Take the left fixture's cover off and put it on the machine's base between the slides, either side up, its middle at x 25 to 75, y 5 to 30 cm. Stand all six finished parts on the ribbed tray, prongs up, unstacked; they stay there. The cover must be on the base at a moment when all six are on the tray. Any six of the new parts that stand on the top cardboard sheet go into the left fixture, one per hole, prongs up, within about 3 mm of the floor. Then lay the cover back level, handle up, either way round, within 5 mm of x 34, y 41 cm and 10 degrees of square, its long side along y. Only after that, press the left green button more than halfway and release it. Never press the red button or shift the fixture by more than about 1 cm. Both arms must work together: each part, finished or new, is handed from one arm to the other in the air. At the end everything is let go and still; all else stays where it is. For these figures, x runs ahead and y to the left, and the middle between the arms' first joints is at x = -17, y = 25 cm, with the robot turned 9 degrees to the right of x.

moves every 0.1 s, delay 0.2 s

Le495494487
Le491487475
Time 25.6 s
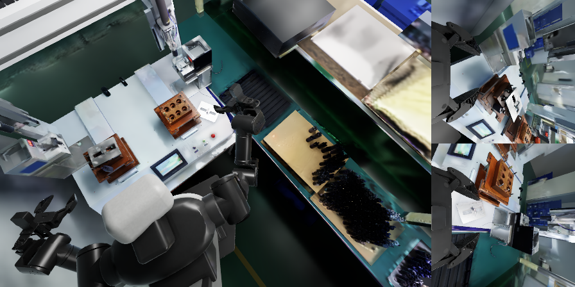C575 R504736377438559552564500577092e532724267 L319733252491559581600505507093e392724165

L500501497e488482469
L500501497e488480470
L499501497e488479471
L499501497e488477472
L498503495e486472470
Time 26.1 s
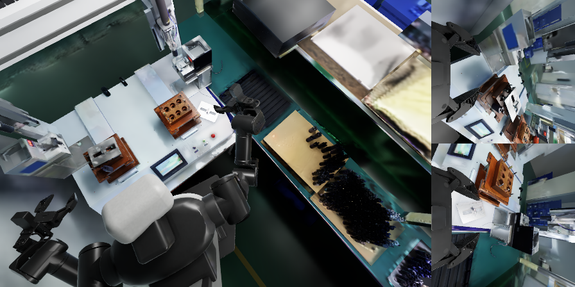C575 R504736377438559552564500577092e532724267 L319732253492557582600504507093e388718154

L497504494e485469469
L497502496e484466469
Le483463471
Le483461472
Le484462476
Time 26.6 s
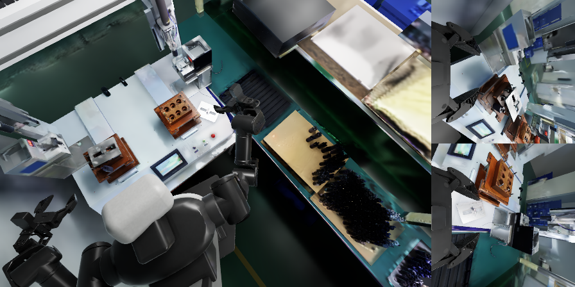C575 R504736377438559552564500577092e532724267 L319732252492558581600505507093e384709145

hold
hold
L501498503
L500499502
hold
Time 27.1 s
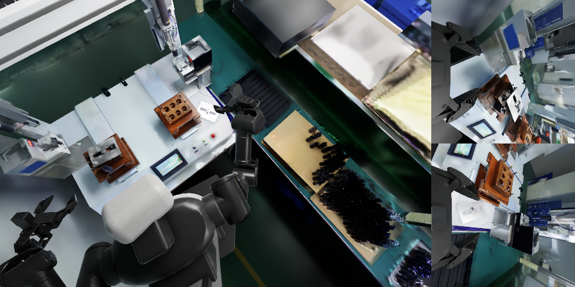C575 R504736377438559552564500577092e532724267 L319733251491559580600505507093e379699138

L503496504499503500469
L506493508498506501469
L511487516496511502474
L516483521494516502489
L521478530492522504500
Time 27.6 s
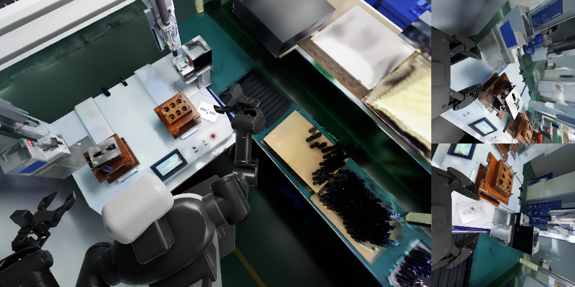C575 R504736377438559552564500577092e532724267 L321731254496561579600506501068e374694138

L524478535490525505500
L528481539490526505500
L529484540490526505500
L531489542489526505500
L531492543489526505500
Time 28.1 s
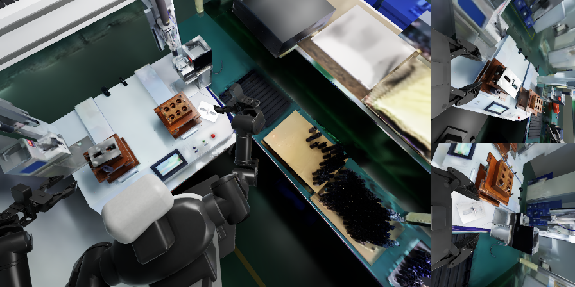C575 R504736377438559552564500577092e532724267 L333721270521573565591510460062e352675152

L531497543488526505500
L531502543488526505500
L528505538489523505500
L525506535491519504500
L518503526494513502500
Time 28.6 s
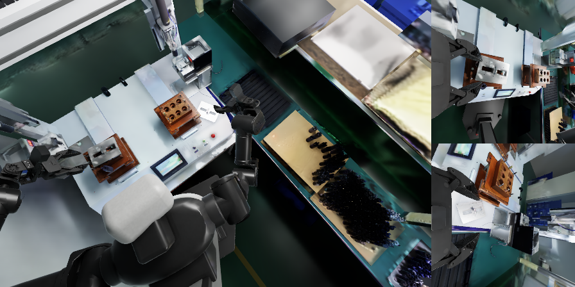C575 R504736377438559552564500577092e532724267 L349717291539585536562505422062e338641184

L514502519497508501500
L507502509499503500500
L505502504
L502501502
L502501501
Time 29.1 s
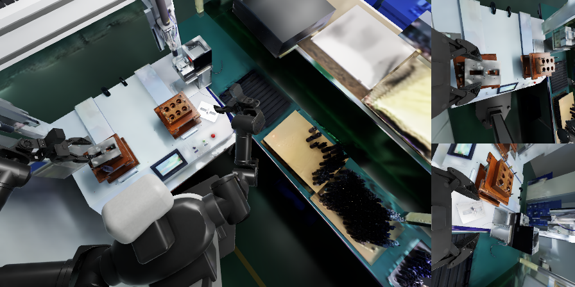C575 R504736377438559552564500577092e532724267 L355718300540589522547501412062e341633205

L503501501
L503501502
L502501501
hold
hold
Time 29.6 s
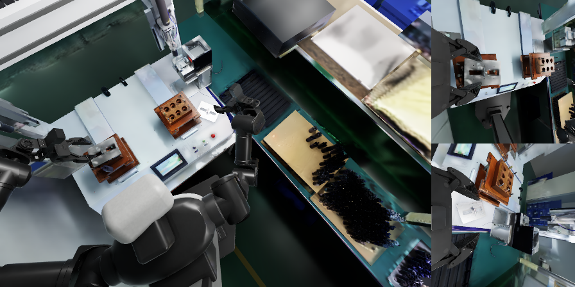C575 R504736377438559552564500577092e532724267 L356718300541588522548500412062e341634205

hold
L505507501
L509515502
L512523501
L510526500
L507522499
L503518499
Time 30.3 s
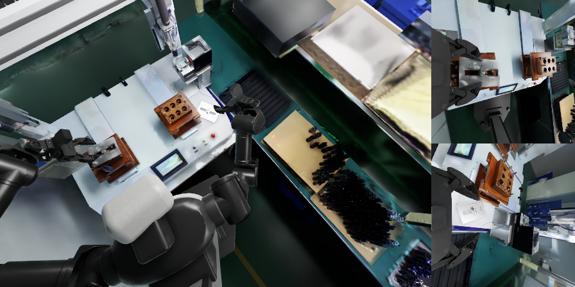C575 R504736377438559552564500577092e532724267 L358724302541588523548501412062e340635207

L501510499499500500464
L499504499499500500464
L499500500500500500472
L499500500500500500487
L500500500500500500487
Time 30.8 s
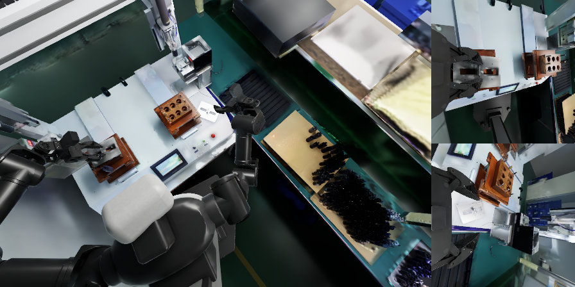C575 R504736377438559552564500577092e532724267 L360730302541588522548500412040e340638208

L500500500500500501487
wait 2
L500492500
L500484500
L509469507501496500490
L518459513501492499490
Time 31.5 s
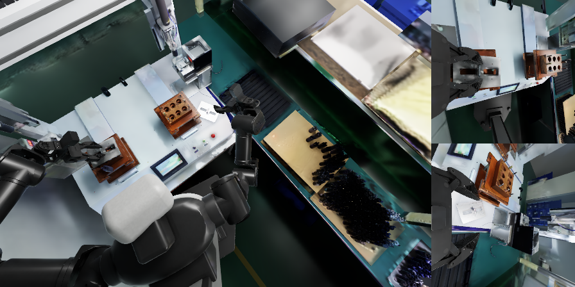C575 R504736377438559552564500577092e532724267 L359729301541589522548500412040e341636209

L540470528502485500490
L556487540502477501490
L567497538500477500490
L566498538500477500490
L562510538500477500490
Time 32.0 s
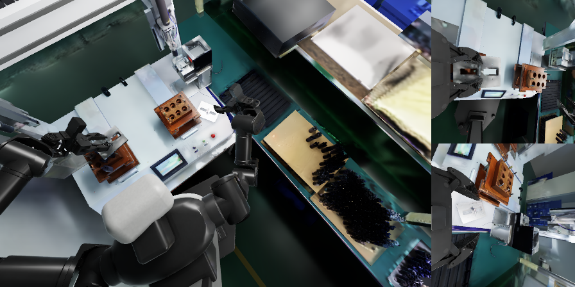C575 R504736377438559552564500577092e532724267 L375718313532588534572500431040e345630215

L557522538500478501490
L539547524499486500490
L525563514500493500490
L508574503499496500490
L504576498
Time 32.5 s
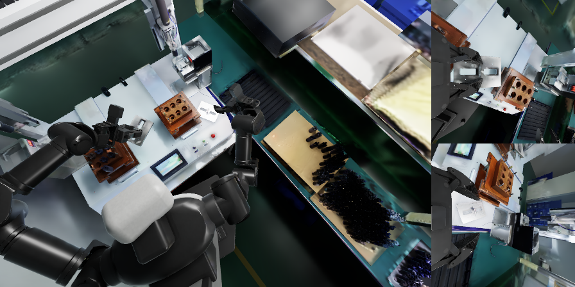C575 R504736377438559552564500577092e532724267 L401731330518588544592501461040e356636237

L500575497
L501575497
L502564497
L501553497
L500534500
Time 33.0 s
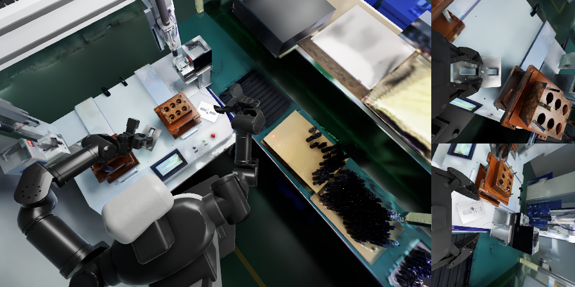C575 R504736377438559552564500577092e532724267 L402768330517588544593501463040e359657245

L500522500
L501509502
L501502502
hold
hold
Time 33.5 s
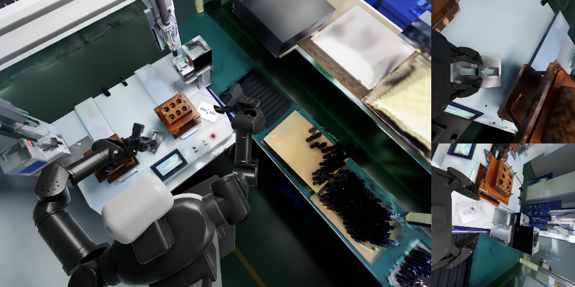C575 R504736377438559552564500577092e532724267 L402780330517588544593500463040e362666247

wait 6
L500501499500500500515
L500501499500500500515
L500500499500500500512
L499498501500500500505
hold
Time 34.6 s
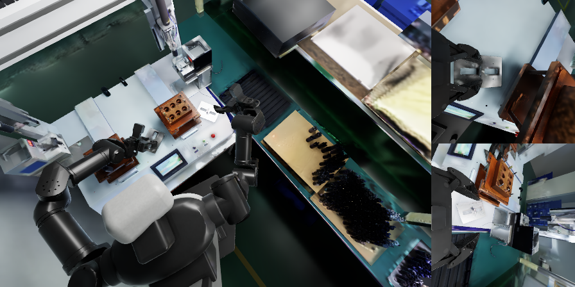C575 R504736377438559552564500577092e532724267 L403781330517588544593500463051e362666247

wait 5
L500493500
L500486500
L500468501
L500455500
L500439501501503500488
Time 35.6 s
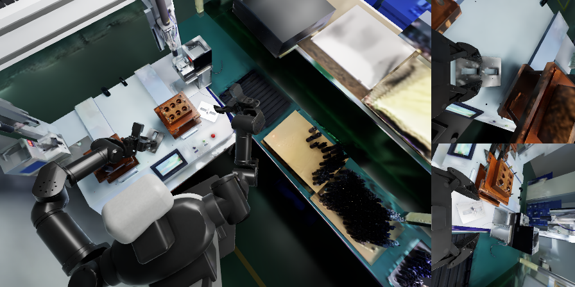C575 R504736377438559552564500577092e532724267 L403779330517589543593500463053e361665247

L501431499501506500488
L499426498502508500490
L498426496502508500500
L488431489501510500500
L480435483501513500500
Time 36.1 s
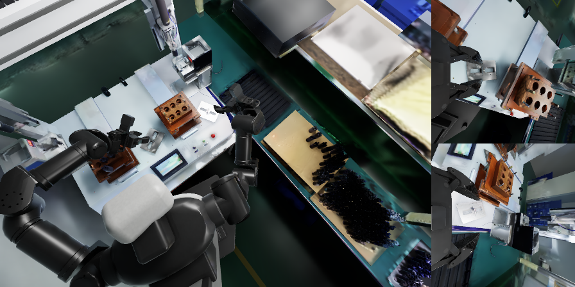C575 R504736377438559552564500577092e532724267 L402747328521589541589500455042e355645239

L463452472501515500500
L455466464502516500500
L447487456500516500500
L447499455500516500500
L453508459500513500500
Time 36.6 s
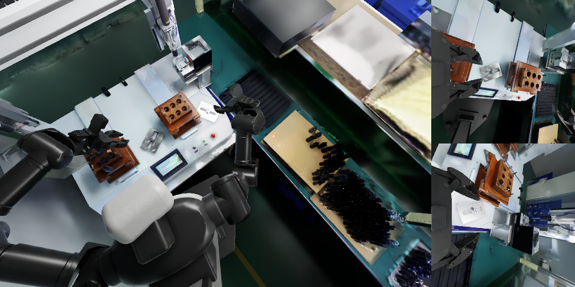C575 R504736377438559552564500577092e532724267 L387722315532588535574500432042e346633220

L461512465500509500500
L475513477499505499500
L485513486499502499500
L494507495
L498504498
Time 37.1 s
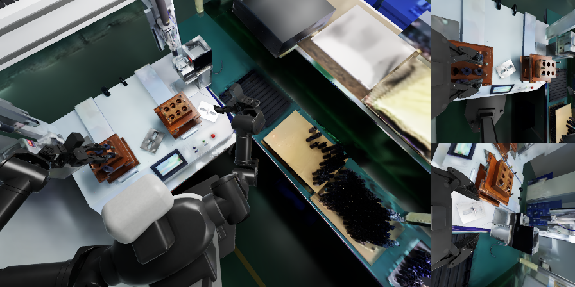C575 R504736377438559552564500577092e532724267 L367725298537588528560500420042e339638202

hold
hold
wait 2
R497500492500500500460 L500506500
R494500485501499501460 L501512501
R485501468501498502460 L502518501
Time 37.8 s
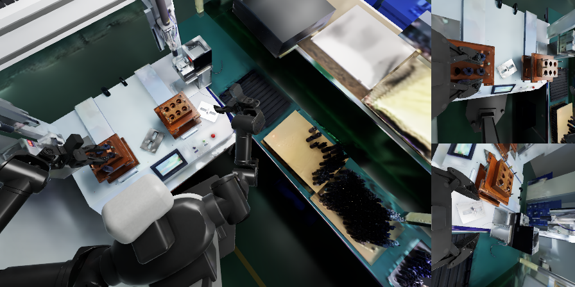C575 R504736377438559552564500577092e532724267 L366727298538588528559500419042e339639201

R478501455501497502475e502509459 L502521501
R467502445501496501490e503508450 L502520500
R460504439501496501500 L501517500
R451504439500495502500 L501509500500500500473
R449504442500495501500e500498451 L500504500500500500473
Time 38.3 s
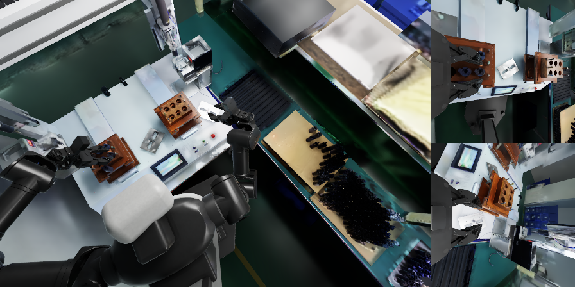C575 R492736357434556551561499579047e531728250 L367735298538588528559500420042e338641203

R445503446500494501500e507494459 L500501500500500500479
R442505446499493501500 L500500500500500500490
R437504451499493501500 L500500500500500500490
R435504455499493501500e503497489 L500500500500500500490
R429502465499492501500e502502511 L500494500
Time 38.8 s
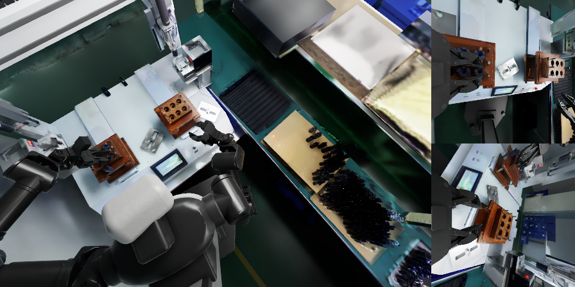C575 R465737331430554546554499584047e529728229 L367737298538588528559500420025e338642204

R427503473499491500500 L500487500
R431499487500492500500 L501473500
R438499495500493500500 L501463501
R456498502500496501500e483504532 L507453505501498500490
R471498502500497501500e491502525 L513449509501496500490
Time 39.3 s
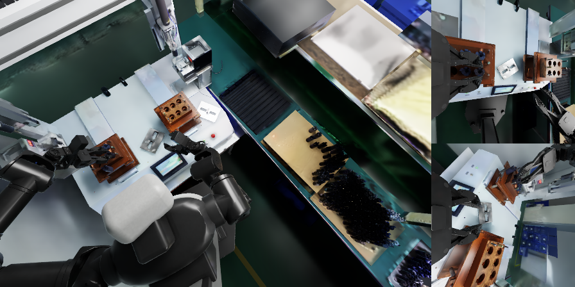C575 R432739319425555536543500590047e524729235 L367730298538588527559499420025e339640203

R489500503 L534471521501491501490
R496500500 L551498531501486501490
L562516527499487501490
L560518527500488501490
Re507499508 L558519528500489500490
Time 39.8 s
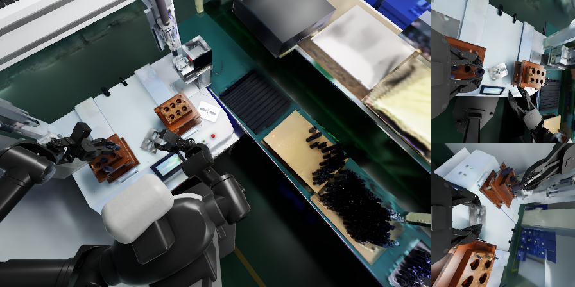C575 R422738320423554534540500592047e520730243 L382718307532588535574500432025e343633211

Re508499510 L557521528500489499490
R502500502 L550519524500490500490
L543517520499492500490
L529511515500495500490
L519507509500497500490
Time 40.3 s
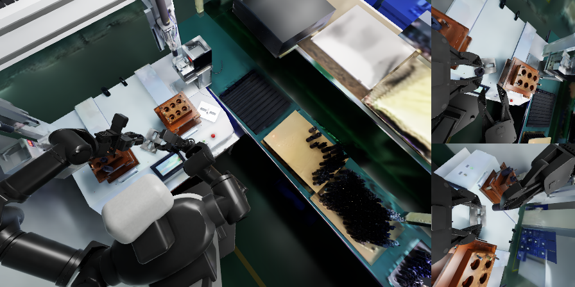C575 R422738320423554534540500592047e521730245 L408728320523588541586500450024e352636233

L509503504
Re505499506 L504500502
Re504499506
hold
hold
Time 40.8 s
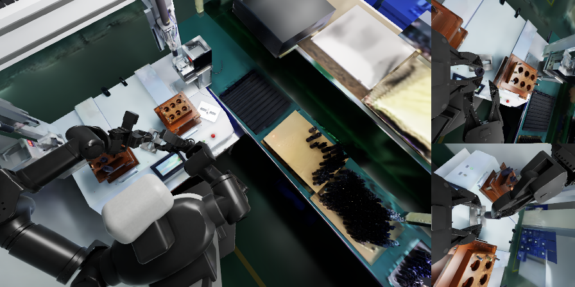C575 R422738319423554534540500592047e522730246 L415731324521588541588500453024e356637239

hold
hold
hold
hold
hold
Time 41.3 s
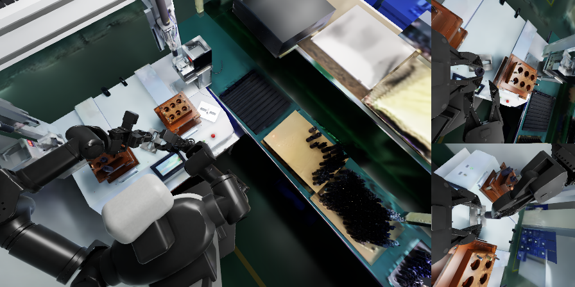C575 R422738319423554534540500592047e523730246 L415730324521588542588500453024e356637239

hold
R495500501
R490500503
R481500504
R476500507
R479499505
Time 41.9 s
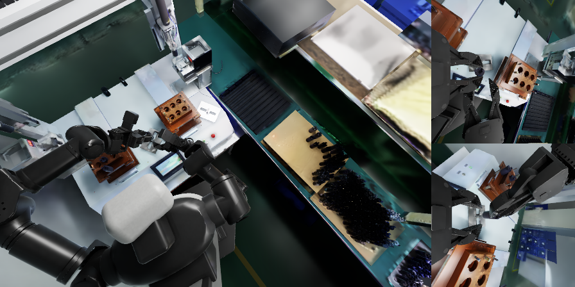C575 R420738321423554534541500591047e521730248 L415730324521588542588500453024e356637239

R484500504e493499514
R492501502500500500467e499499510
R498500500500500499467
R500501499500500499475
R499500500500500500490
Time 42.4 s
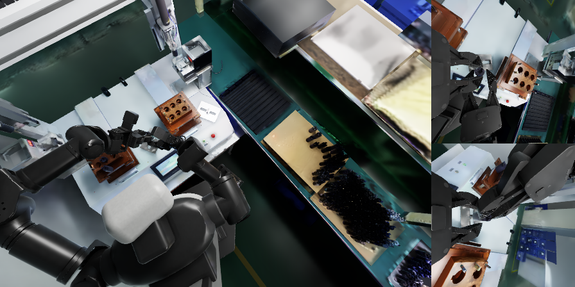C575 R412738323423554534540500591032e516730253 L415730324522588542588500453025e356637239

R499500500500500500490
R499500500500500500490
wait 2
L501500500500500500518
L501500500500500500518
L500500500500500500514
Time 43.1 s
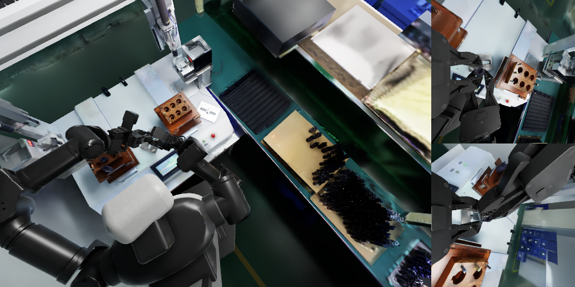C575 R412738323423555534541500591025e515730254 L415730324521588542589500453025e356637239

L500500500500500500505
hold
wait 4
L499495497
L497489494
R508500497 L486480490500502500500
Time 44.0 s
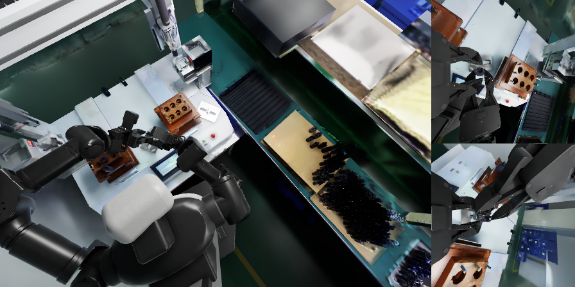C575 R412738323423555534541500591025e516730253 L415730324522588542588500453040e356637238

R515500494 L475474487501504500500
R532502490 L455482490502509500500
R545502486e545496478 L442494491501513500500
R561503495500504500490e552492469 L433501490500513501500
R571504505501507500490 L432502490500514501500
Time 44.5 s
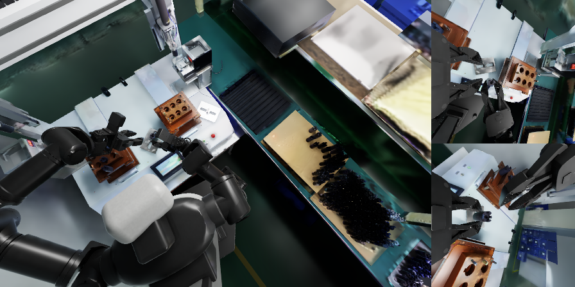C575 R420738319423555533540501592025e523729249 L403722318527588539582500443041e350634229

R573507519500509499490 L432503491500514500500
R570510528500510499490 L432504490500513500500
R568508535501511499490 L442508489500510500500
R569512534499511499490 L451511488500506500500
R568511536500512499490 L468511490
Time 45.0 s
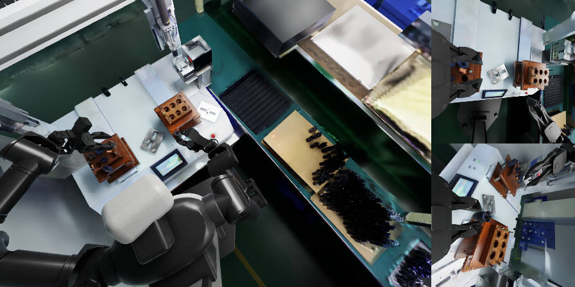C575 R453740326427554543551500586025e541725234 L371723313537588530563500422041e342638215

R568511537500512499490 L479511492
R565512537500512500490e512494500 L491506496
R566512539500513500490e513495505 L495503498
R566514540500513499490 L498501500
R563513541500512499490 L498500500
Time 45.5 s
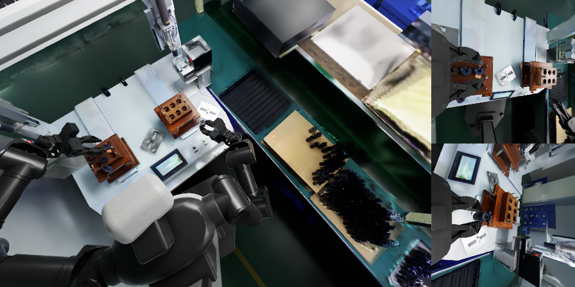C575 R485745344437554556567501574025e545722229 L360727309538588528560500420041e340641211

R561514542500512499490 L498500500
R560514543501513500490 L498500500
R558515543501513500490
R558516544501514500490e504500527
R557517546501514500490
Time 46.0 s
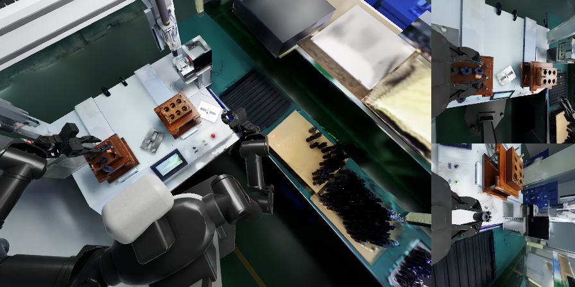C575 R516754364452555568582501557025e547722237 L360727309538588528560500420041e340641211

R556519545500514500490
R552520546500513500490
R550521547501513500490
R537529537501510500490
R525537527500506500490
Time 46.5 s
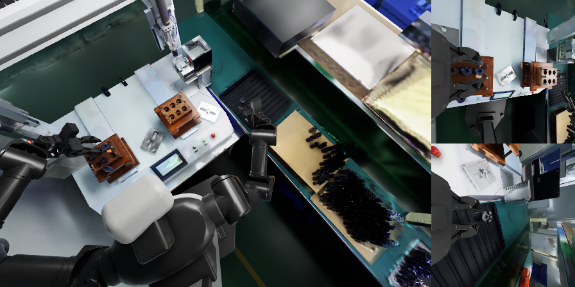C575 R544764387470555578593500536025e547722253 L360727309538588528560500420041e340641211

R512533515
R506522508
R502509505
R501502502
R501498502
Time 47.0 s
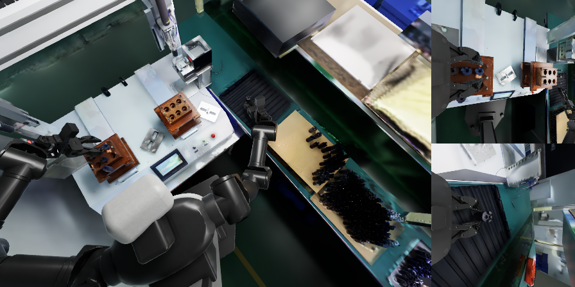C575 R554778397476555580596500528025e545720265 L360727309538588528560500420041e340641211

R501498501
R501498501
R501498501
hold
hold
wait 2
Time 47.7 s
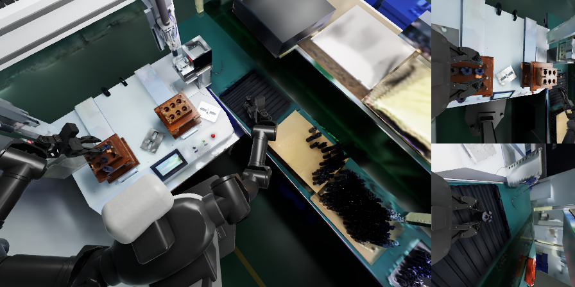C575 R554778397476554580596500528025e545720265 L360727309538588528560500420041e340641211

R500506500 L500506500
R500512500 L500511500
R499517499 L500518499
R499516500 L501521499
R500510500500501501522 L501520498
R500504500500501500522 L502517499
R499500501500500500518 L501509500500501500473
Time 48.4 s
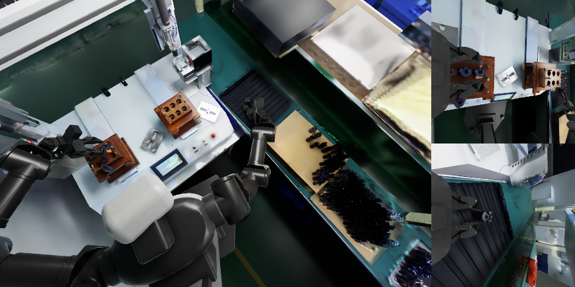C575 R554784397476554581596500529025e544720267 L359732309537588529560501420041e340643212

R499500500500500500507 L502504499499501500473
L501501499499501500480
L502501499500501500490
L501501500500500500490
L502501499500500500490
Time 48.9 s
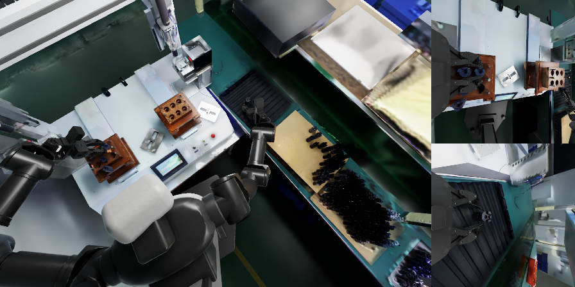C575 R554784397477554581596500528045e544720267 L359736309538588528559500420025e340645213

R502496494
R504492488
R507484473
R507477461499499501500
R490470456499495500500 L500493500
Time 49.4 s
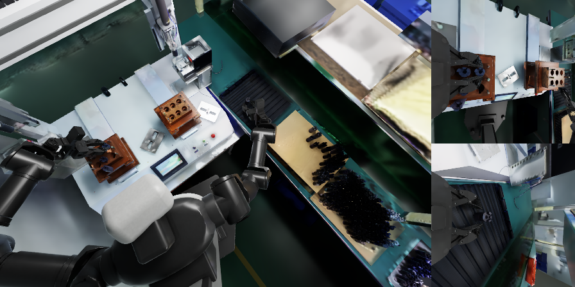C575 R554782395477554581596499528045e544721264 L359736309537588528559501419025e340645213

R472466455500491499500 L500486500
R453467459500487500500 L500470501
R449472461499487500500 L501459502
R444473464500486500500 L512452502501498500490
R442474464500486500500 L522451500501496500490
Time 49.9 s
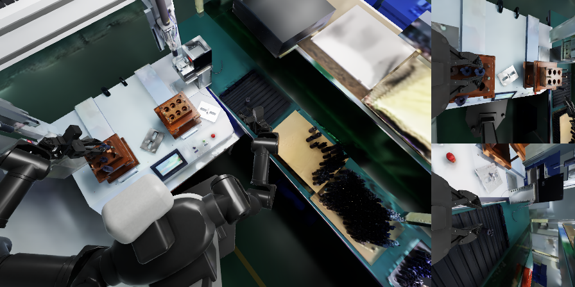C575 R542766374465554577591500541045e548722241 L359730308537589527559500420025e340642211

R442477463500487500500 L544472503502492500490
R442477463500487500500 L560496505502487500490
R441480462499487500500e510491484 L570512507499488500490
R440480463499487500500e511491488 L569514514500488500490
R440483462499487499500 L565517522500488500490
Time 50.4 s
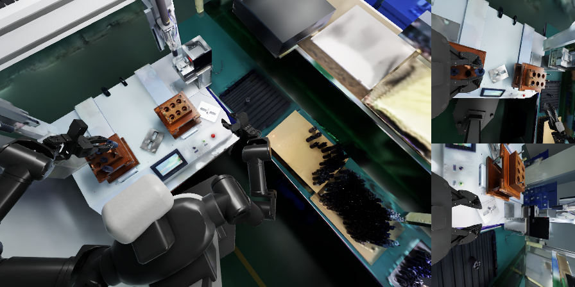C575 R513752356449554567579500561045e549720229 L378718309532588534573500432025e342636212

R440483462499488500500 L562520525500489500490
R439485462500488500500 L553518526500490500490
R438486463500489500500 L546517523500491500490
R437489461499489500500 L530511518501494500490
R436489462500489500500e500503514 L521507511500497500490
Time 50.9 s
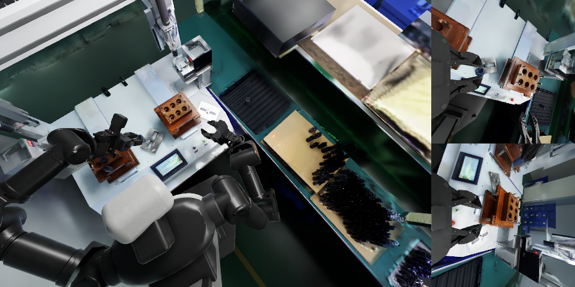C575 R482743338436554555565500576045e551718227 L408728320524588540586500449025e351639232

R435491464500489500500 L508502507
R434493465499489500500 L504499505
R431494475500490501500 L499498503
R428494482500490501500 L499498503
R435496491500492500500 L500498503
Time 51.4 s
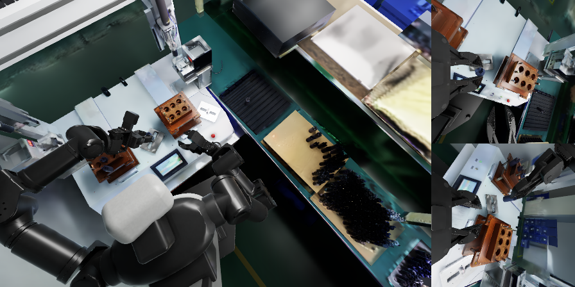C575 R450739321428555543551500586045e547722236 L415731323522589541588500453025e355641239

R442495498501493501500 L500498503
R460498501500496500500 L500498502
R475500501500497499500
R488500501
R497501501
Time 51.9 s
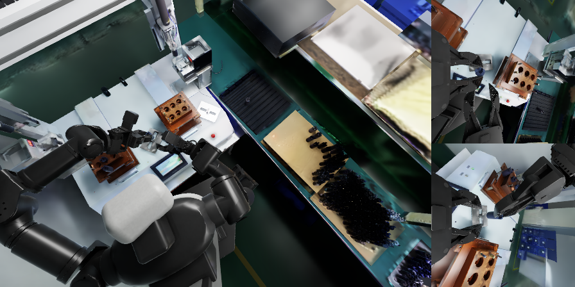C575 R423738318423554534541500591045e532728252 L415730324522589541588500453025e355640239

hold
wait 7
R495501502
R491501504
R484500507
R479499509
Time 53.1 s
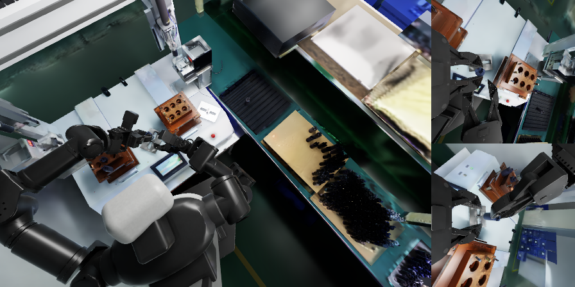C575 R421738319423555534540500592045e530728255 L415730324522588541588500453025e355640239

R481499508
R486499506
R493499504500500500469
R498499501500500501469e502499505
R500500500500500500476e504499503
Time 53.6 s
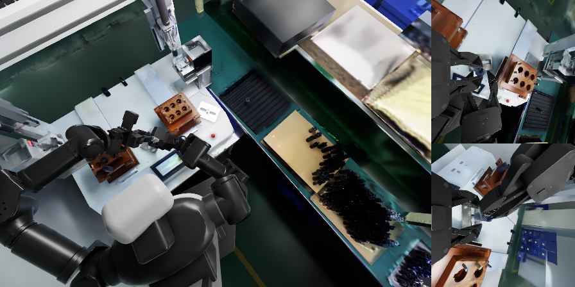C575 R413738323423555534540500592042e522728260 L415730324522588541588500453025e355640239

R500499501500500500490
R500500501500500500490
R500500500500500500490
hold
hold
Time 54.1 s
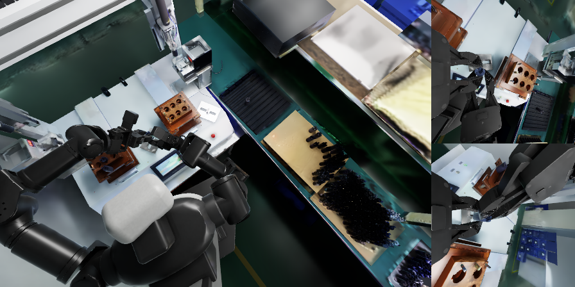C575 R412738323423555533540500592025e522728261 L415730324522588541588500453025e355640239

L500500500500500500518
L500500500500500500518
L500500500500500500514
L500500500500500500505
hold
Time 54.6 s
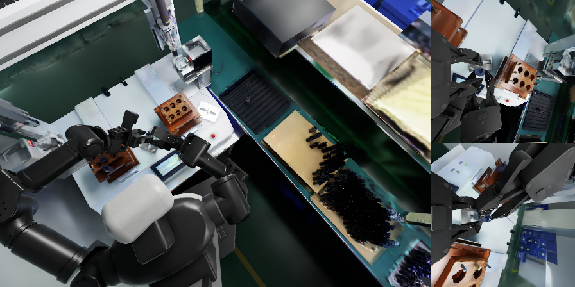C575 R412738323423555534540500592025e522728261 L415730324522588541588500453038e355640239

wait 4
L499494496
L497487493
R507500497 L484479483
R514500494 L472475475
R532501489 L456484466
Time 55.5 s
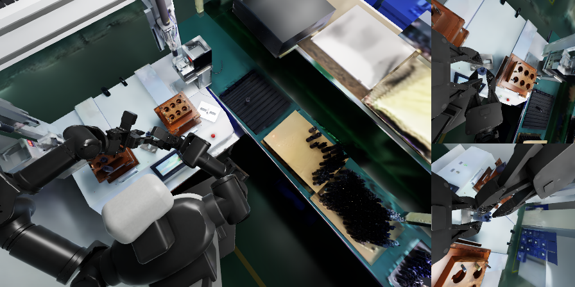C575 R413738323423555534540500592025e524728260 L414727321522589541588499453040e353639236

R545501486500501500490e547493476 L447495460
R560502495500504500490 L441503456
R569503505500506500490 L441504456
R573507520500509500490 L441503456
R570508528500511500490 L442503456
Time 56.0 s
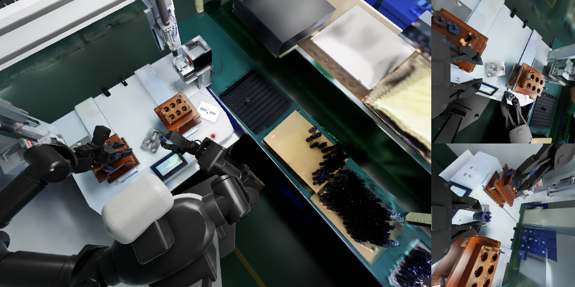C575 R430738318423554534541500591025e539726252 L393722305522588541588500452040e342638214

R570510533500512499490 L450506462
R569510533500511499490 L457509467
R568511534500512499490 L472511477
R568511534500512500490 L483511485
R567512534500512500490 L494507493
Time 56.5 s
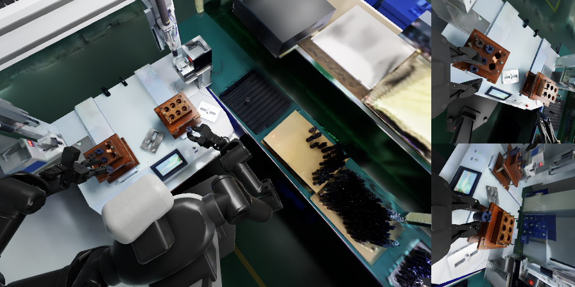C575 R468742333431554549558500582025e555717234 L365726284522588541588500453040e337647184

R568513535500512499490 L498503497
R566513535500512500490e496502498
R565513535500513500490e495504502
R564514536500513500490
R563513537501513500490
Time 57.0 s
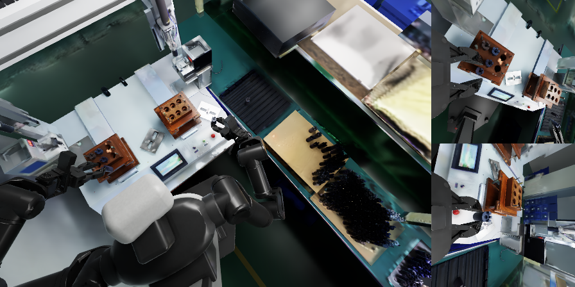C575 R501749350443555561573500568025e556716230 L362728281522588541588500453041e337649180

R563515537501513500490
R563516537500513501490
R562517537500514501490
R561517538501514500490
R559520537501513500490
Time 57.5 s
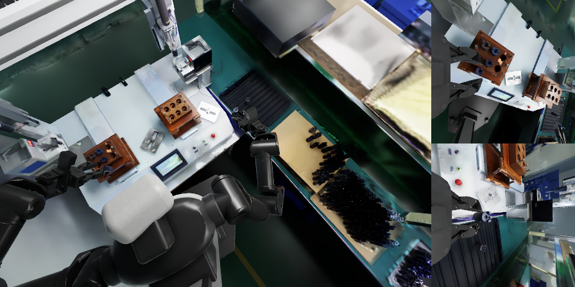C575 R533757368459555573587501549025e556717237 L362728281522588541588500453041e337649180

R558522537501513500490
R544530530500510500490e489505532
R530536524500507500490e487504531
R513531515500503501490
R504523508
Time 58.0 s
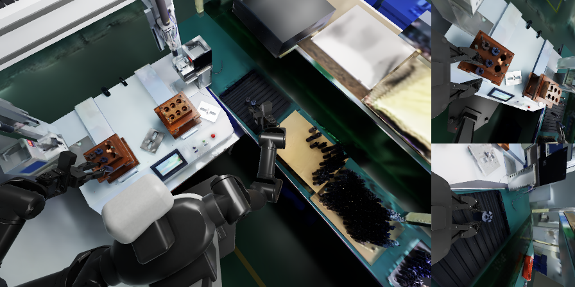C575 R561770384476555580595499530025e553719251 L362728281522588541588500453041e337649180

R500509505
R499503502
R499498502
R499498501
R499499501
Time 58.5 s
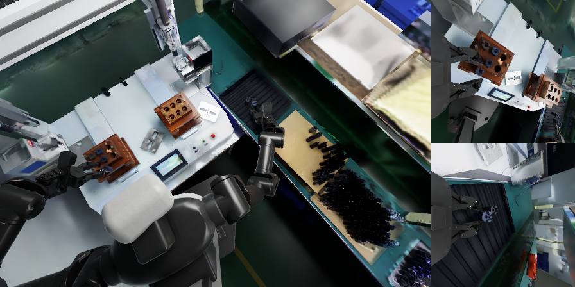C575 R563778387477555580596500528025e551719257 L362728281522588541588500453041e337649180

R499499501
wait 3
R499506500 L500506500
R499512500 L500511500
R500517499 L499518499
R500517499 L499520499
R500511499500501501522 L499519498
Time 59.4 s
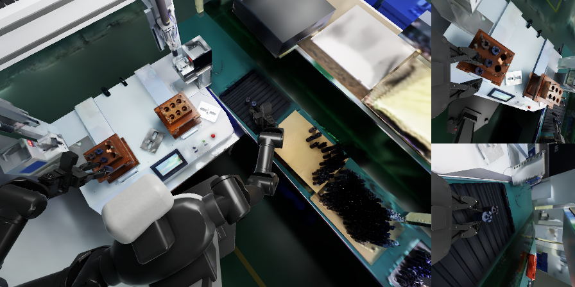C575 R563781388477554581596499528025e551719258 L362730282522588542588500453041e337650180

R499504499500501501522 L498516499
R500501500500500500518 L498509500500499500473
R501501500500500500507 L498503500500499500473
L499500501500500500480
L499500501500500500490
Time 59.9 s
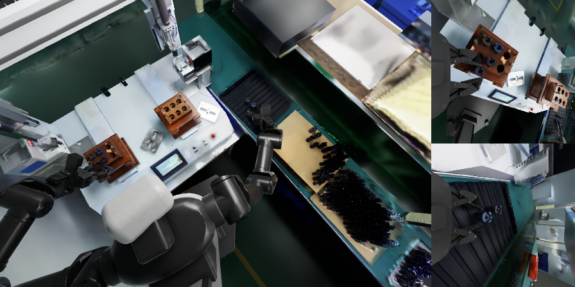C575 R563784388477554581596500528044e550719259 L362737281522588542588500453030e337652180

L499500500500500500490
L499500500500500500490
R502496493
R503491487
R506484472
R507476460
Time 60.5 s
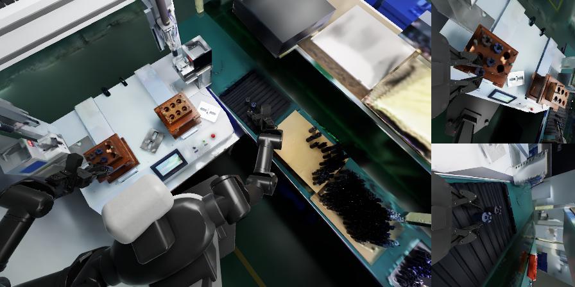C575 R563783387476554581596500528045e550719258 L362737281522588542588500453025e337652180

R486470458499495500500 L500492500
R464468461499490499500 L500484500
R446469468500487499500 L500467502
R442473471500487500500 L500456502
R437475472499486500500 L514454515
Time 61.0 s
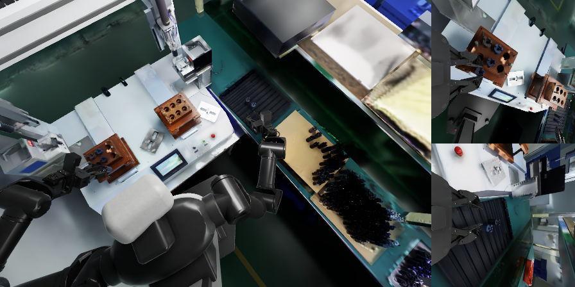C575 R554768370469554578593500537045e553719237 L361733281522589541588499453025e337650181

R437476472499487500500 L529458525
R436477471499487500500 L545477536
R436479470499487500500 L553495543
R436480469500487500500 L559510543
R436481469499488500500 L557514544
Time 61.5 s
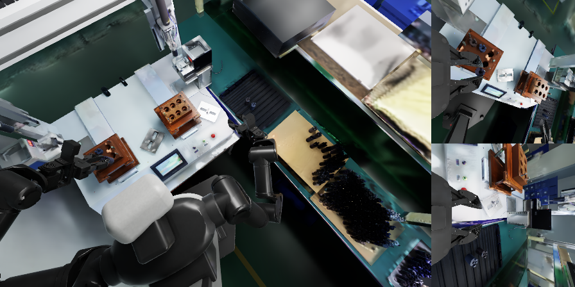C575 R522755356452554569582500557045e553717227 L375717292522588542589500454025e338641193

R437484467499488500500 L556517544
R436483467500488500500 L556520544
R436486466499488500500 L550521540
R435486466499488500500e504500510 L544520535
R436488465500489500500 L530514524
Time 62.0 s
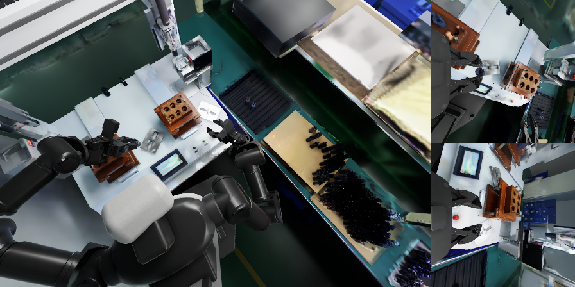C575 R493746343439554559569500572045e554716225 L401723313522588542589500454025e346637223

R435489463500489500500 L520510515
R434492463499489500500 L508504508
R434492465500490500500 L504501503
R431494474500490500500
R427495481500490500500
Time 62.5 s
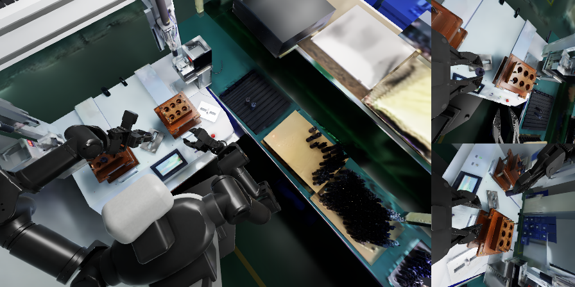C575 R458740324429555545554500584045e551719233 L415729324522588542588500453025e356639239

R434496492500492500500
R441496497500493501500
R460498502500496500500
R474500501500497500500
R489501501
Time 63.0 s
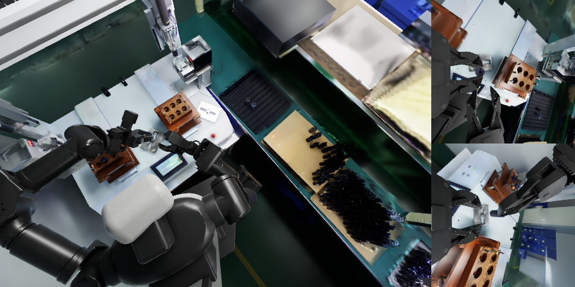C575 R426738318424554535542500591045e536727251 L415729324522588542588500453025e356639239

R497501500
R499500501
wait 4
R496500502
R491500504
R483499507
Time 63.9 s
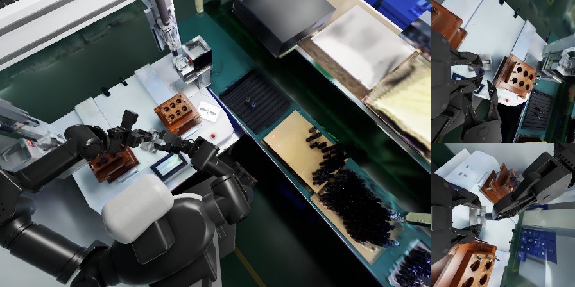C575 R421738319423554534540500592045e531727256 L415729324522588542588500453025e356639239

R478499509
R482500508
R487501506
R495503503499500499469
R499503500499500499469e501498506
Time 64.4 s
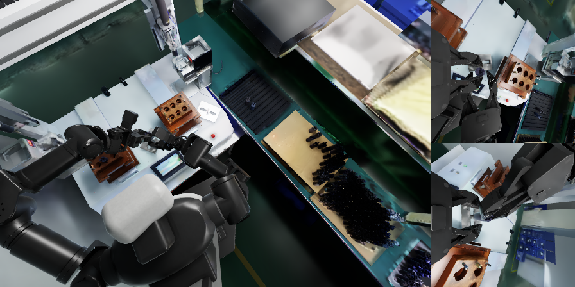C575 R413737323422553534540500592045e524728260 L415729324522588542588500453025e356639239

R502503499500500499476e503498505
R502502500500500499490
R502502500500500499490
R502502499499500499490
R501502499
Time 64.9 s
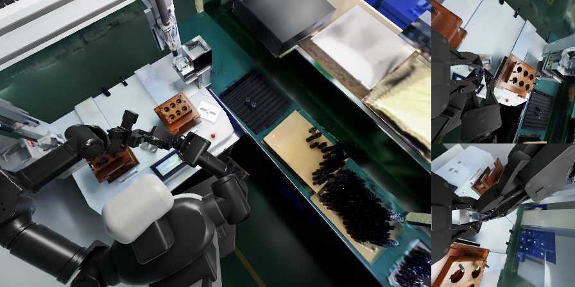C575 R412737323423554534540500592025e523728262 L415729324522588542588500453025e356639239

R501502500
R501502500 L499500500500500500517
L499500500500500500517
L500500500500500500514
L500500500500499500506
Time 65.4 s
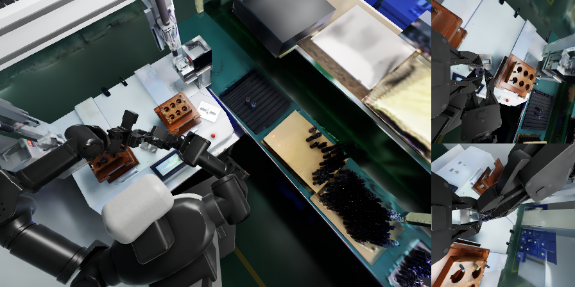C575 R412737323423554534540500592025e523728262 L415729324522588541588500453027e356639239

hold
hold
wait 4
L498494496
L497488493
R507500497 L484480486500503500500
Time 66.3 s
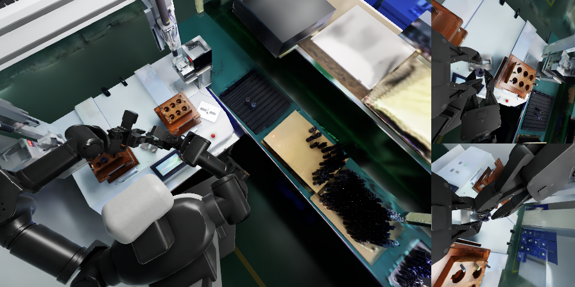C575 R412738323423555533540500592024e523728262 L415729324522588542589500454041e356639239

R515500493 L473476479500506500500
R533501488 L454485475501509501500
R547501485500501500490e549493475 L443496472501513500500
R561502496501505500490e557487467 L437503468500514500500
R570504506501507500490 L437504468499514500500
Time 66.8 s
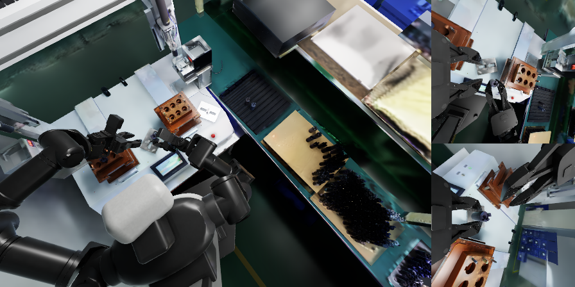C575 R419738320423555533540501592024e529727259 L405721316525588540584501445041e349635228

R573507519500509500490 L439504468499514500500
R571510528500510499490 L438505468500514500500
R571510533500511499490 L446508470500511499500
R570511532500511499490 L453511474499507499500
R571512532500512500490e507491470 L469511482499503500500
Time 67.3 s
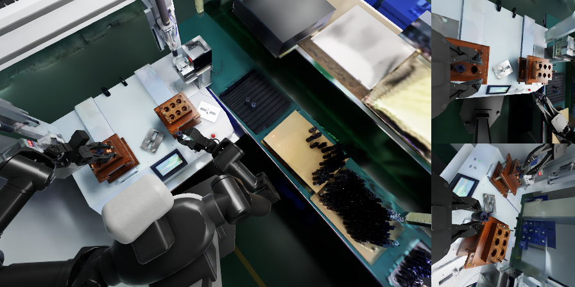C575 R455740327428554543551500586024e554719240 L371723299536588530563501422041e338641202

R570512531499512500490e501494474 L480509489
R571513531500513500490 L492505495
R570512532501513500490 L496502498
R570515529500513499490
R569514530500513499490
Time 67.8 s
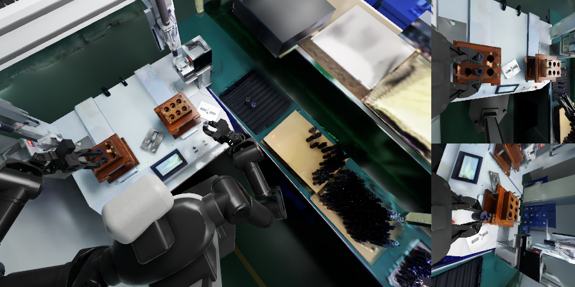C575 R489745343438554557568500574024e558714228 L359727293537588528559500419041e337645194

R569515529500512500490
R568515530500512501490
R569516530500513500490
R568515529501513500490
R567517528501513500490
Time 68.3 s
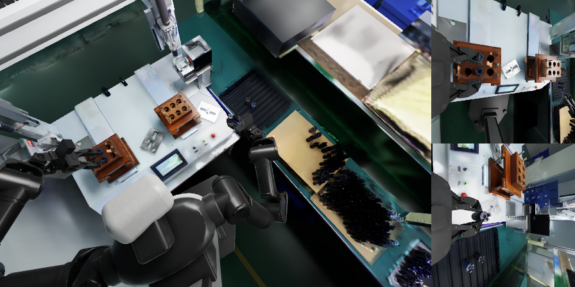C575 R524754357452555568582501557024e558714229 L359727293537588528559500419041e337645194

R568518528501514500490
R566520528501514500490e494507524
R565522527500513500490e494507528
R548529523500509500490
R535535521501507500490
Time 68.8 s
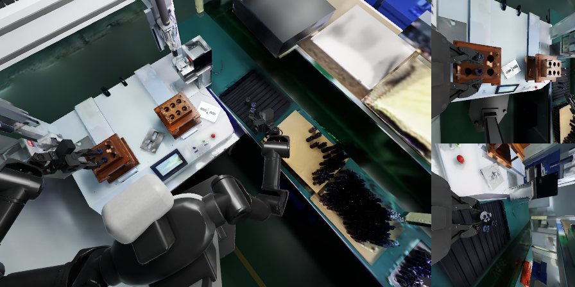C575 R556762369469555577593500538024e558716237 L359727292537588528559500419041e337645194

R516533512500503501490
R506525507
R501510505
R499503501
R498499501
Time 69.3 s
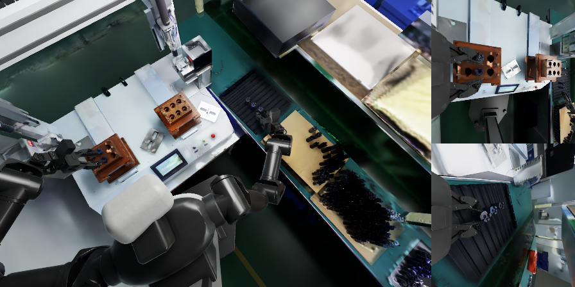C575 R572777378476555580596501528024e556717249 L359727292537588528559500419041e337645194

R498499501
hold
hold
hold
hold
hold
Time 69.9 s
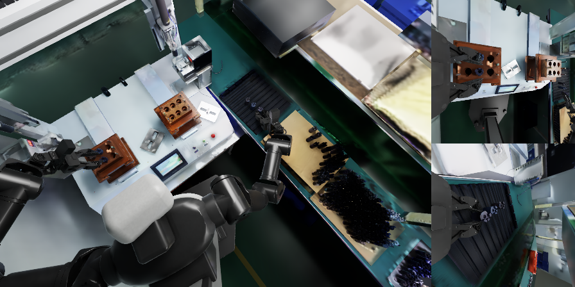C575 R572778378476555580596501528024e555718249 L359727292537588528559500419041e337645194

hold
R500506500 L500506500
R500513500 L500511500
R500517499 L500517499
R500516499 L500520500
R500510500500501500522 L501519500
R500504500500501500522 L501516500
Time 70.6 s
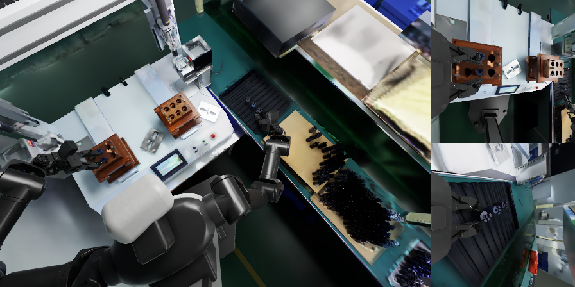C575 R572782378476554580596500528024e554718251 L359732292537588528560500420041e337646194

R500501500500500500518 L501509500500501500473
R500500500500500500507 L501503500500500500473
L501500501500500500479
L501500501500500500490
L501500501500501500490
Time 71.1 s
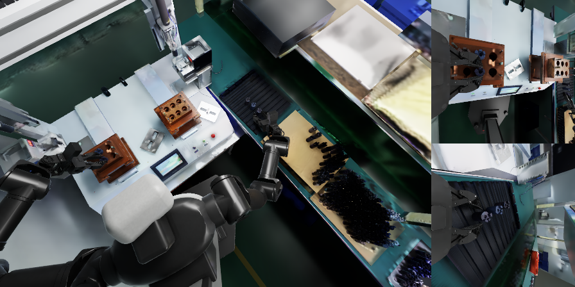C575 R572784378476554581596500528044e554718251 L359737292538588528559500420025e337648195

L501500501500501500490
R502496493
R504491487
R507482471
R506474460499499500500
R481469462499494499500 L500492500
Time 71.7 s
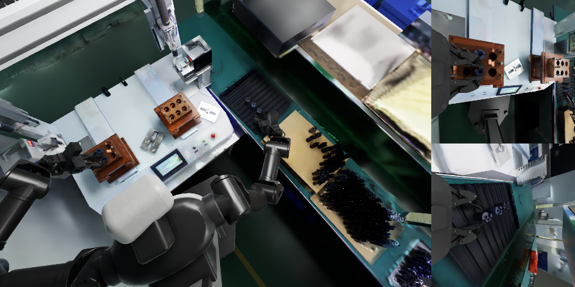C575 R572781375476554581596500528044e554718247 L359737292538588528559500419025e337647195

R456467470500490499500 L500484500
R438469478501487500500 L500468501
R435474481500487500500 L500457501
R431476481499487500500 L514453510502497500490
R431476481499487500500 L526455518502494500490
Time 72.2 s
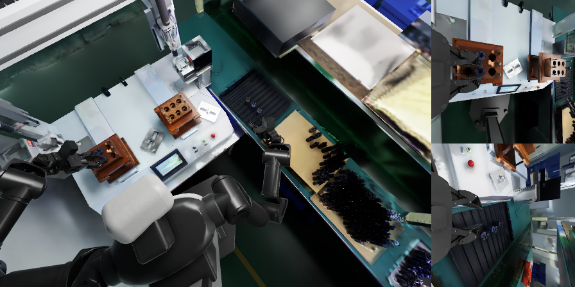C575 R554765360466554577591499541044e556716228 L359729292538589526559499419025e337645195

R431477480500487500500 L545476528501492501490
R431478479500487500500 L557497537501489501490
R432480477499488500500 L565513534499490500490
R432480476500488500500 L564516533500489500490
R431481474500488501500 L562518533500488501490
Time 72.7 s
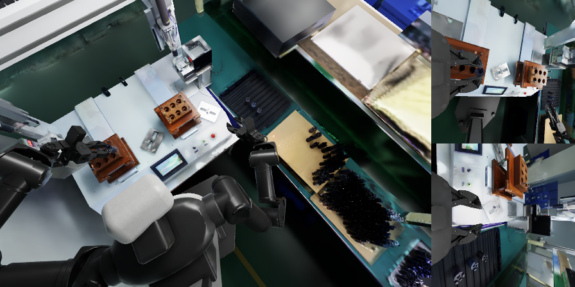C575 R520753351449555567580500561044e556714223 L378718304533588534572500431025e340638207

R431483472499488500500 L562521532499488500490
R432484471500488500500e504500509 L555520528500489500490
R432483471501488501500e502502513 L548519523500491500490
R432488466499488500500 L533514516500494500490
R432488465500489500500 L522509510500496500490
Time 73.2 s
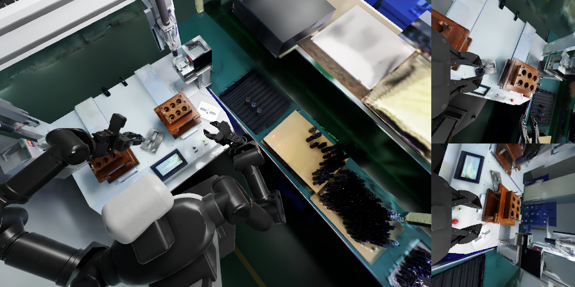C575 R485744338437554555566499575044e556715225 L407727320524588541586500449025e350641232

R431488465500489501500 L509503506
R432491465500489501500 L504501502
R429492474500489501500
R426494480500490500500
R432494492501492500500
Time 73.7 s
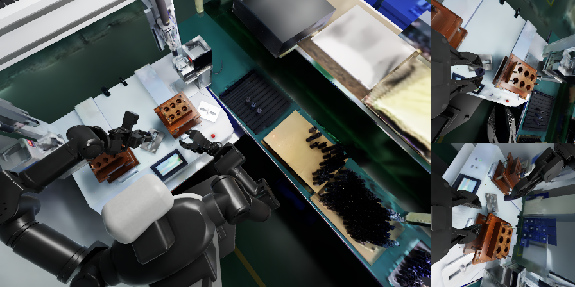C575 R452740321428555543551500586044e551720236 L415730324522588542588500453025e355643239

R438495497500493501500
R458498501500495501500
R473498502500497500500
R488500502
R495500500
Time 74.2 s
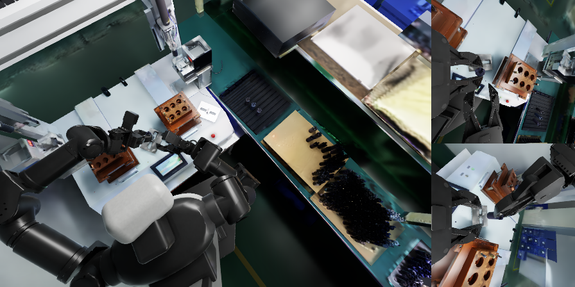C575 R424738318423554534541500591044e534727254 L415730324522588542589500453025e355643239

R501502500
R501502500
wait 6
R496500502
R491500504
R484499508
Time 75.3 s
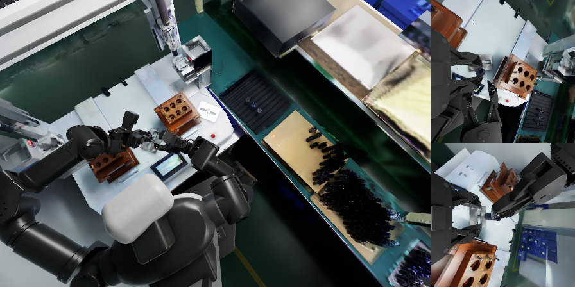C575 R422738319423555534541500591044e532727256 L415730324522588542589500454025e355643239

R479499510
R481499508
R486499505
R493499503500499501469e499498508
R497499501500499501469e503498506
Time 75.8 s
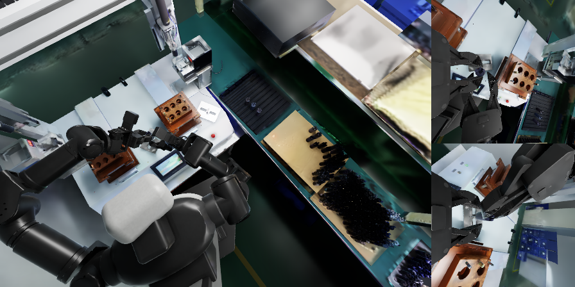C575 R415738322424555534541500591044e525728260 L415730324522588542589500454025e355643239

R499498502501500500476
R499497502501500500490
R499497501501500501490
R499497501501500501490
R499498500
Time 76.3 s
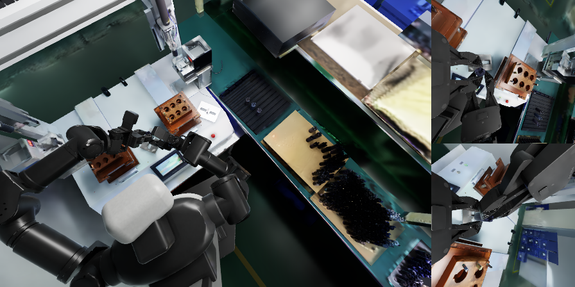C575 R413739323423555533540500592025e524727263 L415730324522588542589500454025e355643239

R499498500
R499498500 L500500499499500500518
L500500499499500500518
L500500500500500500514
L500500500500500500505
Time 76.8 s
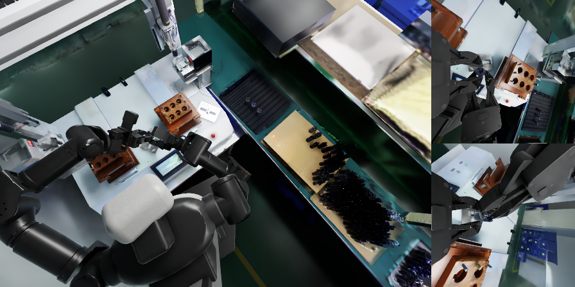C575 R413739323423555534540500592025e525727262 L415730324522588542589500454027e355643239

hold
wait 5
L498493497
L496487493
R508500498 L482479488501503500500
R515500494 L468474485501506500500
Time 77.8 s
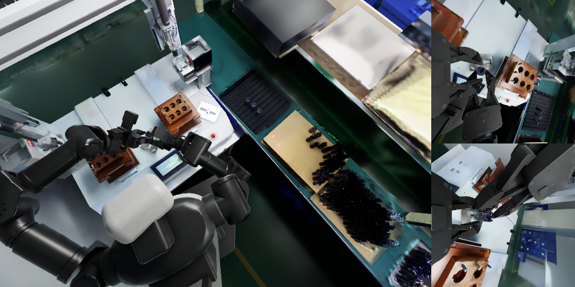C575 R413738323423554534540500592025e526727262 L415729322522589541589500454041e354642237

R531501489 L446482485502509500500
R543501485499501500490e544493478 L435493486502513500500
R560504495499504499490 L428501484500513500500
R569505505500506499490 L429502483500513501500
R572508519500509499490 L429503483500513500500
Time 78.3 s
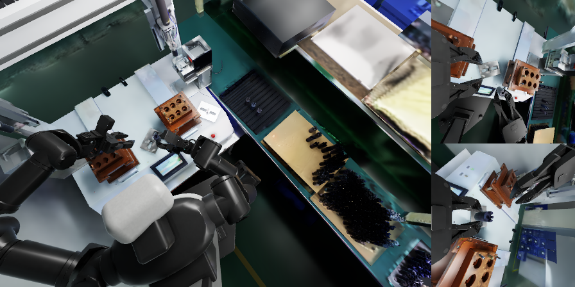C575 R426738318423554534541500591025e538725255 L392722315529588537578500438041e345640222

R570510526499510499490 L428504483500513500500
R569511532500511499490 L434507484500510500500
R568512534500512499490 L444509484500507500500
R568514534499512499490e506493474 L462510487500503500500
R567513535499512499490e500497480 L476511490
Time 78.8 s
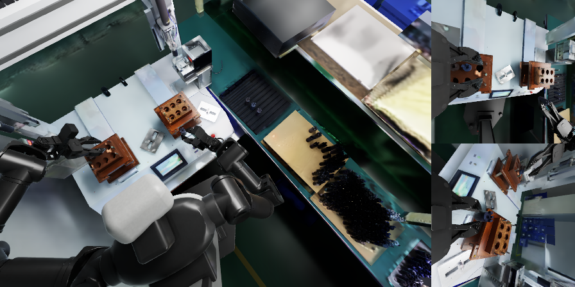C575 R460740330429553546554500584025e556717238 L360724306538588528560500420041e339643207

R566514536499514499490 L490506495
R565514537500514500490 L495502498
R563516537500514500490
R563518538499514500490
R559518540500515500490
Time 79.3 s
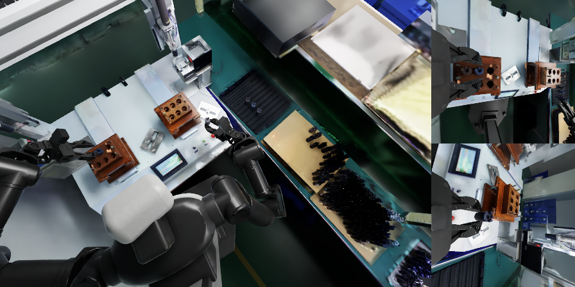C575 R489746346440554559570500572025e557715230 L352727303538588527559499420041e338645204

R559518542500516500490
R556521542500516501490
R556522543500516500490
R551527543500517500490
R548528543500517501490e480512530
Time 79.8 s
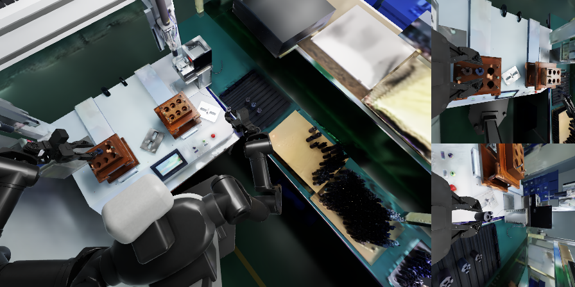C575 R522757368460555573588500548025e554718237 L351727303538588528559500420041e338645204

R533535534500512501490
R521539526500507501490
R509534514499503501490
R504524507
R501510504
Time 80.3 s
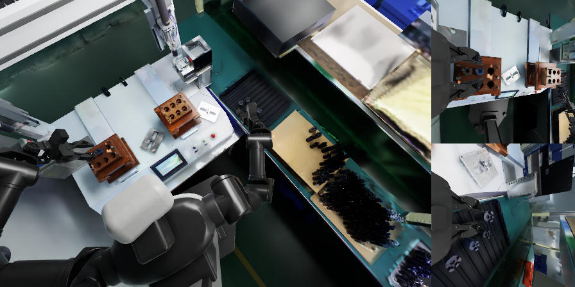C575 R541772384476554581596499529025e547722248 L351727303538588528559500420041e338645204

R500504501
hold
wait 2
R499506500 L500506500
R499512500 L500511500
R500517499 L501517500
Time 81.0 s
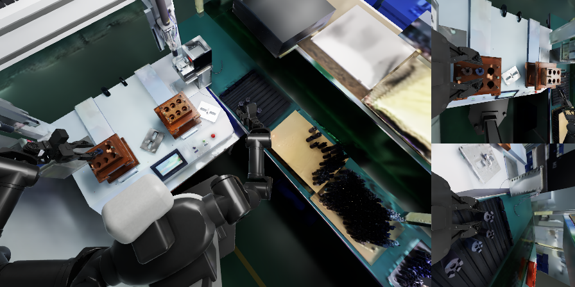C575 R542779386477555580596500528025e546723251 L351727303538588528559500420041e338646204

R499517499 L501521500
R499510499500501500522 L501519499
R498504499500500500522 L501516499
R499500500500500501518 L501509500500501501473
R500500500500500501507 L501504500500501501473
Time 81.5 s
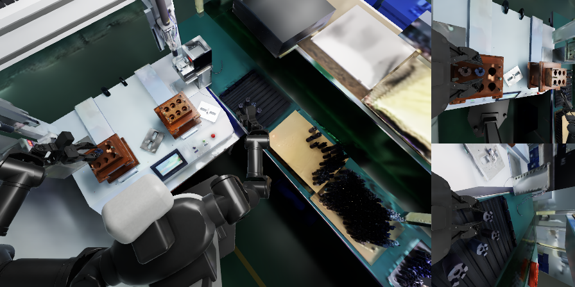C575 R542784386477555581596500528033e545723252 L351735303538588528560500420041e338648205

L501500500500500500480
L502500500500500500490
L502500500500500500490
L501500500500500500490
R502496494
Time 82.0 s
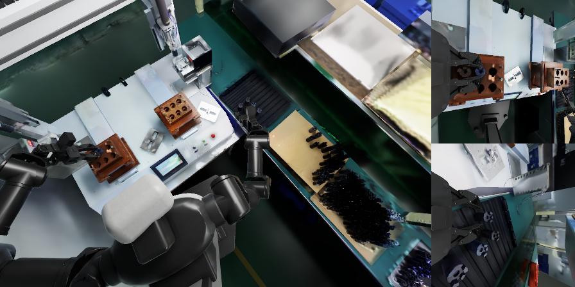C575 R542785386476554580596500528045e545723251 L351737303537588528559500420025e338649205

R503492488
R506484473
R508478461499499499500
R491469458499493499500e520488458 L500492500
R472464457499488499500e521485462 L500484500
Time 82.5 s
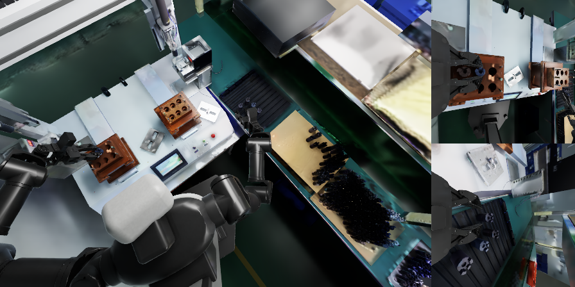C575 R543778380476554581596500528045e547722245 L351737303537588528559500420025e338648205

R455463462499485499500 L500467501
R449467466499484499500 L500455501
R444470468500484500500 L519453504501498500490
R443472466499484500500 L535458507501495500490
R442476465499485499500 L557478511501493500490
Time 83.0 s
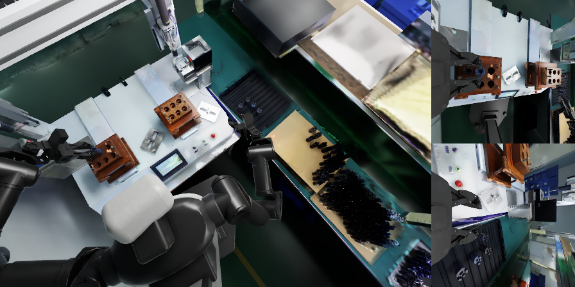C575 R527762363461554574588500547045e554717230 L351726302537589527560499420025e338645204

R442476466500485499500 L568497515501490501490
R440480464499486500500 L575511515500490500490
R439482463499486500500 L573513519500489500490
R438485463499487500500 L570517524500489500490
R439487463499488500500 L568519528500489500490
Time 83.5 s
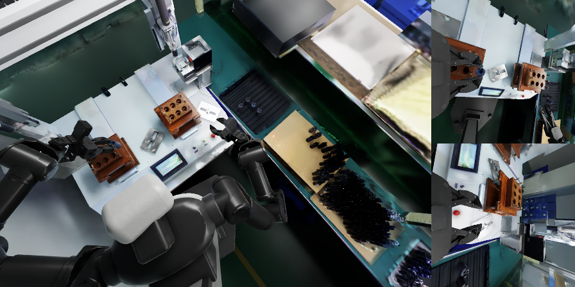C575 R495747345441554560571500570045e558714227 L381720309531588535576500434025e341640213

R437488462499488500500 L558521528500489500490
R437489462500489500500 L551519526500490500490
R435491464500489500500 L535514519500492500490
R434493465499489500500 L524509512500496500490
R431494475500490500500e467523537 L509504507
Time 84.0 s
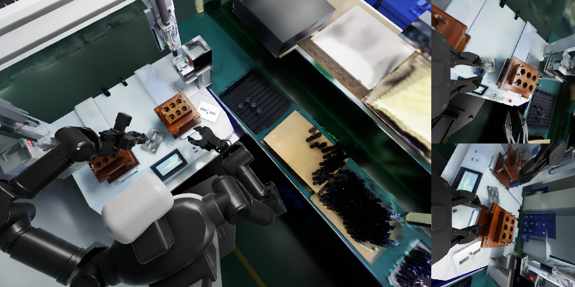C575 R464741327431554547556500583045e556716233 L411729321523588541587500451025e351644235

R428495483500491500500e457524542 L503502503
R434495492500492501500 L499500502
R442496498500493501500 L499500502
R462500501500496499500 L499500502
R475500501 L499500502
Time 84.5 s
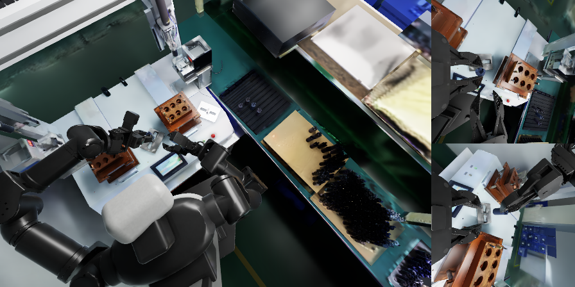C575 R431738318424554536543500590045e541725250 L415730323522589541588500453025e354645239

R489501501
R497502499
R501503499
R501503499
R501503499
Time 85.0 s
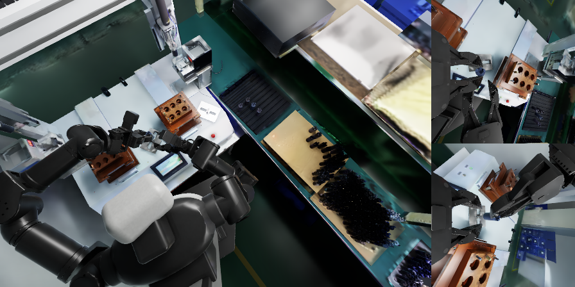C575 R422737319423554534541500591045e532727257 L415730324521588541588500453025e354645239

R501503499
R501502500
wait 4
R496500502
R491500504
R483500507
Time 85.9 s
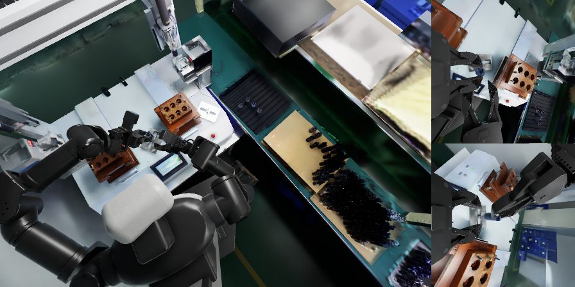C575 R422738319424555534541500591045e532727257 L415730324521588542588500453025e354645239

R478500509
R481499508
R486499506e493498513
R493499503500499501469e499498509
R497498502501499501469
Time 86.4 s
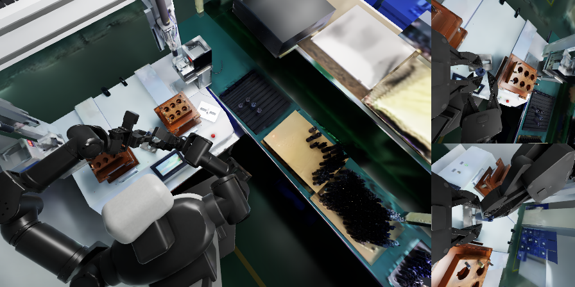C575 R414738323424555534541500591045e525727262 L415730324521588541588500453025e354645239

R499498501501500501476
R499499501500500500490
R499499501500500500490
R500499500500500500490
hold
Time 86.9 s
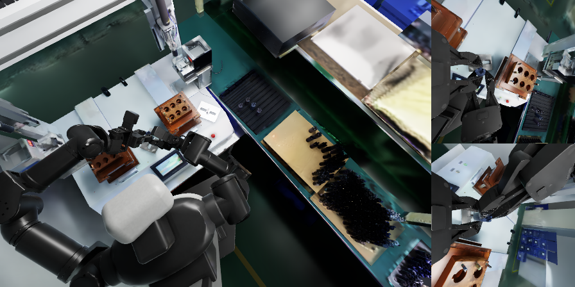C575 R413738323423555534540500592025e525727263 L415730324521588542588501453025e354645239

hold
L500500499500500499517
L500500499500500500517
L500500500500500500514
L501499500500500499506
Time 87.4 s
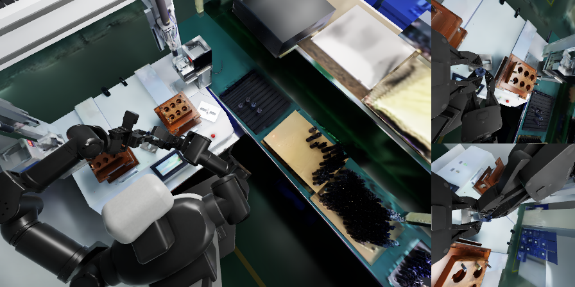C575 R413738323423555534540500592025e525727264 L415730324521588542588501453031e354645239

hold
hold
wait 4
L498494497
L497488494
R507500498 L484479488500502501500
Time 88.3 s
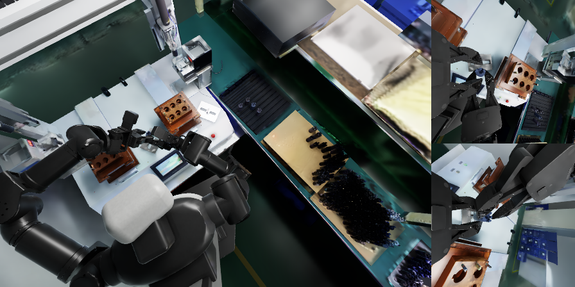C575 R413738323423555534540500592025e525727263 L415730324522588542589500454041e353645238

R514500494 L471474484501504501500
R531502488 L451482484502507501500
R545502484e548492476 L438493483501510501500
R561504494500504500490e557486467 L431500481500510500500
R569505505500507500490 L432501482500510500500
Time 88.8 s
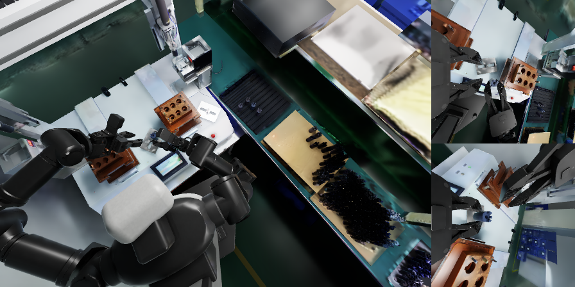C575 R421738320423554534540500592025e533726259 L402722316526588539583500444041e347641227

R572508517500509499490 L431503480500511501500
R570510526500510499490 L432503480500511501500
R569511531499511499490 L431503480500510500500
R569513532499511499490 L430503480500510500500
R569512533500512499490 L437507481500507501500
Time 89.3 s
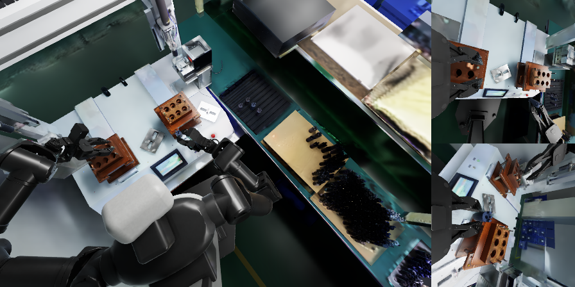C575 R454740327428553544552500586025e555718241 L369723306535588532568500426041e339644207

R569514532499512499490e502494476 L447510483500504501500
R567514531499513499490e497499481 L465510487
R567514533500514500490 L476510490500500500500
R565515532500513500490 L489506495
R567517532500514500490 L494503498
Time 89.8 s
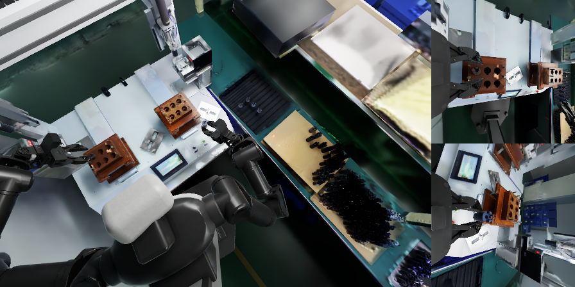C575 R488745343439554557569500573025e559714230 L345726298538588528559500419041e337647199

R565518532500514500490 L497501500
R564520532500515500490 L497500500
R563521533500516500490 L497500500
R562522533500516500490 L497500501
R559525533500516500490 L498500501
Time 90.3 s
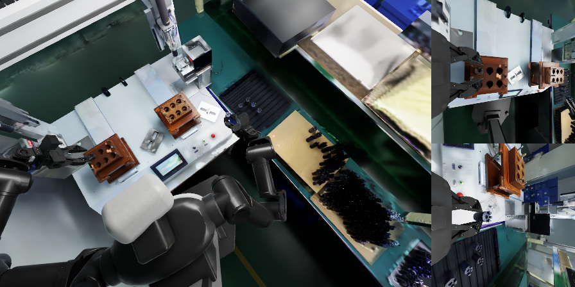C575 R521755359455555571585500553025e557715230 L343727297538588528559500419041e337648198

R557528532500516500490e485513521
R542534526500512501490e485512521
R527539521501508501490
R513534512500504501490
R504525506
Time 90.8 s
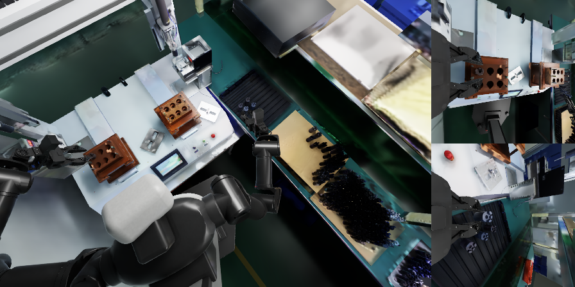C575 R548770374475554580595499530025e552720238 L343727297538588528559500419041e337648198

R499510504
R498504502
R498499502
R499499501
hold
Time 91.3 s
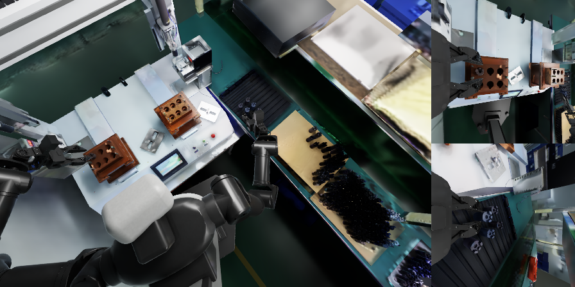C575 R551778376477555581596501527025e550721242 L343727297538588528559500419041e337648198

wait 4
R499506500 L500506500
R499513500 L500511500
R499517499 L500518498
R499517499 L500520499
R500510500500500500522 L501519499
R500504500500500500522 L501516499
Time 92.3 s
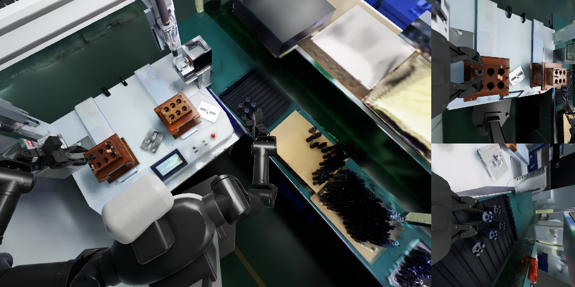C575 R551782377477554581596500528025e549721243 L343732297538588528559501419041e337649199

R499500500500500500518 L501509499500500500473
R499500500500500500507 L500504499500500500473
L500500499500500500480
L501500499499500500490
L501500499499500500490
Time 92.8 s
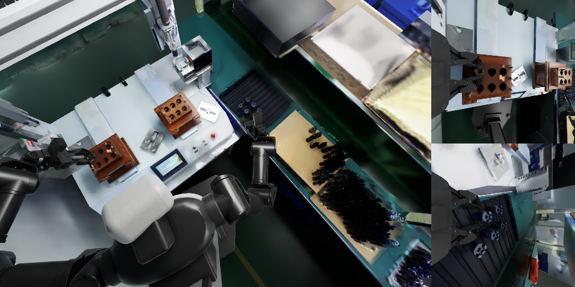C575 R551784377477554581596500528045e549722244 L343737297537588528559501419025e337651200

L501501499500500500490
R502497493
R504492487
R508483472
R508474462499499500500e516486459
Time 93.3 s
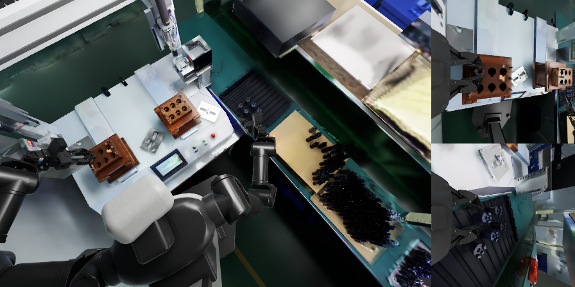C575 R550783375476554581596500528045e549721241 L343737297537588528559501419025e337651200

R486467463499493500500e518483461 L500493500
R464463467499488499500 L500485500
R446462474500485499500 L500469501
R442466478500484499500 L500457501
R437470479500484500500 L514452505501498499490
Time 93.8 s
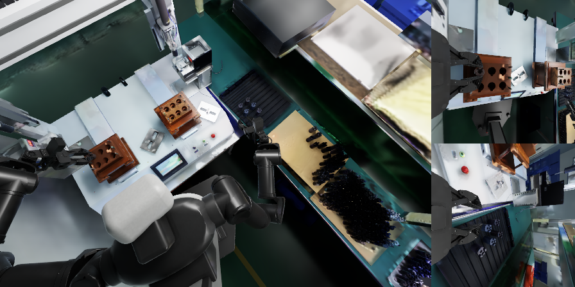C575 R542767360467554577592500539045e555716227 L343733297537589527559500419025e337650199

R437472478500484500500 L526453509501496500490
R436475475499485500500 L548472516501495501490
R436475474499485500500 L564490520502494501490
R434477472500486500500 L573504519500494500490
R435480471500487500500 L570507520500492500490
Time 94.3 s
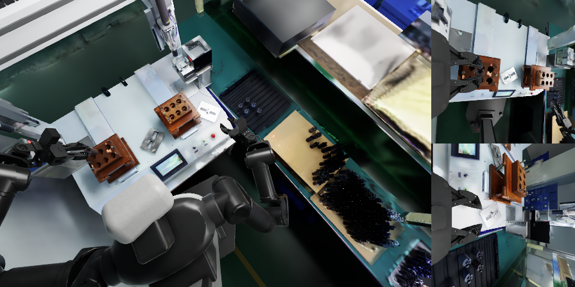C575 R510752349448554566578500562045e559712224 L356716301535588531566500425025e338643200

R434483468500487500500 L569510523500491500490
R435483468500487500500 L568512525500491500490
R435486466500488500500 L565516528500490500490
R435487465500488500500 L563519530500489500490
R433490464500489500500 L555519527500489500490
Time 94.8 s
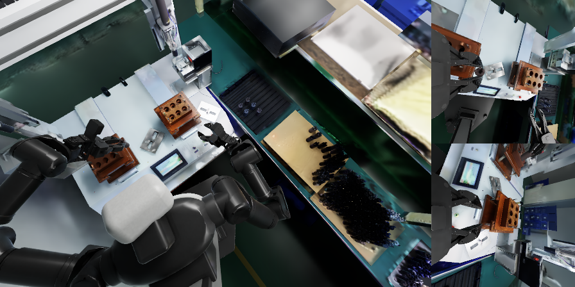C575 R481744336436555554564500577045e560712228 L387721310530588536578500437025e342642216

R433491466500490501500e477519525 L548518524500491500490
R429493473500489501500e466524535 L532513518500493500490
R427493482500490501500 L522509511500496500490
R434494493500492501500 L508504506
R441496499500493501500 L503501503
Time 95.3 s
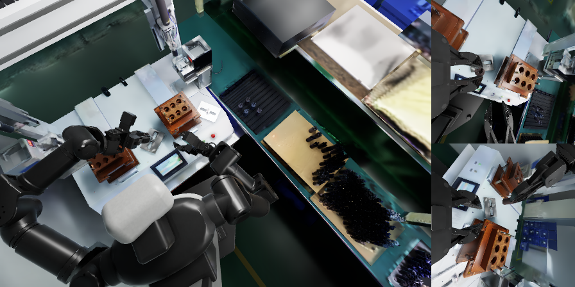C575 R444740319427555540548500588045e550721242 L414730323522588541588500452025e353647237

R459498503500496500500 L499499502
R474499502500497500500 L499499502
R489500502
R497501501
hold
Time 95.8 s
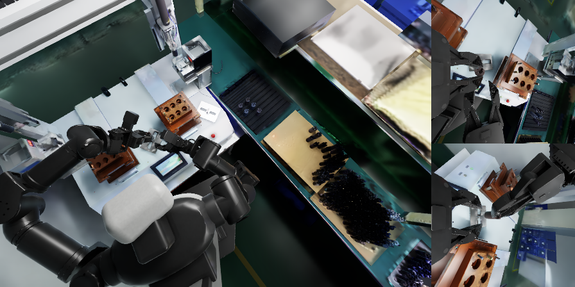C575 R423738319423554534541500591045e534726257 L415731323522588541588500453025e354647239

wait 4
R496501501
R491501503
R483500506
R478500508
R481499506
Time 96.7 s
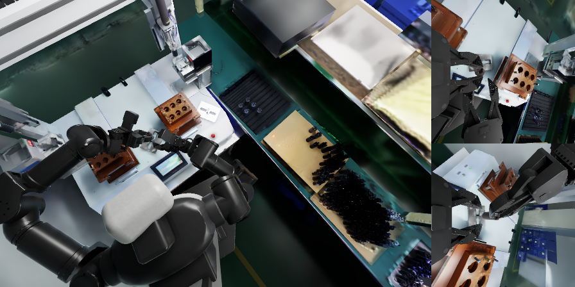C575 R420738320423554534540501592045e532727258 L415731324522588541588500453025e354647239

R486499505
R493500503500500499469
R498500501500500499469e501498506
R500499500500500500476e504498504
R500500501501500500490
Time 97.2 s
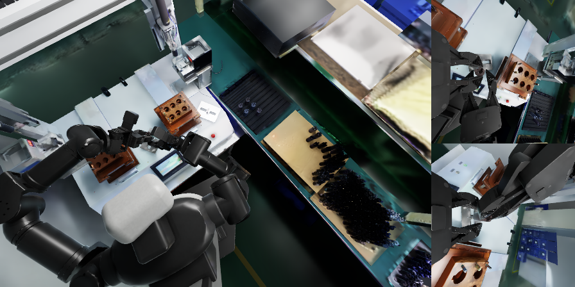C575 R412738323423555533540500592039e524727263 L415731324522588541588500453025e354647239

R500499501501500501490
R500499501500500501490
hold
hold
L500500500500500500518
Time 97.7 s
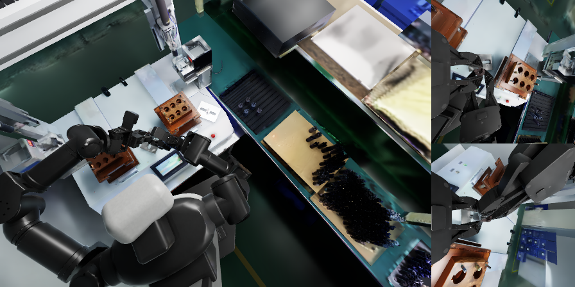C575 R412738323423554534540500592025e525727264 L415731324522588542588500453025e354647239

L500500500500500500518
L500500500500500500514
L500500500500500500506
hold
hold
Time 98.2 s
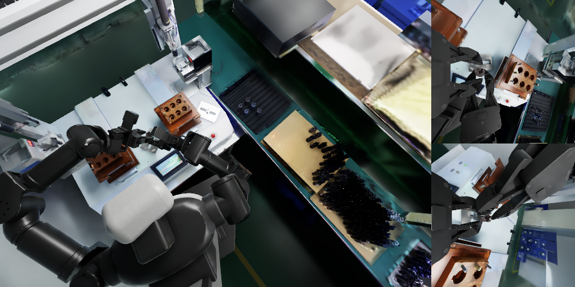C575 R412738323423554533540500592025e525727264 L415730324522588542589500454040e354647239

hold
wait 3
L500491499500500500511
L500483499500500500511
R508501496 L500477501501500500508
R515501493 L498477502
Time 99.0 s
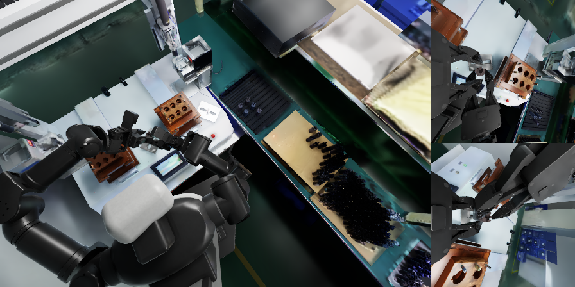C575 R412738323423554534540500592025e526727263 L415729323522589541588500453046e354647239

R533502488 L498486502
R546501484500501499490 L498494502
R563505494500504499490 L498499501
R570505503499506500490e559479461 L498500501
R575511520499509498490 L498500501
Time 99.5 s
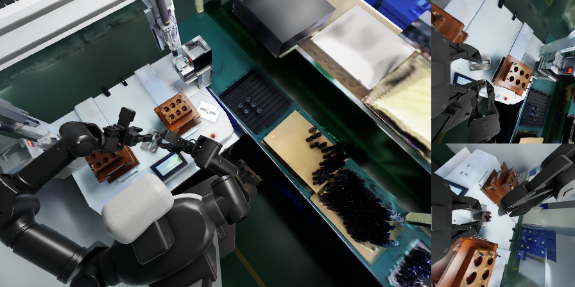C575 R427738319423554535541500591025e539725255 L416722323522588542588500453051e354643238

R572511528499510498490 L498500501
R572512531499512499490 L498500501
R572513530499512499490
R572515529499512499490
R572515529499513499490e502493471
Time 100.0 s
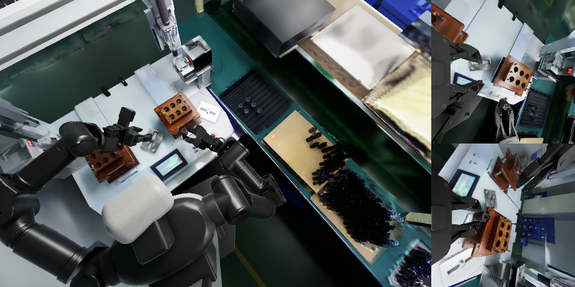C575 R462740330429553547555500583025e559715238 L415722324522588542588500453051e354643238

R572517528499513499490e496497475
R570516528499513499490
R572518527499514499490
R571518526499514500490
R571521523499515500490
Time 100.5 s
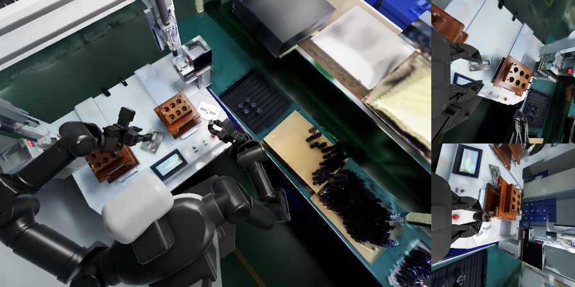C575 R497747345442554561572500569025e560712227 L415722324522588542589500453051e354643238

R570520523500515500490
R568522522499515500490
R569524521499516500490
R567526520500517500490
R566529519500517500490
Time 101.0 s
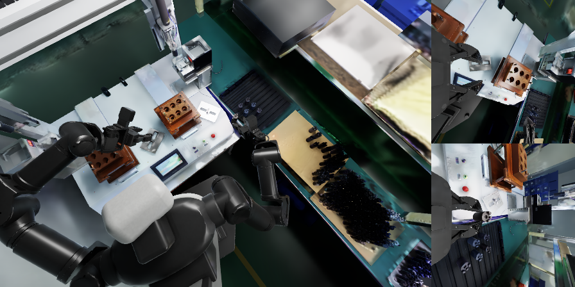C575 R529756356457554572586500551025e559712225 L415722324522588542589500454051e354643238

R549535516499512501490
R535541514499508501490
R516536509499504501490
R504527505
R499513503
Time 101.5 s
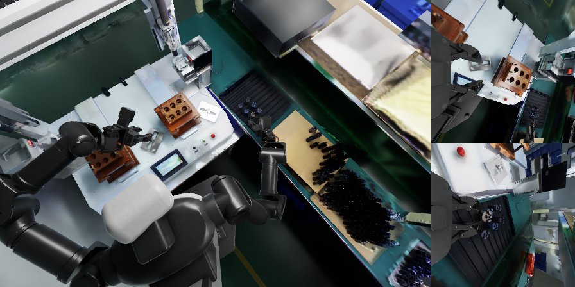C575 R559773366477554581596499528025e555717232 L415722324522588542589500454051e354643238

R498505501
R498501500
R498501500
R498501500
R498501500
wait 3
R500507499
R500513499
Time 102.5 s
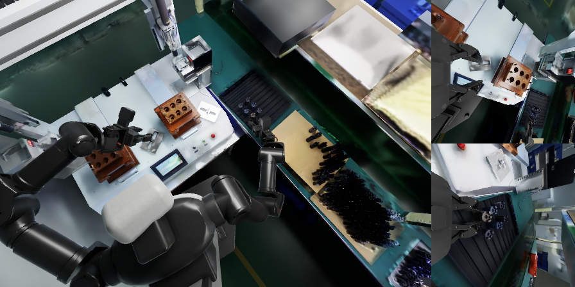C575 R559778367477554581596500528025e554718234 L415722324522588542589500454051e354643238

R499516500
R499516500
R499510500500500500522
R499503499500500500522
R500500500500500500518
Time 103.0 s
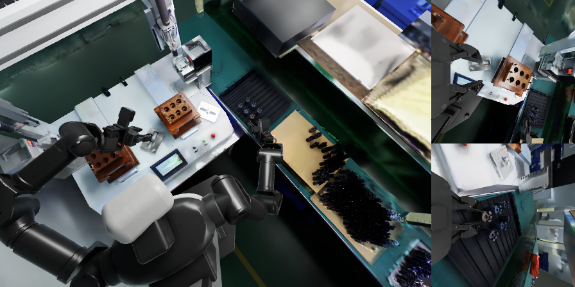C575 R560783367477554581596500528025e553719236 L415722324522588542589500454051e354643238

R500500500500500500507
hold
hold
hold
hold
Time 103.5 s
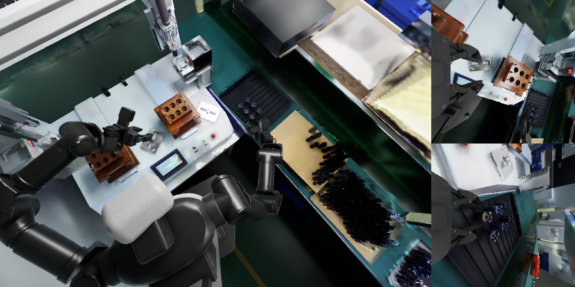C575 R559784367477555580596500528045e553719236 L415722324522588542589500454051e354643238

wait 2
R502495495
R503489490
R509478478500502500500
R512468470499503500500
R522454469499511500500e505485459
R529444473500519499500e498487460
R538449469500521499500
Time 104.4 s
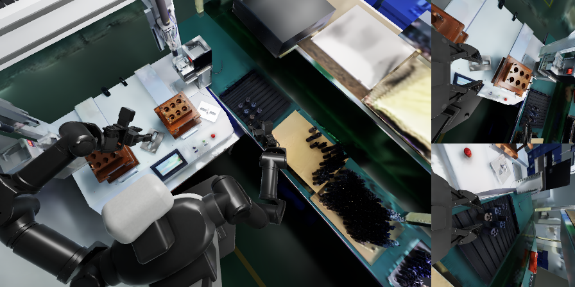C575 R562773358480555581597501523045e554716225 L415722324522588542589500454051e354643238

R545456466501522499500
R555471460500521499496
R555481458500518500500e492489472
R560493454499516500500e496485473
R560498452499515499500
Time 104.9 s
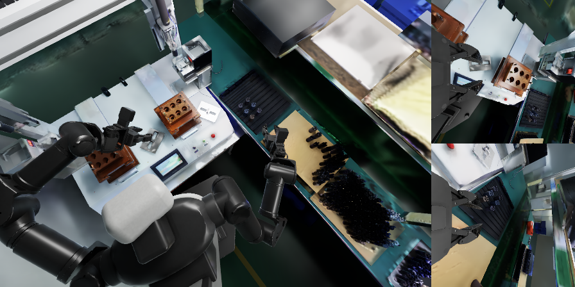C575 R584752342510554584599501487044e549713209 L415722324522588542589500454051e354643238

R560499453500515499500
R559498454500515500500
R561500452499514499500
R560500452499514499500
R552501457498513500500
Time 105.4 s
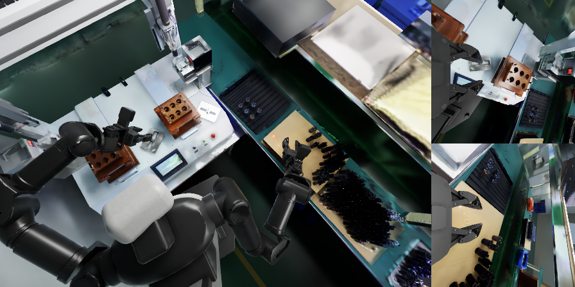C575 R613750320532554578592501462042e548705198 L415722324522588542589500454051e354643238

R545500463499511500500
R531499475500508500500e505489494
R522500482499505499500
R510499493
R504499498
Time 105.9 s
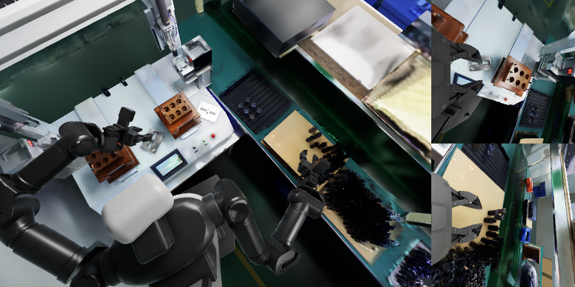C575 R634751302546554570584500445042e551697192 L415722324522588542589500454051e354643238

R501498500
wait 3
R506502504
R510504508
R516513516
R521522522e521505524
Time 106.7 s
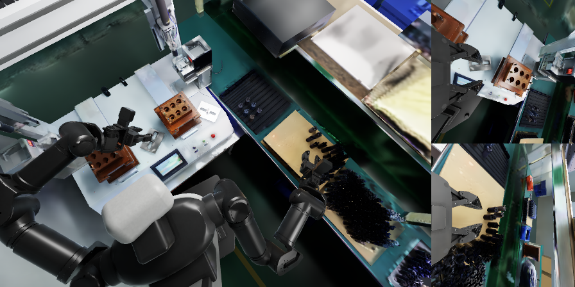C575 R637751302547555570583500445042e553697194 L415722324522588542589500454051e354643238

R517530524e520507527
R514534521
R510529519
R509522518
R508514515
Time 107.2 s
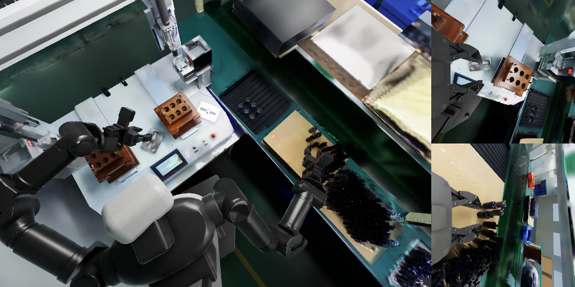C575 R647762311547554570583499444042e561700205 L415722324522588542589500454051e354643238

R506511512
R503505507500500500472
R500502503500500501472
R499501501500500500479
R499501501500500500490
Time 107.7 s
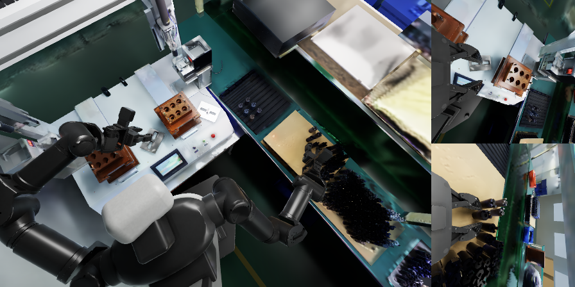C575 R650768317547554570583500444036e563703213 L415722324522588542589500454051e354643238

R499501500500500500490
R499501500500500500490
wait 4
R499493500
R499485499
R500467497e507482486
R500453494e508477482
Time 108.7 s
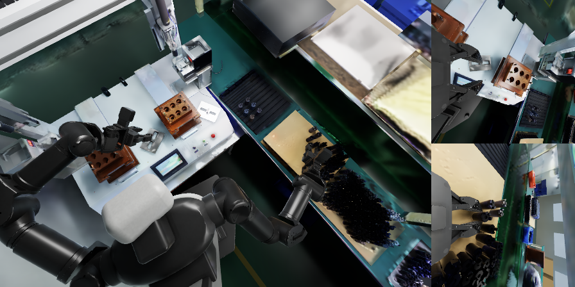C575 R649766318547554570583500445024e563702211 L415722324522588542589500454051e354643238

R484448501499497499490
R469449509500494499490
R449468520500490500490
R439486524500488500490
R431499527499487500490
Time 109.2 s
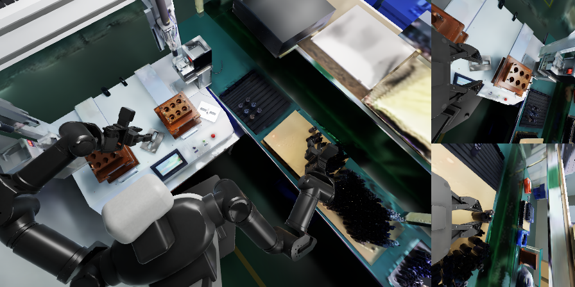C575 R640745320543554573586500449024e565694204 L415722324522588542589500454051e354643238

R432500526499487500490
R430498526499486500490
R431499524499486500490
R430499523499485500490
R430499522499485500490
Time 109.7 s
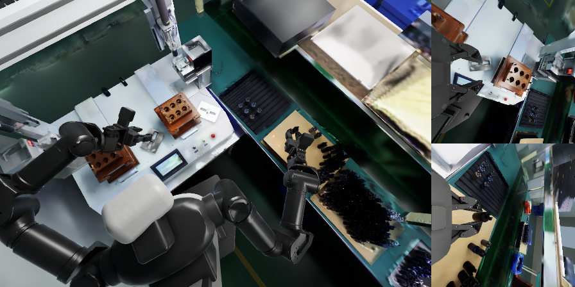C575 R606741334525554580595500470024e563694202 L415722324522588542589500454051e354643238

R429498521499484500490
R429498519499484500490
R428498517499484500490
R427499515499483500490
R427499512500482500490
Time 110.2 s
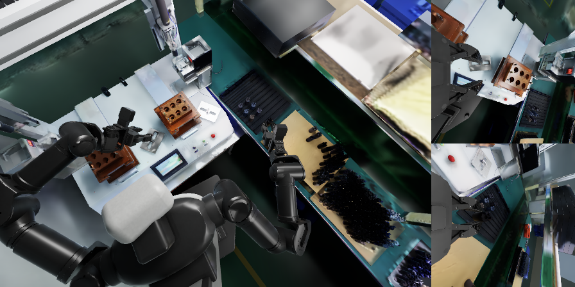C575 R574740344505554584600500494024e566694206 L415722324522588542589500454051e354643238

R427499509500481500490
R425499505499480500490
R426499501499479500490
R426500495499478500490
R427501490500478499490e506504526
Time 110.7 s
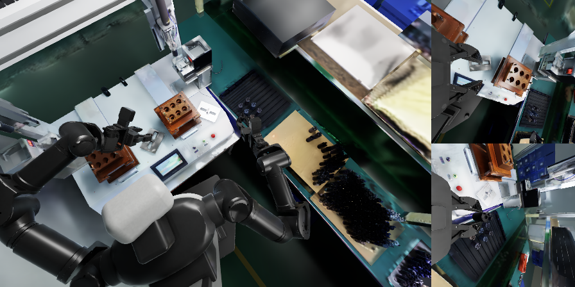C575 R537739350479554581597500525024e571695216 L415722324522588542589500454051e354643238

R427500485500478499490e503507526
R428500482499479500490
R429499480499481500490
R430501477500482500490
R430500473500483500490
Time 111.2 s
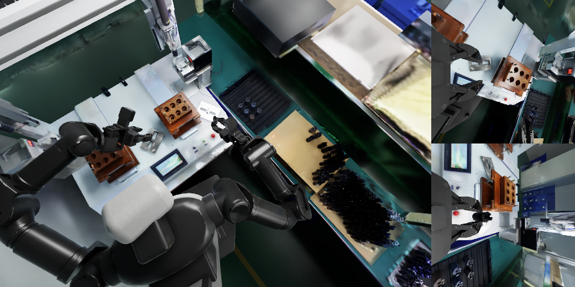C575 R496738344448554566578500562024e575697231 L415722324522588542589500454051e354643238

R432500471499485500490e489516534
R433500468499486500490e483521533
R432498467501487500490
R433499466501488500490
R434499465500488500490
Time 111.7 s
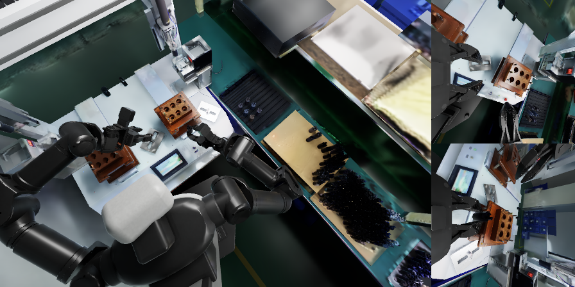C575 R461739331432554550559500580024e570704249 L415722324522588542589500454051e354643238

R431499476500490500490
R427498489500491500490e436534538
R434497502500492500490e436526536
R443495511500494501490
R463498513501497500490
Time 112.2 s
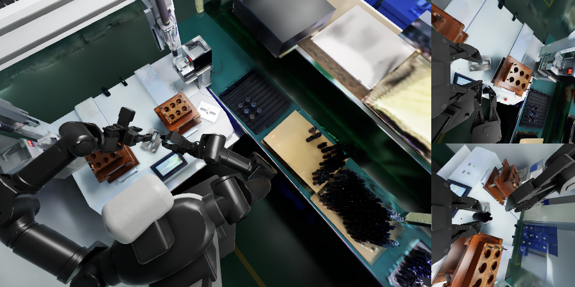C575 R427739319425555537545500589024e550716266 L415722324522588542589500454051e354643238

R476501508
R490503504
R498502501
R502502501
R502503500
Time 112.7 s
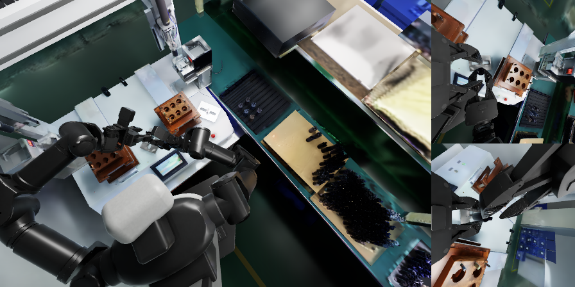C575 R412738323423554534541500591024e535720275 L415722324522588542589500454051e354643238

R502502501
R502502500
R502502500
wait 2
L500509500
L500517501
L501524499
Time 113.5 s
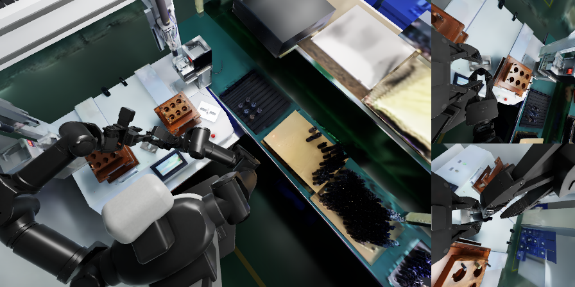C575 R413738323423554535541500591024e535720275 L415722324522588542589500454051e354643238

L502524498
L503515498499501500463
L503506498499501500463
L502501499500500500471
L498501501500500501489
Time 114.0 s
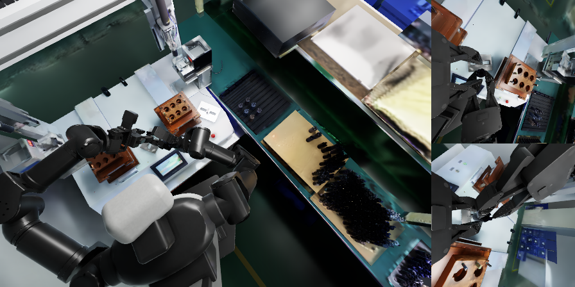C575 R413738323424554535541500591024e535720275 L415730324522588542588500453034e354647239

L498501501500500501490
L498501501500500500490
L498501500500500500490
hold
hold
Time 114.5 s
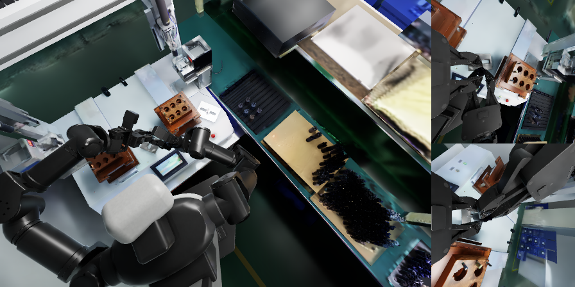C575 R413738324424555535541500591025e535720275 L416730324522588541588500453025e354647239

R499499500500499500522
R499499500500499500522
R500500500500500500518
R500501500500500500507 L504499499
L504499499
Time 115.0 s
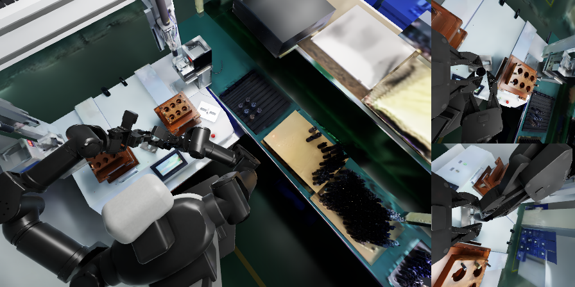C575 R413738324423554534540500591041e535720276 L414731324521588542589501453025e354647239

L503499499
L502499500
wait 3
R507500498
R515500495500501500500
R532500490500503500500 L500492500
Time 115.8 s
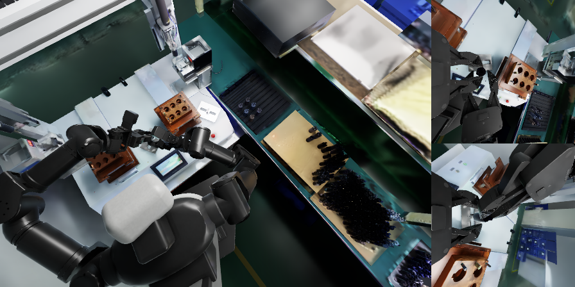C575 R413738323423554534540500592045e537719274 L415730324522588541588500453025e354647239

R544500487500504500500 L500485500
R560501494499506500500 L489470498502502502490
R569501501499508500500 L478462494504504503490
R572503517500509499500e550474457 L456470486507508506490
R569504526500510498500e537476460 L439485478508512508490
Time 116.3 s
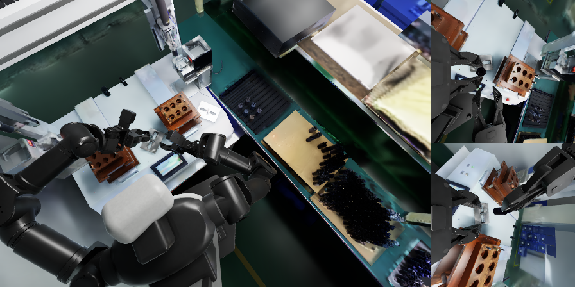C575 R433737320425553539546501589045e554715264 L413723323522588541587501451025e352644236

R569503534500512498500 L432495472508512509490
R568502533500512499500 L433497470508511508490
R570503532500514499500 L434499468508511508490
R571503530500515499500 L434501468507510508490
R572502527500516499500e499498461 L435503467507509508490
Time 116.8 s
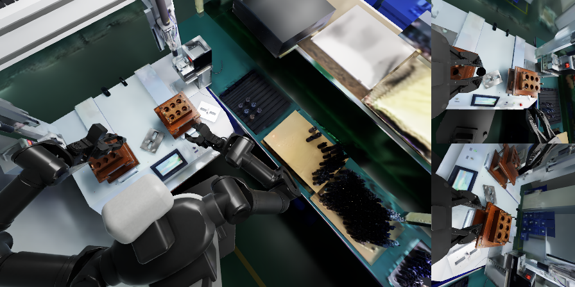C575 R467738333433554552561500579045e571704245 L382716312519584550572522435025e340643209

R573502525500518499500e493502463 L435504467507508508490
R574503521499520500500 L441507469506506507490
R574504518499520500500 L447509472505505506490
R574503515499521499500 L466517483503503504490
R574502512500522499500 L483525491
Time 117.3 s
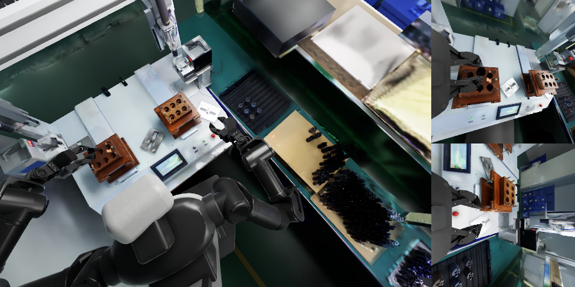C575 R502738346452554569582500557045e570702227 L351716298516580558555542427025e337652178

R575504505499522500500e480510475 L498526496
R575505499499522500500e479510476 L498522497
R575504494500522500500 L499518498
R574506489500520500500 L500515498
R574507484499519500500 L501511496
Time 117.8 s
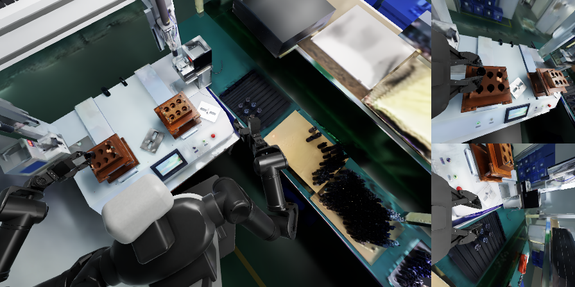C575 R539739350481554582597500522045e562705215 L344726295515579560553545428025e338656172

R573506481499519499500 L503508494
R572506478500519499496 L504508493496500497490
R570507476500518500500e495491482 L504508493492500494490
R570508473500517500500e498488484 L502507498486500490490
R570509470499516500500 L500507501482500487490
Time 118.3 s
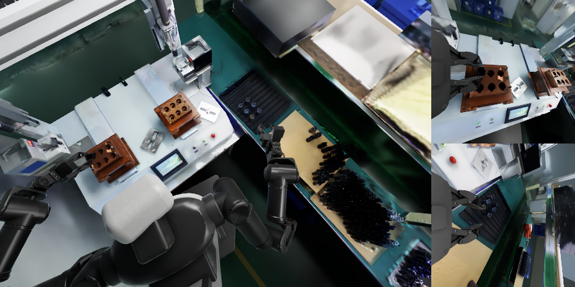C575 R572742342506554584600500493045e556705206 L344728294515579560553544428025e338656172

R569510468499516500500 L498507503481501487490
R568508468500516500500 L497509504481501487490
R566508466500515500500 L497511504484500490490
R566508466500515500500e503494496 L497512503488500493490
R558507470500513500500e505493497 L498512499493500497490
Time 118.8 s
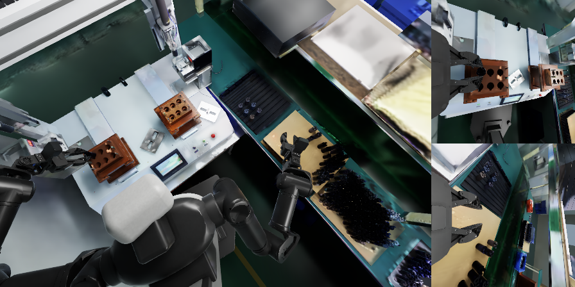C575 R609747326531555578593500462042e554702200 L343727297534587535559510420025e336650191

R551507472499511500500 L499511496497499499490
R535504480500508500500 L499511494
R523502488500505499500 L499511493
R510501495 L499511493
R504499498e503495498 L499511494
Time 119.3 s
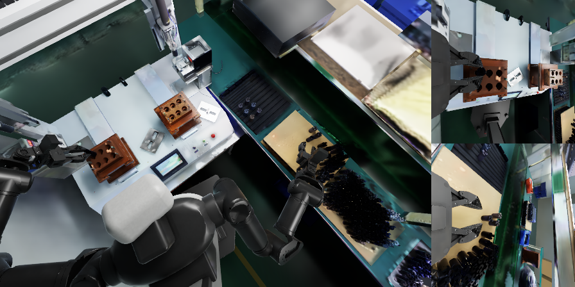C575 R633750314545555570584500446042e555701200 L343728299538587530559502419025e337649199

Re503495498 L499511494
L499511493
L499511493
L499511494
L499511494
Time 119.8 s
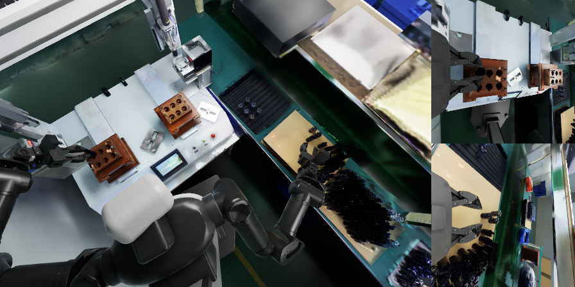C575 R635750313547554570583499445042e556700199 L343728299538587530559502419025e337649198

L499511493
L499511493
L499511493
L499511494
L499511494
L499511493
L499504495
L499498497
L499494496501500503490
L500491498507500506490
L501493496510500508490
L501497493511500508490
L503499492512500508490
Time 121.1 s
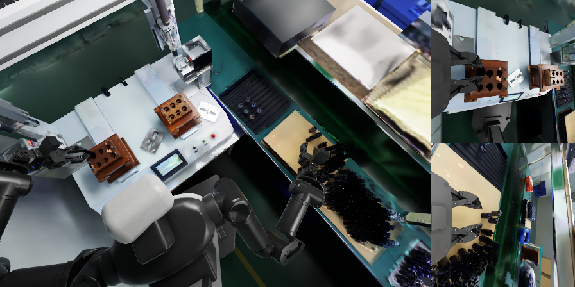C575 R635750313547554570583499445042e556700199 L342725298532588535559510420025e337649194

L502501491512500508490
L503502491511500508490
L503502491511500507490
L503504493508500505490
L502507494506500504490
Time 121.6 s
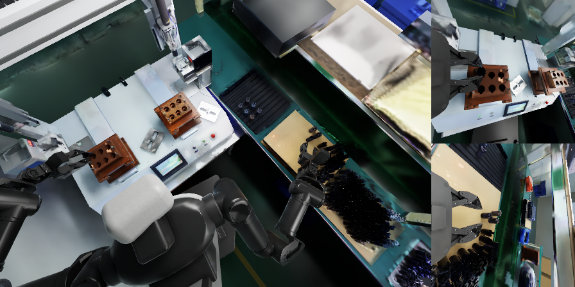C575 R635750313547554570583499445042e556700199 L342725295519583553555536425025e337653178

L502510496503500502490
L503513496
L503511496
L503508494
L503508493496500497490
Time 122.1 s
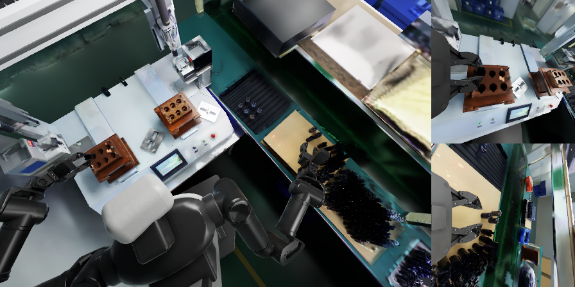C575 R635750313547554570583499445042e556700199 L343728294515579559553544428025e338656172

L502508493493500495490
L497507497487500491490
L494503502483499488490
L492504505481499488490
L492505506481500488490
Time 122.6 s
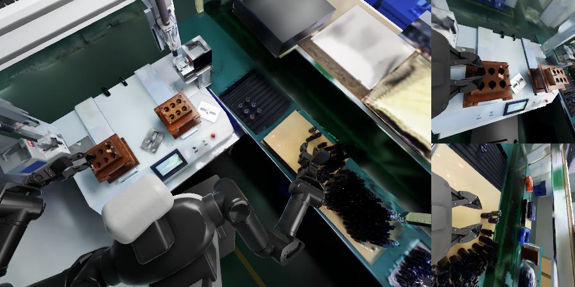C575 R635750313547554570583499445042e556700199 L344729293523583550556531423025e337654178

L492506505485500491490
L492507505490499494490
L494505502495499497490
L495503500
L497502499
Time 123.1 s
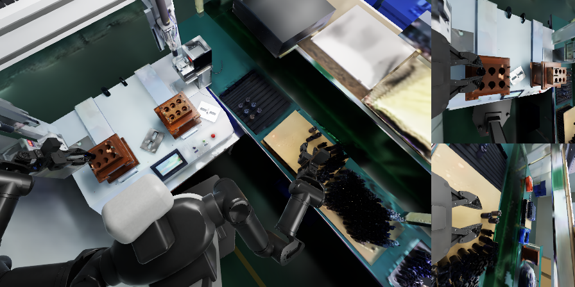C575 R635750313547554570583499445042e556700199 L342730296538588528558501419025e337649197

L497502499
L497501499
L497501499
L497501499
L497501499
L498501499
L498501499
L498501499
L498501500
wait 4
R502505503 L500505499
R504509506 L500510499
R507518514 L500513499
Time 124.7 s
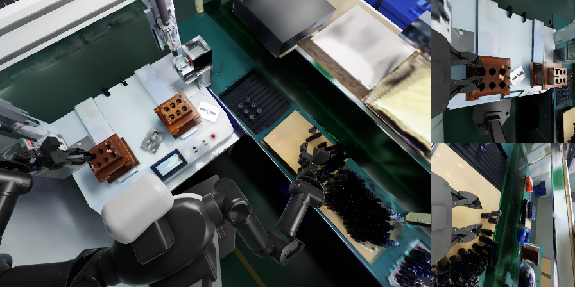C575 R635750313547554570583499445042e556700199 L341730296538588528559500419025e337649198

R510525520 L500513499
R511529522e513507524 L500508499500500500517
R511528522e513506526 L501504499500500500517
R510523519 L503500501500500499514
R509517518 L506498502500501499506
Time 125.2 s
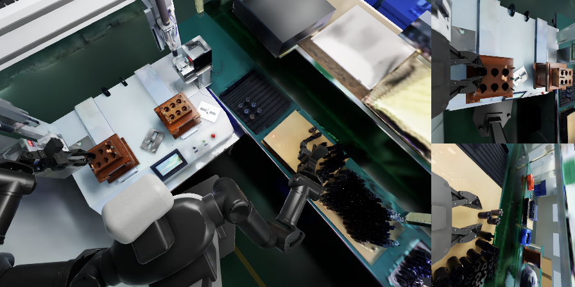C575 R641761320547554570583499444042e560703208 L340736296537589528559501420031e337650199

R508511515 L506490502
R506508512 L506482502
R503504506501500501472 L514467507501500499500
R500501503501500501472 L521457510502498499500
R500500501500500500479 L546468520502495500511
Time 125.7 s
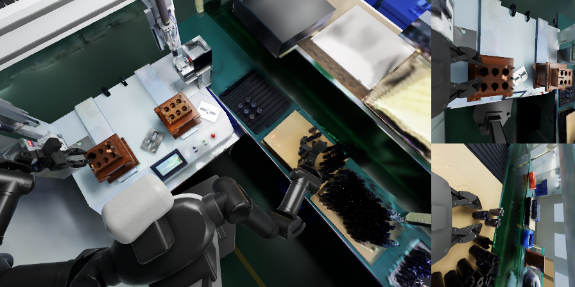C575 R645768327547555569583499444039e564705217 L340732295537589527560499420041e337649199

R500499501500500500490 L565485526502491500511
R500499501500500500490 L580495526500493499508
R500499501500500500490e504495499 L577495526500492500500
R499492500e505493496 L576496526501492500500
R499486499 L577495526501492499500
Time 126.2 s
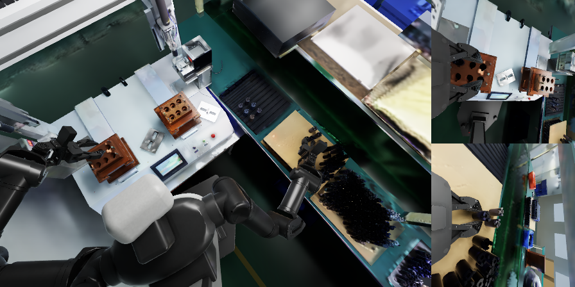C575 R645768328547554570583500444024e564705217 L364723306531589534574500432051e339644206

R499469497 L576496525500492499500
R498456495 L576496527500492500500
R485447501500497499490 L567497524500492500500
R470449505500494499490 L560497520501493499500
R450468513500490500490 L542498515501495499500
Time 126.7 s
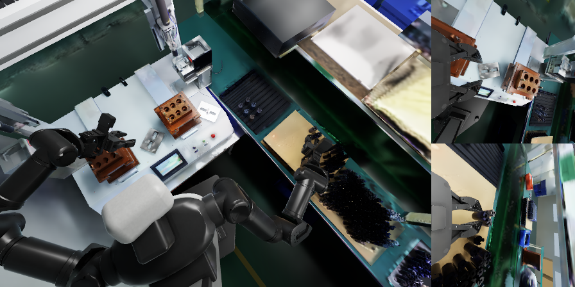C575 R643754327546555570583500445024e566700213 L399722318524589540585501448051e347642227

R439487518500488500490 L530499509500498499500
R430499520499486501490 L515498505
R429500520499486500490 L508499501
R429500519499485500490 L504499500
R428501518499485501490 L504499499
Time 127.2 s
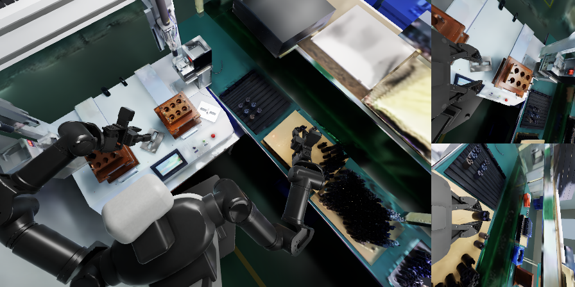C575 R620742335534554577591500459024e565697207 L414722324521588542589501454051e354642238

R429500516499485501490 L504499500
R427499516499484500490 L504499500
R427500513499484500490 L503499499
R427500512499483501490 L503499499
R427501510499483501490 L502499499
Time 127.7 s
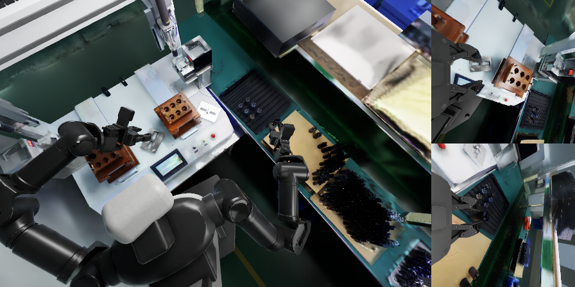C575 R581740345511554584599500487024e566696208 L414722324521588542589501454051e354642238

R427500509499483500490
R425501505499481500490
R426499504499481500490
R426500499499480500490e506505521
R426500496499479500490e505506522
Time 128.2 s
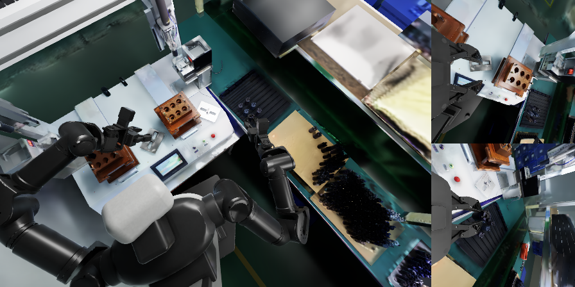C575 R545739350485554583598499518024e570696214 L415722324522588542589500453051e354642238

R426500492499479501490
R426500488500478501490
R427501483499479500490
R428499481499480501490
R429500478499481501490e499510528
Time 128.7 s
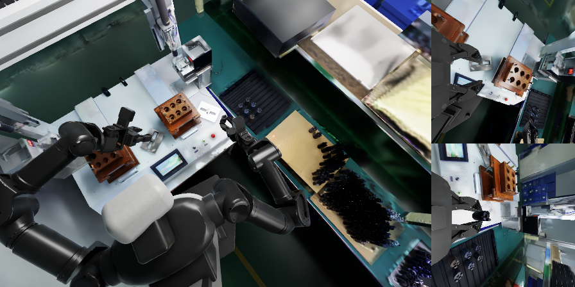C575 R512739348459554573587499550024e574697225 L415722323522588541588500453051e354642238

R430502475499483500490e494513530
R429500472500484501490
R431499470500485501490
R433501466499486500490
R433500464499487500490
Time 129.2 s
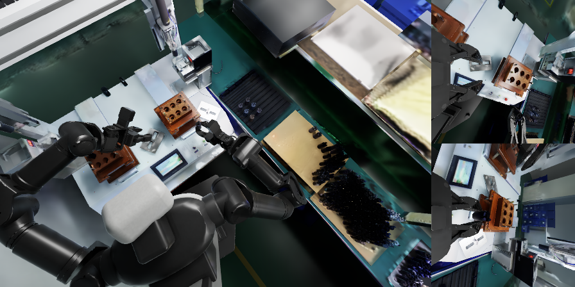C575 R473738337437554555565499576024e573701242 L415722323522588542588500453051e354642238

R433500464499488500490e470527531
R433499464499489500490e460532528
R429496477500490502490
R427497488500491502490
R437500501500493500490
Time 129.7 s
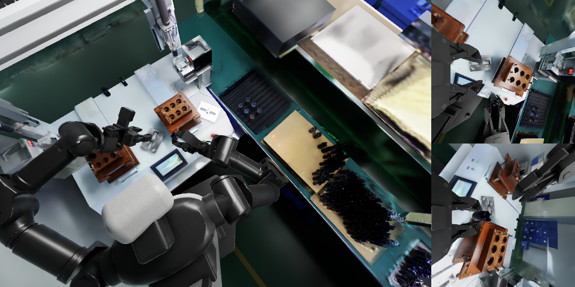C575 R441739321427555541549500587024e559712259 L415722323522588542588500453051e354642238

R444498507500494500490
R463499510500496500490
R475500505
R489502502e487503503
R496502498
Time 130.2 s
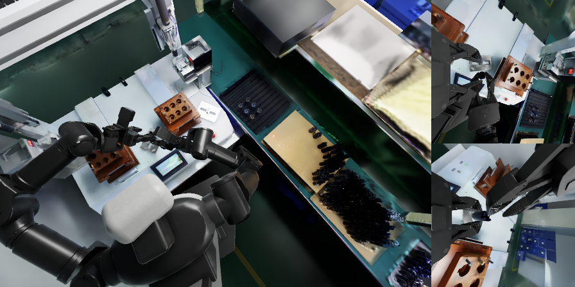C575 R415738324423554535541500591024e537720274 L415722323522588542588500453051e354642238

R500502497
R501503497
R501503497
R501502498
hold
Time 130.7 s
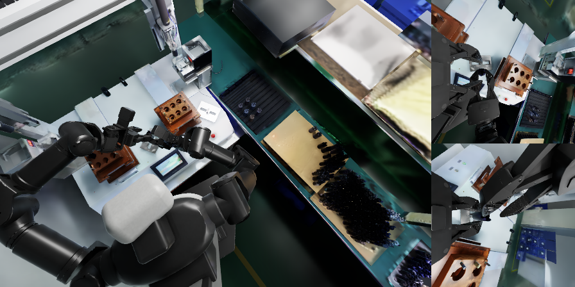C575 R413738324423554534541500591024e534720275 L415722323522588542588500453051e354642238

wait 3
L501509501
L502518501
L502525499
L503525498
L502515498499500500463
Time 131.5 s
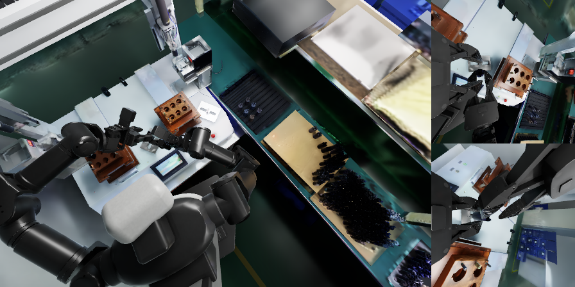C575 R413738324423554534540500591024e534720275 L415725325521588543589501454051e354644239

L501507498499500500463
L500503499500500500471
L498502500500500500488
L498502499500500500490
L498502499500500501490
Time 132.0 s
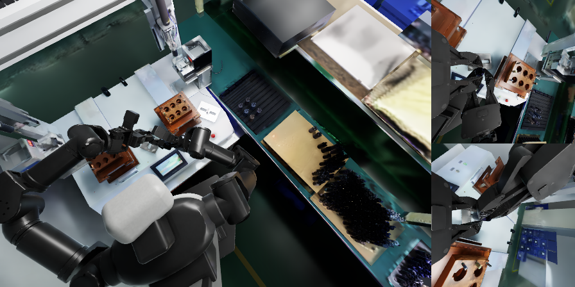C575 R413738324423555534541500591024e534720275 L416730324522588542589500453025e354646240

L498502500499500501490
L498502500
L498501500
R499499500500500500522 L498501500
R499499500500500500522 L498501500
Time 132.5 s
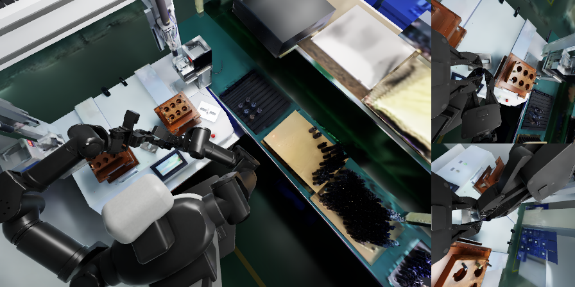C575 R413739324423555534541500591024e534720275 L416730324522588542588500453025e355646240

R500499500500500500518
R501501500500500500507 L503498501
L503498500
L502498500
hold
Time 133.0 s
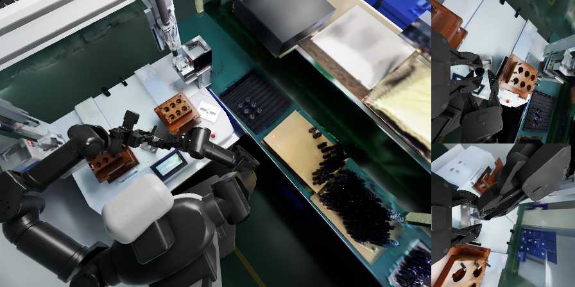C575 R413738324423554534540500592045e534720275 L415731324521589541589501454025e355646240

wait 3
R507500497
R515500494500501500500
R532500491500503500500 L501493500
R546500488500504500500 L500485500
R561501495500506499500 L490472496502502501490
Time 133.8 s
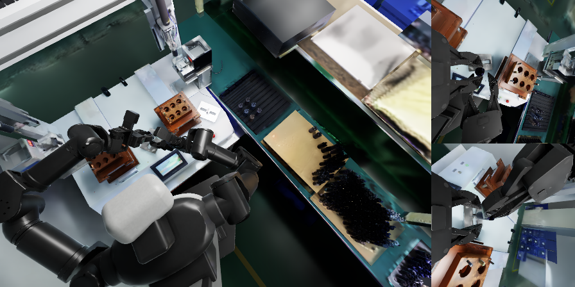C575 R417738322423554535541500591045e540719271 L416730324522589541589500454025e354646239

R570501501500508499500 L480463491504504503490
R572502517500510499500 L459471479507508506490
R570504528499510499500e537476460 L445484470508512508490
R570503535500512499500e525482461 L438496461507512508490
R570503536500513499500 L440497461508512508490
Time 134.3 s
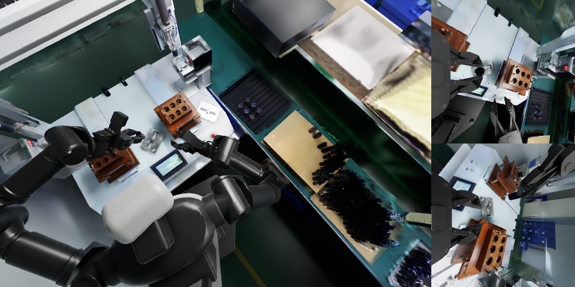C575 R448737324428554543552501586045e564710254 L405718318521587545583509445025e348640228

R570504532500514499500 L440500458508511509490
R572502531500516499500 L441501458507510509490
R573503526499517499500 L442503457507510508490
R573501525500518500500e493501465 L442504457507509508490
R574501521500520500500e487506465 L447508458505506507490
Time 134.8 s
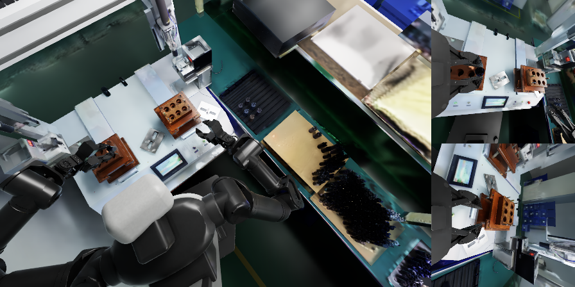C575 R482738340440554559570500571045e571703236 L373715300518583554565531431025e337647191

R575502519500521500500 L455509463505505506490
R576504514499522499500 L473518478503503503490
R577504511499524499500 L487528489
R575504507499526500500e476515481 L497526496
R575505505500528500500e473519486 L498522497
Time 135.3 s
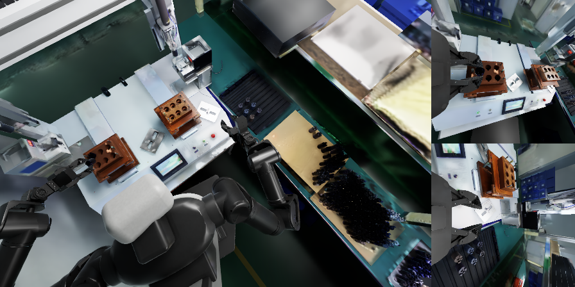C575 R516738349462554575589500546045e567704222 L353718285515579560553545428025e342659161

R570504504500530501500 L499518498
R566506501500530501500 L500516497
R559504500500529501500 L501512496
R556506499500529501500e476520513 L502509494
R552504500501529501496e478518518 L503508493496500497490
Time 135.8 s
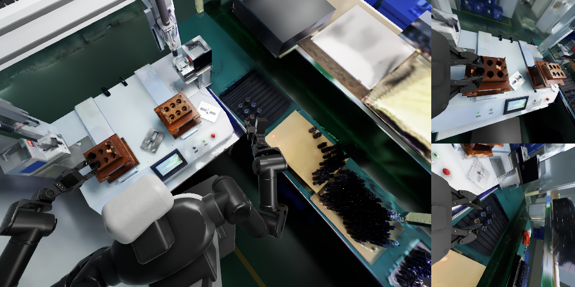C575 R553740352504554584600499496045e553713216 L352728284515579559553544428025e342660161

R550505498500530501500 L504508493492500495490
R546505499501529501500 L502507498486500491490
R544506499501528501500e481515531 L497502504483500488490
R543506498501529502500e487511534 L495503506482500487490
R542506499500529502500 L494503507482500487490
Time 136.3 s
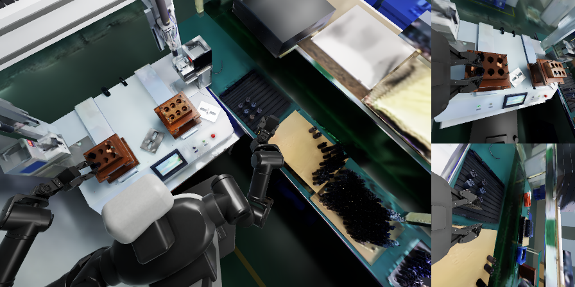C575 R582743350547554570583498445042e540724226 L353729283520583553556534425025e340658165

R540506500501529501500 L494504506486500490490
R541505500501529501500 L494505506490500493490
R540507499501528501500e497498546 L496504504495500497490
R541506498501529501500e501493548 L498503502
R542508496500529501500 L499502500
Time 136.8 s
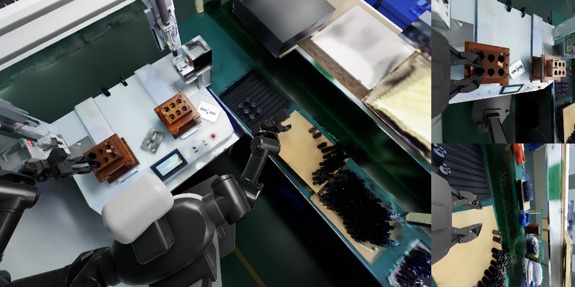C575 R606746347576554535543499410042e532728246 L351730286538588529559501419025e336651185

R541508499501528502500 L499502500
R537507498500525501500 L499502500
R533507497500522501500 L499502500
R523506499500515502500e500479540
R515505499500510502500e497482531
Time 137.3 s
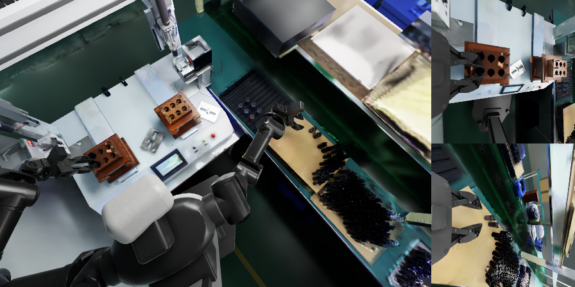C575 R630749344584553491489500401042e534721273 L350731286538588528559500419025e336651187

R505505501501505502500
R501502501
hold
hold
hold
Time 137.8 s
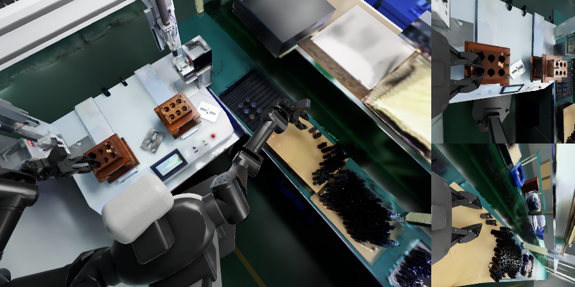C575 R636750343582554480477500403042e535715284 L350731286538588528559500419025e336651187

R505507499 L499504500
R510514497 L499509500
R520526494 L499512499
R527535492 L499512499
R527533490e516486509 L499507500500500500517
R524528491e517483511 L500502500500500500517
R518519495 L501500500500500500514
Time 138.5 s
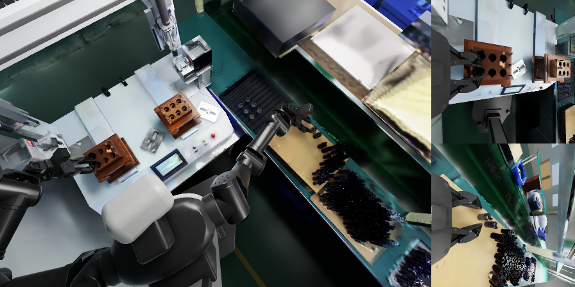C575 R645761342582554481477501403042e540712285 L350735286538588528559500419026e336652187

R515513495 L501500500500500500506
R507507498500501501472 L501492499
R502503499500501500472 L502485499
R499501501500500500479 L507470504500499500500
R499500500500499500489 L513460508500498500500
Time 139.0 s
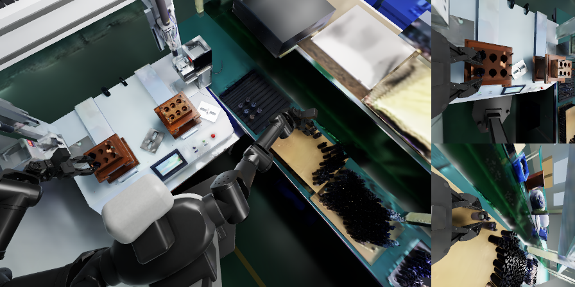C575 R653768339582554480476500403031e546705289 L350734286538588528559500420041e336651188

R499500500500499500489 L536469522501495500511
R499503500499500501489 L555486533501491500511
R498495500 L566496534500491501508
R498485501 L564498533500491501500
R498468501 L564498533500491500500
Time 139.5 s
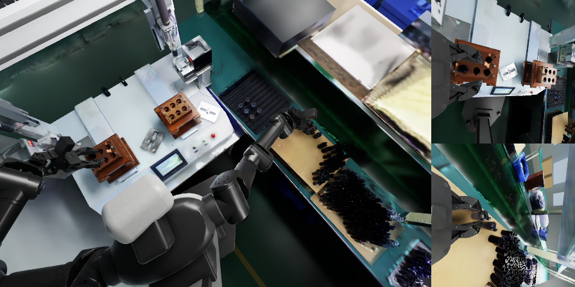C575 R653768339582554480476500403026e547705289 L362723294535588532568500427049e337646193

R498454500 L563498534500491500500
R485447503501493499490 L562497535500490500500
R471448505501486499490 L563498535500490500500
R457468505501478498490 L555499531500491500500
R452484506501473498490 L548499527500493500500
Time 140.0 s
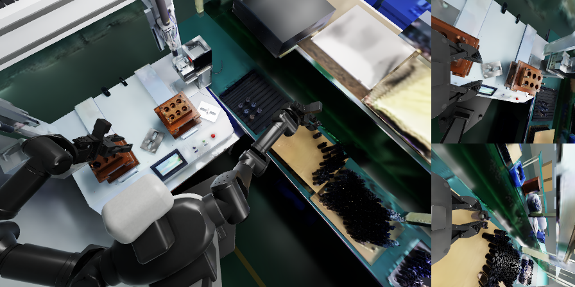C575 R647749341582556485483499401026e541713282 L396722313526588539583500444051e344643221

R448497504499471499490e479528449 L532500519500495500500
R450494504500472498490e487520450 L522501512500497500500
R451494504500472499490 L508501505
R451495503499471499490 L504501501
R451495502499472498490
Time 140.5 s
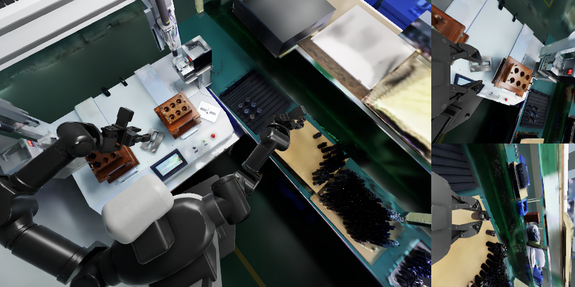C575 R621743346579555527531501405026e531726260 L414722324522588542588500453051e354642238

R450497502499472498490
R449498502499471499490e523491447
R449498501499471499490e529485448
R450498500499472498490
R448497501499472498490
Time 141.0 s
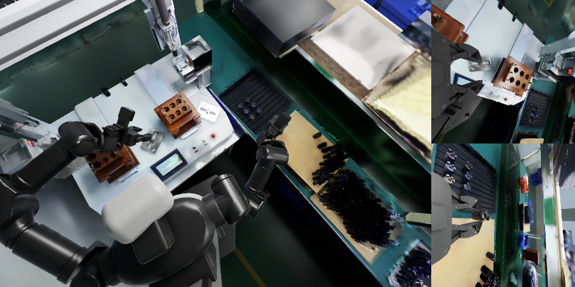C575 R594742350555555563575502434026e537726235 L415722324522588542588500453051e354642238

R445497501499471498490
R443497501500471499490e535470470
R440499499500471499490e535468476
R437501498499471498490
R432500497499471498490
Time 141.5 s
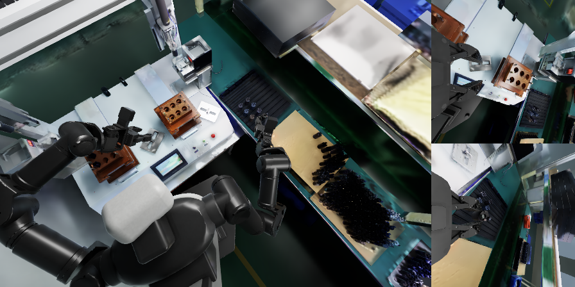C575 R565740352516554583598501480026e552715219 L415722324522588542588500453051e354642238

R429498497499472499490
R428499494499473500490
R427498493500474500490
R428499490500476500490
R427499487500477500490
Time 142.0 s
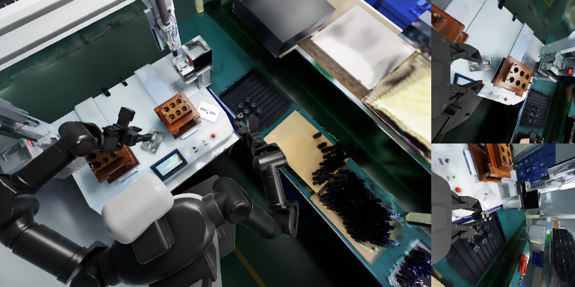C575 R530739351475555580595500530026e565705219 L415722324522588542588500453051e354642238

R428499484500479500490
R427498482501480500490e502506525
R427497478501481500490e498510526
R428499475499482500490
R429499473500483500490
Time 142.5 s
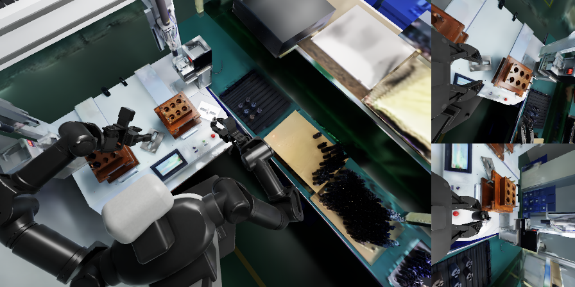C575 R498739345449554567580500561026e570703228 L415722324522588542588500453051e354642238

R431498471500485500490
R432499466499486500490
R432497465500487501490
R433498464500488501490e471524526
R433499464500488501490e463527526
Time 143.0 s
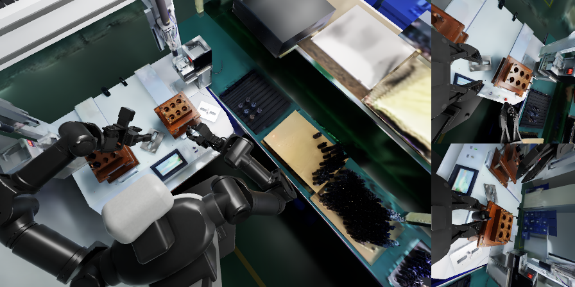C575 R461739331433555549559500581026e565709246 L415722324522588542588500453051e354642238

R429496477500490501490
R427496488500491501490
R434494502501493501490
R444497508501494500490
R462497510501496500490
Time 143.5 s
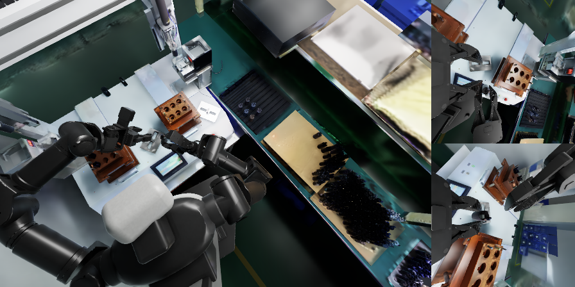C575 R427739320425555537545501589026e546720262 L415722324522588542588500453051e354642238

R476498506
R489500503
R496500499
hold
R500500498
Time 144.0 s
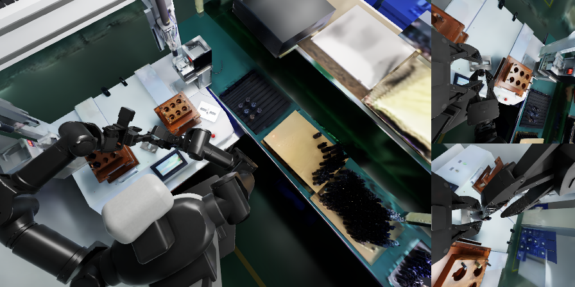C575 R413738324423554534541500591026e532722272 L415722324522588542588500453051e354642238

R500501498
R500500498
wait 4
L501508500
L502517500
L503523498
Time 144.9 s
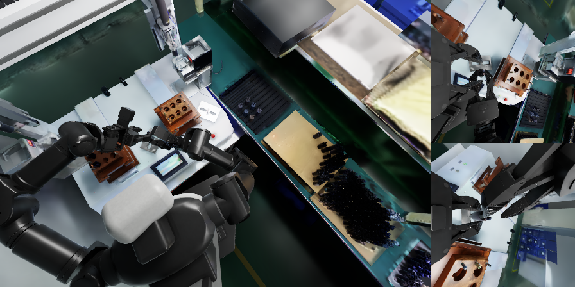C575 R413738324423555534541500591026e532722272 L415722324522588542589500454051e354642238

L504523498
L503514499499500500463
L501505499499500500463
L500501499500500500471
L498500501501500501489
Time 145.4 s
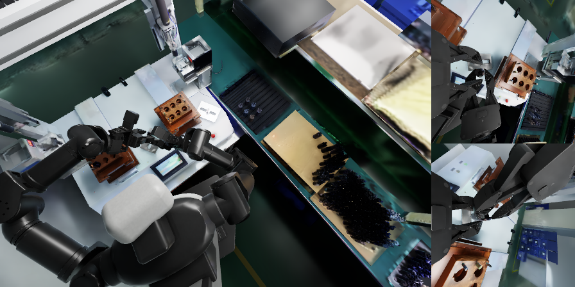C575 R413739323424555534541500591026e532722272 L416730324522588542589500454044e354646239

L498500501500500501489
L498500501500500501489
L498500501
L498501500
R499499500500500501521
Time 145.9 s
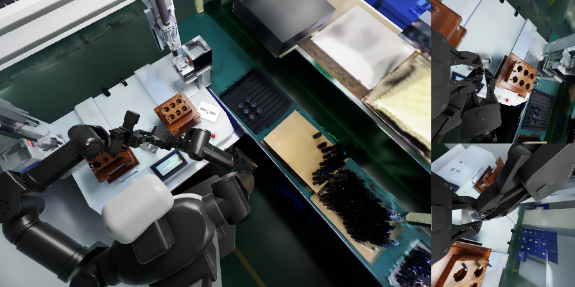C575 R413739323424555534541500591026e532722272 L417730324522588541589500453026e354646240

R499499500500500500521
R500500500500500500516
R501502500500500499507 L502499500
R501502500
R501502500
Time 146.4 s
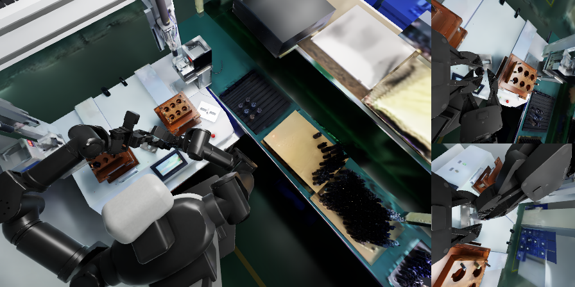C575 R412738324423554534541500591044e532722272 L416731324521588542589501454026e354646240

R501502500
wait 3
R508501497
R515501494
R531500490500503501500 L500493500
R544498487500504501500 L500486500
R559500493499506500500 L492473499502502501490
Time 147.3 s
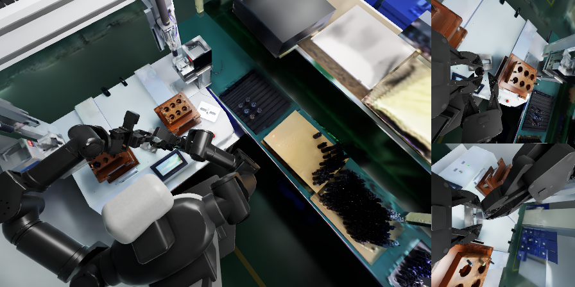C575 R416739323424555534541499591045e535722271 L416731324521588542589500454026e354646240

R568499502500508501500 L484464496503503502490
R570500518500510500500 L463470489505507505490
R569502527500510499500 L446482482508511507490
R567499535501511500500 L437493475508511508490
R568501535500512500500 L438496473508512508490
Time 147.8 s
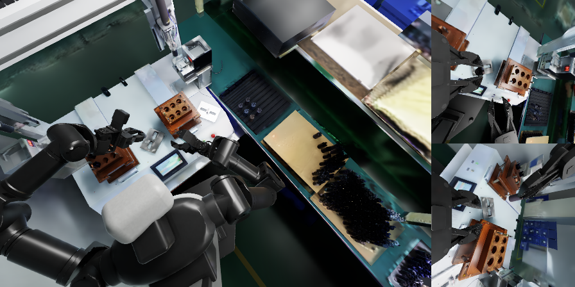C575 R448738323428555543552500586045e560714251 L406718321521587544584507446026e350640231

R569502533500514500500 L439499473507512509490
R570501531500515500500 L438501473507511509490
R571500527500517500500e498497464 L439502473508511509490
R571499525501518500500e492502466 L439504473508510509490
R572500521500519500500 L448508475507508508490
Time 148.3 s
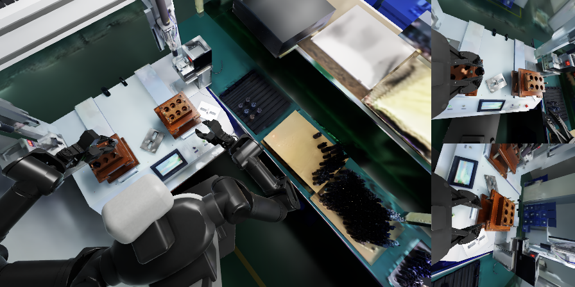C575 R478739338438555556568500574045e569706237 L377716311518583552569527432026e338643204

R574501519500520500500 L455512479505506507490
R574501515500522500500 L476519487502504504490
R575502512500523500500 L490524494
R574502507500524500500 L500523497
R576503503500525500500e478511483 L499520498
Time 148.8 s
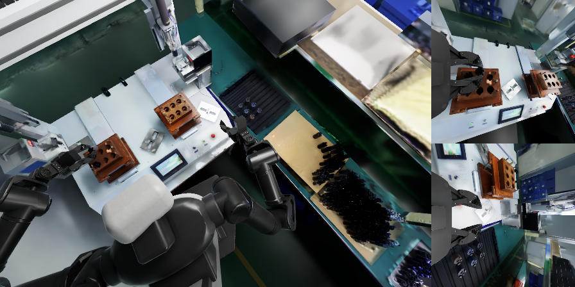C575 R518739349464554576590500543045e563707221 L352720301515579559553544428026e337652180

R574503498500526500500 L501516499
R574504496500527500500 L501515498
R572504492501527500500 L503511496
R573504490501528500500 L503509494
R572506487500529501495e482512503 L504505495497500498490
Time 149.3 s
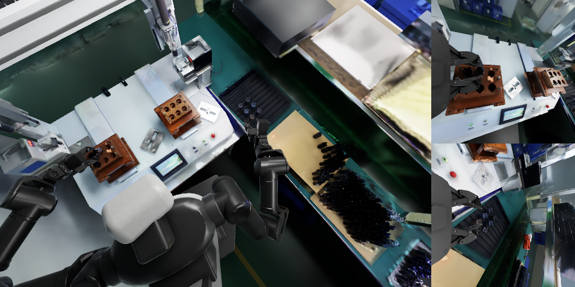C575 R556741349502555584600499498045e552713215 L352728301515579559553544428026e337653181

R570505487501529501495e485512509 L504504496494500495490
R570506485501529500500 L500501501488500491490
R568505485502530500500 L498501504484501488490
R567505483502530501500 L497503507482501487490
R566506482501529501500e493511529 L496503508482500487490
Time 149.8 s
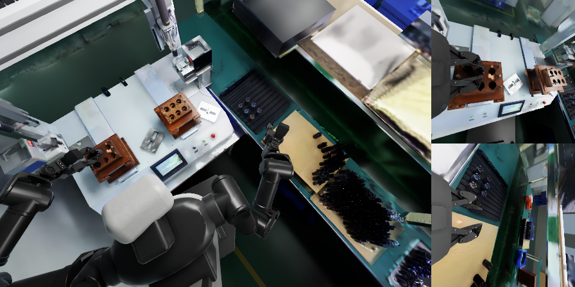C575 R593745341544555571585498448042e543720219 L352729300522584550557530424026e336652186

R566507481501530501500e499507531 L496504507486500491490
R566506482502529500500 L496505506490500494490
R558506483502525500500 L497504504496500497490
R552505484501523500500 L498502502
R537504489501516501500
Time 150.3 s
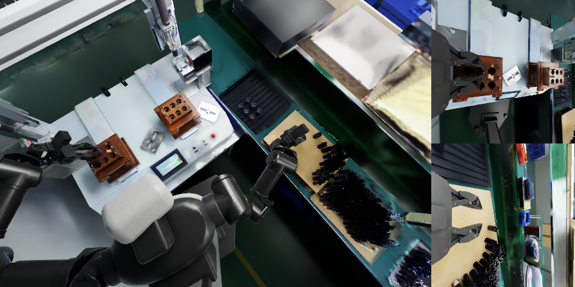C575 R627749331574554539548499412041e539725234 L351730303537588528559501419026e337648203

R523502495502510501500
R512500496501505500500
R504499499
R502498500
R502498499
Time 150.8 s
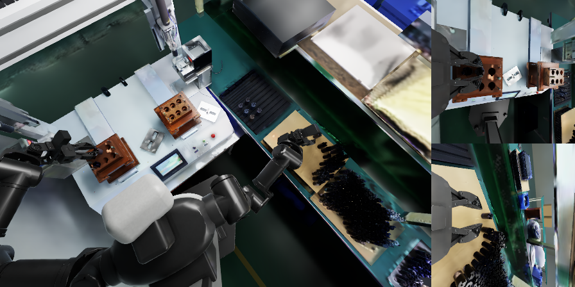C575 R641751326580555524529499404041e541725244 L351731303538588528559500419026e337648204

R502499499
hold
hold
hold
R504504501 L500505500
R507509502 L499509500
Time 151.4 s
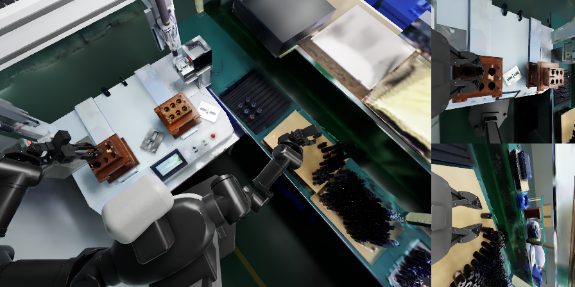C575 R641750326580555523528500404041e541725244 L351731303538588528559500419026e337648204

R514518504 L499512499
R519526507 L498512499
R521529507 L498507499499500500516
R521528507 L499503500499500500516
R519522507 L500500500499500500513
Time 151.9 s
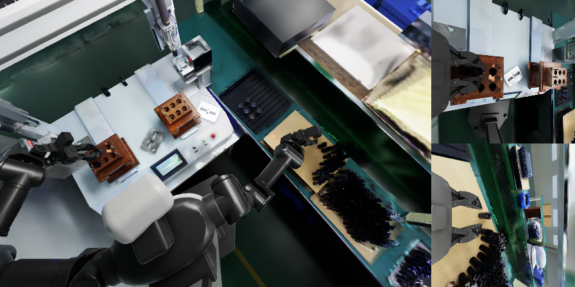C575 R648758328581554524528500404041e544724246 L350735303538588528559501419027e337650204

R517517507 L502500499499500499505
R514512506 L501494499
R511509504 L501487499
R505505503500500500473 L505472502
R501501502500500500473 L510461503500499500500
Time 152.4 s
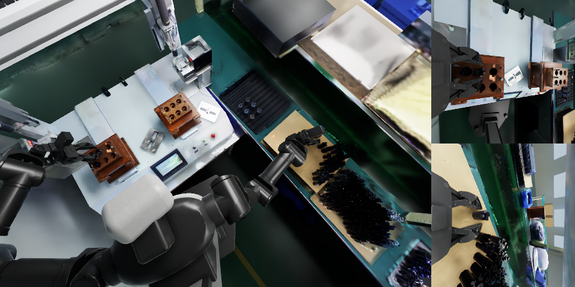C575 R657766331581554523528500404041e549721251 L350735303538588528559500419040e337650205

R499500502500500500479 L533470511501494500511
R499500501500500500489 L554485517501490500511
R499500501500500500489 L568495517500491500509
R500500501500500500489 L567496519500491500500
R499492501 L568498518499491500500
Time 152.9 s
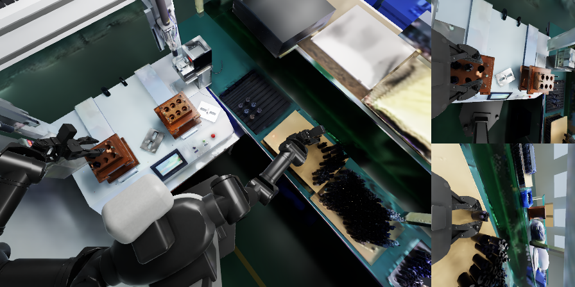C575 R658768331581555523528500404026e550721252 L361723307534588532568500427048e338644206

R499484500 L568498519499490500500
R497466499 L567498519500490500500
R496453497 L565499520500490499500
R481447503501493499490 L556500516499492499500
R464451508501487499490 L548500514499493500500
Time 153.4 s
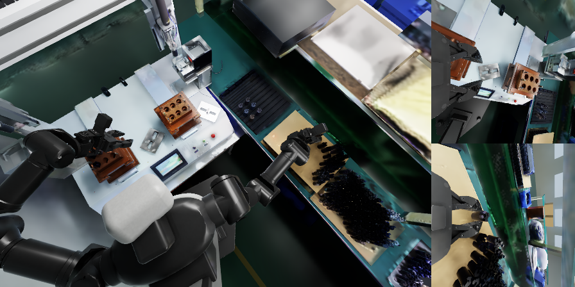C575 R657759331580555523528499404026e550721250 L396722318525588540583501445052e346643226

R446472510500481499490 L532500510500495500500
R435488514500476499490 L522501506500498500500
R428500513498473500490 L509502501
R428498513498472500490 L505501499
R428498512499473499490 L501501499
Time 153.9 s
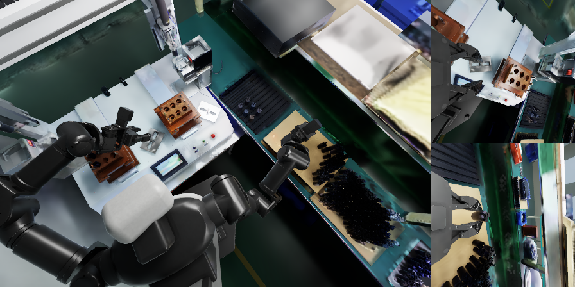C575 R632742338569554548556501417026e548722238 L414721324521588542588501453052e353643238

R428499511499473499490 L501501499
R427500511498472500490
R428498511499473499490
R428499509499473499490
R427499508499473500490e521478481
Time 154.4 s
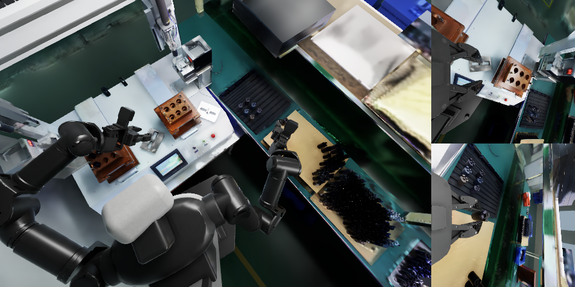C575 R598741345542554573587501450026e549718221 L414721324521588542588501453052e354643238

R428498507499474499490
R426500505499474499490
R426500504499474500490
R426500502499475500490
R426499499500476499490
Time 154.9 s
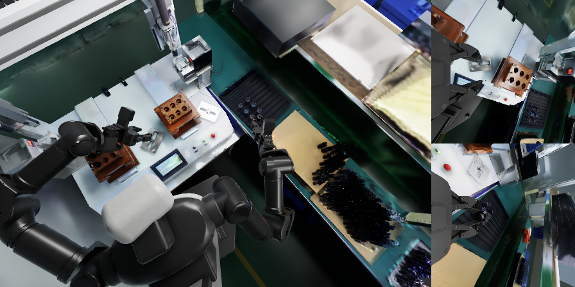C575 R561739350504554584600500496026e557709214 L415721324522588542588501453052e354643238

R425499497500476500490
R425500492500476500490
R426500490500476500490
R426501485499478500490
R427499483500479500490
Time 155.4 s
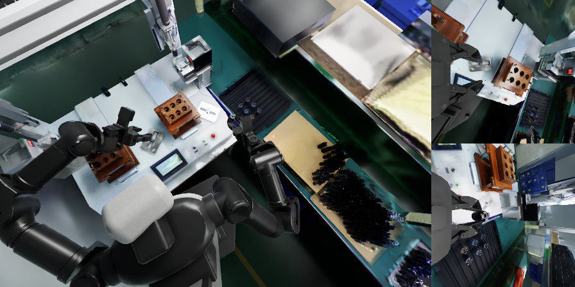C575 R523738350468554578592500538026e566704220 L415721324522588542588501453052e354643238

R426499479500480500490
R428499477500481500490e497511529
R429499473499483500490e491515529
R430499471499485500490
R430499468500486500490
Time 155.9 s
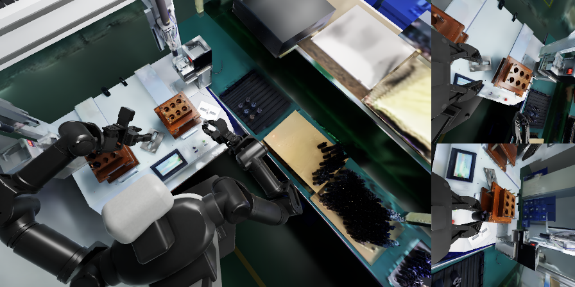C575 R486738341442554561572499569026e570704233 L415722324522588542588501453052e354643238

R432500465500486500490
R432500463499487501490
R433500464500489500490e465525528
R429499475500490500490e451529535
R424497486500490501490
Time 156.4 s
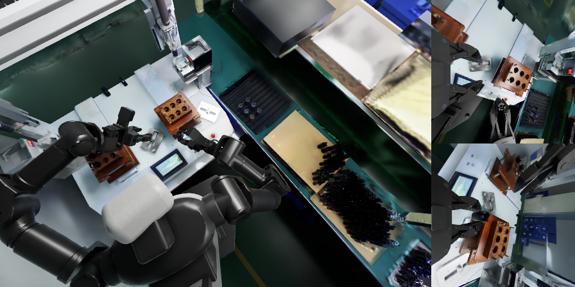C575 R449739324429555545553500585026e561713251 L415722324522588542588501453052e354643238

R433496502500492501490
R442498509500494500490
R461499511501497500490
R475500507500497500490
R489501504
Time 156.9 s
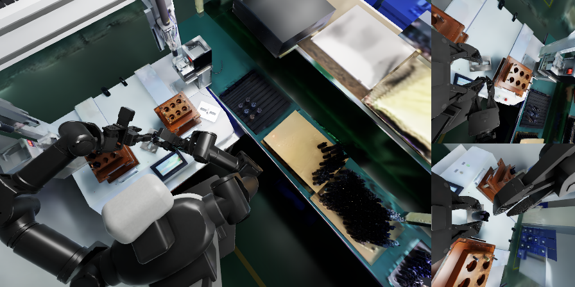C575 R417738322424554535542500591026e537722268 L415722324522588542588501453052e354643238

R496499502
hold
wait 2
L502509500
L503518500
L504524498
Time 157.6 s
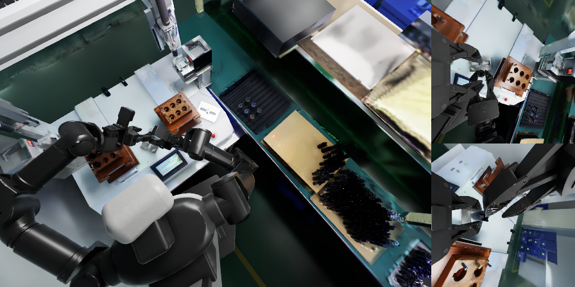C575 R413738324423554534540500592026e533722272 L415722324522588542588501453052e354643238

L505523498
L503513498499500500462
L502505498500500500462
L500501499500500500471
L498501501500500500488
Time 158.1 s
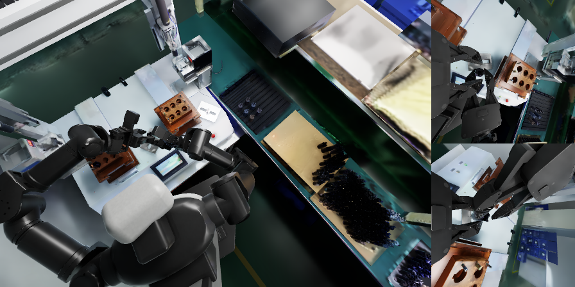C575 R413739323423555533540500592026e532722272 L416730324522588542589500454044e354647240

L498501501500500500489
L498501500500500500489
hold
hold
R500499500500500500521
R500499500500500500521
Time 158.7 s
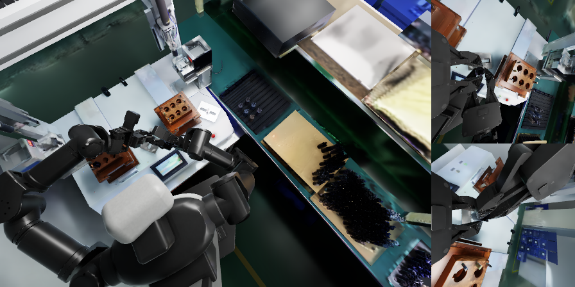C575 R413739323423555534540500592026e532722272 L417730324523588541588499453026e354648240

R500499500500500500517
R501502500500500499507 L502498501
R501502500 L502498501
R501503500 L502498500
R501503500 L501498500
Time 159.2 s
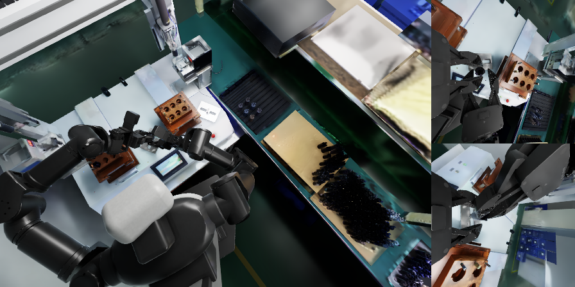C575 R413738324423554534540500592045e532722272 L416731324522588541588500453026e354648239

L501499501
hold
hold
R507500497
R515500494500502500500
R532500490500503500500 L500492500
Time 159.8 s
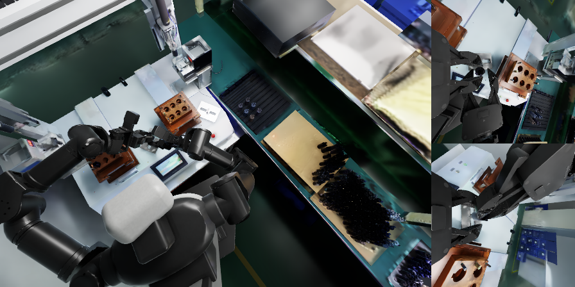C575 R413738323423554534540500592045e534722271 L416731324522588541588500453026e354647239

R545501487500504500500 L500483500
R560500495500506500500 L488469495502502502490
R569499501500508500500 L476461489504504504490
R571501518500510500500 L456471478507509506490
R568501528500510500500 L442486468509513508490
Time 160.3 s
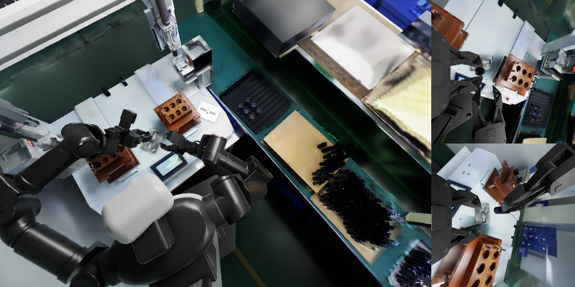C575 R434738320426555539546500589045e550719259 L414723322522588541587501451026e352644235

R568501534500511500500 L435497460509513510490
R568501535500512500500 L437497459509514510490
R570501533500514499500 L439500457509513510490
R570500530500515499500 L439502456509512511490
R570499527501517500500e497498464 L446506457508511510490
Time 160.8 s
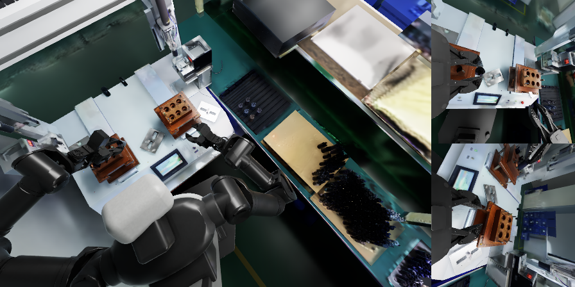C575 R468738334434555552562500579045e567708242 L384716307518584551570525434026e339644205

R571499526501518500500e492502465 L451507460507510509490
R571499522501519501500 L471518473504505505490
R573499520501520500500 L488527486
R574500515500522500500 L500527494
R575500513500523500500 L500523496
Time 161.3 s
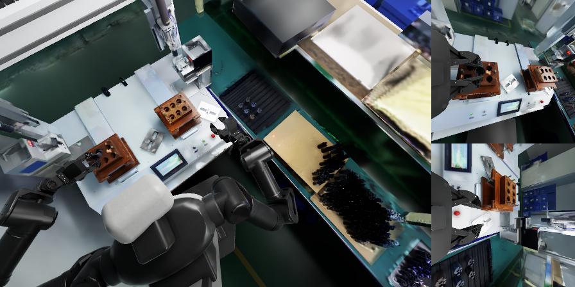C575 R503739346453555569583500556045e565707226 L360719291514579560553545428026e339655171

R575502507500525500500 L500518498
R575502503501527500500 L501516498
R572502498501528501500 L502512496
R569503495500529501500 L504509494
R564503493500530500500 L505507494496501497490
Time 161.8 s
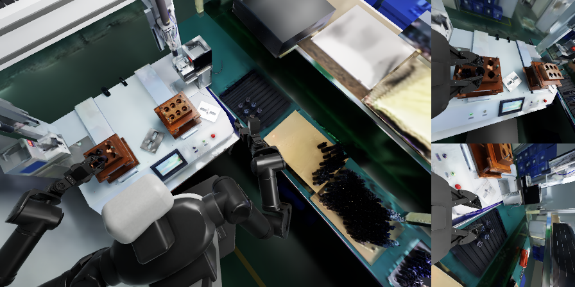C575 R541740350488555583599499515045e556711216 L360728290514579560554544428026e339657170

R559501492501529500500 L504504495493501495490
R554502491501529501495e476515507 L500502500488500491490
R553503490501529501495e480514512 L498502504484500488490
R551502490502529501500 L496503506482500487490
R549501490502529501500 L494504507482500487490
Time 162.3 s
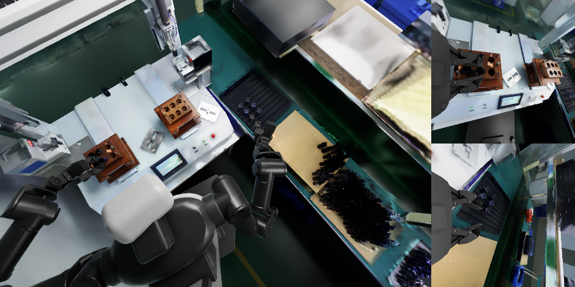C575 R571743345529555578594499467045e543719216 L361729289520583552556534425026e338655174

R546501490502529501500e483513526 L495505506486500490490
R545503489502529501500e490510528 L495505506490500494490
R545504489501529500500 L497504504495500497490
R543503489501529500500 L498502502
R543502489502529501500
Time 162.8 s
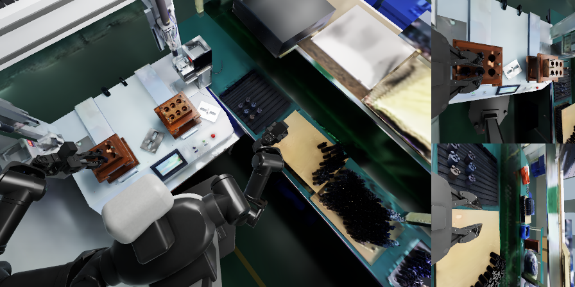C575 R599745337567555550560498420041e533727230 L359730292538588528559501419026e336650192

R543503488502529501500e503501539
R544504487502530500500e508497540
R544505487501529500500
R543506487501529501500
R546505485502529501500
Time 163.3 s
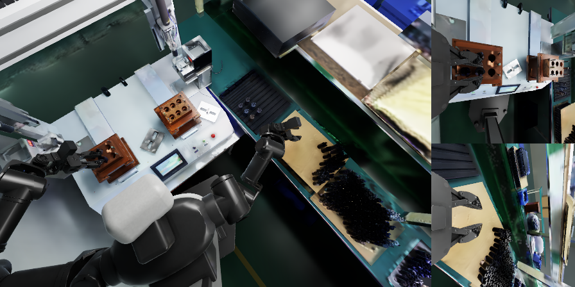C575 R622747329584554508510499401041e531728250 L359731292538588528559500419026e336650193

R542506486502526501500
R537506486501523501500e510478549
R526505490501516501500e505481539
R516504495502510501500
R508502497501505500500
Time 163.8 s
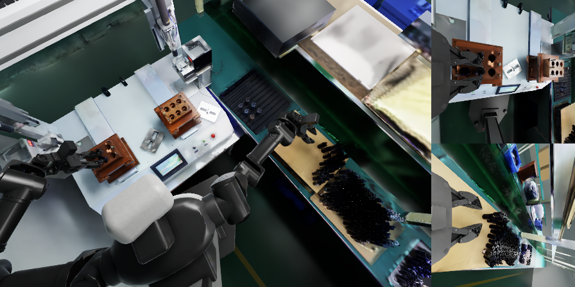C575 R643749321579554471466499406041e536720273 L358731292538588528559500419026e336650193

R503500499
hold
hold
hold
hold
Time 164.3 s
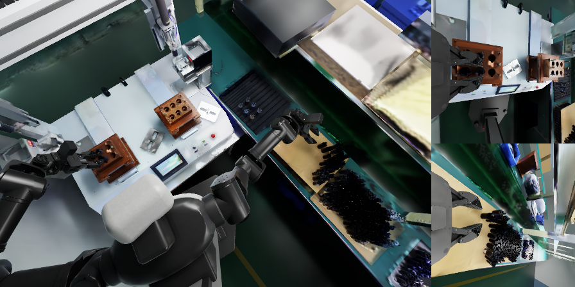C575 R646750320577554467461499408041e538717279 L358731292538588528559500419026e336650193

hold
hold
hold
R505507497 L500505500
R510514496 L499509500
R518526492 L499511499
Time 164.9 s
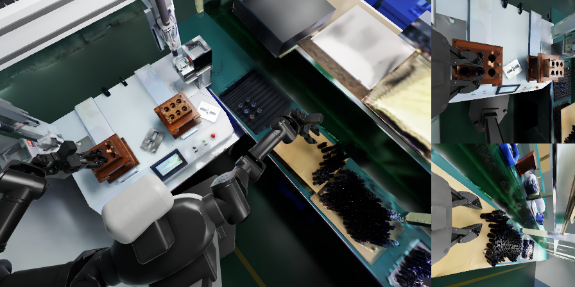C575 R647750320577554467460500408041e538717279 L358731292538588528559500419026e336650193

R524535489e512492505 L499511499
R524533486e514490505 L499507499500500500516
R521528488 L500503500500500500516
R519517491 L501501499499500500513
R515512492 L504500498499501499505
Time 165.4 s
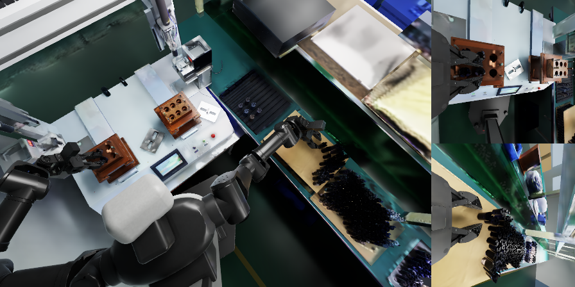C575 R656763317577554467460500408041e543714280 L358735292538588528559500419028e336651193

R507506496499500501473 L505492498
R502502497499500500473 L504484497
R500501499500500500479 L512469504500498499500
R500501500500500500490 L520460508500496499500
R500501500500500500490 L543471522501493500511
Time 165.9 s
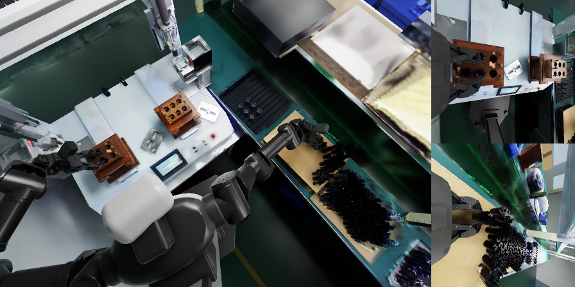C575 R662767314577554466460500409025e548711280 L357733292537589528559501419041e336650193

R500501500500500500490 L560488532501489500511
R499493500 L572498532499490500508
R498485501 L570498533499490500500
R498466502 L570498534499489500500
R497451502 L569498534499488499500
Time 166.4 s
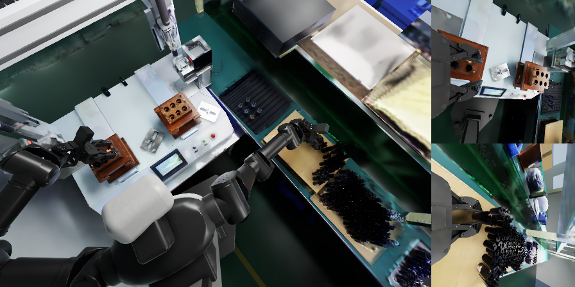C575 R661766314577554466459500409025e547712280 L381722306530588536576501434051e340644209

R482446509501491499490 L562499530499490499500
R465452516501483499490 L554500526500491499500
R452472518500476499490e461529472 L538500517500494499500
R448486521500472498490e463527464 L526502510499497500500
R445496519500471499490 L512502504
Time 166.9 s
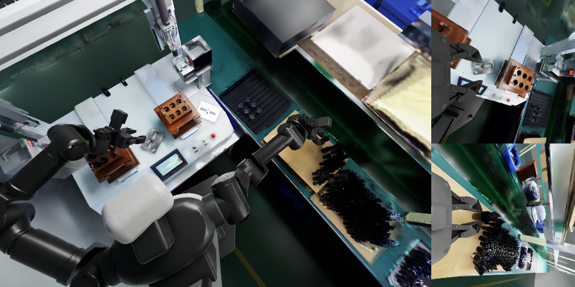C575 R651745319581555480476500403025e539719273 L410721322523588542587501451051e351644234

R447495519500470499490 L507502499
R450494517499471499490 L502501498
R450496516499471499490 L502501498
R449497516499470499490 L502501498
R449498514499470499490 L502501498
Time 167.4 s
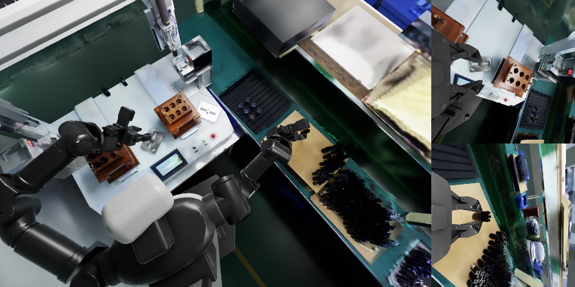C575 R626743329581555520523501403025e527729254 L414722324521588542589501453051e354644238

R449498514499470499490e520492448 L502500498
R448499513498470499490e527486450
R448499512498471498490
R447498513499471498490
R444499514499470499490
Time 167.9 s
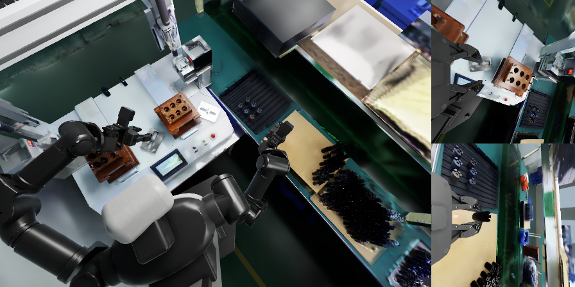C575 R599741339558555560571502430025e533727229 L415722324521588542589501453051e354644238

R442499513499470499490e541470471
R439498512499470499490e542468477
R436502509498470499490
R432500508499470499490
R429500507500470499490
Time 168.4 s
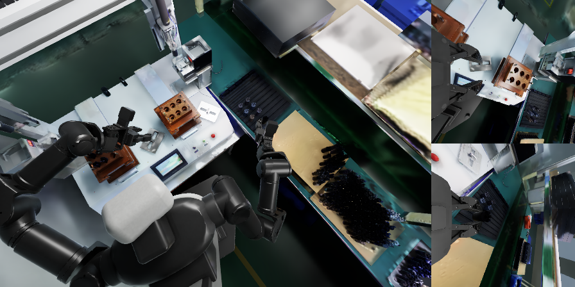C575 R565740347515554583598501482025e551714214 L415722324522588542588500453051e354643238

R427500504500471499490
R425501501499473499490e526484518
R425499496500474500490
R424499492500475500490
R426501486499478500490
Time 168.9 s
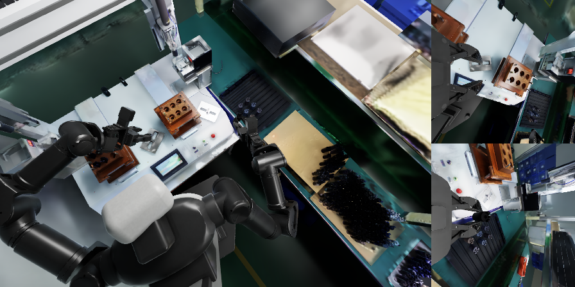C575 R528739350473554580595500532025e564705219 L415722324522588542588500453051e354643238

R425499484500478500490
R426499480500479500490e501507526
R426498478500481500490e496512528
R427499474500483500490
R428499472500484500490
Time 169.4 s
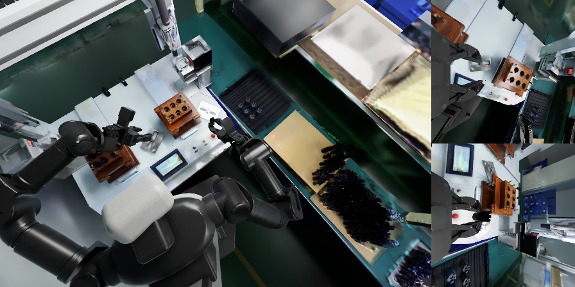C575 R491739343445555563575500566025e569704231 L415722324522588542588500453051e354643238

R430501467499485500490
R430499465500486500490
R431499464500487501490
R431499463500488501490e466526528
R429499475500490500490e451530534
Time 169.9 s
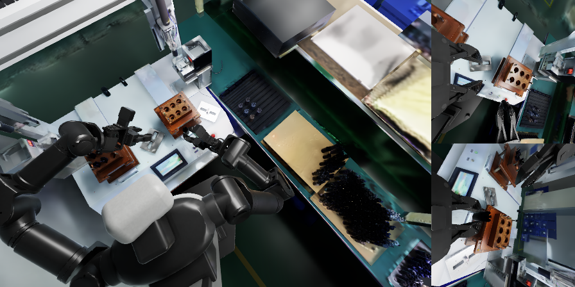C575 R456738328431555547556500583025e563711248 L415722324522588542588500453051e354643238

R424496485500490501490
R432496502501492501490
R441498509501494500490
R460499512501497499490
R474499508500497500490
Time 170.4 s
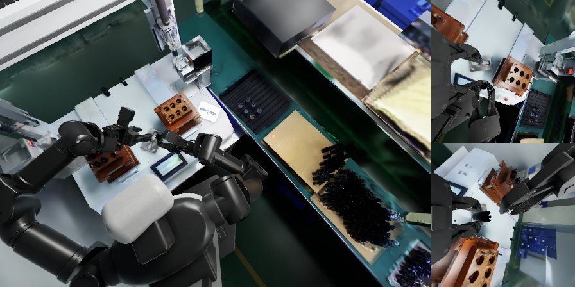C575 R422738321424554536543501590024e542722264 L415722324522588542588500453051e354643238

R489501505
R496501502
hold
hold
hold
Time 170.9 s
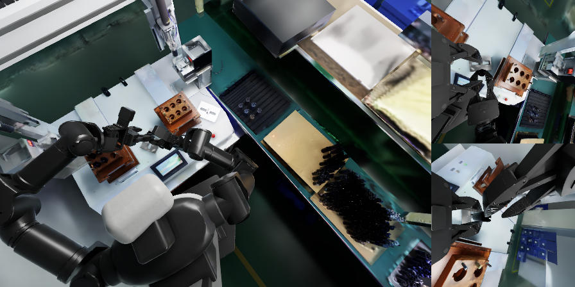C575 R413738324423554533540500592024e532722272 L415722324522588542588500453051e354644238

hold
L500509500
L501518500
L502524498
L503524498
L502515499499500499463
L501506499499500499463
L499502500500500500471
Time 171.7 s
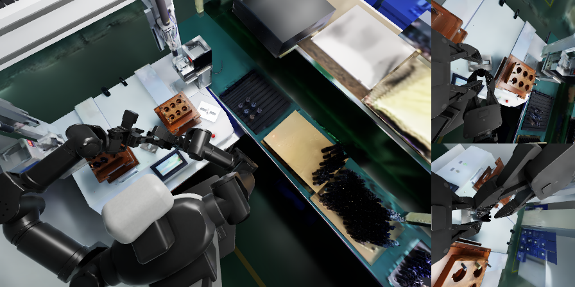C575 R413739324423554533540500592024e532722272 L415729324522588542588500453047e354647239

L500501500500500500488
L500501500500500500490
L499501500500500500490
L499501500500500500490
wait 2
R500499499500500500522
R500499499500500500522
R500500500500500500518
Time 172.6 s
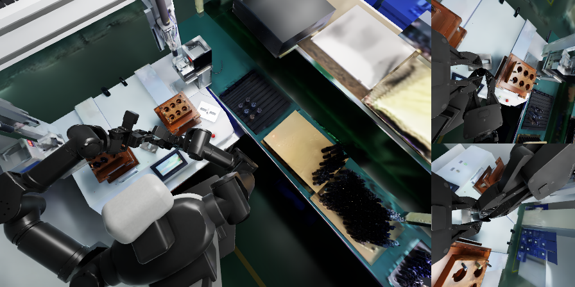C575 R413739324423554534540500592024e532722272 L416730324522588542588500453025e354648239

R501503501500501499507
R501502501
R501502500
R501502500
hold
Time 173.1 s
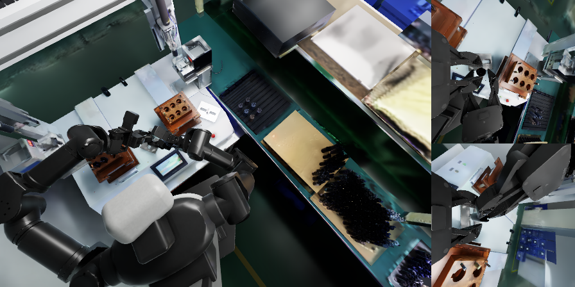C575 R413738323423554534540500591045e533722271 L415731324522588541588500453025e354648239

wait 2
R507500497
R514500494
R531501490500503500500 L500493500
R544500488500504500500 L500485500
R558500493500506500500 L491472498502501502490
R566499500500507500500 L482463495503503503490
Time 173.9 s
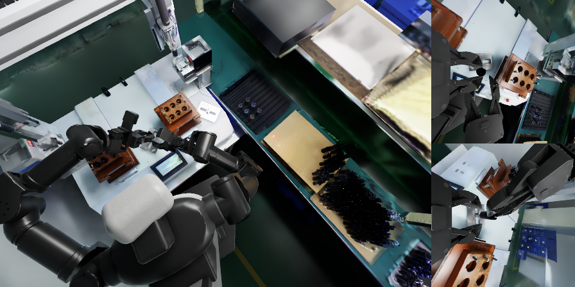C575 R421738321424555536543500591045e540721266 L416729323523588541588499453025e353647238

R569501514499509500500 L461470488506508505490
R567502526500510500500 L444483482508512507490
R567501533500511500500 L434495475508512509490
R566502533500512499500 L436497475509513510490
R567501533500513500500 L436500475510514511490
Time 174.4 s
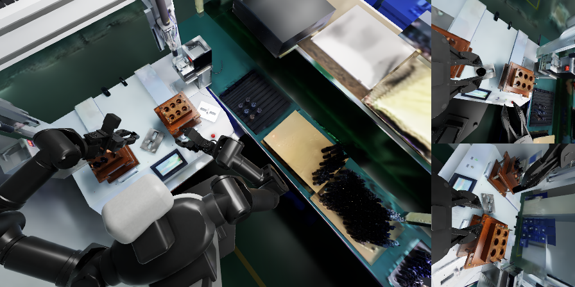C575 R453738326429554546554500584045e562712248 L397717318520586546580512442025e346642224

R567500530500514500500 L436502476510514512490
R570501527500516500500 L444507478509513511490
R569499525501517500500e494500466 L452510482508512511490
R570500522500518500500e489504468 L472520488504506506490
R570501519500519500500 L490527494
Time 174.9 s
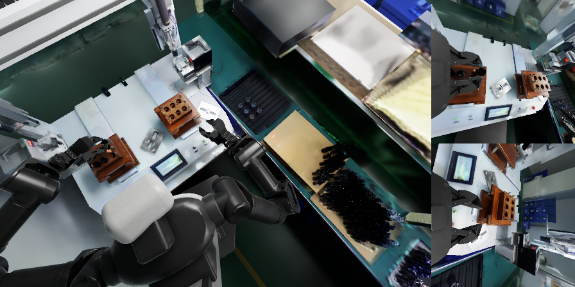C575 R487738341443554561573500568045e568706233 L365716309516580558557540429025e337647194

R572502515500521500500 L500525498
R572501512500522500500 L500521498
R572501503500521500500 L501517499
R573502496500521500500 L501516498
R571503485500520500500 L503512497
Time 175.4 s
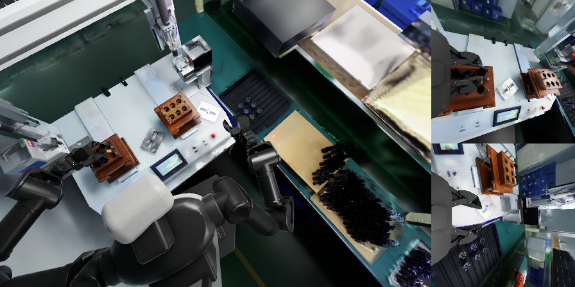C575 R523739349468554578592500538045e561708219 L360726307515579559554544428025e336652188

R568502478500519500500 L505509495
R565502469501517500500 L506509493496501498490
R563502464501515500500 L507509493492501495490
R561505457500514499496e488472458 L503506499487501491490
R558503455500513499500e505447457 L497502504484501488490
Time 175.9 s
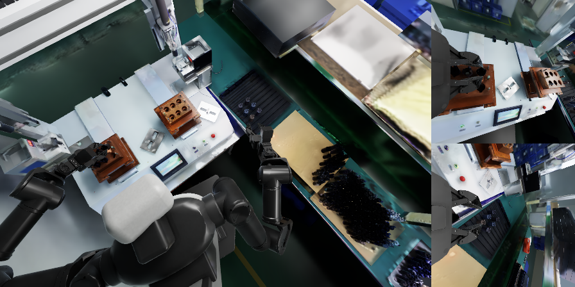C575 R557741339494554584600501506045e553704202 L361729306516580558555541427025e336652190

R555507449499512499500 L495502507482500487490
R553510445498511499500 L494503508482500487490
R550512442497510500500e511425477 L495504508487500491490
R548511441497509499500e508432486 L496505508491500494490
R546511439497508499500 L498504505495500497490
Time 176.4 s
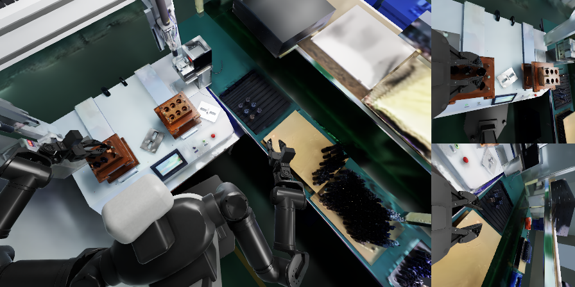C575 R585742316513552584599501484042e554679184 L359730308534588533559508420025e337649204

R544510439498508500500 L499503503
R545508439499509500500e500463498
R543508439498509500500e501470500
R542508439498508500500
R543506441499508500500
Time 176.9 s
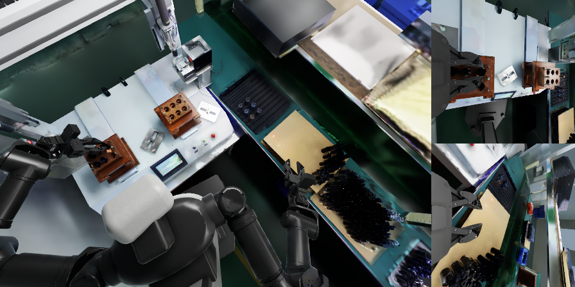C575 R605745290524553581596501471042e555656180 L359730309538588528559500419025e339648210

R544505441500508499500e501494501
R544505441500508499500e502498502
R537506448499507500500
R533503456499506499500
R523501471500504499500
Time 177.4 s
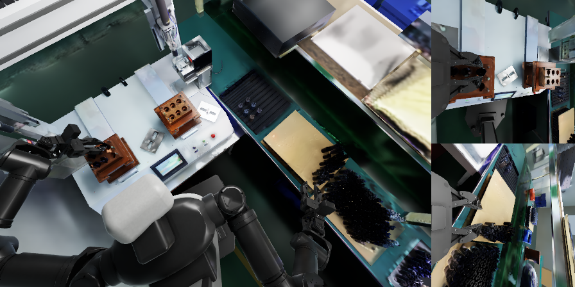C575 R627749260535554576591501458042e554651179 L359731309538588527559500419025e339648210

R516500481501503499500e509498506
R508498494e510495507
R501501497
hold
R501497501
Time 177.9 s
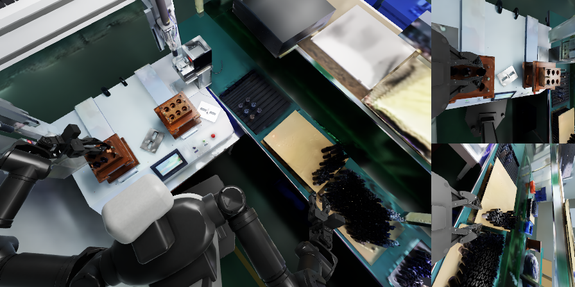C575 R637750246540555573588500452042e556653181 L359731309538588527559500419025e339648210

R501497501
R500497502
hold
hold
hold
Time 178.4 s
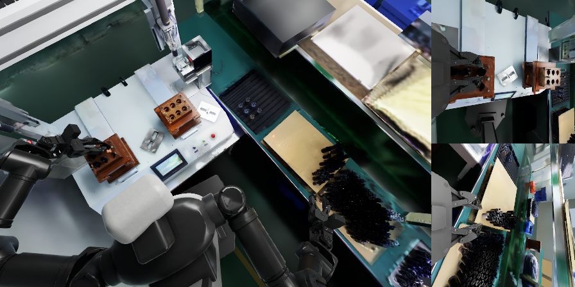C575 R637750246540555574588500452042e557653181 L359731309538588527559500419025e339649210

hold
R503507505 L499504500
R505514510 L499509500
R509526519 L499512499
R512535525e526525523 L499512499
R511534527e527523526 L499507499500500500517
R509529524 L499503499500500500517
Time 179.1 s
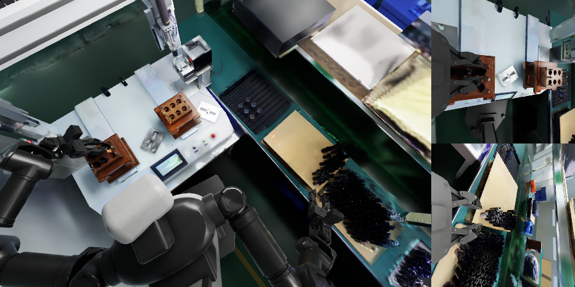C575 R640755250541554573588499452042e559657183 L359734309538588528559500419025e339650211

R508519518 L499501498499500500514
R507513516 L500501498499500500506
R504509506499501501472 L501494497
R501504501499501501472 L501487497
R500502499500500501479 L507472500500499499500
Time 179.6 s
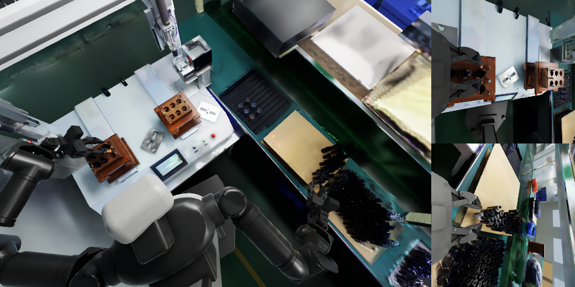C575 R645766262540554574588500452038e569667193 L358735310537588528559501419041e339650211

R499502499500500500489e505497505 L513461502500497499500
R500502499499500500489e506496506 L538470509500492500511
R498503499499499501489 L558486515500488500511
R499494498 L574496514499489500508
R500487498 L571497515500488500500
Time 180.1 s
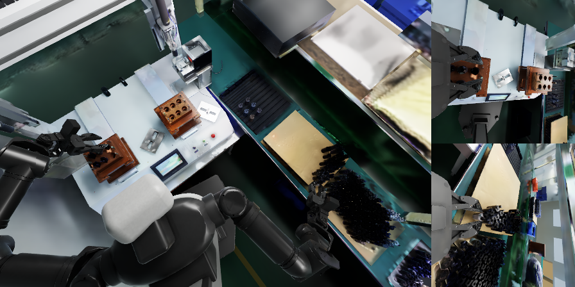C575 R645767262540554574588500452026e570665194 L367723313534588533568501427046e340645212

R500468497 L572498514500488499500
R499454496 L571499514499488499500
R489448506499499499490 L561499513499490499500
R478449519499497499490e498442505 L553499512500491500500
R462469537500493500490e503459512 L535500508500493500500
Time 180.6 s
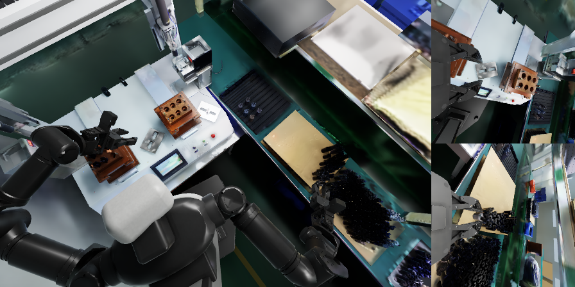C575 R644756261540554574588501452026e569656192 L398722320526588539583501445051e347645228

R455488547500492500490 L525502504499497500500
R449498554501492501490 L509503501
R451496554501492501490 L504502499
R451496553501491501490 L500501498
R450498553500491501490 L500501498
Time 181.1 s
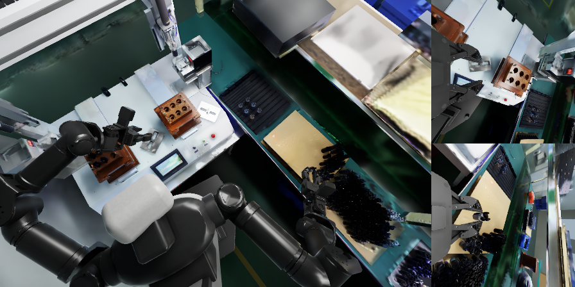C575 R624743282532555577593499463026e571639196 L415721324521588542589501454051e354646239

R449500551500492501490e510504513 L500501498
R448499551500492501490e510508512 L501501498
R448497551501492502490 L501501498
R445498552501490502490
R443500548500489502490
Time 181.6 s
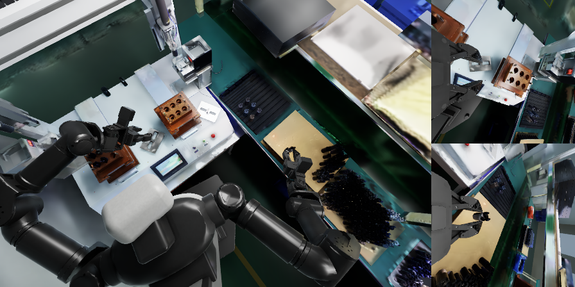C575 R600741309520555581597498477026e576639204 L415722324521588542589501454051e354646239

R442499547500489502490e514517523
R440499544500489501490e513521522
R438497544501488502490
R434498539501486503490
R434499535500486502490
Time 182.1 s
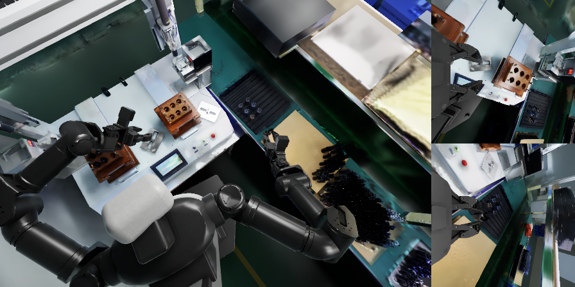C575 R572740333504555584600498497026e583646216 L415722324521588542589500454051e354646239

R431500529499485502490e509519535
R428500525500483502490e507521534
R426499517500481502490
R424500509499480502490
R425500497499479502490
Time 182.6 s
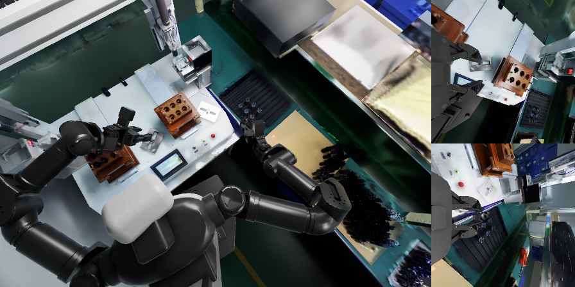C575 R539739348480554582597498525026e588654234 L415722324521588542589500453051e354646239

R424501489499478502490
R425502483499479501490e498513530
R425502480499480501490e496515532
R425501477498482502490
R426501474498483502490
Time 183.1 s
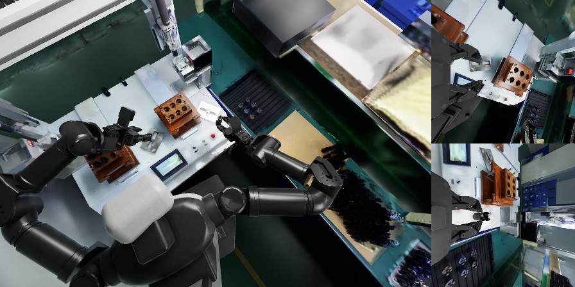C575 R503738346452554569581497558026e588658251 L415722324521588542589500453051e354646239

R428502469498484502490
R430504466497485501490
R431504463497486501490
R432503461498487501490
R433503460497488502490
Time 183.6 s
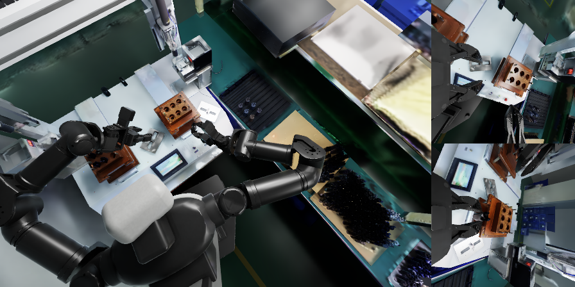C575 R467737335435554553562498578026e581661274 L415722324521588542589500453051e354646239

R432503460497489501490
R431504472497491500490e435496563
R428503484497491501490e427494557
R438503499499493501490
R447504507499496500490
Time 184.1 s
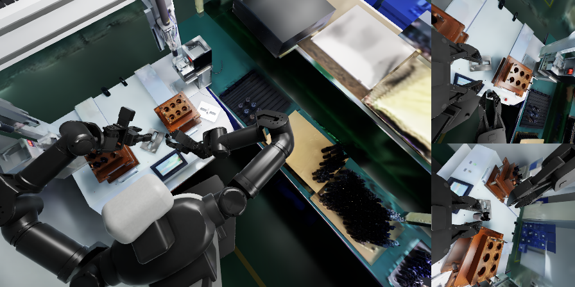C575 R437737321427554541548499588026e561661301 L415722324521588542589500453051e354646239

R463503507498498500490
R475503504
R489505501
R496504497
R499505495
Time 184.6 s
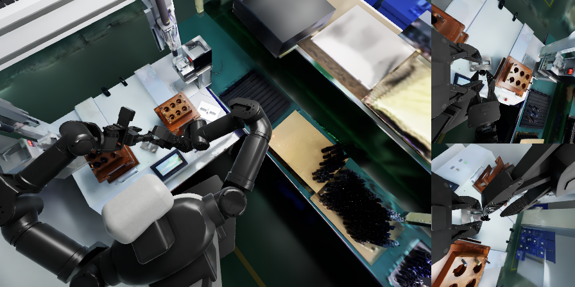C575 R413737325424554535541498591026e538659314 L415722324521588542589500453051e354646239

R499505495
R499505495
R499504495
R501504497
R501502498
R500501498
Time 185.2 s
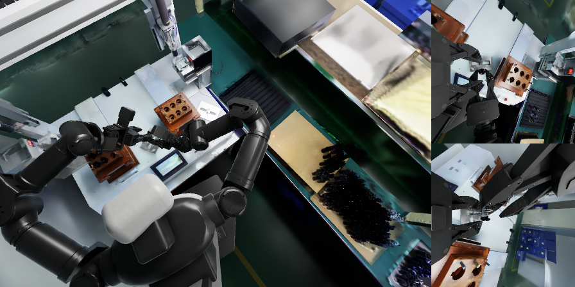C575 R413738324423554535541500591026e537659315 L415722324521588542589500453051e354646239

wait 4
L500509500
L500518500
L500523499
L501523499
L501514499500500499463
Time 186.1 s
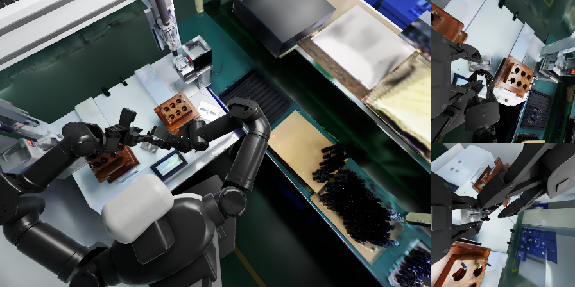C575 R413738324424555534541500591026e537659315 L415726324521588542588501453051e354647239

L501506499499500499463
L499502499500500500471
L497501501500499501488
L498501501500499501489
L498501502500500501489
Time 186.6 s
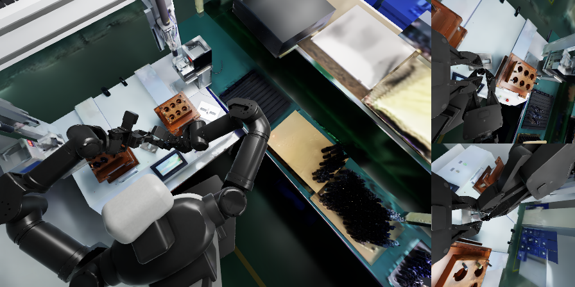C575 R413738323424555534541500591026e537659315 L416730323523588541588499453026e353650239

L498501502
L497501501
R499499500500499500521 L498501500
R499499500500499500521 L498501500
R500500501500500500516
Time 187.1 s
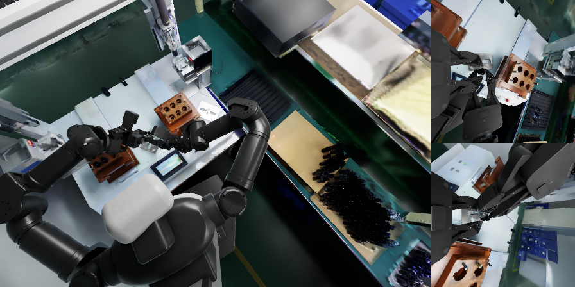C575 R413738323424555534541500591027e537659315 L415730324522588541588500453026e354650239

R502503500500500500507 L503498500
R502503500 L503498500
R502502500 L502499500
hold
hold
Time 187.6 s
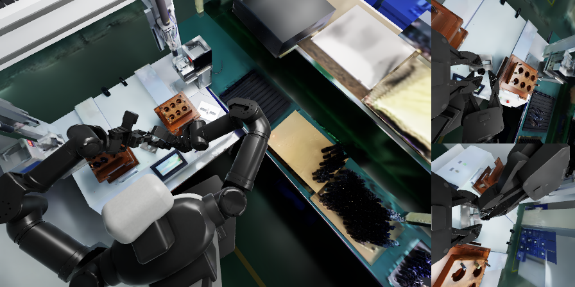C575 R413738324423554534540500591045e537659315 L414731324521589541589500454026e354650239

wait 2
R507500497
R515500494500501500500
R533501491500503499500 L500493500
R547500489500504500500 L500486500
R562502496500506499500 L492472497502501501490
R571503504499508499500 L484463493503503502490
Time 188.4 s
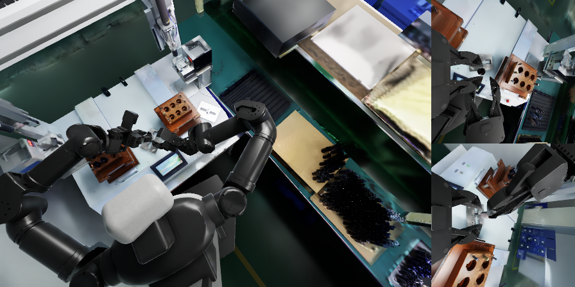C575 R422737321424554536543500590045e547660310 L415729323522589541588500453026e353649238

R571502518499510499500 L465470482506508505490
R569502528500510499500 L449483473508512508490
R566500536501510500500 L441494464508513509490
R566500539500511500500 L442495464510513510490
R559500537500510499500 L444498463510514511490
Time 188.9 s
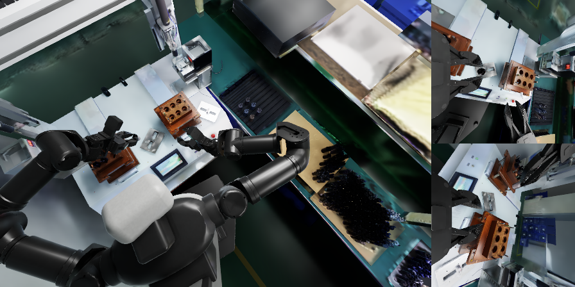C575 R453738326429554545553500585045e575661287 L402718317521587545582509443026e346644227

R552499534501509499500 L444501462510514512490
R536500523501506499500 L453507465509513512490
R525502515500504499500e504507482 L462511469509511511490
R512502506e502506490 L480520480504506506490
R505500504 L493527489
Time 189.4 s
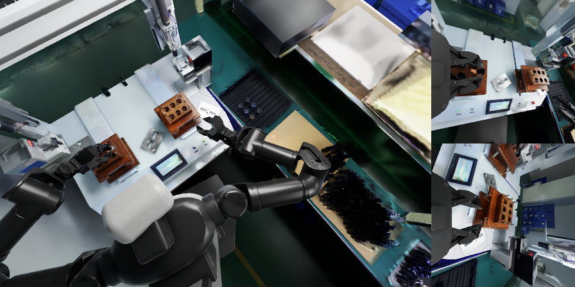C575 R480738343436554555566501575045e586664263 L372716300515580558557541428026e336650188

L501524497
L499520498
L499516499
L500515498
L502511496
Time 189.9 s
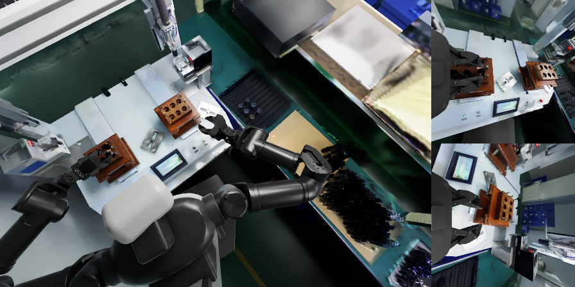C575 R482738344437554556567500575045e586665261 L368726296515579559553544428026e337654180

L503509494
L505509492496500497490
L505509492492500494490
L503508496486501490490
L497502504484501488490
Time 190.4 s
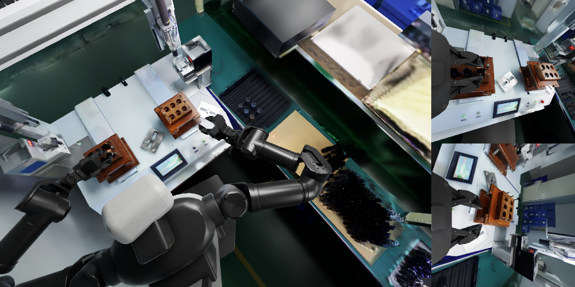C575 R482738344437554556567500575045e586665261 L368729295516580558554542427026e337654181

L495503507482500487490
L494503508482499487490
L495503507486499490490
L495504506490500493490
L496503504496500497490
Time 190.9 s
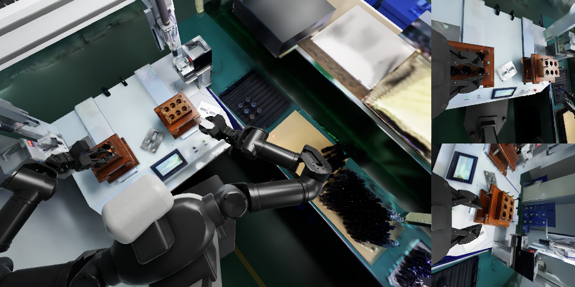C575 R482738344437554556567500575045e586665261 L368730297533588535559510420026e336651194

L498502503
L499501501
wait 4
L499505501
L499510500
L499512499
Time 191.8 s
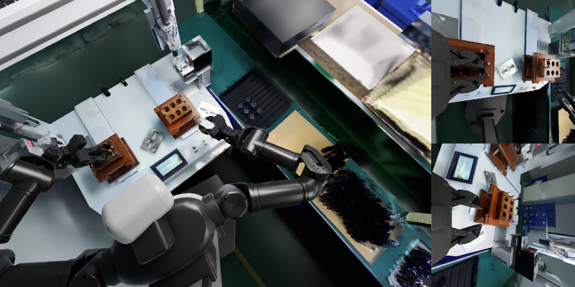C575 R482738344437554556567500575045e586665261 L367731298538588528559500419026e337650200

L499513499
L499512499499500501516
L500500500500500500516
L500500500500500500513
L500497500500500500505
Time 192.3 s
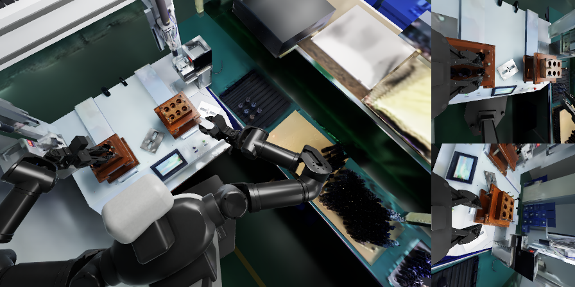C575 R482738344437554556567500575045e586665261 L366733299538588529559501419028e337651200

hold
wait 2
L501495499
L500490499
L500480500
L500473500
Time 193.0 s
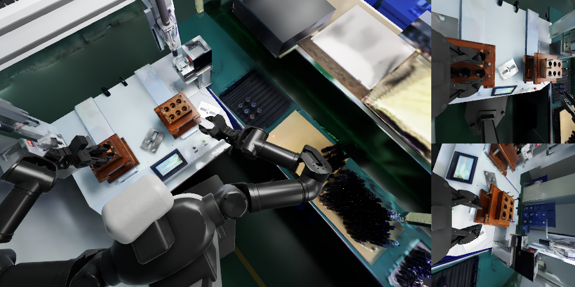C575 R482738344437554556567500575045e586665261 L366733299538588528559501419040e337651200

L500476501
L500483501500500500500
L500492500
L500497500
hold
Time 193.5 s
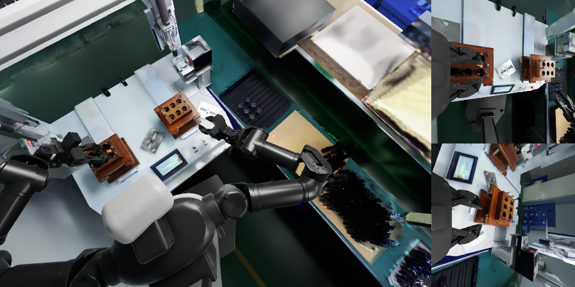C575 R482738344437554556567500575045e586665261 L366723299538588528559501419040e337648199

hold
L506500505499498500521
L512500510499495500521
L525499522500490500516
L535500529500486500506
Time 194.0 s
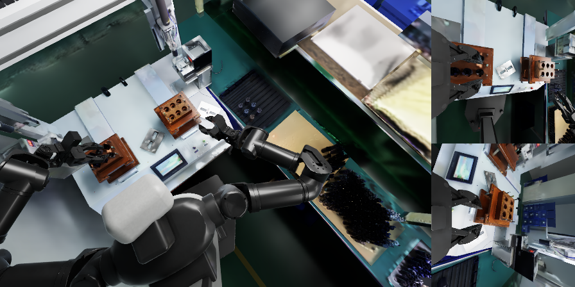C575 R482738344437554556567500575045e586665261 L367723300537588529561500421051e338647202

L548499538500483500500
L553499545500480500500
L555507547500480500500
L553516545500480500500
L540540532499485499500
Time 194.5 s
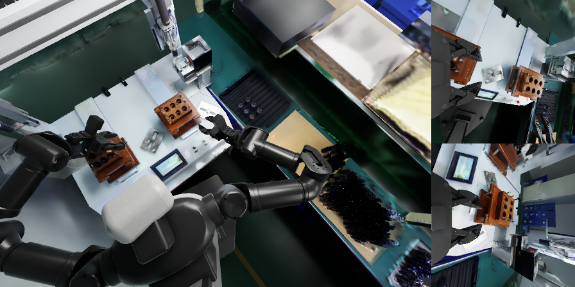C575 R482738344437554556567500575045e586665261 L388723318526588539583500445061e343648222

L529558522499490499500
L512573506498495500500
L507576498
L500568495
L501560495
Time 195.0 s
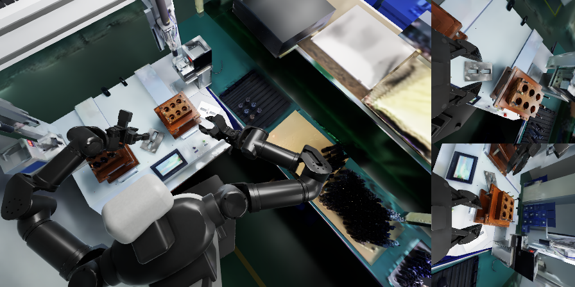C575 R482738344437554556567500575045e586665261 L403746331517588545593501462061e353661239

L501542496
L501529496
L500513499
L500505499
hold
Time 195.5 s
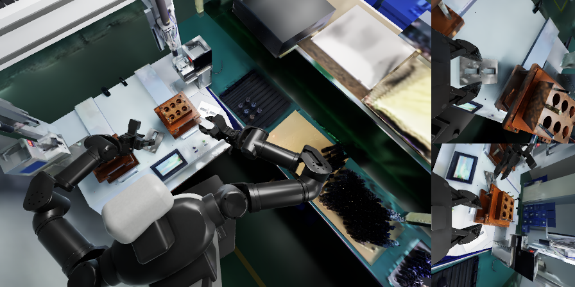C575 R482738344437554556567500575045e586665261 L403768330517588543593500462061e356672240

hold
L500509501
L500517502500499500500
L500523499
L500523498
L500520498
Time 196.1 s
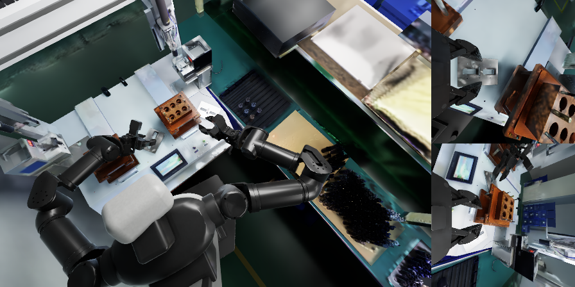C575 R482738344437554556567500575045e586665261 L403772331517588544593500463061e357674240

L501518499
L501510499499499500465
L500504499499499500465
L499501500500500500473
L500500500500500500487
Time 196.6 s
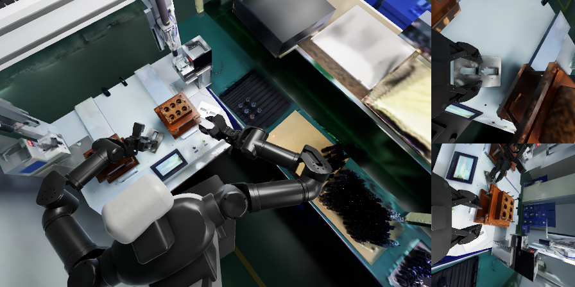C575 R482738344437554556567500575045e586665261 L403780330517589543593500464047e360678241

L500500500500500500487
L500500500500500500487
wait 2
L500492500
L500484500
L500464503
L500448505
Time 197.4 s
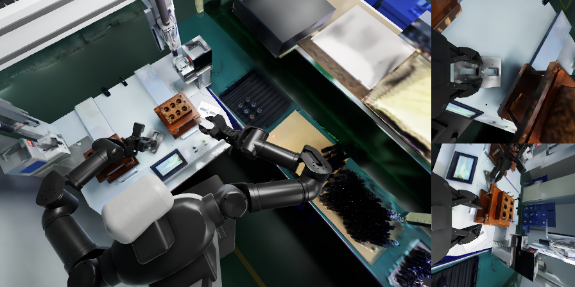C575 R482738344437554556567500575045e586665261 L403780330517589542593500464040e359677241

L500432507
L500424506
L498420506503504500490
L497420505503507500490
L490422499502510500490
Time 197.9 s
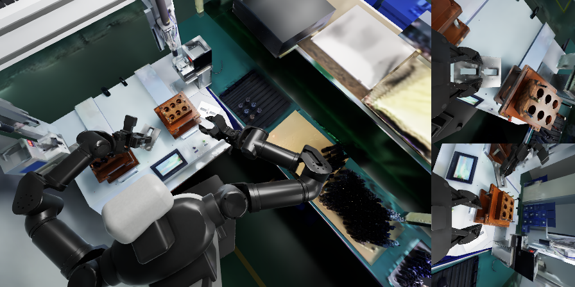C575 R482738344437554556567500575045e586665261 L403756329517590541593499464040e355665240

L484424495502513500490
L464441483502514500490
L451457473502515500490
L440480463501514501490
L440492460501514500490
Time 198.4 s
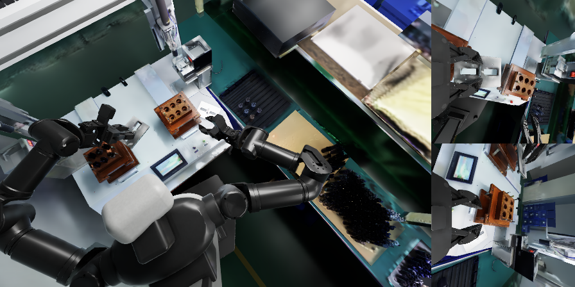C575 R482738344437554556567500575045e586665261 L394719323528589537582499443040e348645230

L439500458500513500490
L439501458500512500490
L448505464500511500490
L456510470500509500490
L475515484500504500490
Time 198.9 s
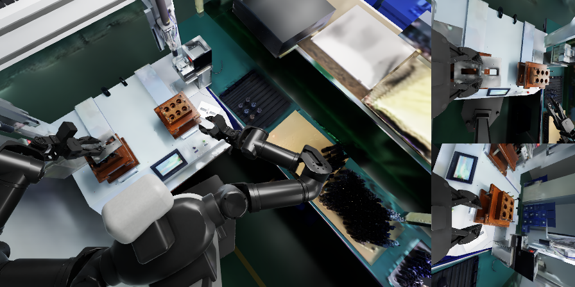C575 R482738344437554556567500575045e586665261 L363717304536589529564499423040e338644205

L489517494
L500510499
L500503500
hold
L500498501
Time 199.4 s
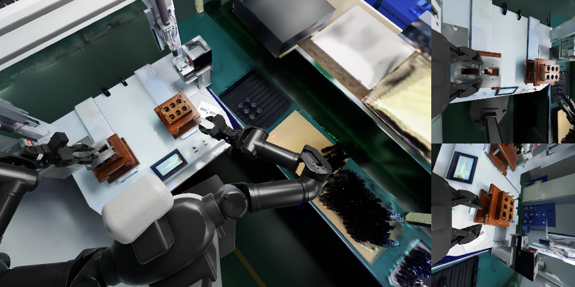C575 R482738344437554556567500575045e586665261 L355723297537589527560499420040e337647198

L500498501
L500498501
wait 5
L499505500
L499509500
L499513499
L499514499
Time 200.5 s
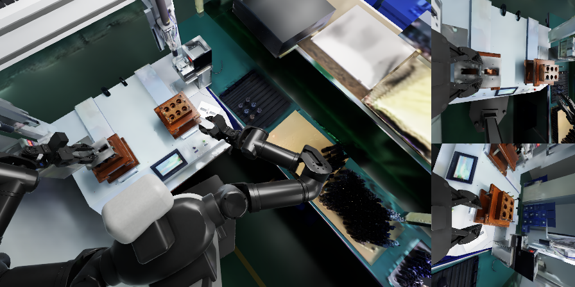C575 R482738344437554556567500575045e586665261 L355723298537589528560500420040e337647198

L499513499
L499512499
L500507499
L500504499
L500502499
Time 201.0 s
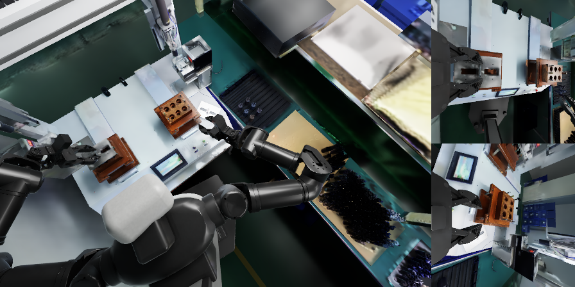C575 R482738344437554556567500575045e586665261 L354728298537589528560500420040e337649198

hold
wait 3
L500501500500500500515
L500501500500500500515
L500501500500500500512
L500501500500500500505
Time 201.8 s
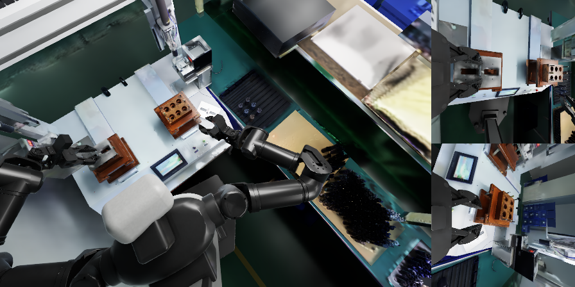C575 R482738344437554556567500575045e586665261 L354729298537589528560500420045e337649198

hold
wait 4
L500493500
L500486500
L503472494501499499500
L506462488502498498500
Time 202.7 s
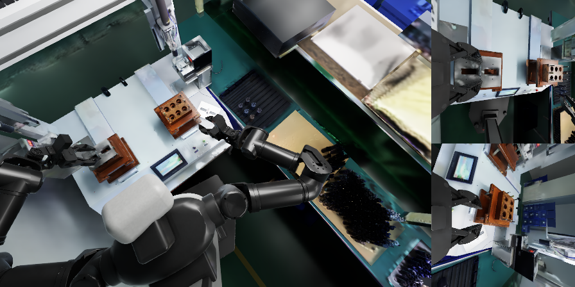C575 R482738344437554556567500575045e586665261 L354728298537589527560500420053e337649196

L515476468504493497460
L525495449506489496460
L531509436505488494460
L531510437506487494473
L530518441506485495486
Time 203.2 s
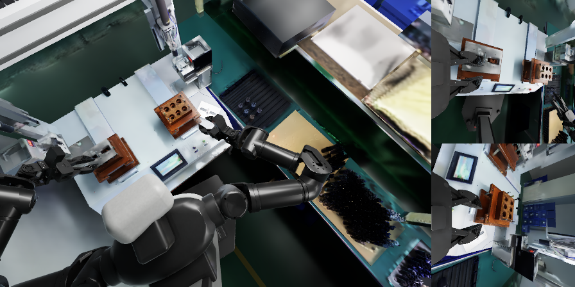C575 R482738344437554556567500575045e586665261 L361719282538585537569501428020e339652177

L529525443506483495500
L527539449505479495500
L524549455505476496500
L522558466503476496500
L519564474502475495500
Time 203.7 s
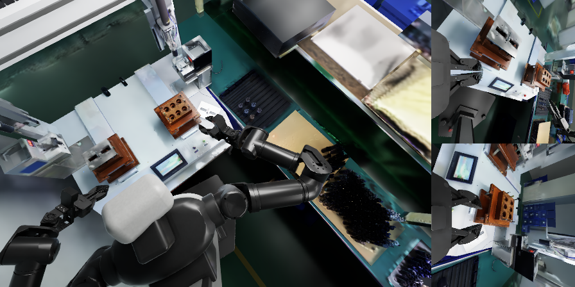C575 R482738344437554556567500575045e586665261 L372733256527577558589503454000e358669140

L517568481501476495500
L515572484500477495500
L512572490500480496500e514529503
L511572493500482497500e517537507
L508562496500485498500
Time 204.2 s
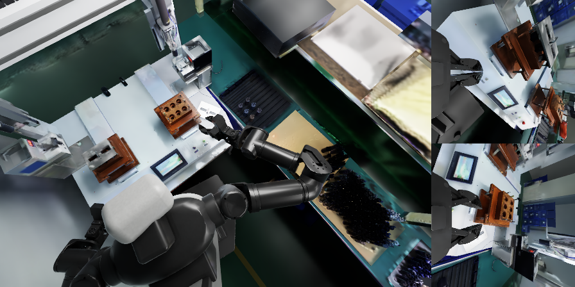C575 R482738344437554556567500575045e586665261 L376765247500573568600503497000e379679127

L508554499500488497500
L504536502500492498500
L503524501500495499500
L501509503
L501504501
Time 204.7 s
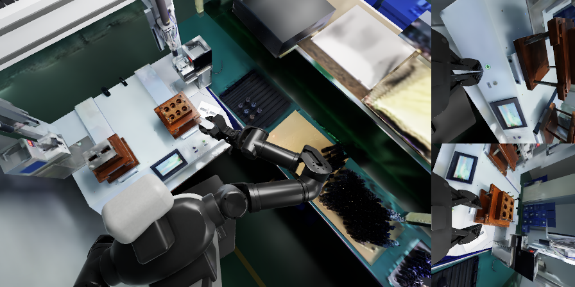C575 R482738344437554556567500575045e586665261 L378791245487574566598500518000e387694131

hold
hold
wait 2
L496504506
L491509512
L488512515
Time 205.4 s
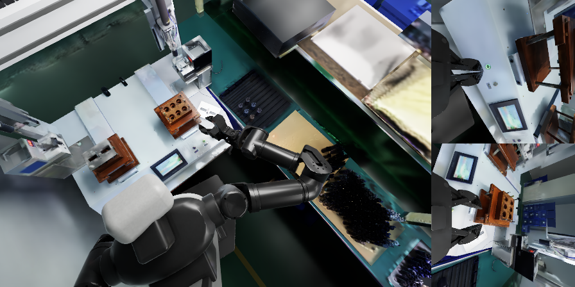C575 R482738344437554556567500575045e586665261 L377793246487573567598500520000e388697132

L487512515
L491509510
L496506506
L499505503
L499504503
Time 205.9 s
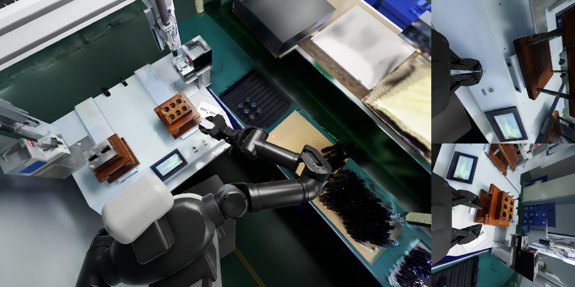C575 R482738344437554556567500575045e586665261 L372798252486573567598500520000e386702137

L498503502
L499502502
L499502502
L499502502
hold
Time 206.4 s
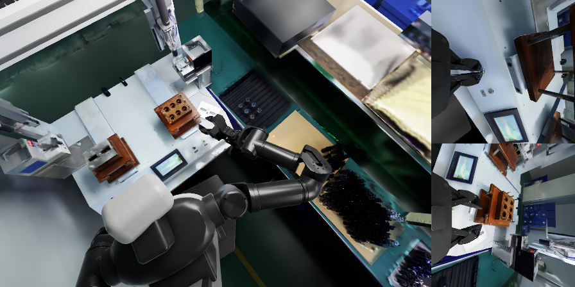C575 R482738344437554556567500575045e586665261 L372799253487573567598500520000e386704138

hold
L500500500
L500500500
hold
hold
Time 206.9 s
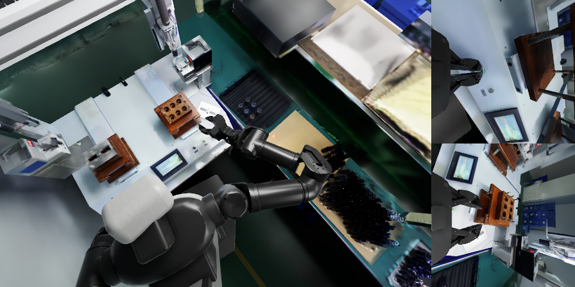C575 R482738344437554556567500575045e586665261 L372799252487573567598500520000e386704138

L503494496
L506489492
L511474485
L514462479
L516456478500501500540
L515455479500501500540
L510466485500500500540
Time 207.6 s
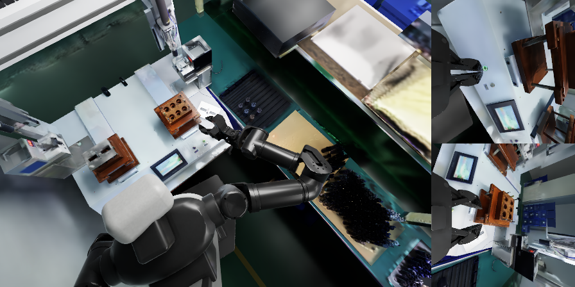C575 R482738344437554556567500575045e586665261 L377788246486573567598500520003e387694131

L507478490500500500540
L503489495500500500540
L501496498500500500540
L500499500500500500530
L500499500500500500517
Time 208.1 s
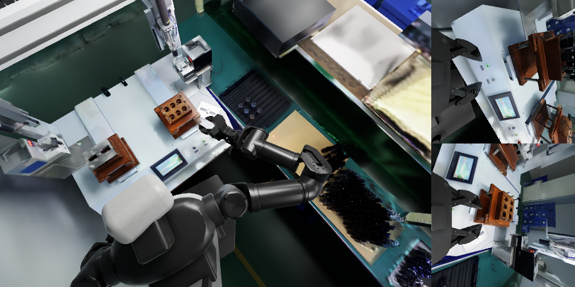C575 R482738344437554556567500575045e586665261 L381776240487573567598500520069e388683124

L500499500500500500507
hold
hold
hold
hold
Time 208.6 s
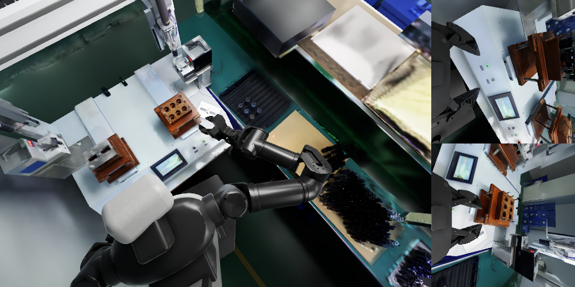C575 R482738344437554556567500575045e586665261 L381775240487573567598500520093e388683124

hold
hold
hold
hold
hold
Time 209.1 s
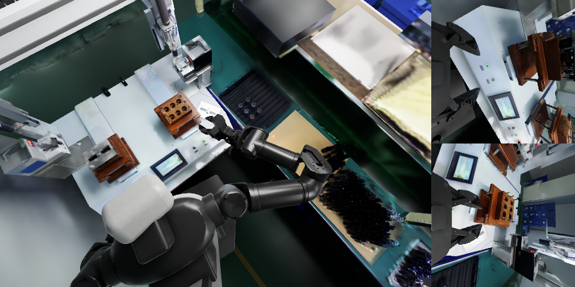C575 R482738344437554556567500575045e586665261 L381775240487573567598500520093e388683124

hold
hold
hold
hold
hold
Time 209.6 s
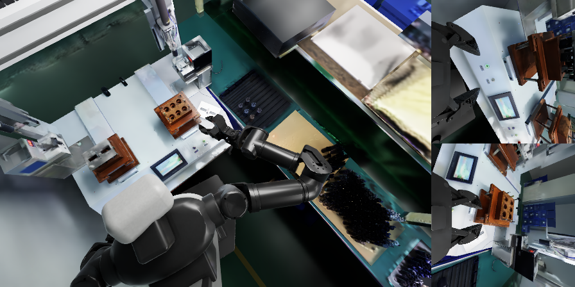C575 R482738344437554556567500575045e586665261 L381775240487573567598500520093e388683124

done
